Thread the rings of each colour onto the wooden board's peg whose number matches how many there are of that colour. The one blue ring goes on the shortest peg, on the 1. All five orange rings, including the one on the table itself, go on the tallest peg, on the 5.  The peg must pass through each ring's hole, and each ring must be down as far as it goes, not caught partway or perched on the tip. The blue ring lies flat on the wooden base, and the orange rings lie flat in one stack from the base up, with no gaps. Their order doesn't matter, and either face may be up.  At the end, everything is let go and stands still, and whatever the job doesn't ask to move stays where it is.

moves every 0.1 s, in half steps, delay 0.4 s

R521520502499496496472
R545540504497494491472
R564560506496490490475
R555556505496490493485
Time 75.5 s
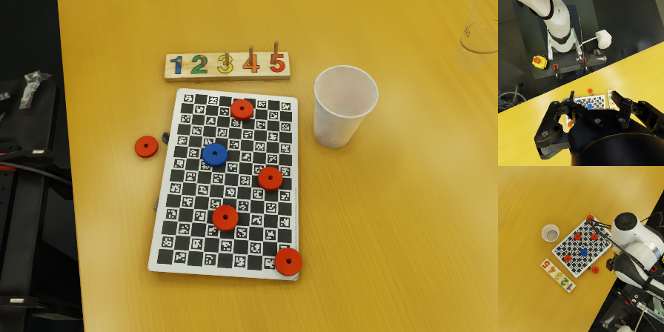C563 R449546309470594514514489598083e351470289

R559560504495488491494
R565560501495486489500
R574564502493484487500
R557550501495486489500
R559554501493486490500
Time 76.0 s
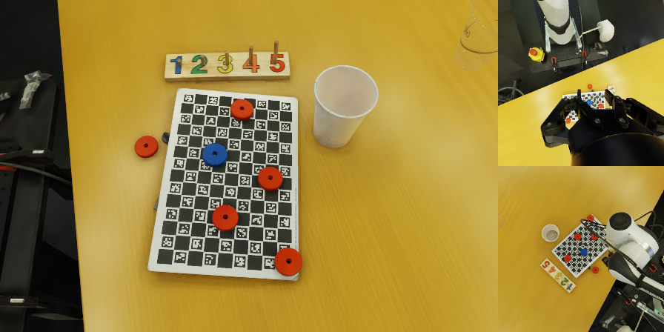C563 R456553310474596514512489599056e355469290

R564556503493486487500
R572562503493486487500
R558552503495488489500
R558556503495486489500
R564558503493486487500
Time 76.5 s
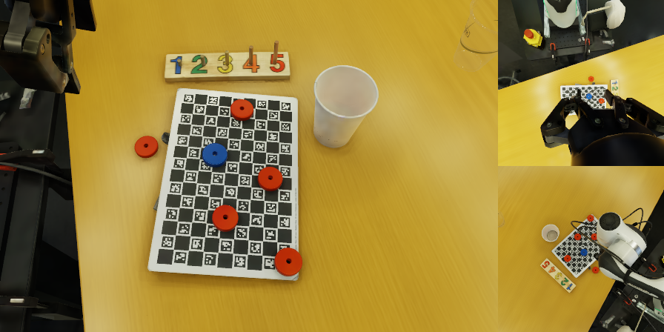C563 R467564310479597510506491599056e365468291

R572562503493484487500
R558552503495486489500
R559554504495486489500
R565556504495486489500
R573562504493486487500
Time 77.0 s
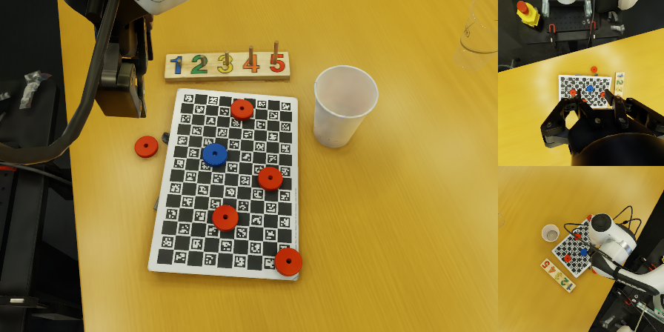C563 R478574311486599507499493600056e374468292

R562550504495488489500
R565554507495486489500
R568558507495486489500
R575566509493484487500
R562554507496486490500
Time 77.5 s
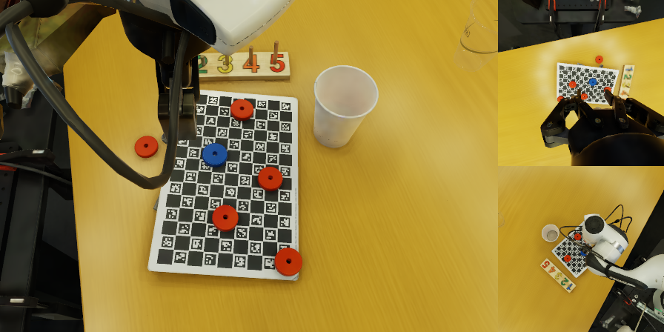C563 R487586312492600503493496600056e384469293

R562560507497490494500
R564564506499492496500
R566568506499494496500
R559560504497494497500
R551558501
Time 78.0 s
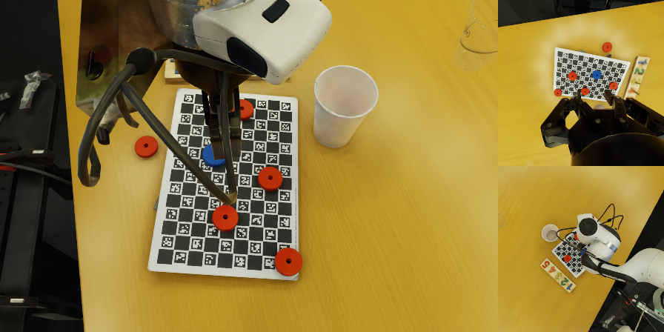C563 R496597313498600501487499599056e395472294

R544550500
R538544499
R534538498
R530530496
R527524496
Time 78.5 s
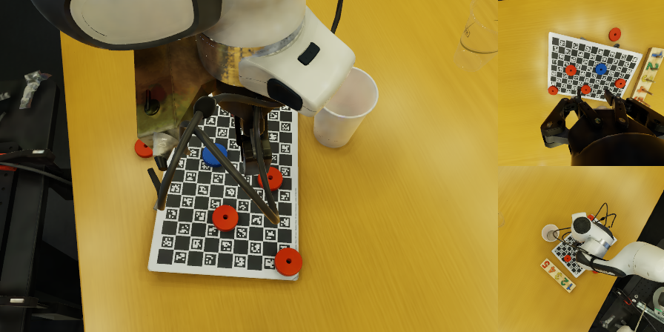C563 R503609314498600500486499599056e407477295

R526520495
R524518496
R524516496
R524516496
R523512495
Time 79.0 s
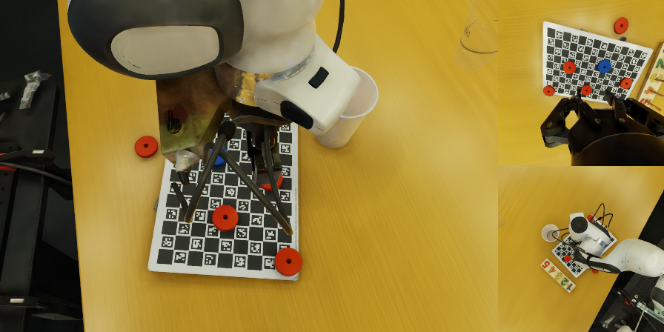C563 R506616314498600501485499599056e413480296

R520508495
R520502495
R517500495
R517498495
R517498495
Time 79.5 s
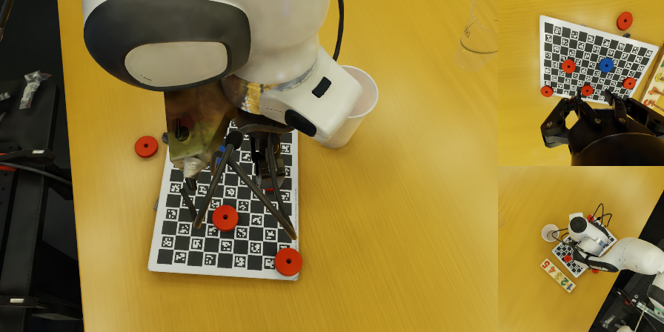C563 R507619314498600501485499599056e415482296

R514498497
R510500499
R504500502
hold
hold
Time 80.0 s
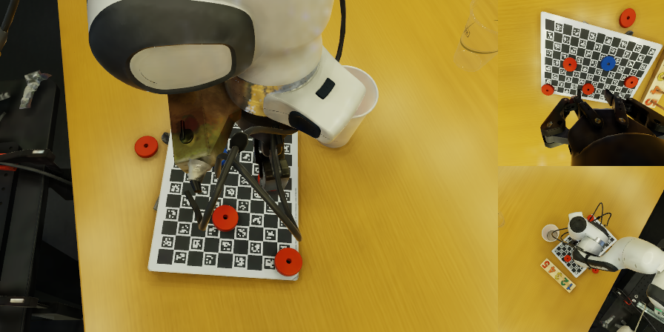C563 R508619314499600500484500599056e416482296

hold
hold
hold
R504518499501502504500
R510532499501502507500
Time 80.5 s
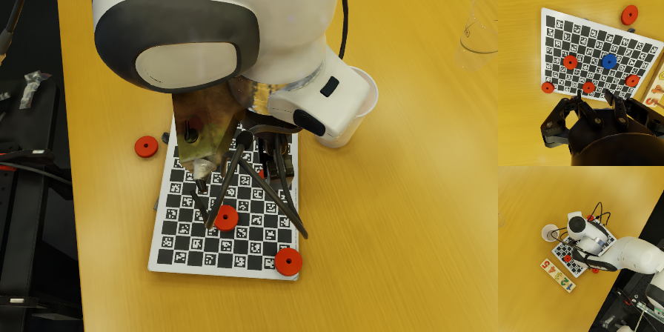C563 R509619314500600499484501599056e417483296

R511534497500502508500
R510538499501502513500
R507536499503500514500
R503526500501500513500
R500520500501500510500
R497516500503500509500
R493516498501500507500
R492510500501500507500
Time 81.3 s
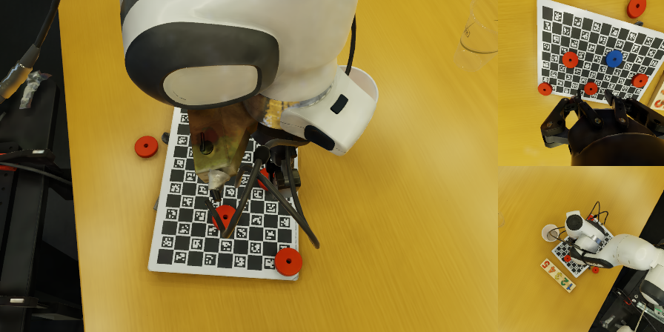C563 R511626313497600499484500599056e421487297

R492512500503500506500
R493512498
R494512500
R496510498
R497506500
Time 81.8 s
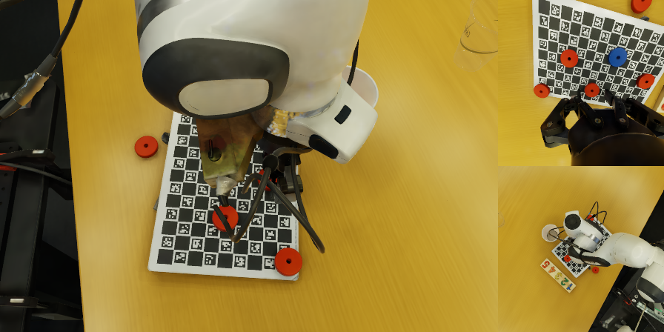C563 R511629313495600499485500599056e424489297

hold
hold
hold
hold
hold
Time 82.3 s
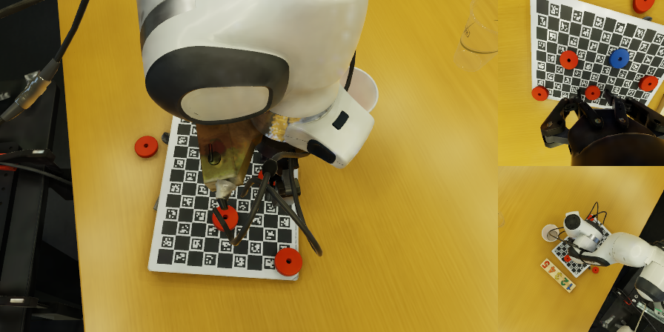C563 R511631313493600499485500599056e425490297

R497500503503500503460
R497498506503498503460
R497498506501498501460
R496498504501498501460
R496500501500500503464
R494500500500500503464
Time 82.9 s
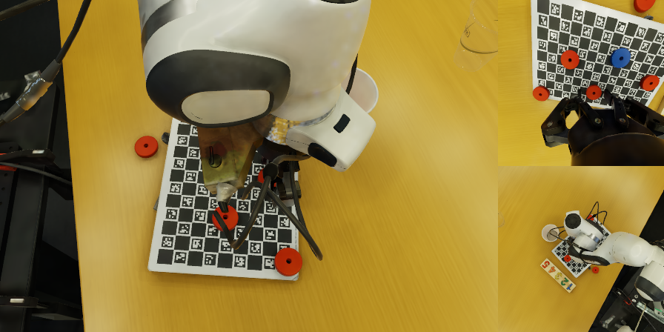C563 R511631313493600499485500599049e425490297

R497498500499500501464
hold
hold
hold
hold
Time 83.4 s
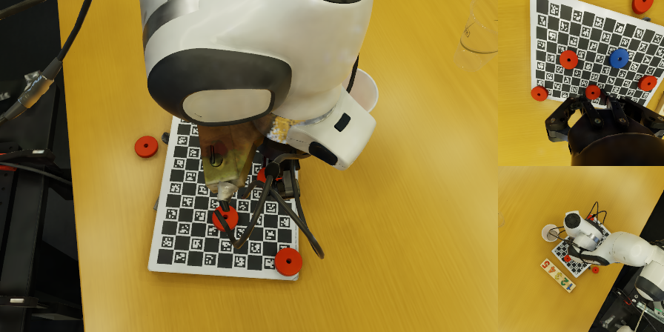C563 R511631313492600500484499599036e425490297

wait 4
R500480500
R500460500
R501426518500504497490
R499396537500508494490
R497398561500512494490
R493410579500514494490
R490434582499514496490
R491456586499514496490
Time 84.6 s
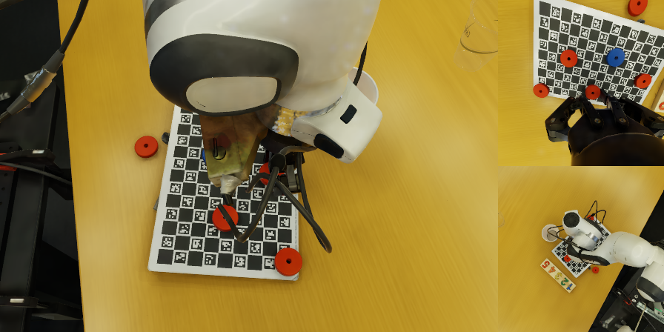C563 R512627314493600500484499599036e424489297

R494470586499516496490
R497476581499514496490
R501480582499514496490
R502482584497514494490
R505486581497514494490
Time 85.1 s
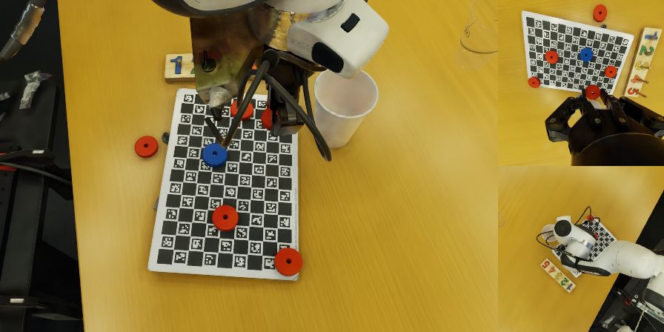C563 R512613329496600500489499599036e417484300

R507494585496510496490
R508502586497508497490
R511508584496506498490
R513516574497506500490
R514520561
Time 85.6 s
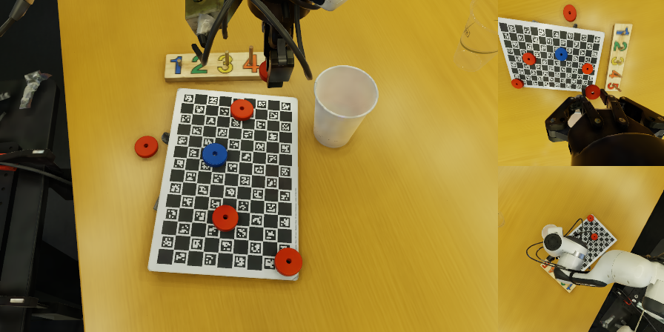C563 R511608347499600501496499600036e416484305

R516522548
R516522537
R514518529
R512514524
R509512521
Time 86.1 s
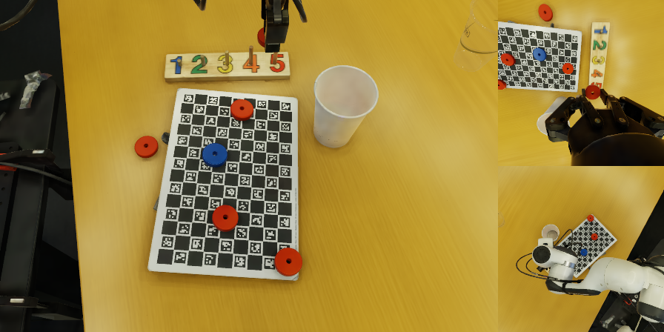C563 R511609362499600501497499600036e418487311

R508510517
R507514510
R507518504
R507522502
R507518502
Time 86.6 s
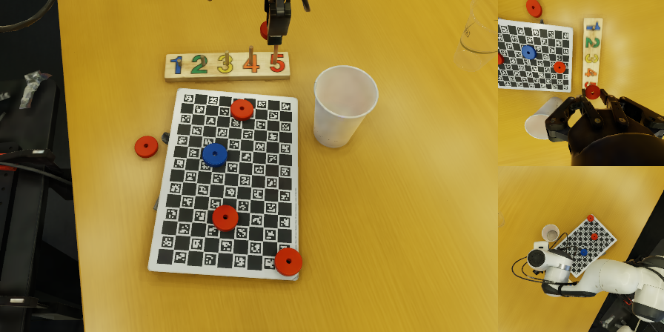C563 R512611367499600501497499600036e421490313

R507512502
R507508502
R507504502
R507504502
R507504502
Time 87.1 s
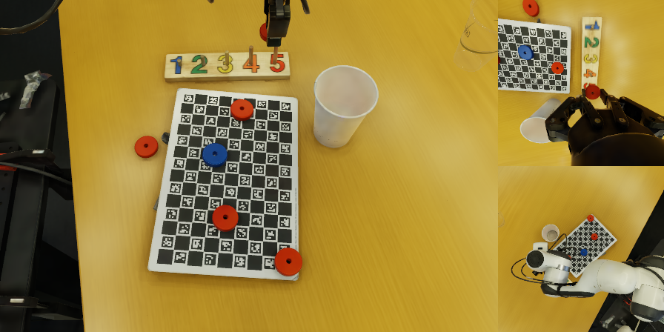C563 R512613368498600501498499600036e422491314

R507504502
R506504503
R506504503
R506504500
R506502500
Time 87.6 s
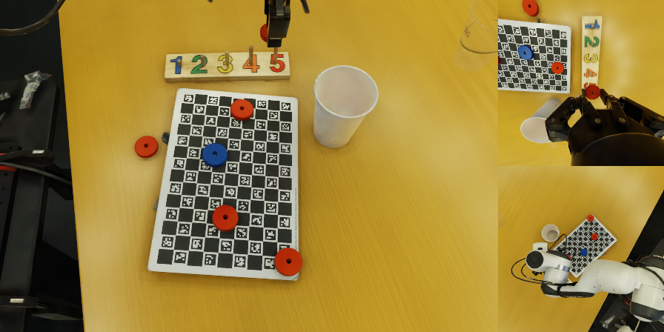C563 R512613368498600500498500600036e422491314

hold
hold
hold
hold
hold
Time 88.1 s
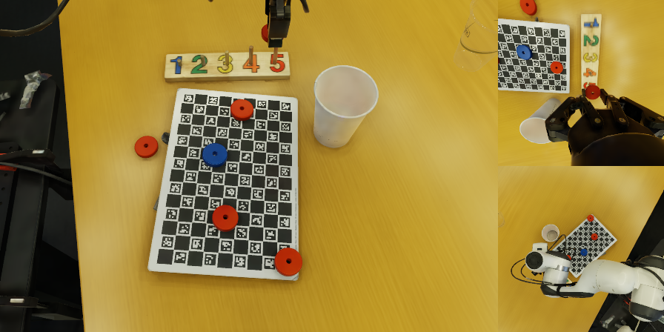C563 R513614368499600500499500600036e422492315

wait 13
R503504500
R507506502
R510508502
R508506503
R508504503
R507502504
R507500504
R506500503
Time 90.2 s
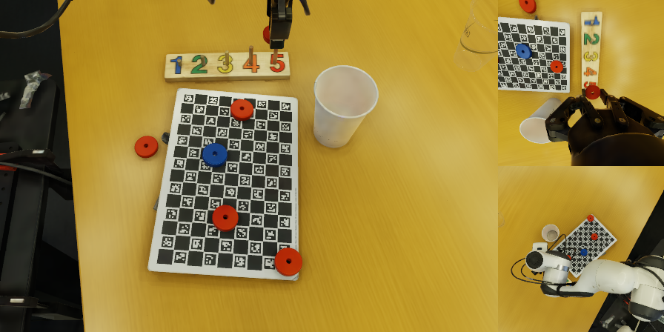C563 R514615368499600500499500600036e422492315

R506500503
hold
hold
hold
hold
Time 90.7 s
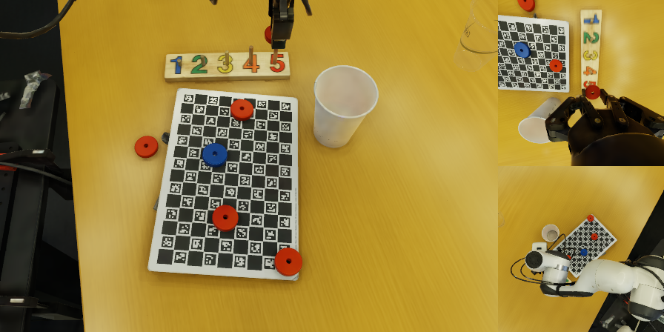C563 R514615368500600500499500600036e423493315

hold
hold
hold
hold
hold
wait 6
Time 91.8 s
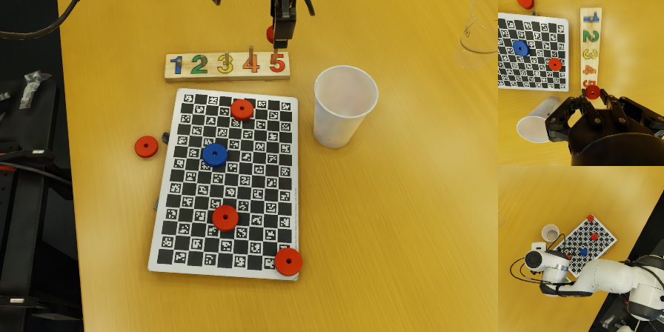C563 R515615369500600500499500600036e423493315

hold
R499502499
R499506499
R499510499
R499512499
R499512499
R500510500
R500508500
R501506499
R503504500
R503504500
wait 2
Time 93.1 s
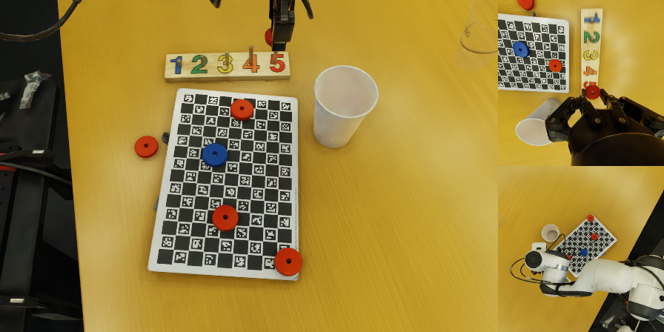C563 R514616368499600500499500600036e424493315

hold
hold
hold
R501504501
hold
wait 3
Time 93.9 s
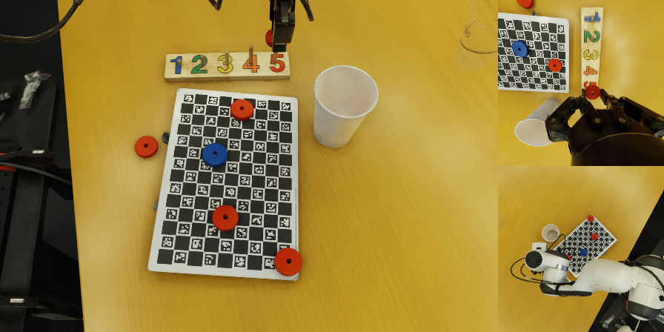C563 R515617368499600500499500600036e424494315

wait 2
R497502500
R497506500
R497510500
R497516500
R499518499
R499514499
R499516499
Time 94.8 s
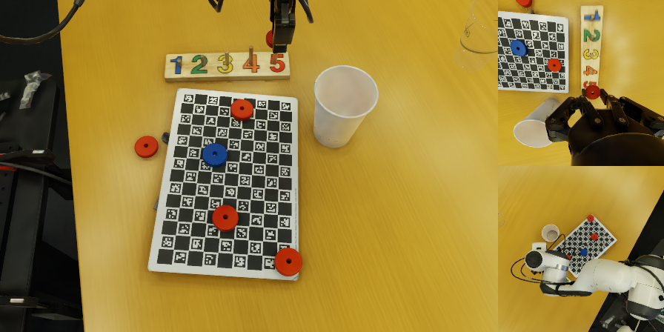C563 R515617369499600500499500600036e424494315

R499516499
R499516499
R497518500
R497518500
R497518500
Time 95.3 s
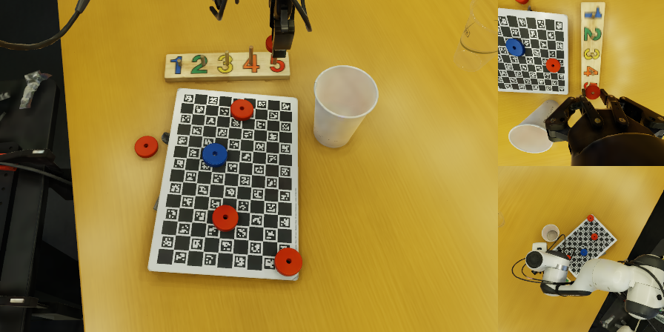C563 R515620369499600500499500600036e425495316

R499518499
R499518499
R499518499
R500518500
R499518501
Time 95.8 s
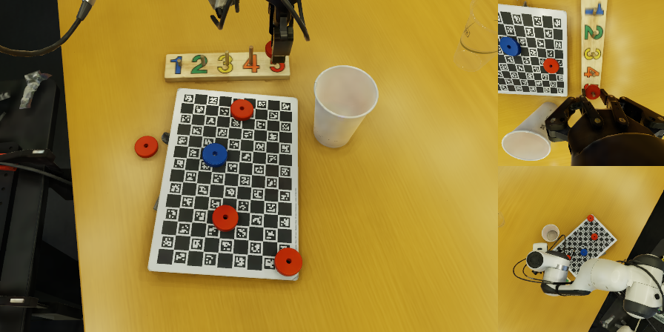C563 R515623369499600500499500600036e426497316

R499516501
R500518500
R500518500
R500520500
R500516500
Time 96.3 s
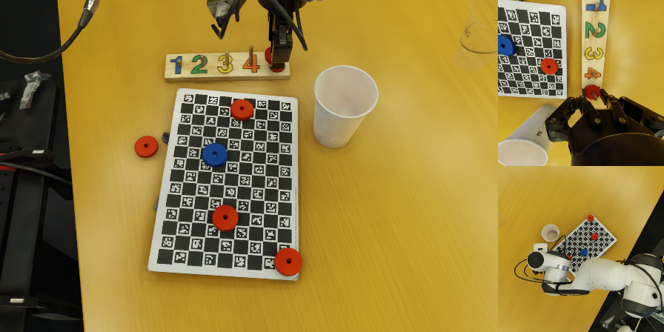C563 R515627368499600500499500600036e427498317

R500510500
hold
hold
hold
R501498501499500499515
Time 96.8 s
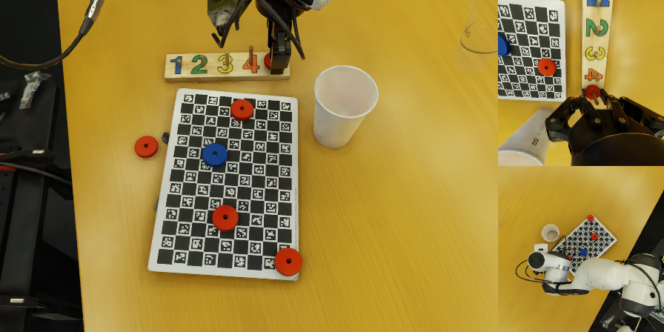C563 R514630368499600500498500600036e428500317

R501498501500500500515
R501498501500502500515
R500498500500502500509
hold
hold
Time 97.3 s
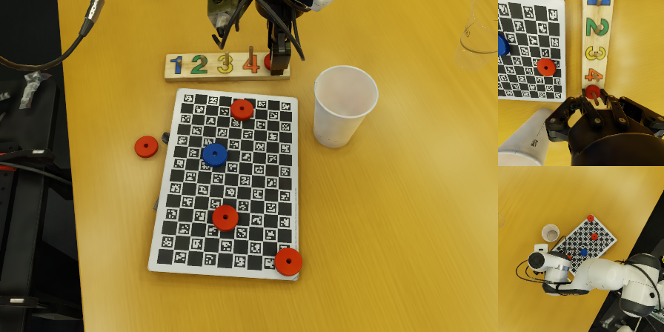C563 R514630368500600500498500600039e428500317

hold
hold
R501470501500502500505
R501442501500500500505
R499418501
R492400497
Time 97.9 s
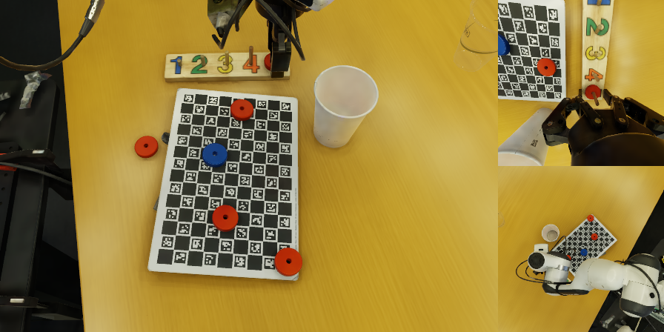C563 R514630368500600500498500600051e428499317

R478410468
R466428441498498507500
R457448420498498510500
R448468400500496511500
R444478393501496513500
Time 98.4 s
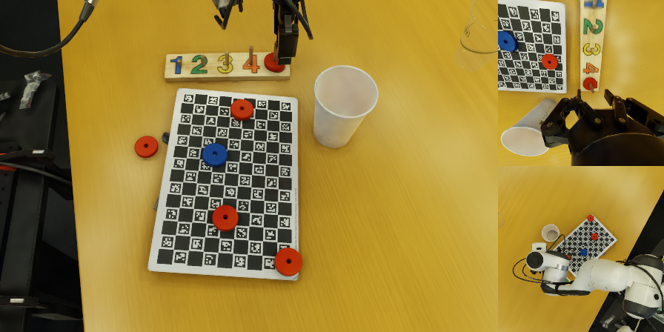C563 R517621369502600500499500600056e426496316

R442482393503494511500
R442486395503494511500
R441486398504492510500
R441488401505492509500
R444490404505494509500
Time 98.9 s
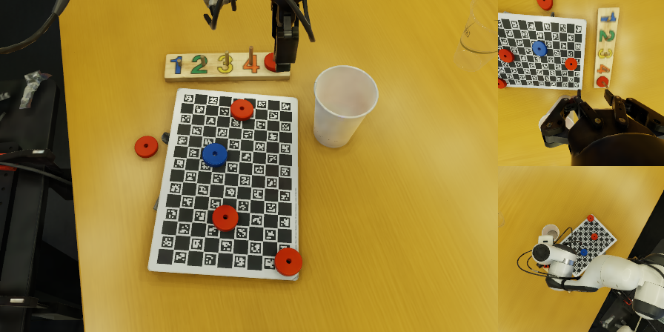C563 R515613356501600498500502600056e421489310

R447494404506494506500
R448496405506494506500
R450500407507492504500
R451502408507492504500
R454504408507494504500
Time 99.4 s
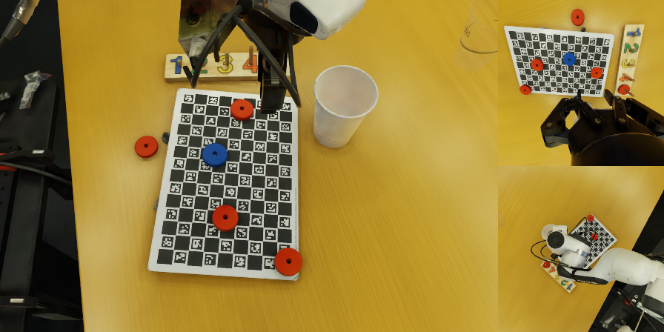C563 R509613336496600498499502600056e416483303

R455508410506494503500
R455512413506494500500
R458512421506494500500
R462508443506496500500
R467514457506496500500
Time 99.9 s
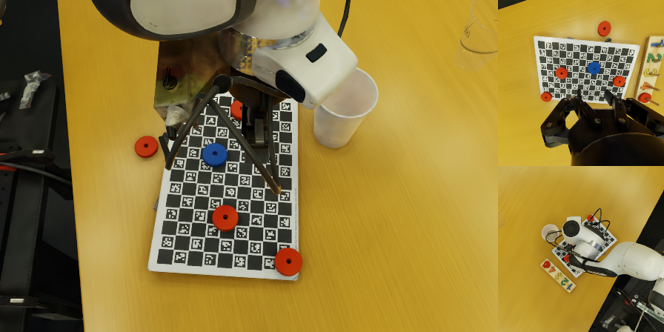C563 R503614318493600498498502600056e412480298

R472516468507496499500
R475520474507494499500
R478520477506494500500
R481518480506496500500
R485516484506496500500
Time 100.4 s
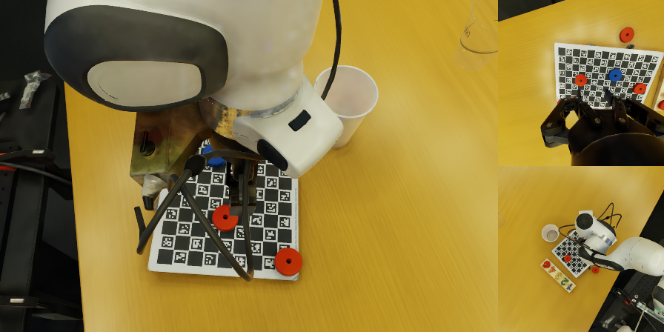C563 R499618304492600497498503600056e411479294

R488516487506496500500
R488518487506496500500
R490520487506496500500
R490518487506496500500
R492516491506496500500
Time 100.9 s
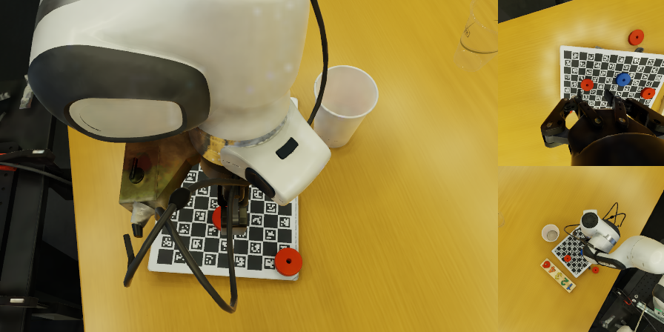C563 R497621300492600498497502600056e411479293

R493512496506496500500
R494508500506496500500
R493506501506496500500
R493506501506496500500
R494506500506496500500
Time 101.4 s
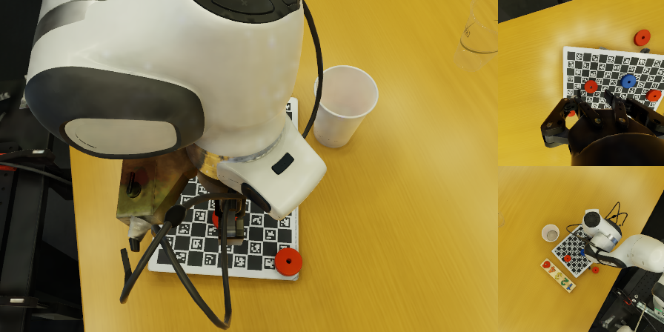C563 R496623298492600498497502600056e412479293

R496504501
hold
R498500504
R500500506
hold
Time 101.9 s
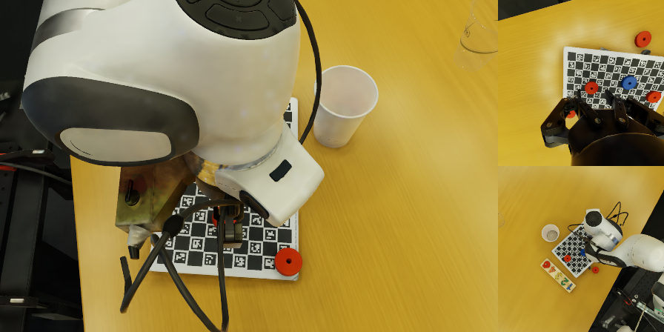C563 R495624297492600500496500600056e412479292

hold
hold
hold
hold
hold
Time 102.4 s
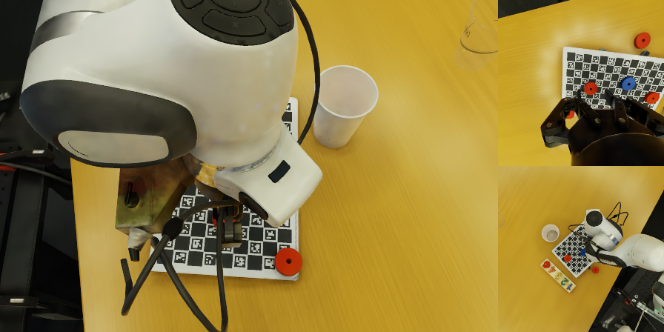C563 R495624298492600500495499600056e412480292

hold
R499506499
R497512497
R497520497
R496524498
R499524499
R500518500
R500518500
R500518500
R500516500
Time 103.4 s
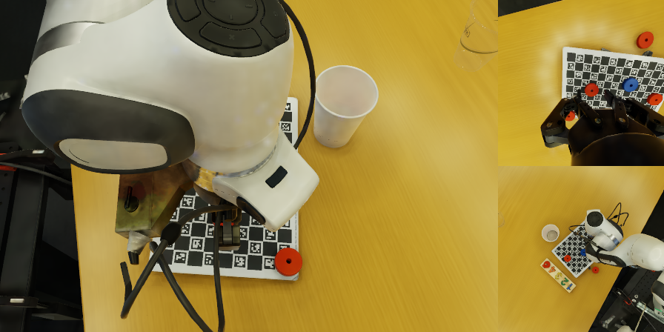C563 R495626297492600500495499600056e413480292

R500512500
R500508500
R501504499
hold
hold
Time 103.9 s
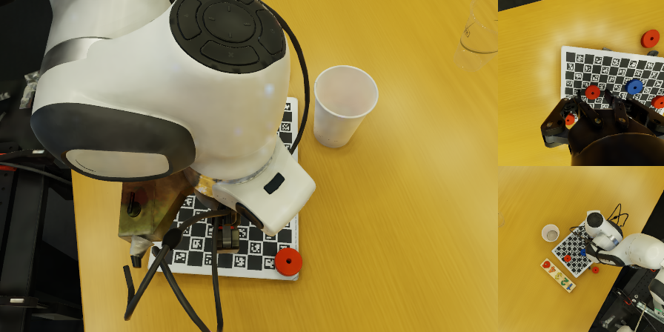C563 R494629297492600500495499600056e415481292

hold
R501502501500500500460
R501502501500500500460
R501502501500500500460
R501500501500500500460
R501500501500500500464
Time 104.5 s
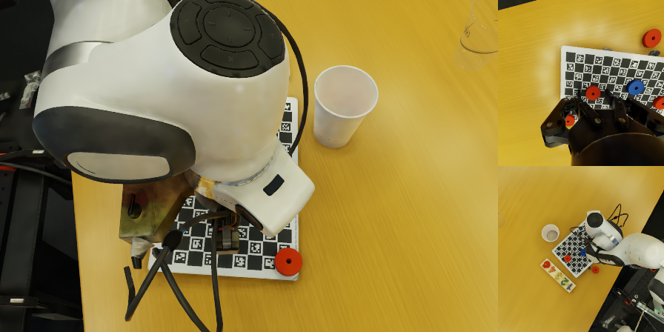C563 R494630297492600500496499600054e415482292

R501500501500500500464
R501500501500500500464
hold
hold
hold
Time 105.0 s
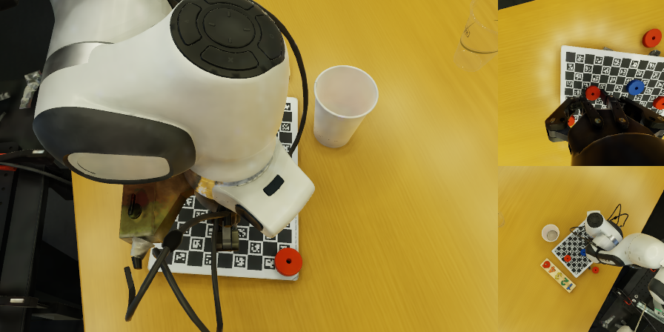C563 R494630297492600500496499600036e415482292

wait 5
R501480499
R500460500
R507426524
R509394550499500499490
R508394572
R505408586499504499490
R504430588
R496456559497506503490
R499468557497506503490
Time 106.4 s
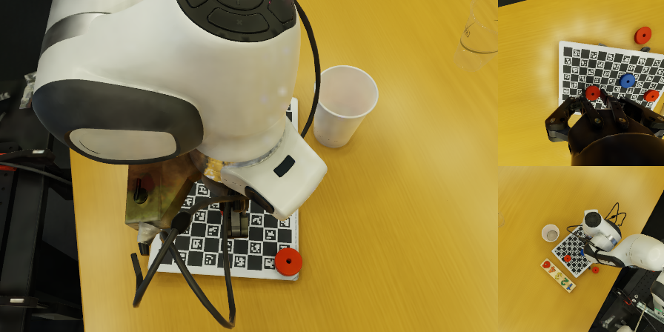C563 R498623301495600501494499600036e413480293

R504472560496506501490
R510472571496506501490
R506476555494506503490
R510482560494504503490
R514486561493504504490
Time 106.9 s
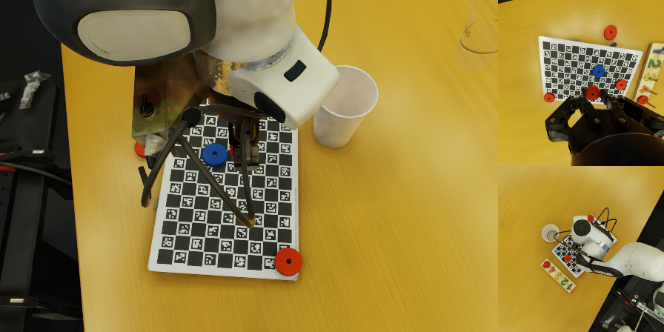C563 R501613317498600502494498600036e408478296

R518488571493504504490
R514492553491504503490
R517496556491504503490
R519496557493506501490
R524496568492506500490
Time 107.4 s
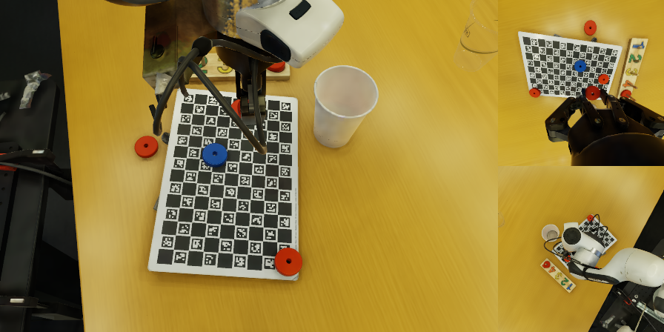C563 R504609331499600503494497600036e409478300

R517496550490504501490
R519500554491504503490
R521502560491504503490
R525502567491504503490
R521502551490504504490
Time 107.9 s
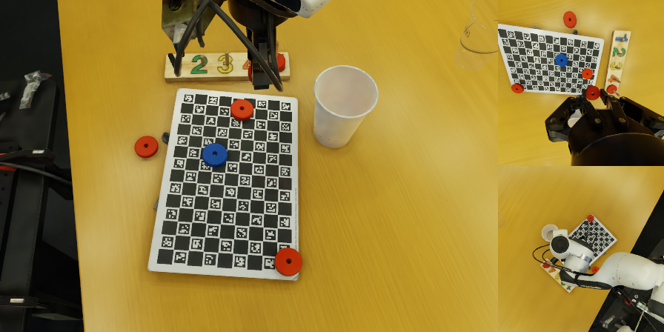C563 R507608346501600504495496600036e412481304

R519508546490504504490
R519512537490504504490
R519514532491504503490
R516514526490504501490
R514510520490504501490
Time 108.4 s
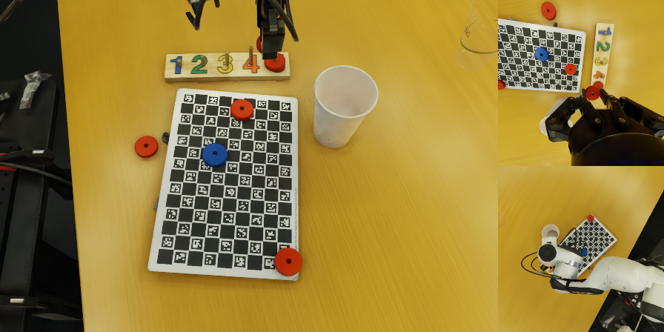C563 R510609359501600504495496600036e417485309

R511506514490504501490
R510502510490504501490
R508500506490504501490
R504504499491504503490
R503508492491504503490
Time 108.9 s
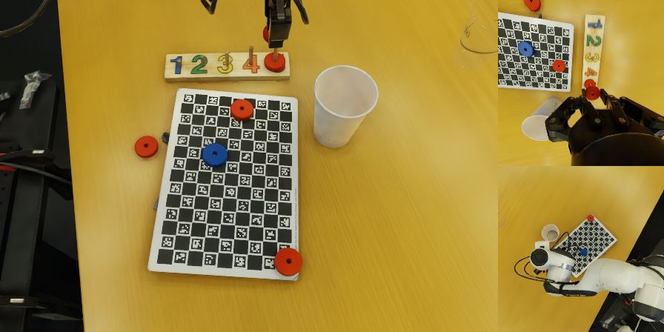C563 R513612367501600504495496600036e421490312

R502510487491504503490
R502506487490504501490
R502502487490504501490
R502496487490504501490
R502494487492504500490
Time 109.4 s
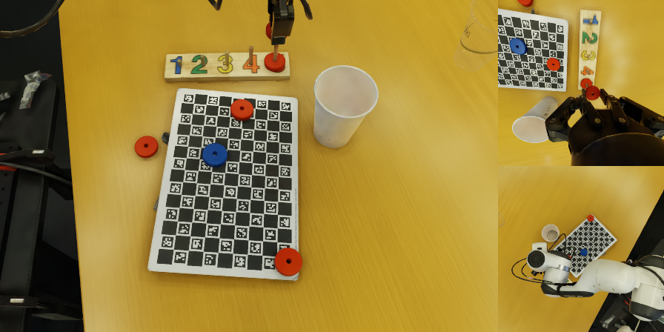C563 R514614370500600504495496600036e422492314

R502494487492504500490
R500494486492504500490
R500494489493502501490
R499494493494502500490
R499496496
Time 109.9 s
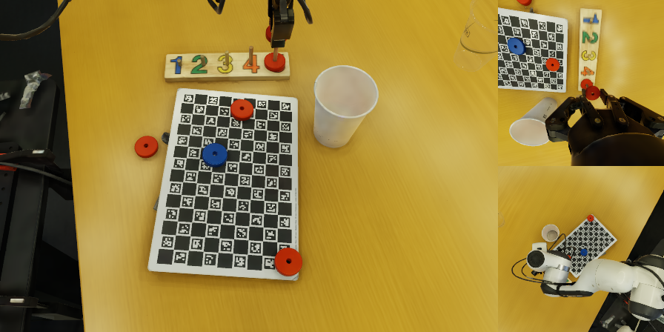C563 R514616370500600503495497600036e423493314

R499498496
R499500496
R499498496
hold
hold
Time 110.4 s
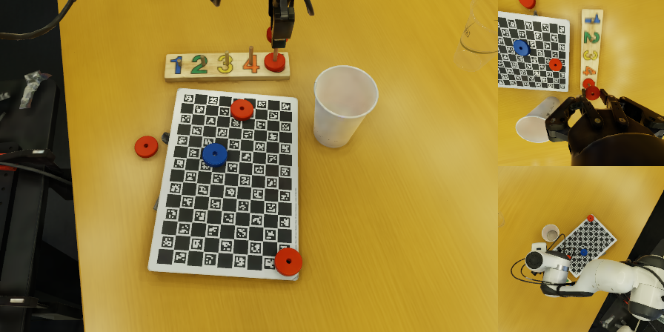C563 R514615369500600500497500600036e423493315

hold
hold
hold
hold
hold
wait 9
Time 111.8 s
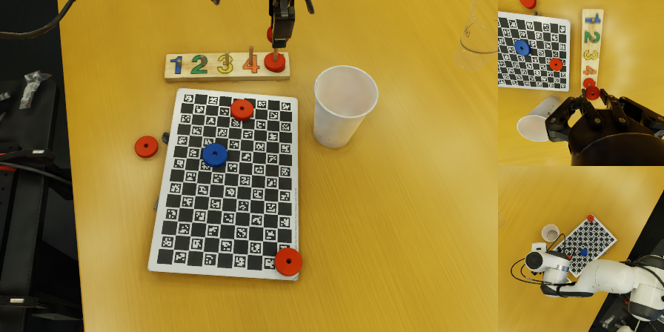C563 R514615369500600500497500600036e423492315

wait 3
R500504500
R500508497
R500510497
R501512499
R503510503
R504508504
R507506504
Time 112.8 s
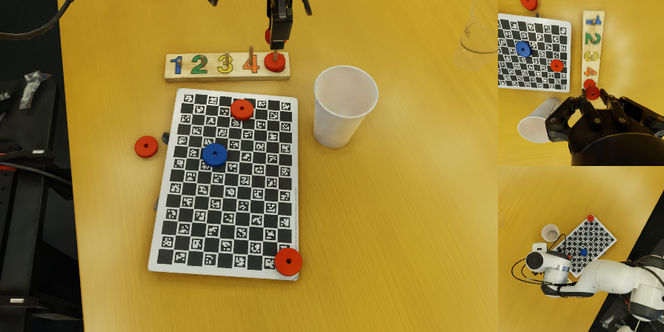C563 R513615368500600499497501600036e423492315

R507506504
R507506504
R507506504
R507506504
R507506504
R504506504
R503506503
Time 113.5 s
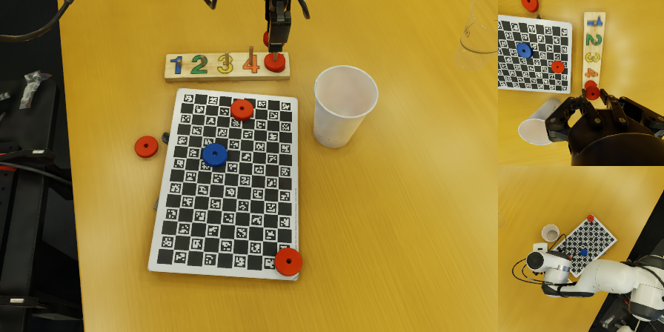C563 R513616368499600499497501600036e423492315

R503504503
hold
hold
hold
hold
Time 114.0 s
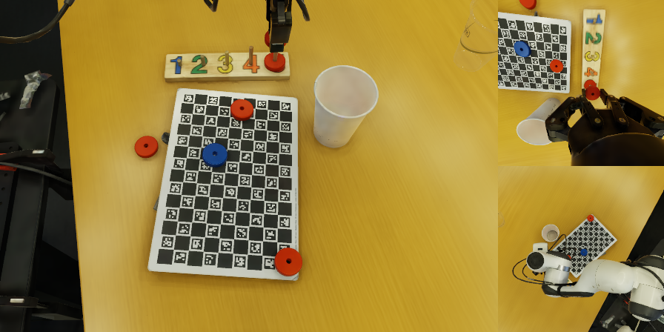C563 R513616368500600500497500600036e423492315

R503500503
R503502503
R503502503
R503502503
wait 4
R501502501
R500504500
R500506500
R500510500
R499514499
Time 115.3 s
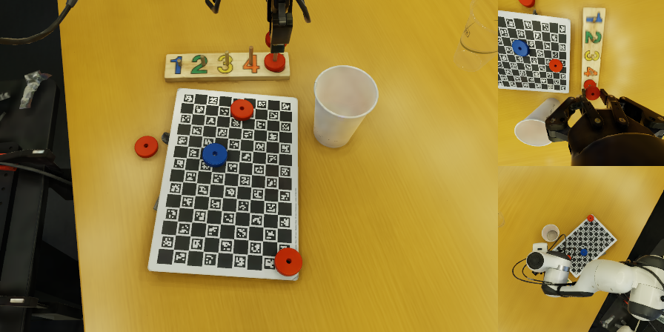C563 R514617368500600500497500600036e423493315

R499516499
R500512497
R500514497
R500514497
R500514497
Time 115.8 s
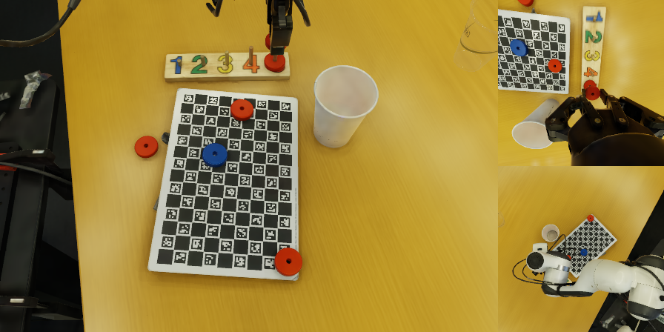C563 R514618368500600500497500600036e424494315

R500516497
R502518496
R502518496
R502518496
R502518496
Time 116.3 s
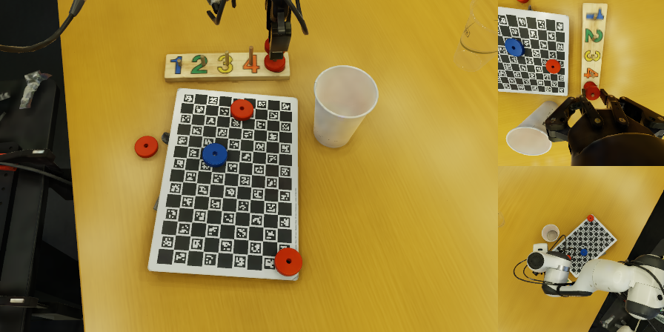C563 R514621369500600500497500600036e425495316

R503516494
R503516494
R503518494
R503516494
R503510494
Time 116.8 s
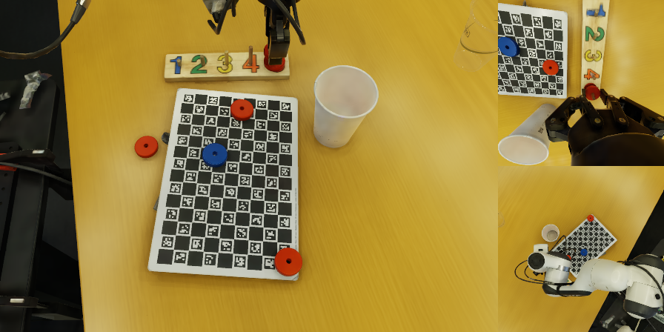C563 R513625369500600500497500600036e426496316

R503504494
R504500496
R503500494
R502500496
hold
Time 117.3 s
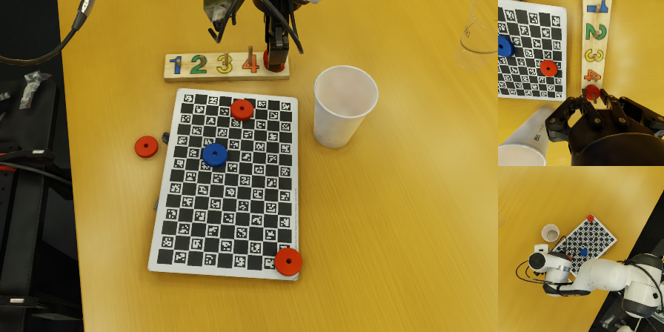C563 R513628369500600500497500600036e427498316

hold
hold
R499500499500502500515
R499500499500502500515
R499500499500502500515
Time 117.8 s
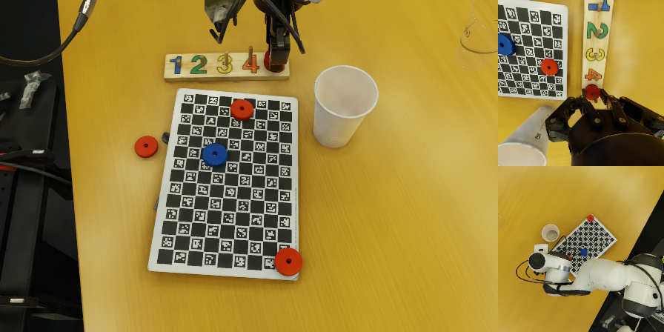C563 R514628368500600500496500600036e427498317

R499500499500502500509
hold
hold
hold
hold
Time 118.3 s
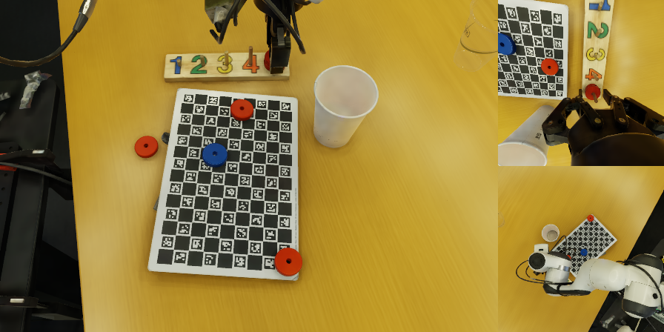C563 R514628368500600500496500600051e427498317

R499454501500500503505
R499410501500500503505
R498402472
R491406442500502506500
R488428418500502508500
R482454398501502510500
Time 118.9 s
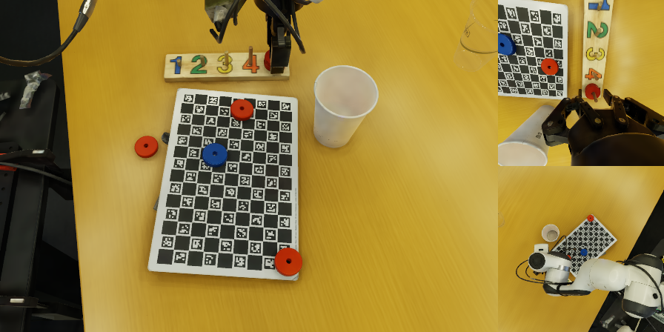C563 R514626368501600500497500600053e427497316

R477472392501500510500
R473480393503500511500
R471484426503498511500
R472484430504498510500
R475484427504498510500
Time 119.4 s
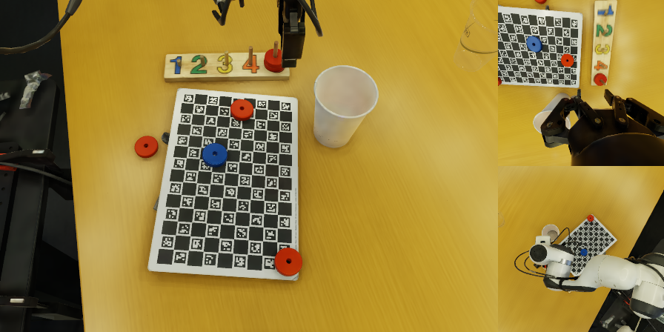C563 R518614358502600499500501600056e423491311

R476484415504498510500
R476484432505498509500
R476484429505498509500
R476486426505498509500
R478488416505498509500
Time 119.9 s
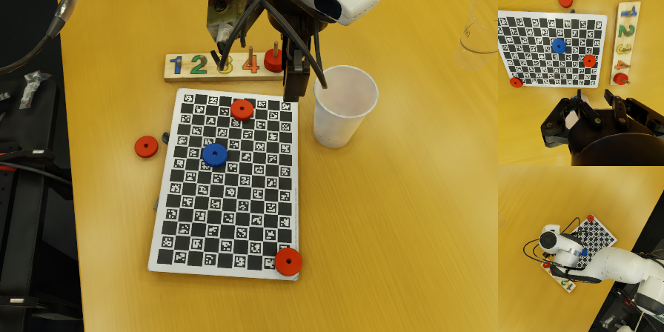C563 R518614342499600498503502600056e421488306

R477488436505496509500
R477490433505498509500
R478490430505498509500
R478492419505498509500
R479490437505498509500
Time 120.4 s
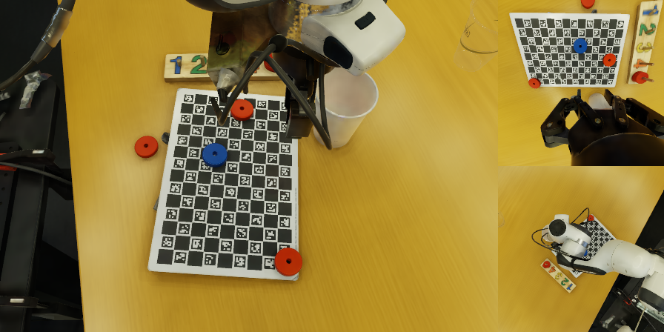C563 R518614327498600498505502600056e420486301

R479492434507498507500
R479496432507498507500
R481498422507498507500
R480496442507498507500
R483502439507496507500
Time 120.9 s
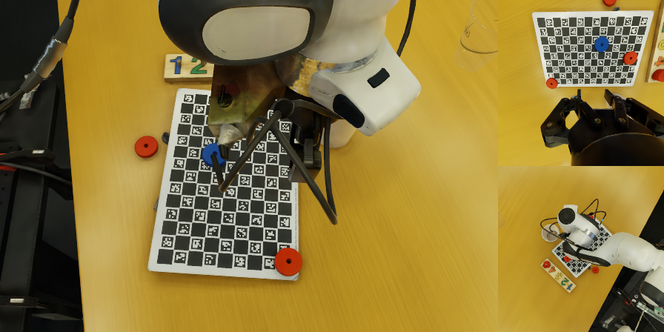C563 R519615312496600497507503600056e421486297

R484508437506496506500
R484512435507494504500
R487512446507496504500
R491522456508496503500
R495528469507496502500
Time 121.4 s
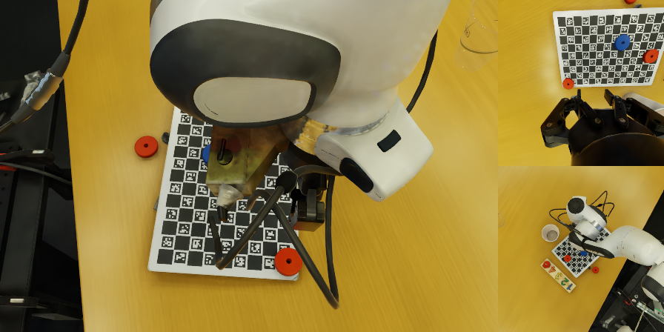C563 R518616299494600497508503600056e421486293

R498532477507494502500
R498530483507494502500
R500526486507494502500
R502520487507496499500
R503516489507496499500
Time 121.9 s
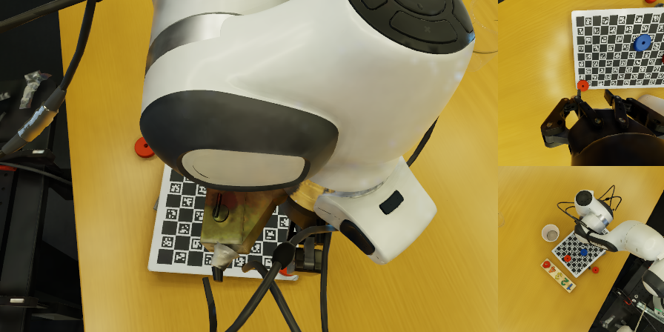C563 R517619288493600497508503600056e422487290

R504514490507496499500
R502514490508496500500
R503514492508496500500
R503510494507496499500
R504506499506496500500
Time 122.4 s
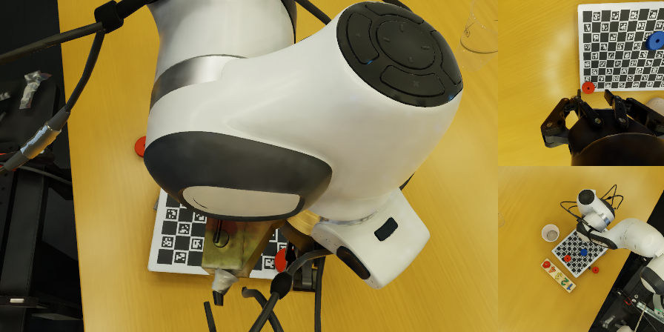C563 R516623284492600497508504600056e424489289

R503502503506496500500
R504502504506496500500
R504500504506496500500
R504500504506496500500
R504500504506496500500
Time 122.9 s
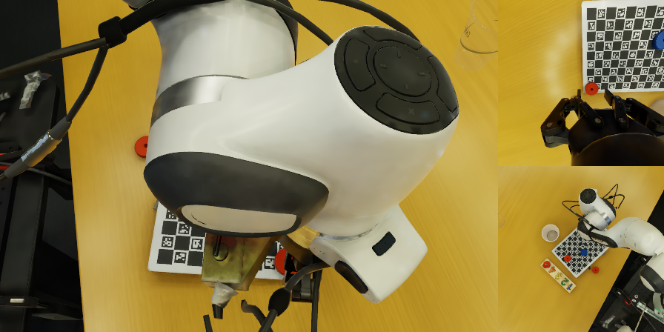C563 R516625282492600497508503600056e425489288

R504500502
hold
hold
hold
R498502504
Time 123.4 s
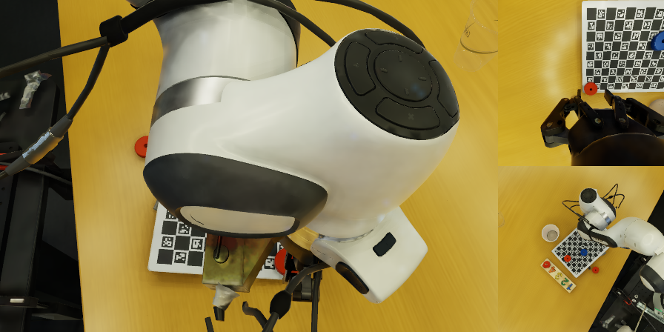C563 R516625283492600499507502600056e425489288

R498500504
hold
hold
R497506497
R497512494
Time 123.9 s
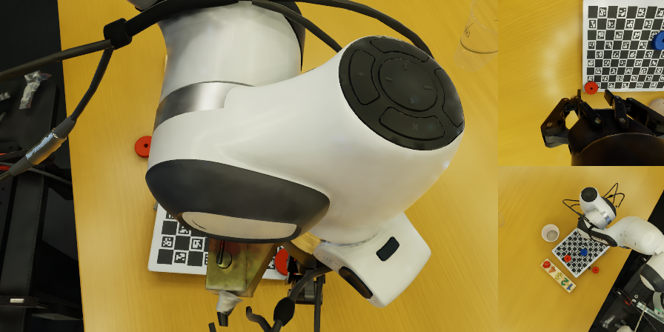C563 R517625283493600500506501600056e425490288

R496520496
R497522497
R500524500
R503518500
R506516500
R506516500
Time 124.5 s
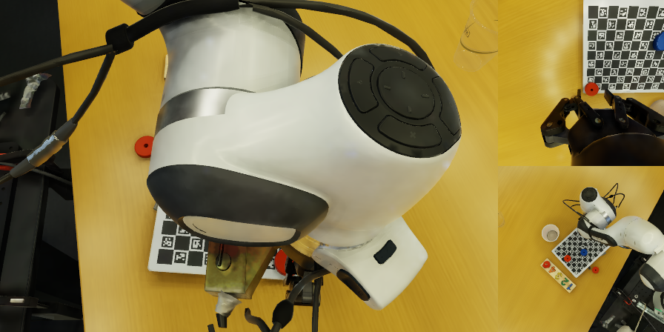C563 R516627282491600500506500600056e426490288

R506516500
R506514500
R504508499
R504504499
R506502500
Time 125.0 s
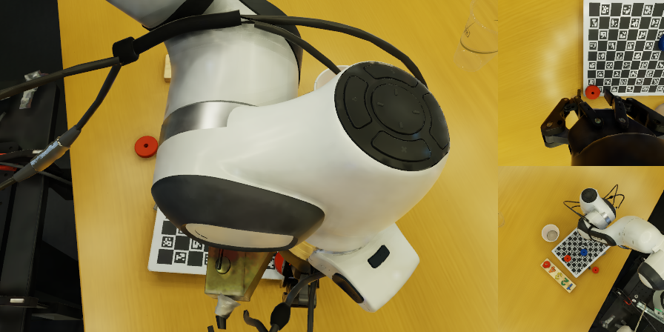C563 R516630282491600500506500600056e427492288

R506502500
R506502500
hold
hold
hold
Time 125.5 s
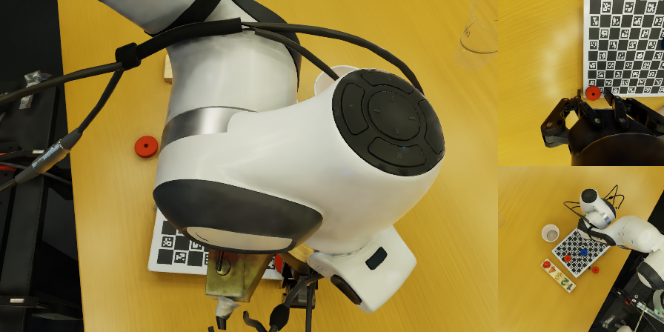C563 R516631282491600500506500600056e428492288

hold
hold
R497498500500500500460
R497498500500500500460
R497498500500500500460
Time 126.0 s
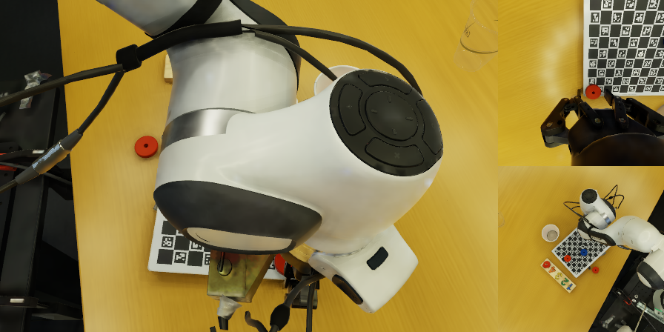C563 R517632282492600500506500600056e428493288

R497498500500500500460
R497498500500500500464
R497498500500500500464
R497500500500500500464
hold
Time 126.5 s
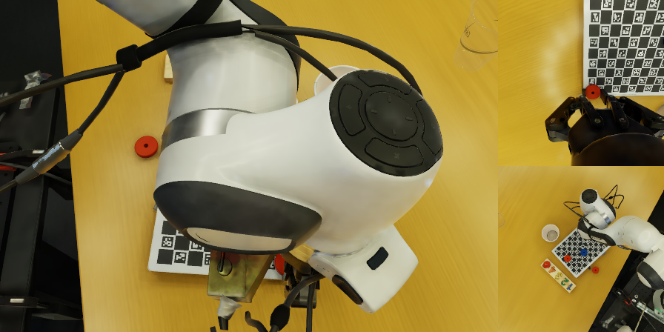C563 R517632282492600500506500600036e428493288

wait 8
R497480500
R497460500
R497424525501498499490
R497392552500496497490
R491394578
R485410594499496501490
R482432597
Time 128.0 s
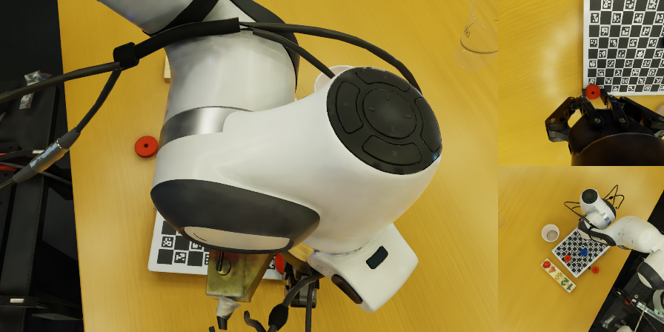C563 R517630282493600500506500600036e427491288

R481460570
R486470566497502503490
R487474568
R490472579
R492474563496504501490
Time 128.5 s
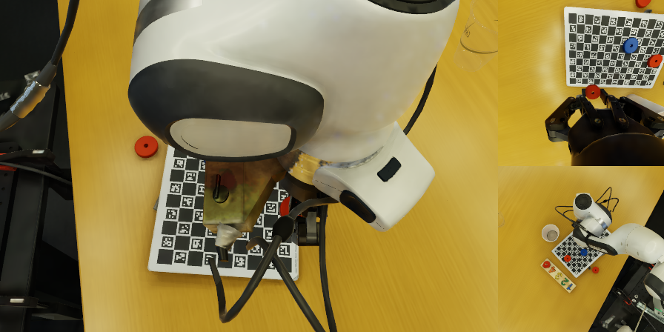C563 R518615297497600501501499600036e420485292

R490474568
R493476571496502501490
R493476579
R494478561493502501490
R497480566493502501490
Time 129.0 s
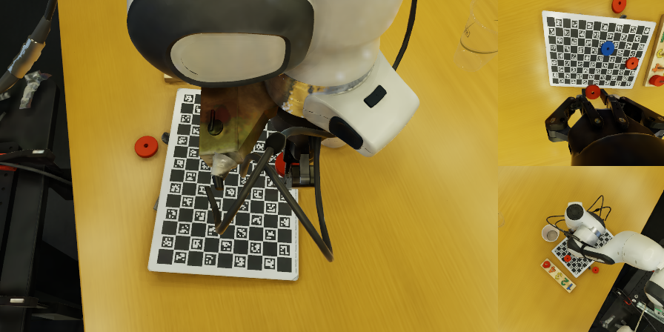C563 R517612311498600502500498600036e417483295

R500480569493502501490
R504480579492502500490
R506482561492502500490
R507486565492502500490
R510490571493502501490
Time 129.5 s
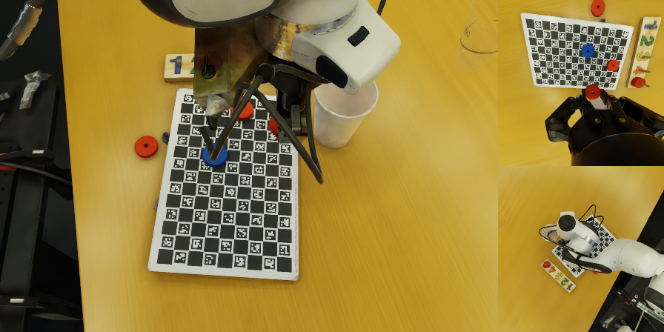C563 R515611325498600503498497600036e416483299

R511492581492502500490
R514496564493502501490
R514502570493504501490
R515504571491504503490
R517506581491504503490
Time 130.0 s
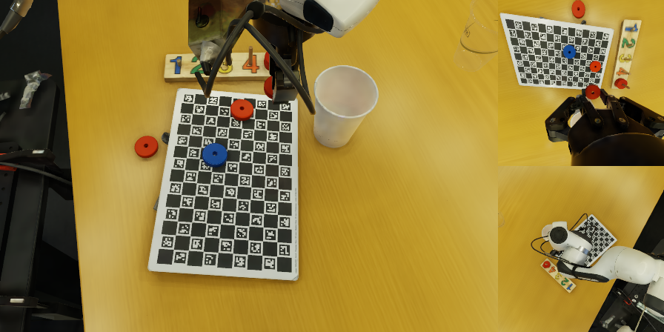C563 R513609340500600503496497600036e416483303

R517506567491504503490
R517512561491504503490
R519516551491506503490
R519518546491506503490
R517516541491506503490
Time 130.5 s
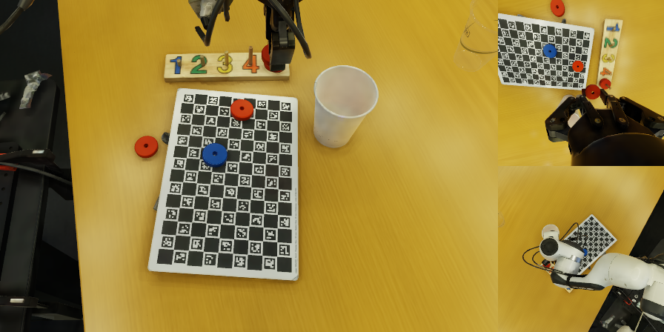C563 R513609354501600503495497600036e417485307

R516514534491506503490
R516510529491506503490
R515508524491504503490
R515506522491504503490
R514510514491504503490
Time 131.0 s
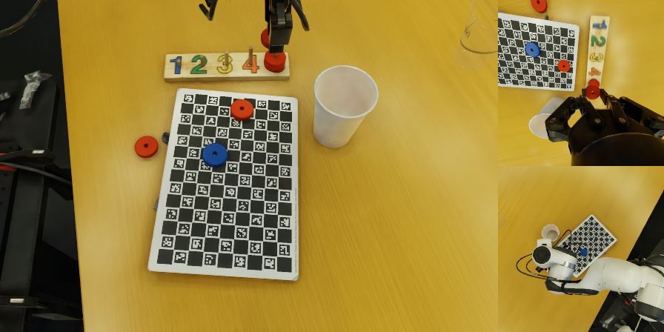C563 R513611364501600504495496600036e420488311

R515514507490506501490
R514516503490506501490
R516512502490506501490
R516506502492504500490
R517502503492504500490
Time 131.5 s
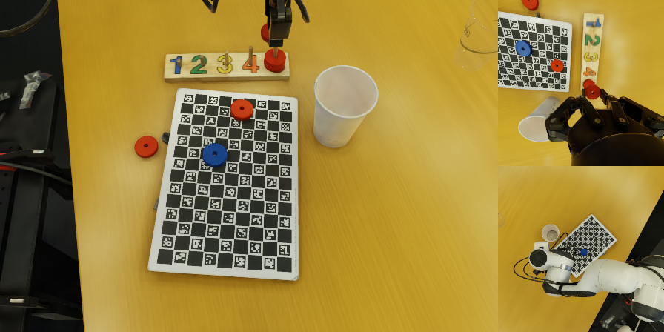C563 R513613368500600504495496600036e421490313

R517500503492504500490
R517498503493504501490
R516500502493504501490
R513500502493504501490
R510500502
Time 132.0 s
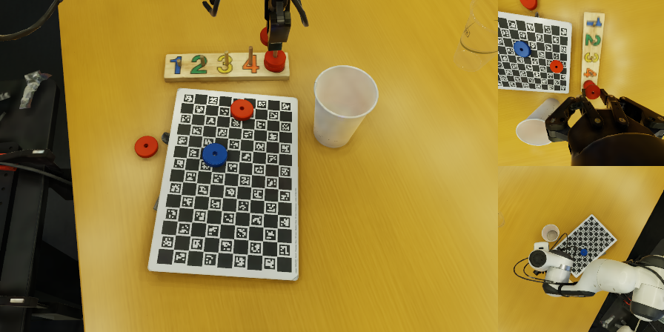C563 R513615368500600503495497600036e422491314

R506500500
hold
hold
R499498496
hold
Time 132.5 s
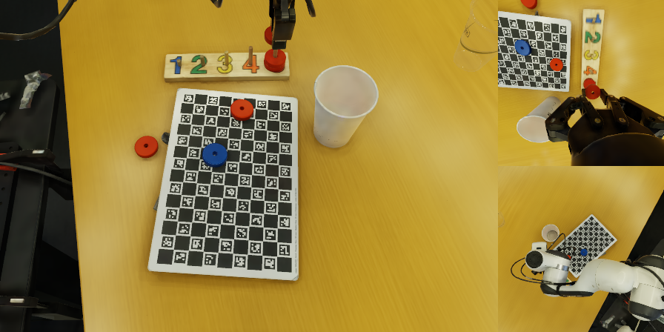C563 R514615368500600500497500600036e423493315

hold
hold
hold
hold
hold
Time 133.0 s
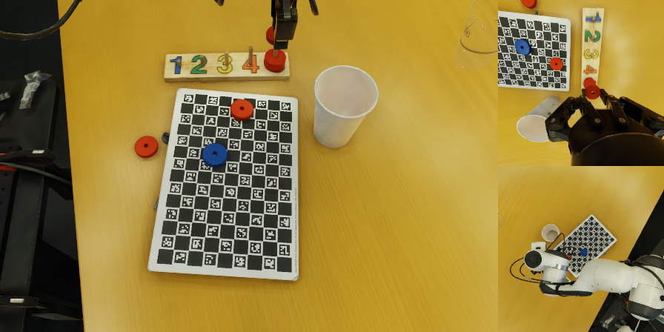C563 R515615368499600499497501600036e424493315

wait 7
R499502499
R499506499
R499510499
R497512500
R500512500
R501510501
R503508503
R503506503
R504506504
R506506503
R506506503
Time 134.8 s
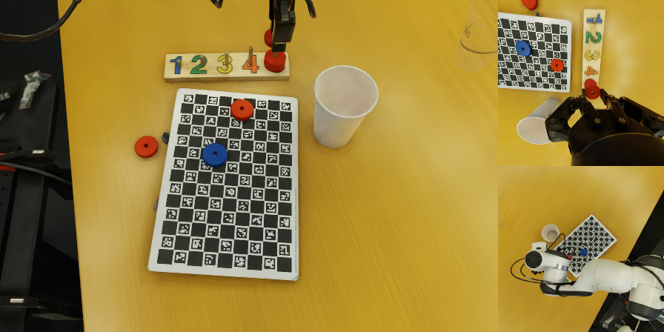C563 R514616368499600499497501600036e424493315

R506506503
R506506503
R504506504
R503504503
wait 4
R503502500
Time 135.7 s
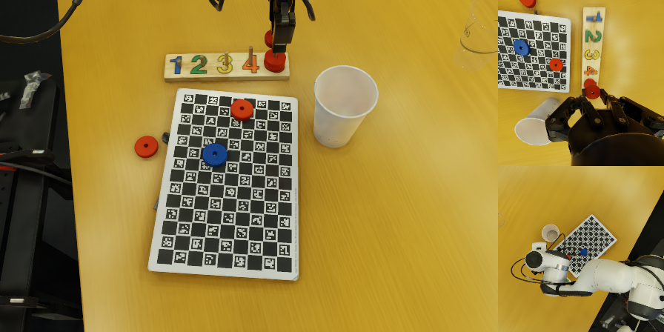C563 R514617368499600499497501600036e424494315

R503506500
R503510500
R501512501
R501516501
R500518500
R501514499
R501514499
R501516499
R501516499
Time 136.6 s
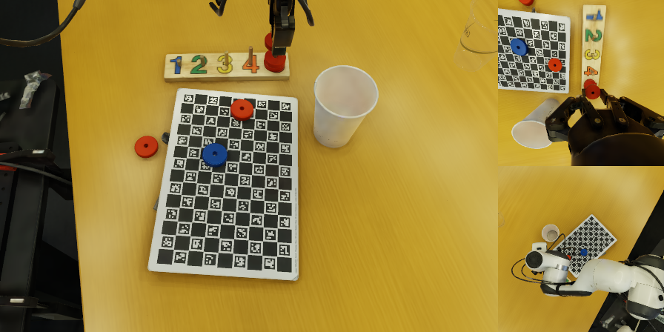C563 R514619368499600499497501600036e424494315

R501518499
R501518499
R501518499
R501518501
R501518501
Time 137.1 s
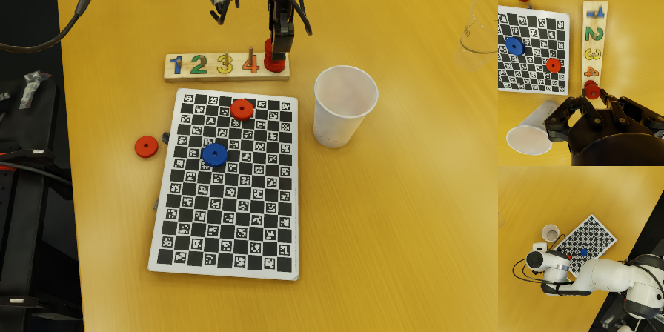C563 R514621368499600500497500600036e425495316

R503512500
R503508500
R503502500
hold
hold
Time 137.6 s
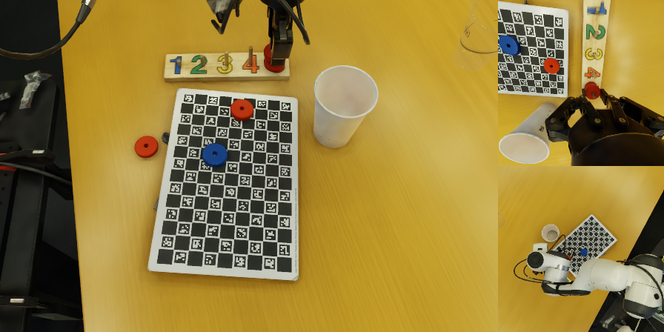C563 R514625368499600500497500600036e426497316

R503500500500500500515
R503498500500500500515
R503498500500500500515
R503498500500500500509
hold
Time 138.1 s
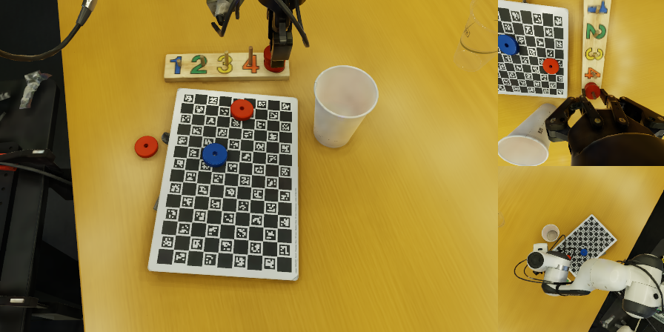C563 R514625368499600500497500600036e427497316

hold
hold
hold
hold
hold
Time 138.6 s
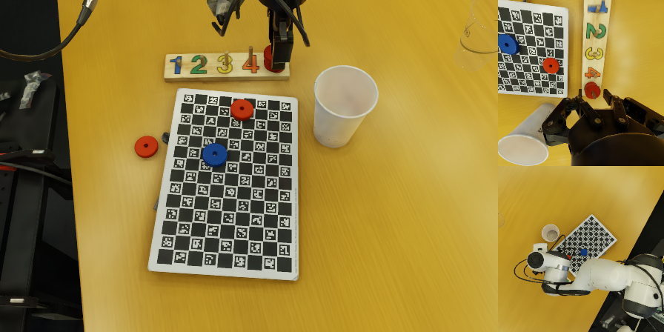C563 R515625368500600500497500600051e427497316

R499466499500500500505
R499430499500500500505
R482424473500492503500
R460428444500482506500
R444442424500476508500
R428470408501472510500
R419490406503470511500
R416500415504470513500
R426500438505478509500
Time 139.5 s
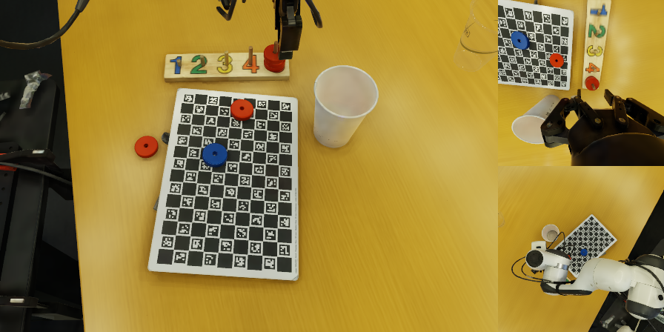C563 R516617366501600499493501600056e424494314

R440508458507480507500
R448514472507482504500
R457520481507484504500
R462520484508486503500
R468514487508490503500
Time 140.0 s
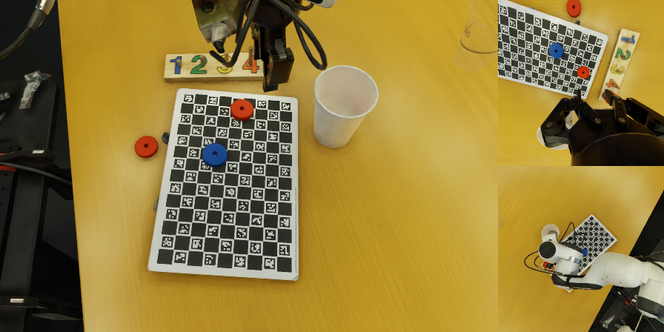C563 R508617350496600497477502597056e420487308

R472512491507492502500
R473510492507492502500
R476508495507492502500
R476510495507492502500
R478508494507494502500
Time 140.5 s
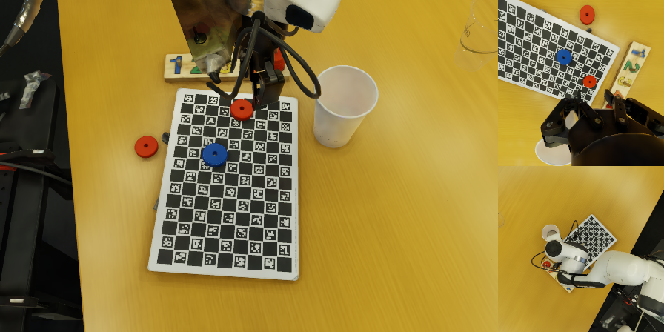C563 R504621345494600497468501595056e419487306

R480506497507496502500
R483502500507496502500
R484500504507498502500
R486498505507498502500
R486498505507498502500
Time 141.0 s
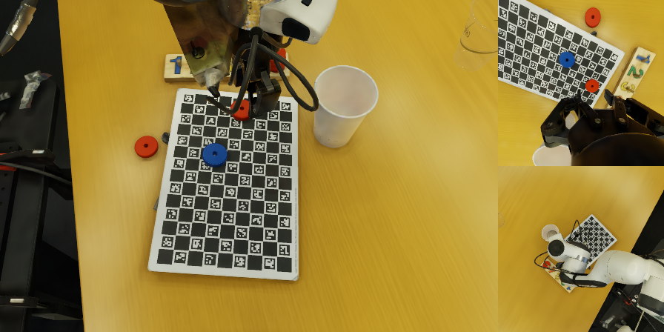C563 R502623343493600497465500594056e420487305

R486498505507498502500
R487498504
R490496501
R493494501
R494492500
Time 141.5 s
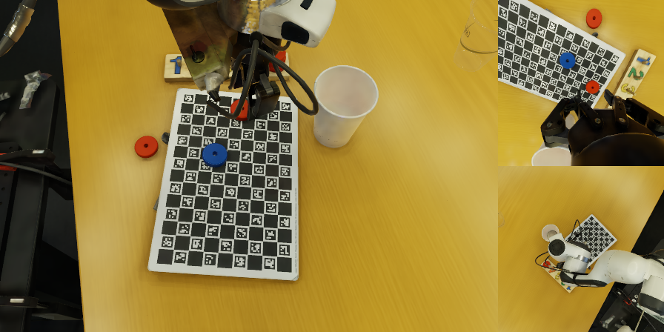C563 R501624343492600499463498593056e420486305

R497494500
R499496499
hold
hold
hold
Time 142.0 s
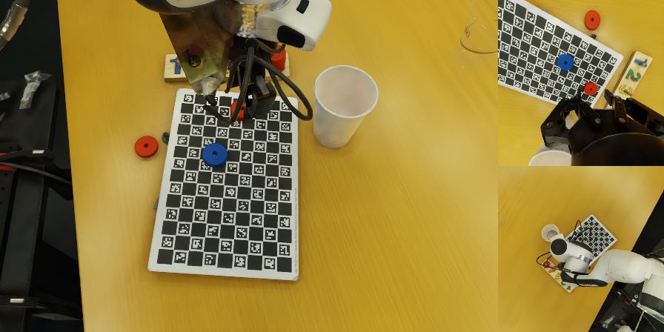C563 R500624343492600500463497593056e419486304

hold
R501510499
R501518499
R501524499
R501528499
R503532500
R506528500
R507528502
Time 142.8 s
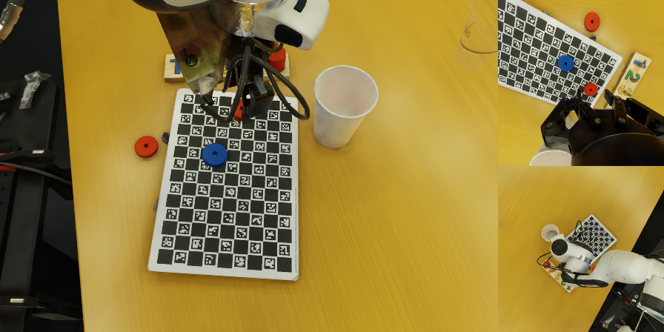C563 R499624343492600500463497593056e419486304

R508528500
R508528500
R508524500
R510520499
R510516499
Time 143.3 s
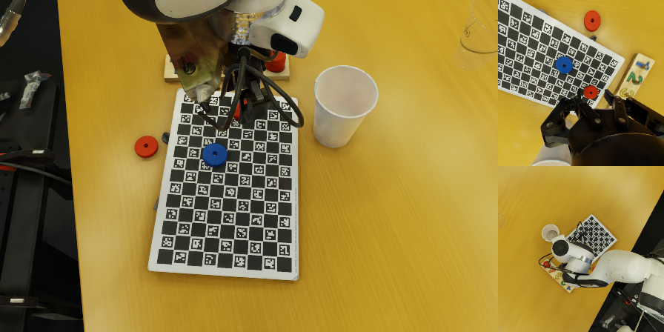C563 R499627343492600501463496593056e420486304

R510514499
R510512499
R510512499
R510512499
R510510499
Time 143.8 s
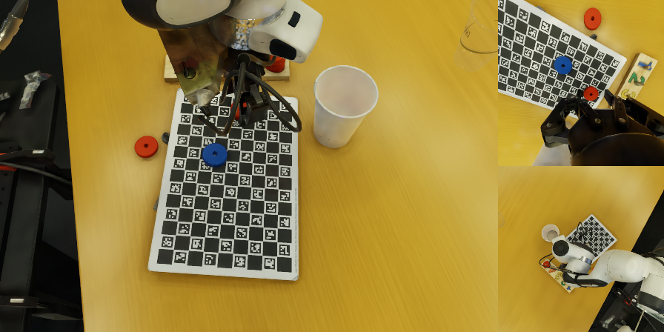C563 R498629343492600501463496593056e421487304

R508506500
R507502502
R506498503
hold
hold
hold
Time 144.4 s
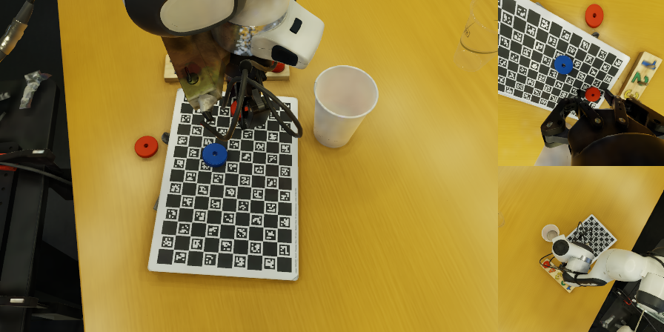C563 R499630343492600501463496593056e422488304

R497500497
R497500497
R497500497
R496500498
R496500498
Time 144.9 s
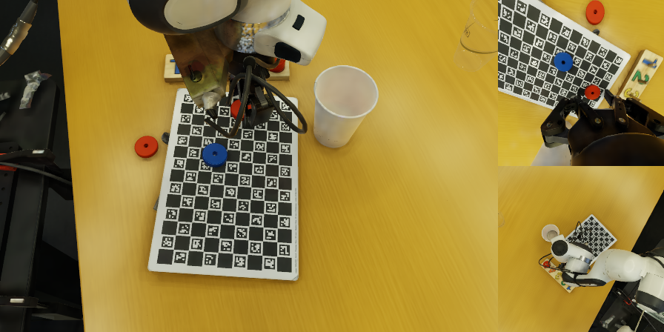C563 R500630343493600501463497593056e422489305

R496500498
R496500498
R496498498
R496498498
R496498498
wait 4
R499498501500500500460
R499498501500500500460
R499498501500500500460
R499498501500500500460
R499498501500500500464
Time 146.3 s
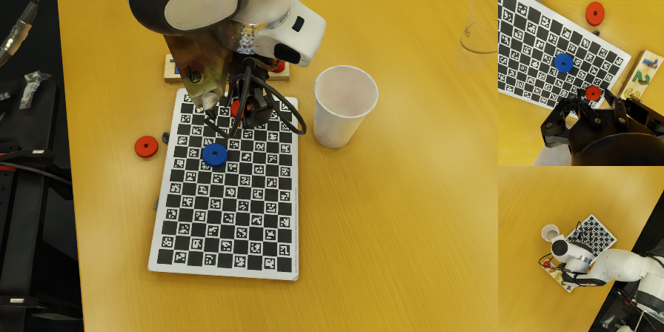C563 R500630343492600500463497593054e422489305

R499498501500500500464
R499498501500500500464
hold
hold
hold
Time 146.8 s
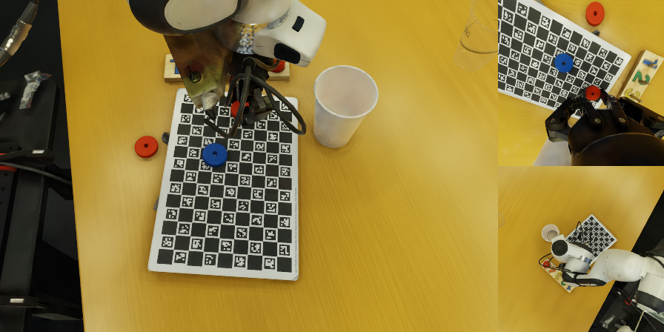C563 R500630343492600500463497593036e422488305

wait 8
R499480499
R499460499
R511424520500514497490
R523394542499528493490
R535404563499532493490
R542426579500532494490
R546454583500530494490
R541484563500522497490
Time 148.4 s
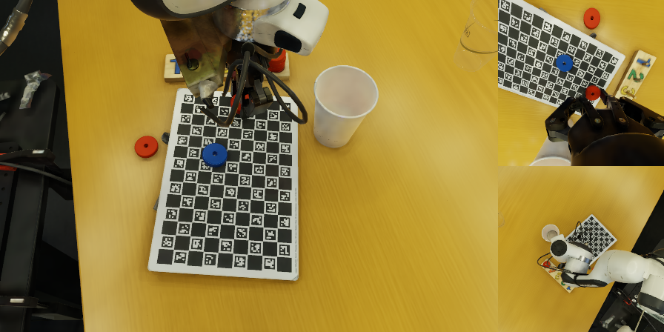C563 R500624344493600500466498594036e420487305

R544504555500520497490
R547520549499518499490
R550526546499518499490
R547526543499514499490
R543524539499512499490
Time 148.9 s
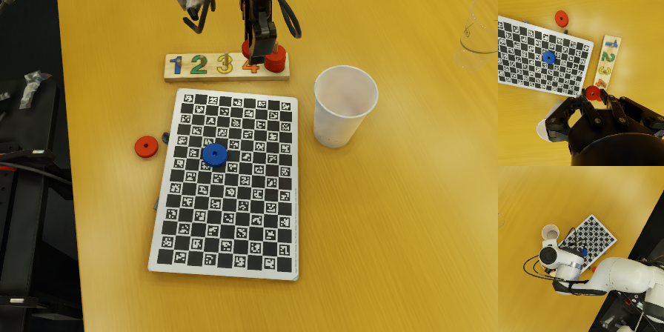C563 R505609357498600500484499599036e415484308

R539522532499510499490
R535520525499508499490
R532520522499506499490
R528518515
R524524510
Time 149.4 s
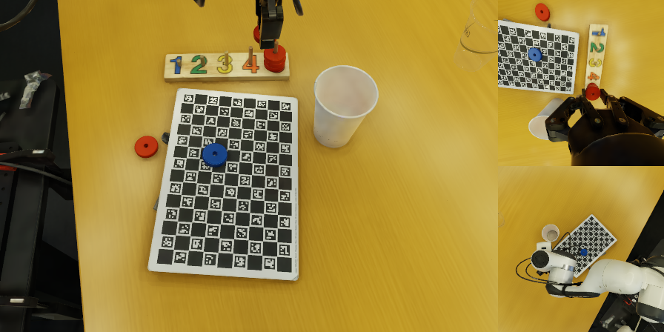C563 R509610365499600500494499600036e418487311

R521528505
R520532503
R520528503
R521522505
R521518505
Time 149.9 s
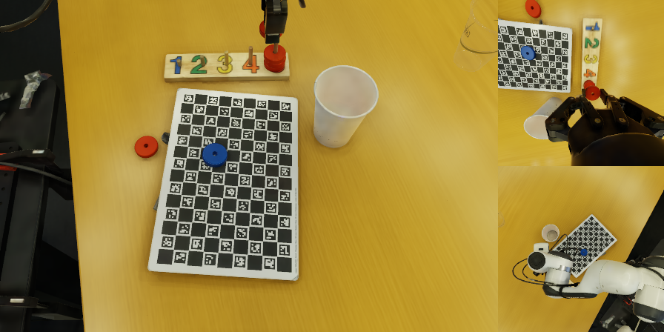C563 R511611368500600500497500600036e420489313

R520516506
R520516506
R520516506
R518516505
R513512505
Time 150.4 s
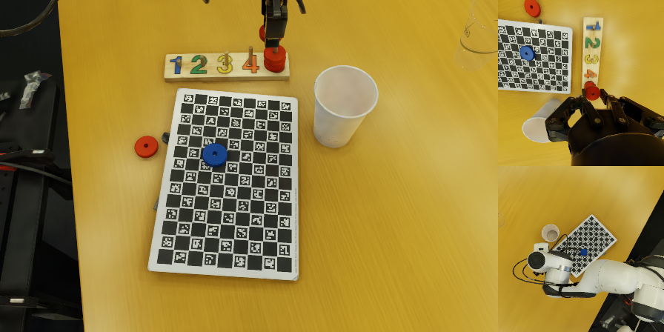C563 R511613367499600500497500600036e421490313

R508508503
R506502503
hold
hold
hold
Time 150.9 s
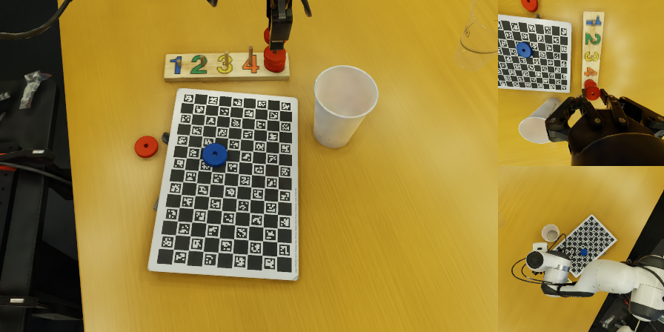C563 R513615368499600500497500600036e422492314

hold
R497498497
R497498497
R497498497
R497498497
R496498498
R496498498
R496498498
R496498498
R496498498
R496498498
R496498498
R496498498
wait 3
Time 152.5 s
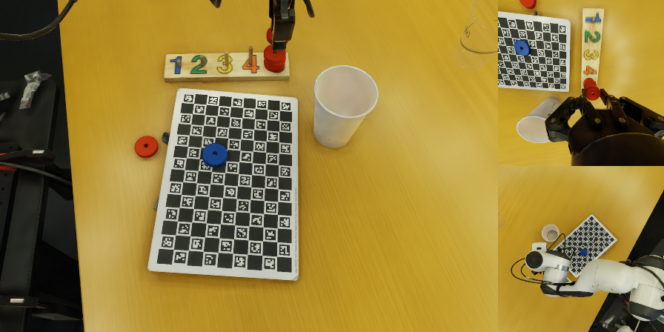C563 R514615368500600500497500600036e423493315

hold
hold
hold
hold
hold
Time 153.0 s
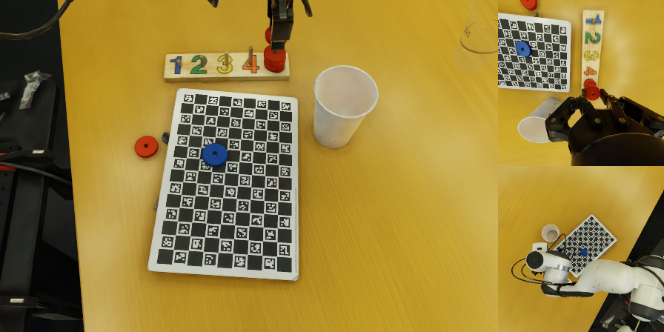C563 R514615368500600500497500600036e423492315

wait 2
R500504500
R500508500
R500512500
R500514500
R503512500
R504510502
R504508502
R504508502
R504508502
R504508502
R504508502
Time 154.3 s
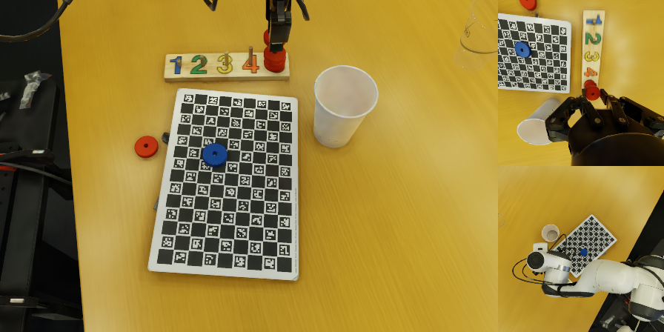C563 R513616368500600500497500600036e423492315

R506506500
R506502500
R506500500
R506498500
R506498503
R504498502
hold
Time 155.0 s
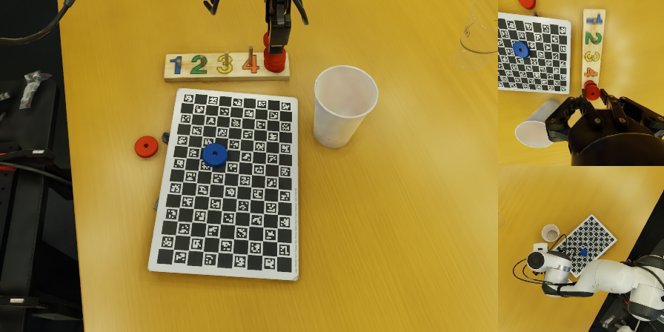C563 R513617368500600500497500600036e423493315

hold
hold
hold
hold
hold
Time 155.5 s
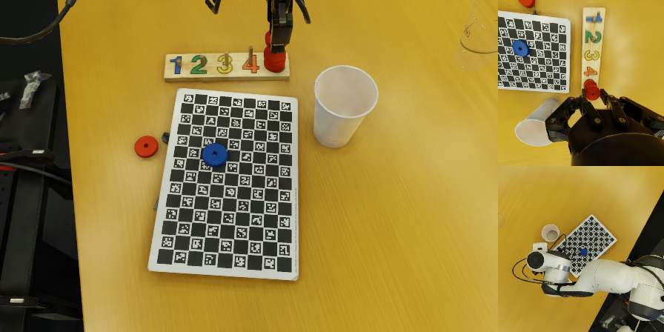C563 R514617368500600500497500600036e423493315

R499502499
R497506500
R497510500
R499512499
R500514500
R501516501
R503514500
R504516502
R504516502
R504516502
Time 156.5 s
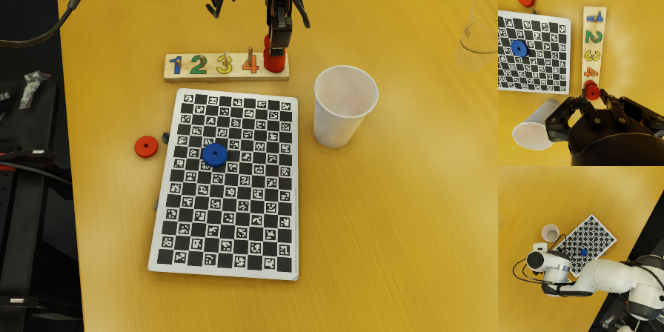C563 R513619368499600500497500600036e424494315

R506516503
R506516503
R506510503
R504506504
R504502504
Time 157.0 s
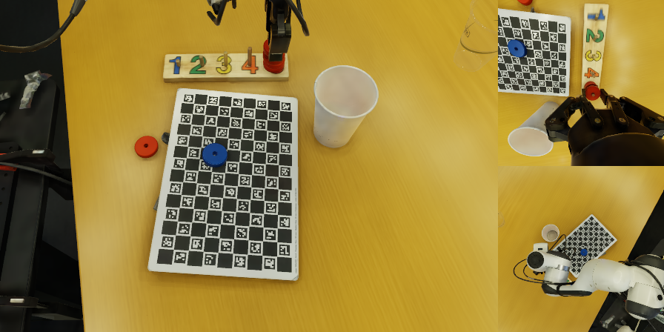C563 R513621368499600499497501600036e425495316

R504500504
R504500504
R503500503
R503502503
hold
hold
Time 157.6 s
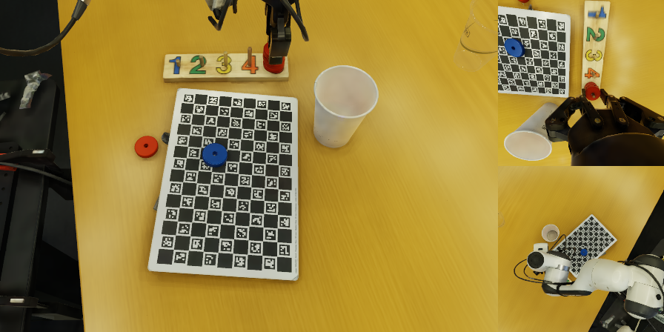C563 R513623368499600499497501600036e426496316

R499500499500502500515
R499500499500502500515
R499498499500502500515
R497498500500502500510
hold
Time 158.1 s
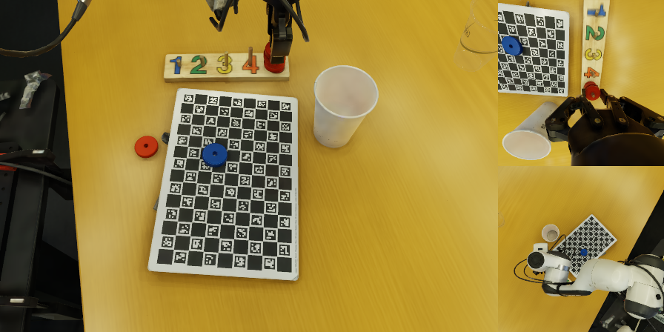C563 R514623368500600500497500600036e426496316

hold
hold
hold
hold
hold
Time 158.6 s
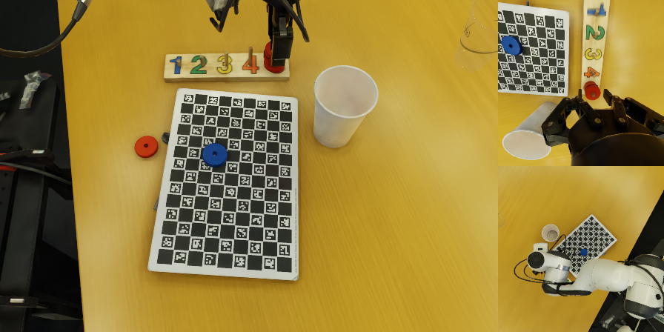C563 R514623368500600500497500600051e426496316

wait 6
R499472499500500500504
R499446499
R475440480499492501500
R447442462497486503500
R423452443498480504500
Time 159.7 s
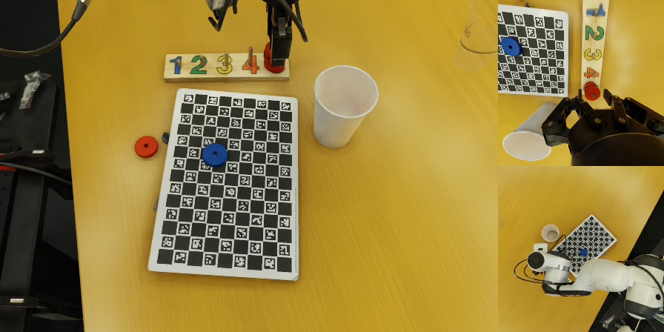C563 R514623368500600500498500600052e425495316

R433468450498482504500
R431476445500480503500
R429484443501478501500
R419490439503474503500
R435492452504478502500
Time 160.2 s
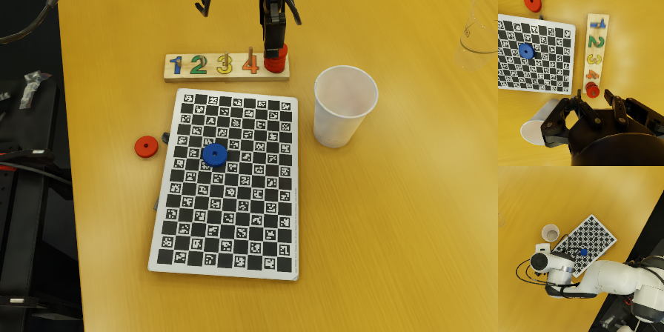C563 R510615365501600499494501600055e420489313

R432492452504478502500
R429492452504478502500
R422494447504476502500
R437492458506480500500
R436494456504478499500
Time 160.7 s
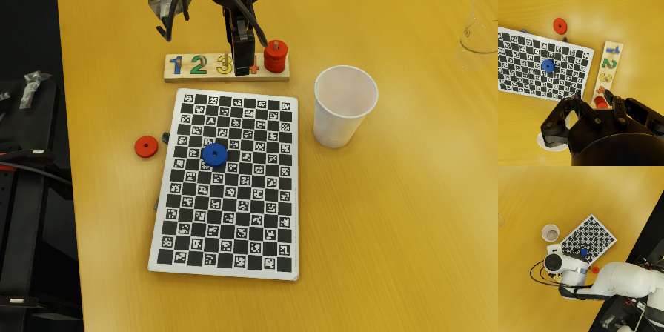C563 R498613355500600498484502599055e411481308

R432496455504476499500
R425500447504474499500
R440500460504478499500
R440502458504486499500
R439506456504490499500
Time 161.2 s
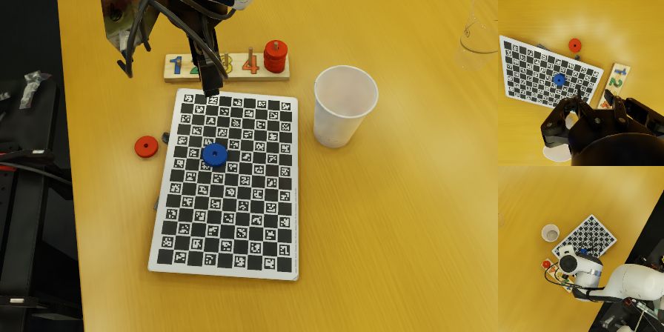C563 R486614346499600498474502596055e403476304

R436510453504492499500
R447508459504492499500
R458514468503494497500
R471518475503494497500
R478520480501494499500
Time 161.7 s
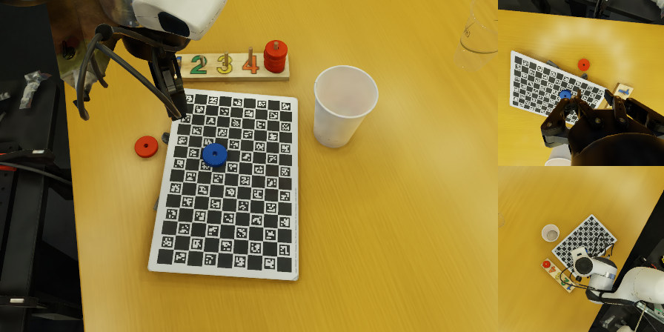C563 R474617337499600498467501594055e396472300

R483520483501494499500
R492516486501494499500
R496514487501492499500
R500512489501492499500
R502512490501492499500
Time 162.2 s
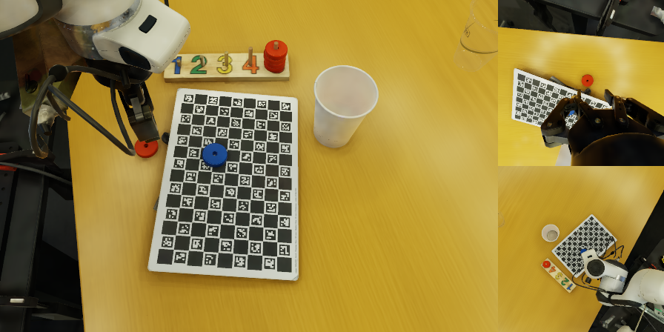C563 R465621331499600499467501594055e392471299

R503514489501492499500
R503514489501494499500
R506512492501494499500
R510508493501494499500
R513506496501492499500
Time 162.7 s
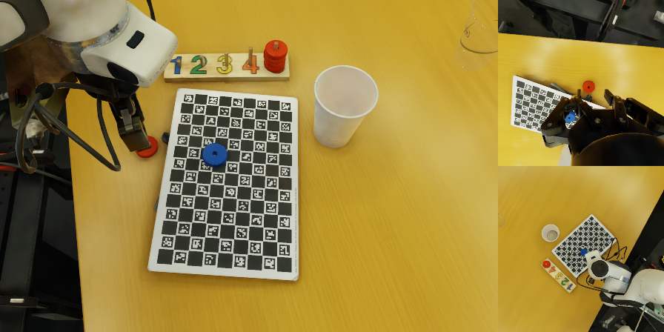C563 R462623329499600499467501594055e392471299

R514504497501492499500
R516504499501492499500
R514504497500494500500
R513504499
R510504502
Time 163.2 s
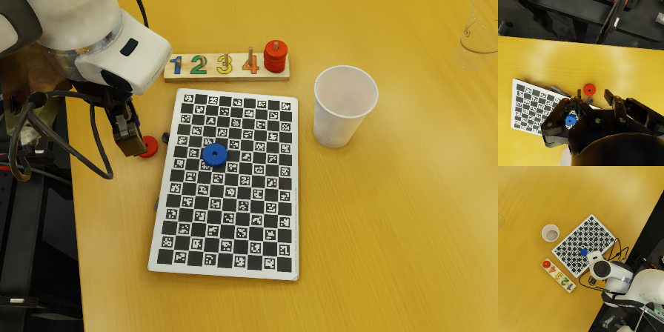C563 R460625328500600499467501594055e392471299

R510504504
R507502507
R506502506
R503500503
hold
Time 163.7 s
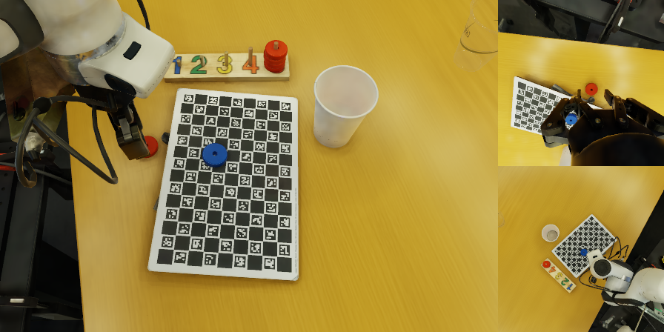C563 R461625327500600499465500594055e393471298

hold
hold
hold
hold
R497512500
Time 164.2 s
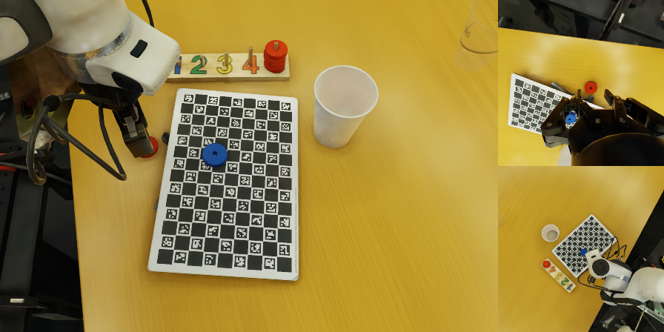C563 R463625328500600500464500593055e394472299

R497522500
R499526501
R501530501
R503528503
R504526502
R506520500
R506520500
R507520499
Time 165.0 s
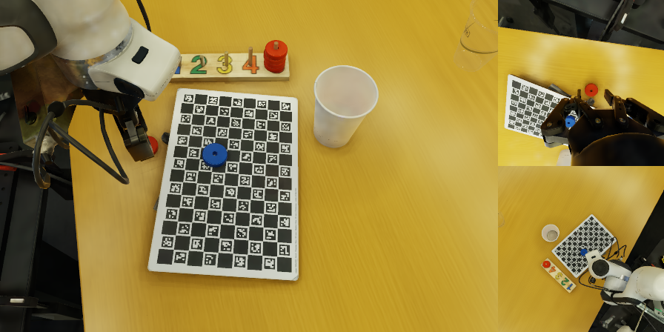C563 R462628328499600499463501593055e397473299

R507520499
R507516499
R507510499
R507506499
R506502500
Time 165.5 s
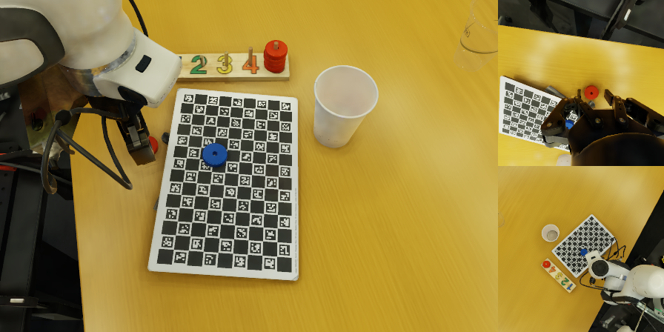C563 R461632328499600499462500593055e400474300

R504502499
R504502499
hold
hold
hold
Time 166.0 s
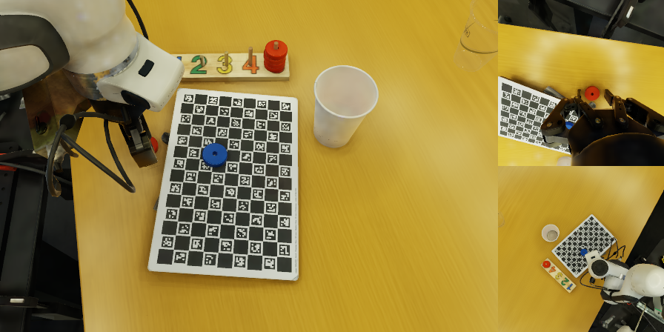C563 R462633328499600499463500593055e402475300

R498500504
hold
hold
hold
hold
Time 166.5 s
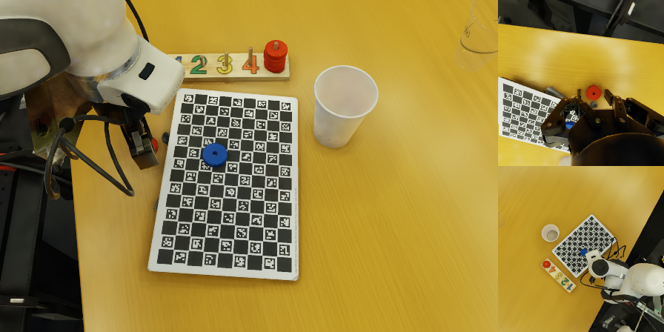C563 R462633328500600499464501593055e402475300

hold
R500500500500500500460
R500500500500500500460
R500500500500500500460
R500500500500500500460
R499500499500500500464
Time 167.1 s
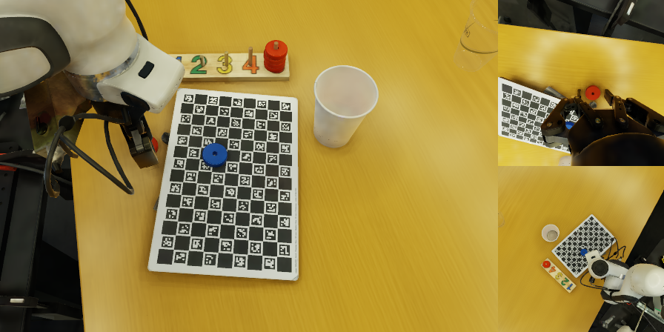C563 R462633328500600499464501593054e402475301

R499500499500500500464
R499500499500498500464
hold
hold
hold
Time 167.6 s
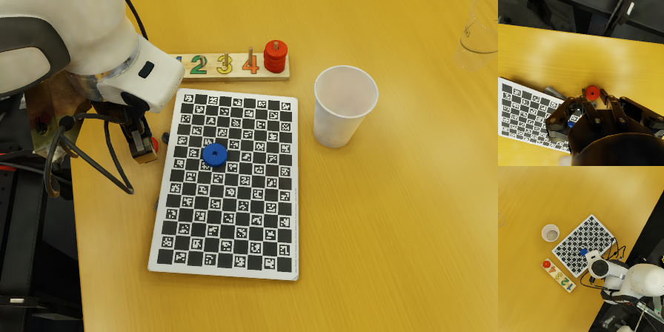C563 R462633328500600499464501593036e402475301

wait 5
R499480499
R499460499
R514424512500508500490
R525392520501516501490
R540390536501522501490
R551400548500522503490
R551422553501524504490
R554446559500524506490
R558462566501524507490
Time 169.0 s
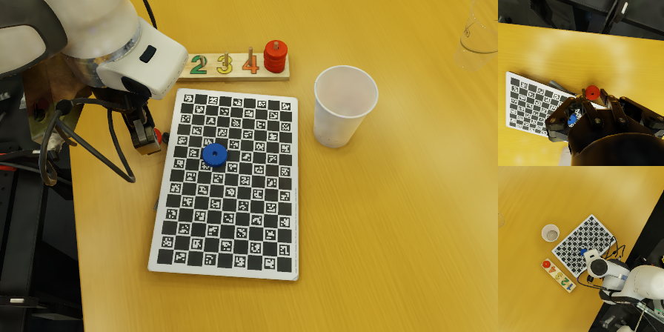C563 R466626329501600500466501594036e397473300

R559472568501524507490
R565482571500524508490
R569488572500524508490
R569492569500522508490
R573496571498522507490
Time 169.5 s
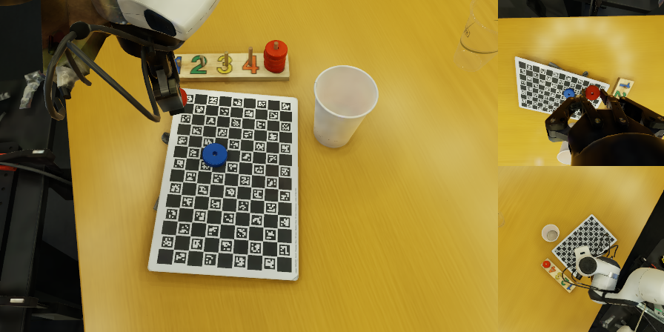C563 R477612337504600500477501597036e393472300

R576498571497524508490
R573500568497522508490
R576502568497518508490
R579506568497512506490
R576506565497508506490
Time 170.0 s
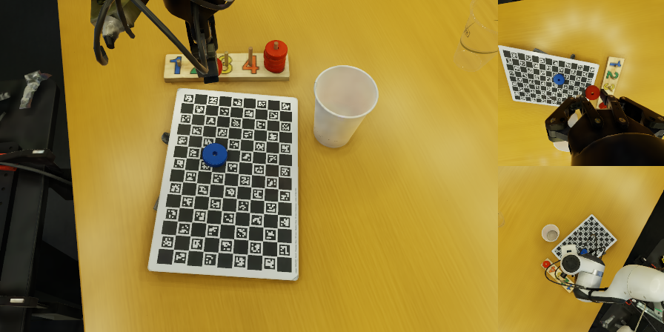C563 R490609348503600501489499599036e402475303

R554506548497506506490
R547512541496506507490
R540514536496506507490
R539514535496506507490
R535514533497506506490
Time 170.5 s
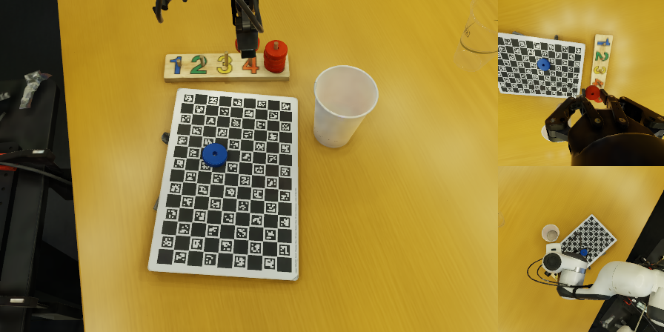C563 R503609360503600501495499600036e412482308

R530512529497504506490
R525508523497504506490
R519506520496504504490
R515502516496504504490
R508506511496506504490
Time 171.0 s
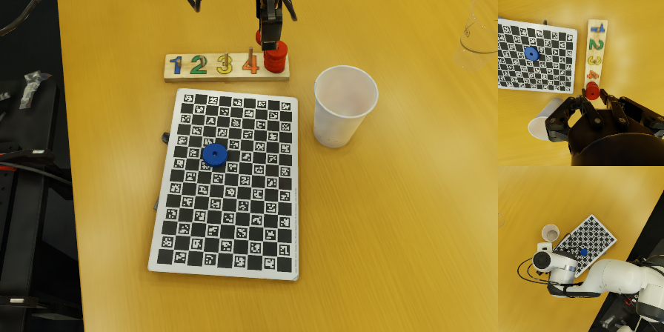C563 R511612365502600501495499600036e419488311

R503510509497506506490
R500512506497506506490
R500508506497506506490
R500502506496506504490
R500498508497504503490
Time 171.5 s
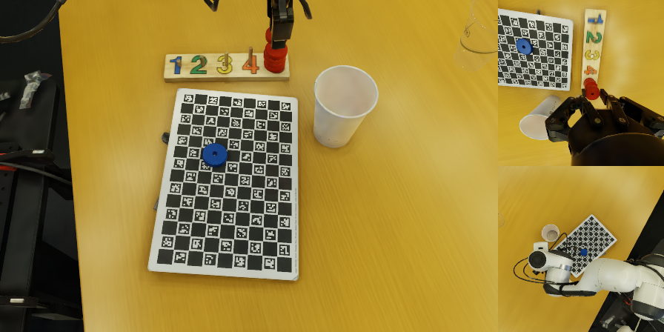C563 R514614367502600501495499600036e422491313

R500496508497504503490
R498494507497504503490
R500494506497506503490
R498496504497504503490
hold
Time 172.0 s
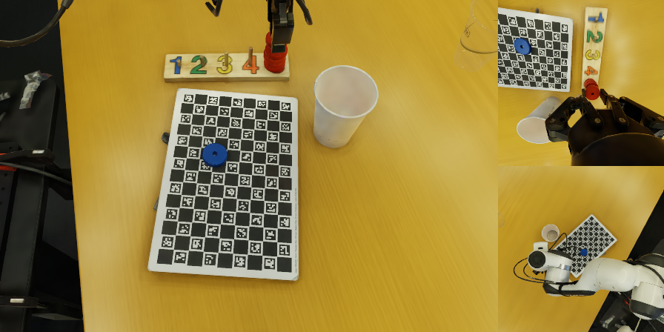C563 R514616367501600501495499600036e423492313

hold
hold
hold
hold
hold
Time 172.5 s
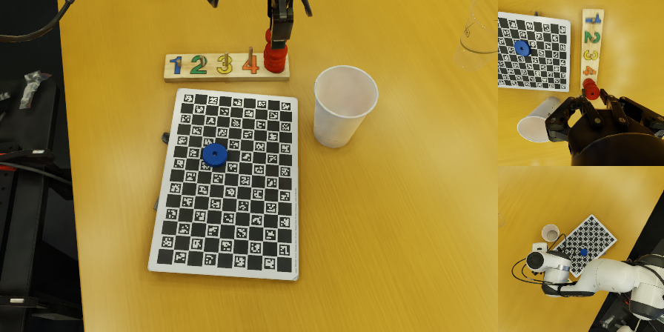C563 R514615368501600500497500600036e423492314

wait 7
R499502499
R497506497
R497510497
R497514497
R499512499
R500510497
R501508499
R501506499
R501504499
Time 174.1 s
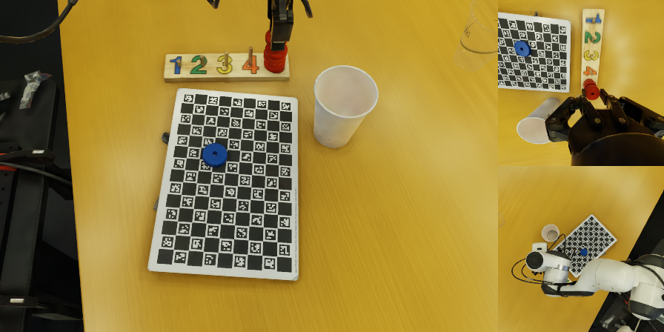C563 R514616368500600499497501600036e423493314

R501504499
R501504499
R501504499
hold
hold
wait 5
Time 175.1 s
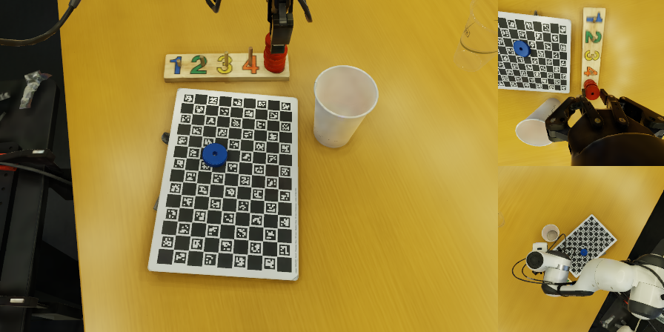C563 R514617368500600499497501600036e424493314

R499502499
R499504499
R500508500
R500510500
R500514500
R501518501
R501520501
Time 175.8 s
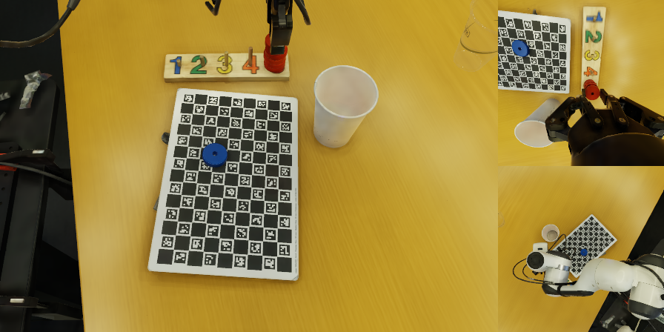C563 R514617368500600500497500600036e424493314

R501514501
R501510501
R501504501
R501504501
R501504501
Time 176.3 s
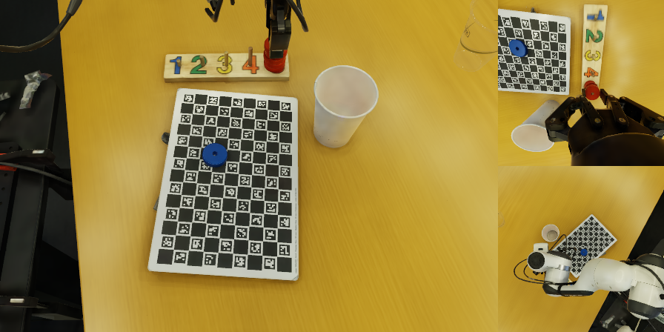C563 R513620368500600500497500600036e424494314

R501504501
R501504501
R501504501
R501504501
R501504501
R501504501
hold
R501502501499500501515
R501502501499500501515
R501502501499500501515
R503500503500500500510
R506494503
R506488503
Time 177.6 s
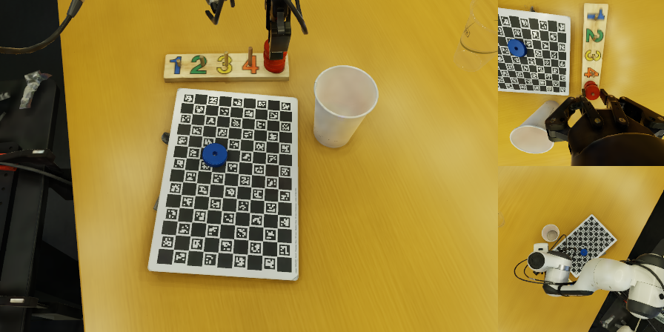C563 R513620368500600500497500600039e425494314

R504488502
R500492500
R496494498
R494496497
R494496497
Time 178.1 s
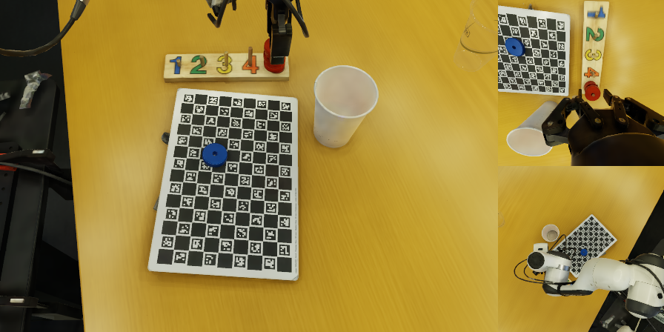C563 R514621368500600500497500600051e425495315

R494496497
R494496497
R494496497
R494496497
R494498497
R494498497
R493498496
R493500496
R494500497
R496500498
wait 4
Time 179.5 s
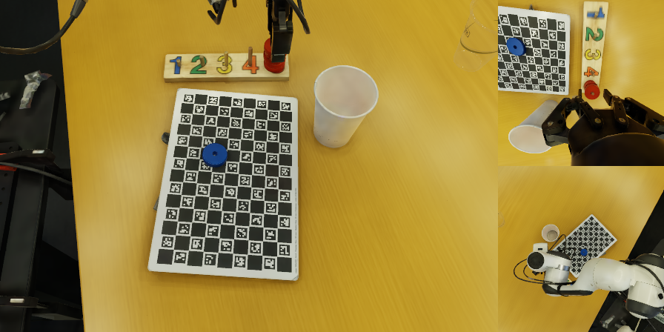C563 R514620368500600500497500600051e425494315

R500484500501502501504
R500468500
R488458476500496503500
R476454454501490504500
R465458434503484506500
R457470420504480507500
R450480413505478509500
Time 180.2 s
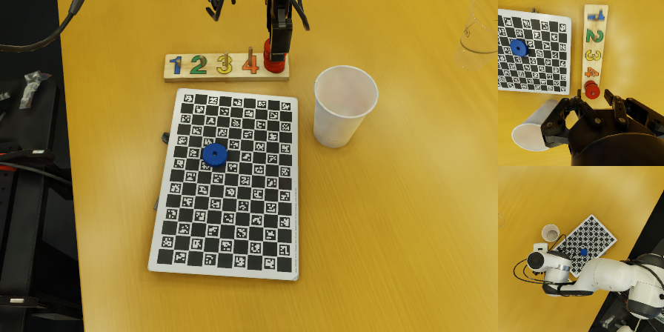C563 R514618367500600499497501600055e424493314

R447488413505478509500
R457494441507482507500
R459498445508482506500
R459502445508480506500
R456504434508478506500
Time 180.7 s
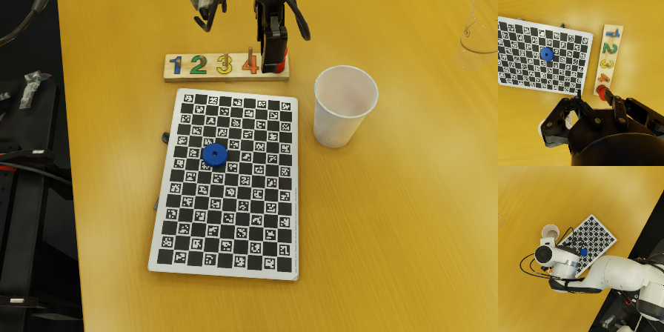C563 R508612354497600497489502599055e418486309

R469502453508484503500
R470506448507488499500
R470512448507492496500
R469516444507494496500
R476514454507494496500
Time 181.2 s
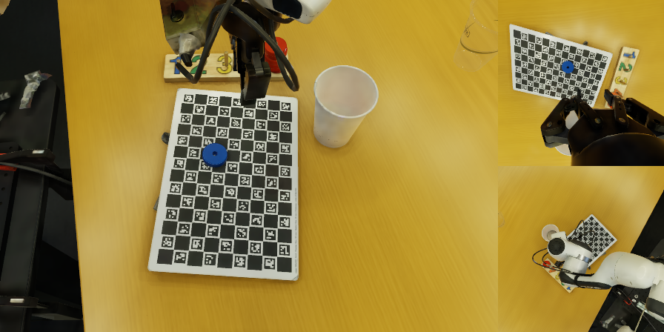C563 R500613340491600497480501598055e413482303

R484520463509496495500
R494524473509496495500
R498526480507496493500
R502526484507496493500
R505522487507496493500
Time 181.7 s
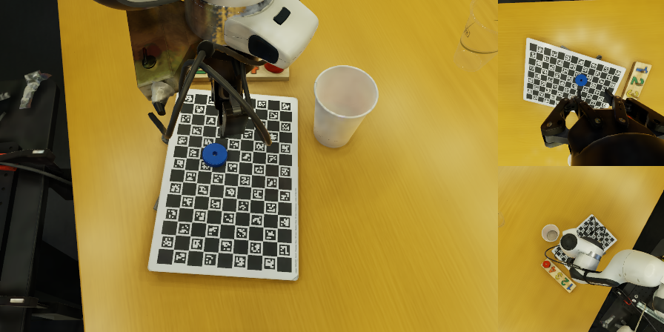C563 R493615329490599497477501597055e409479300

R507520490506496494500
R510518490506496494500
R513516493506496494500
R513518493506494494500
R514518495506494494500
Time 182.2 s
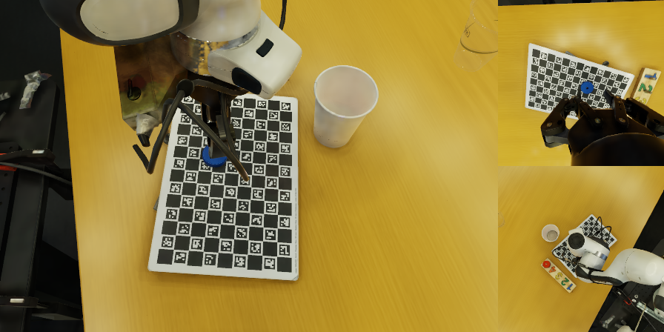C563 R489620324490599497478500597055e409478298

R517514498506496494500
R520512500506496494500
R521510502506496494500
R521508505506496494500
R521508505506496494500
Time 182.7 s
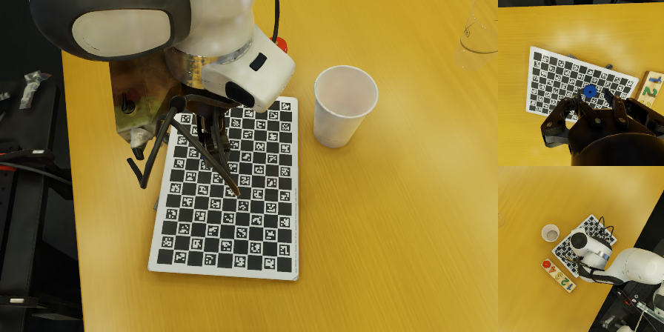C563 R488622322490599497478500597055e409478298

R521508505506496494500
R517510503506496494500
R511510506
R506508506
R501504507
R500500506
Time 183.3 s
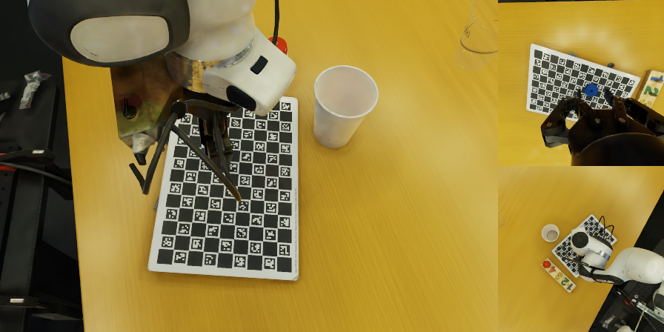C563 R489622321492600498477500597055e409478298

R501498504
hold
hold
hold
hold
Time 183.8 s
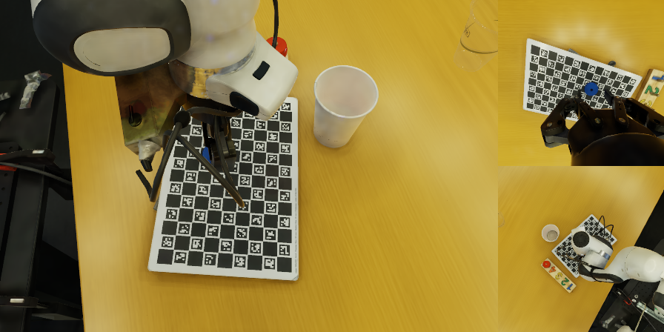C563 R490623322493600500476498597055e410479297

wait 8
R499506499
R500514500
R500522500
R499526499
R500530500
R500526500
R501526499
R501524499
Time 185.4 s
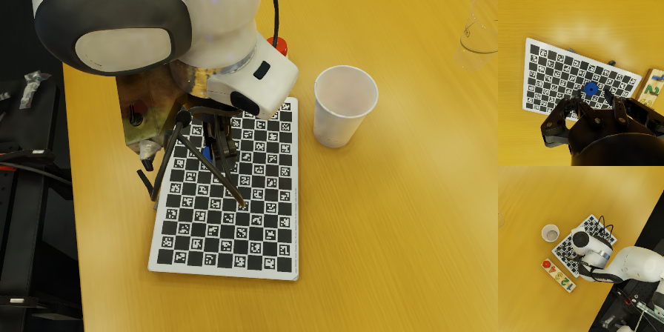C563 R490624322493600500476498597055e411479297

R501524499
R503520497
R503516497
R503510497
R503508497
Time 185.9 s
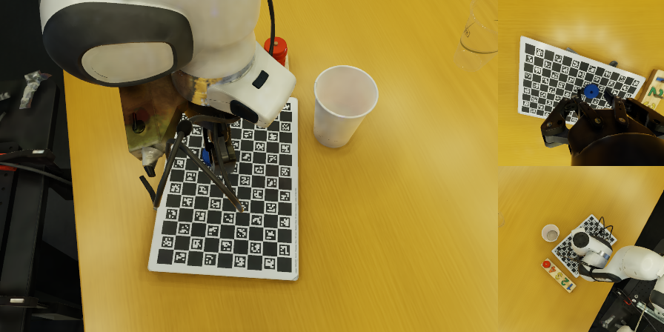C563 R490627323492600501476498597055e413480298

R503508497
R503508497
R502506496
R502504496
hold
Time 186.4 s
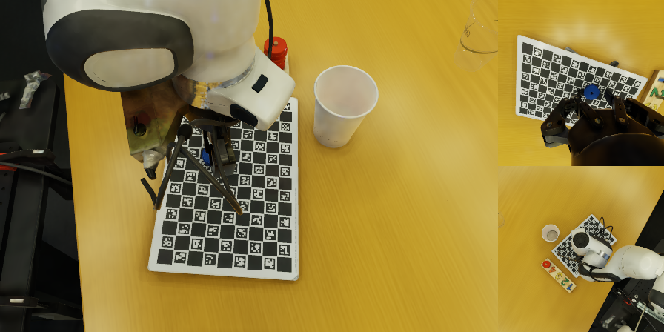C563 R490629323492600501476497597055e414481298

hold
hold
hold
hold
hold
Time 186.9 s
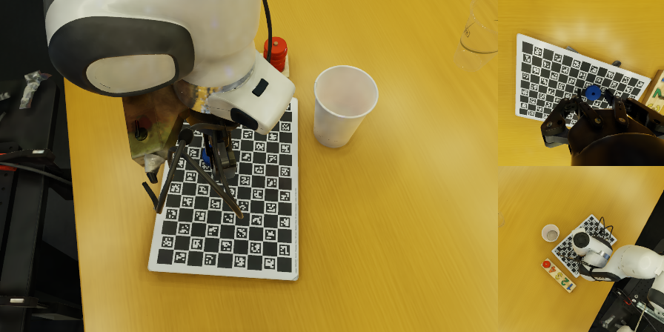C563 R490630322493600500475498597055e415482298

hold
hold
hold
R500498500500500503460
R500498500500500503460
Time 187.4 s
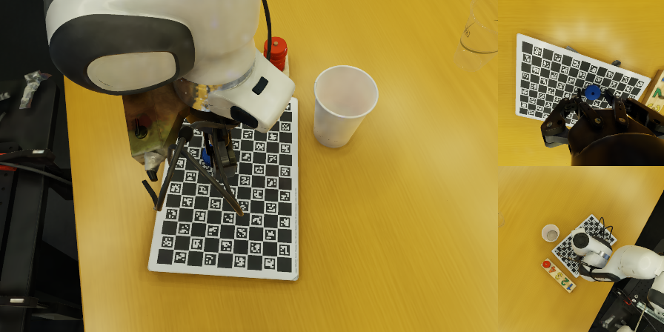C563 R490630322493600500476498597055e415482298

R500500500500500503460
R497500500500500503460
R494502500500500503464
R494502500500500503464
R494502500500500503464
R496502498
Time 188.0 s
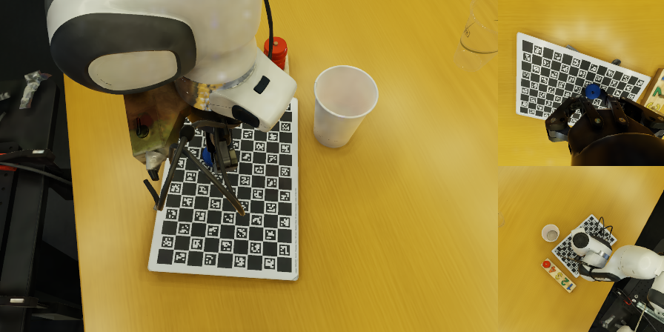C563 R491629322493600500476498597036e415482298

R497502500
hold
hold
hold
hold
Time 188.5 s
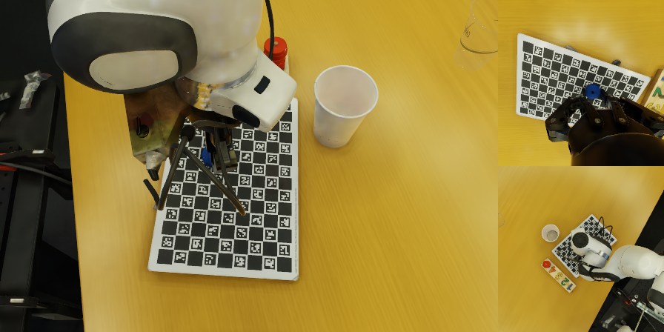C563 R490629322492600500476498597036e414482298

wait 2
R497482500
R497462500
R490428524500508497490
R483394546500516492490
R474392572500522489490
R464404587500522489490
R454426585500522489490
R450448584500522492490
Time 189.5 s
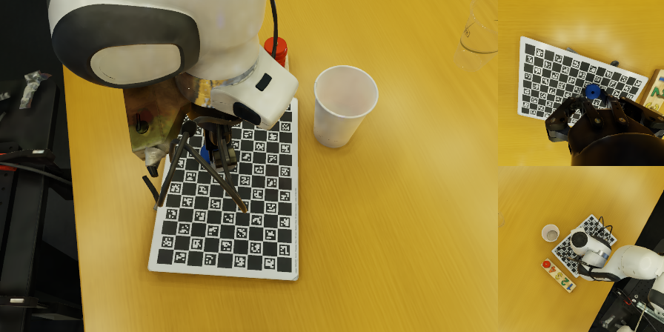C563 R490627323491600499477499597036e413481298

R450460581500522492490
R454466580500522492490
R457472580500516492490
R459474581499510493490
R463478577499504493490
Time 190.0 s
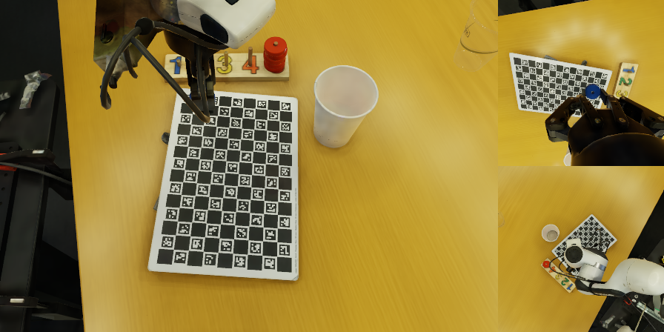C563 R486614339496600500490500599036e403476301

R475480552499502493490
R482486545499502493490
R489490538499502493490
R491494539500500494490
R493496539
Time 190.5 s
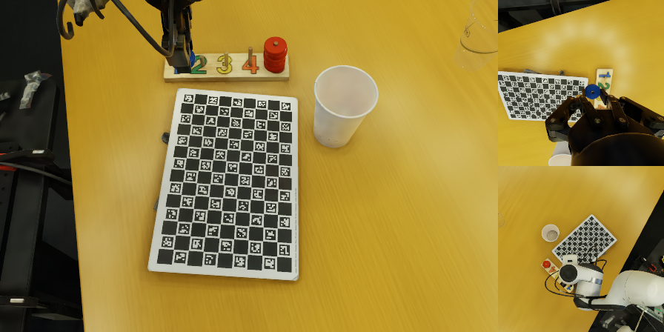C563 R478613356497600500497500600036e400475305

R496498537
R501500533500500494490
R502500528500500494490
R505498526500500494490
R508502520502500493490
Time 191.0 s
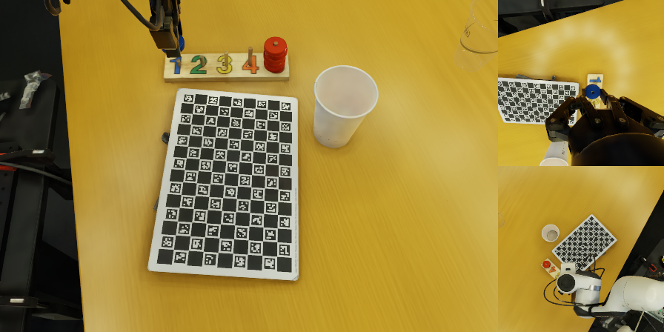C563 R474613363497600500498500600036e400475306

R508506514502500493490
R511508512502500493490
R511506512502500493490
R512500513502500493490
R512496513503500492490
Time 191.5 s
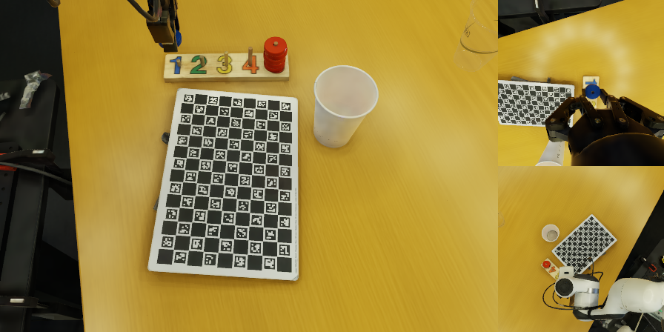C563 R472614366497600499498501600036e401476308

R512494513503500492490
R514492512503500492490
R513492510503500492490
R508494509503500494490
R504496504
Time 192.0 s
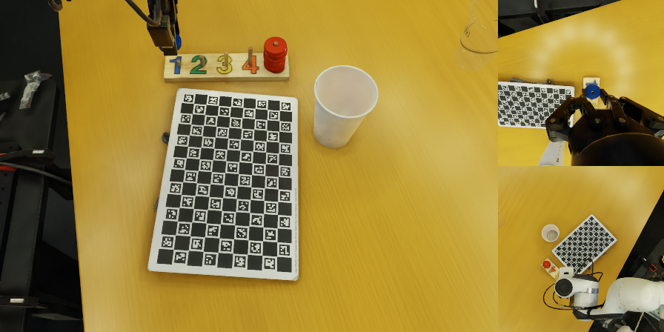C563 R472616366496600498498502600036e402476308

hold
hold
hold
hold
hold
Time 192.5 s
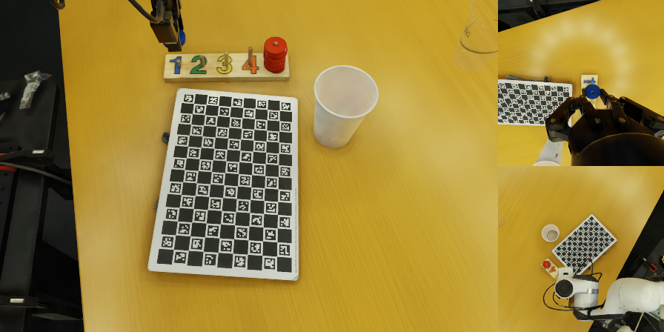C563 R474615368499600500498500600036e402476308

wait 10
R500514500
R499526501
R499536501
R500534503
R504536504
R507536504
R507534504
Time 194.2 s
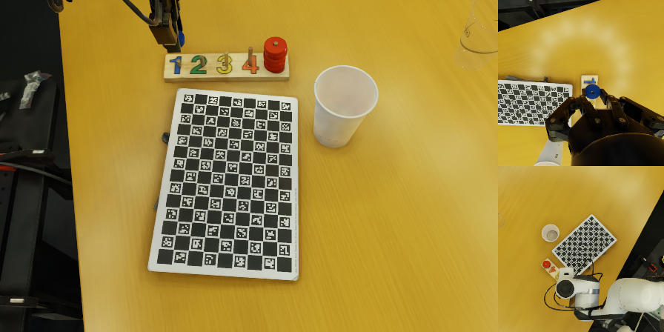C563 R473616367500600500498500600036e402477308

R507536504
R508534503
R508534503
R508530503
R508524503
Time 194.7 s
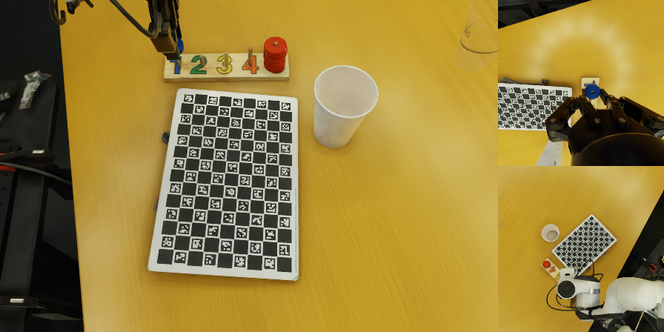C563 R472620367500600500498500600036e404478309

R508520503
R508516503
R508514503
R510512504
R508508506
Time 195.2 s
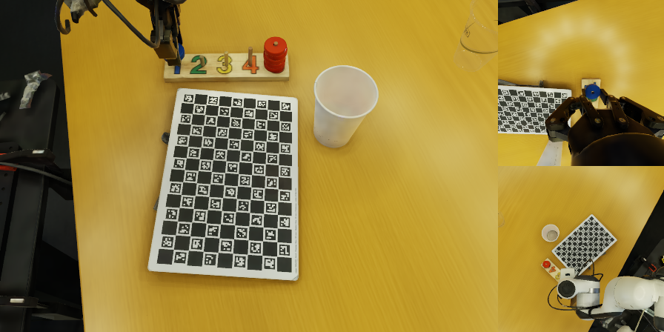C563 R472623367500600500498500600036e406479310

R507504507
R506502506
hold
hold
hold
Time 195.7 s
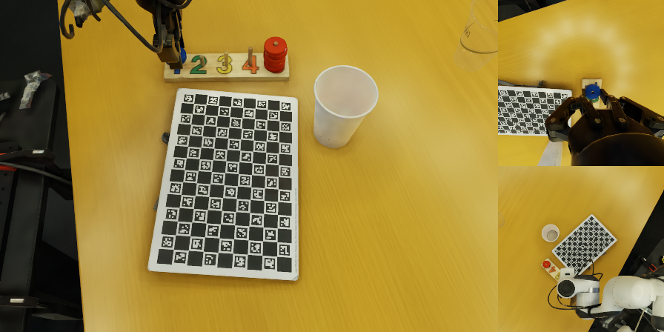C563 R473625367500600500498500600036e407480311

R497498497
R497498497
R497498497
R497498497
R497498497
R497498497
R497498497
R497498497
R497498497
R497498497
R497498497
R497498497
R497498497
R497498497
R497502497
R499504499
R499508499
R499512499
R499512499
R500510500
R501510501
R501508501
R501508501
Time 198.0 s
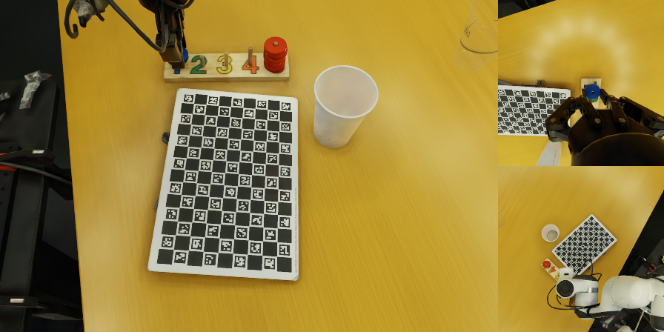C563 R473625368500600500498500600036e408480311

R501508501
R501508501
R501508504
R501506504
R503502506
R506500506
R506500506
R504500504
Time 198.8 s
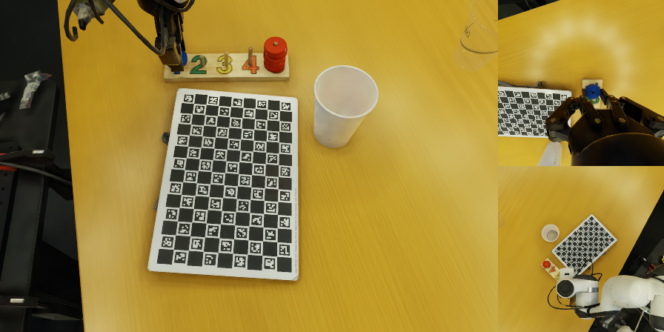C563 R473626367499600499498501600036e409481311

hold
hold
hold
R501502501
hold
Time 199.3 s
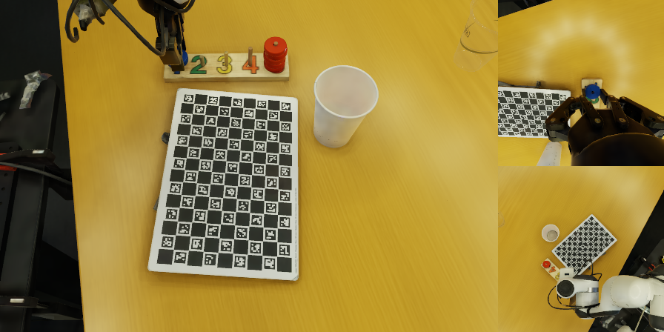C563 R473627368499600500498500600036e409481312

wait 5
R500502500
R500504500
R500508500
R500510500
R500514500
R500518500
R500516500
R500510500
R501504501
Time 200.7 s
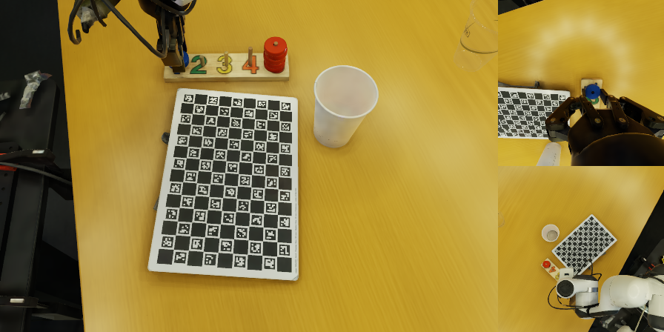C563 R473628368500600500498500600036e410481312

hold
hold
R500502500500500500515
R500502500500500500515
R500502500500500500515
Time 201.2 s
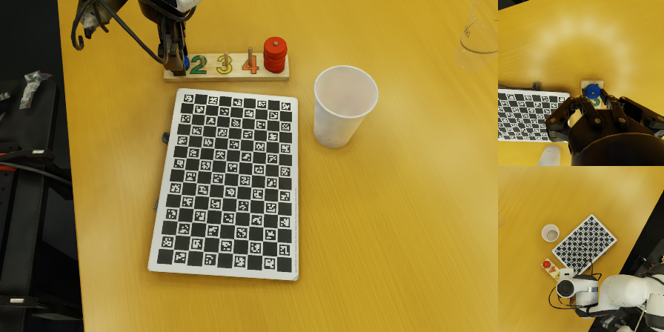C563 R473630368499600500498500600036e411482313

R500500500500500500510
hold
hold
hold
hold
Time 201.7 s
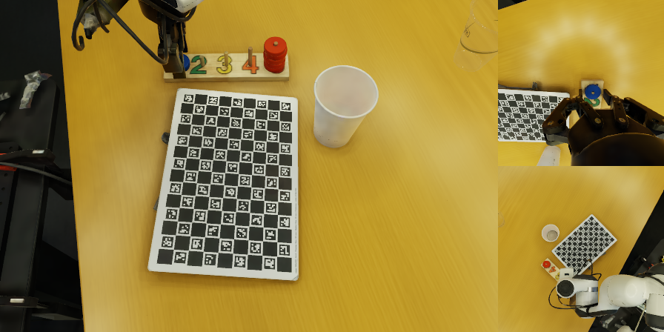C563 R473630368499600500498500600050e411482313

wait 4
R499470499
R499440499
R497396497500500500532
R492360494499500501532
R485336493498500504530
R480328491498498504521
R479376487500496506512
R478428485500494506500
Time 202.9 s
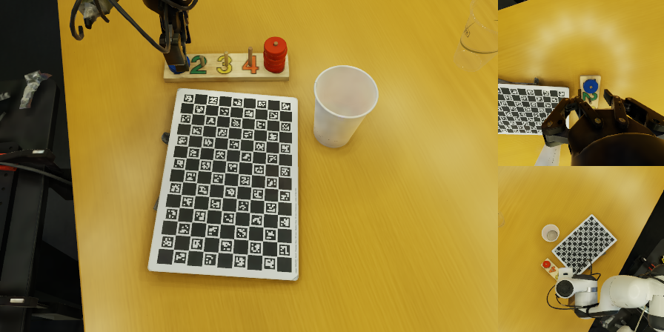C563 R475624369502600500499500600058e408480311

R478472485501494507500
R478498488501496510500
R478504488501496510500
R479504490500496508500
R483502491500496506500
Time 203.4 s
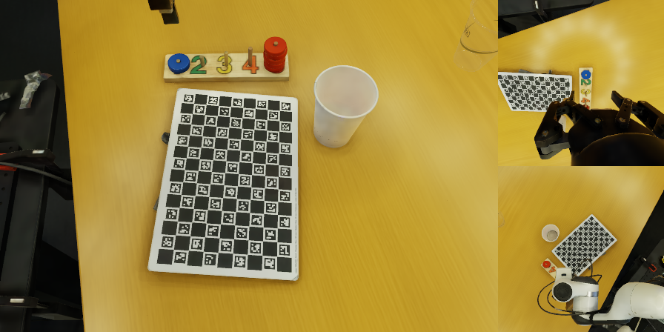C563 R476600369504600499500501600083e394473306

R489498494
R492496497
R496494498
R499494499
R499494499
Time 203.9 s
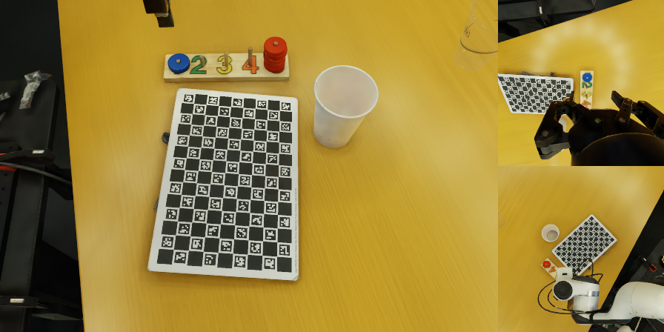C563 R474601368500600499499501600083e393473305

hold
hold
hold
hold
hold
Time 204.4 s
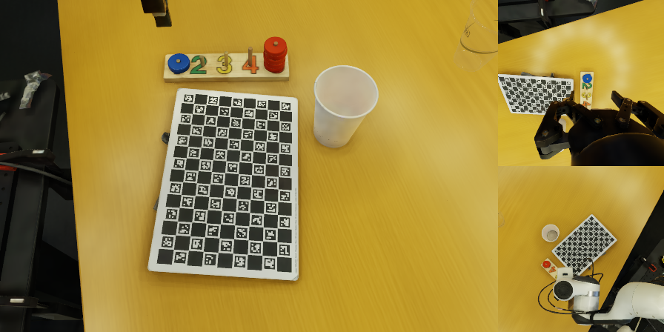C563 R473600368500600500498500600083e393472305

hold
hold
hold
hold
hold
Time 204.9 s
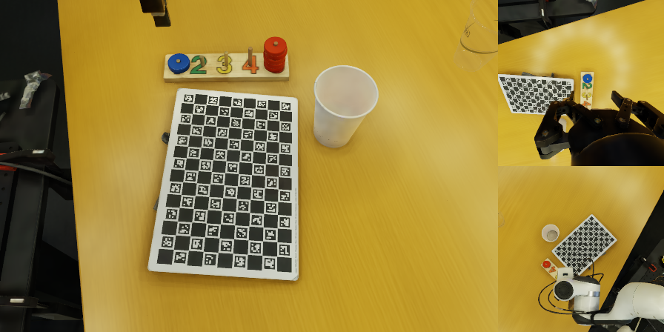C563 R473600368500600499498501600083e392472305

hold
hold
hold
hold
hold
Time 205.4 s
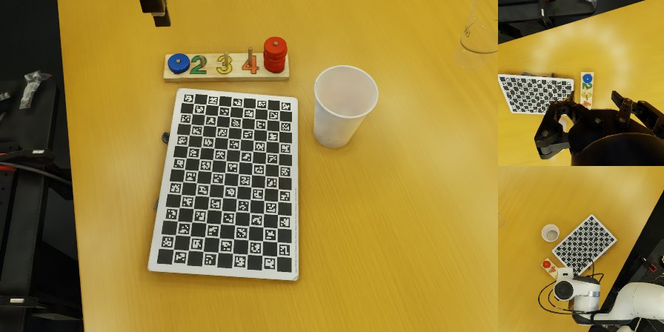C563 R473600368500600499498501600083e392472305

hold
hold
hold
hold
hold
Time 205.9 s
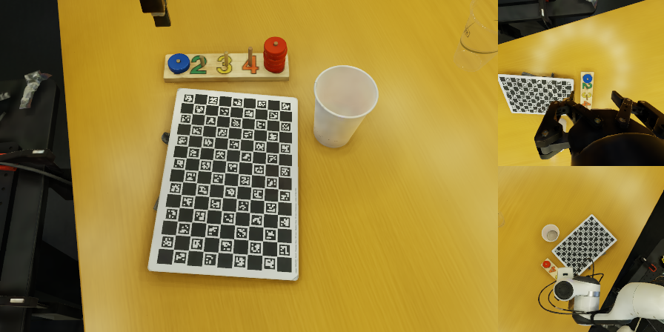C563 R473600368500600499498501600083e392472305

done
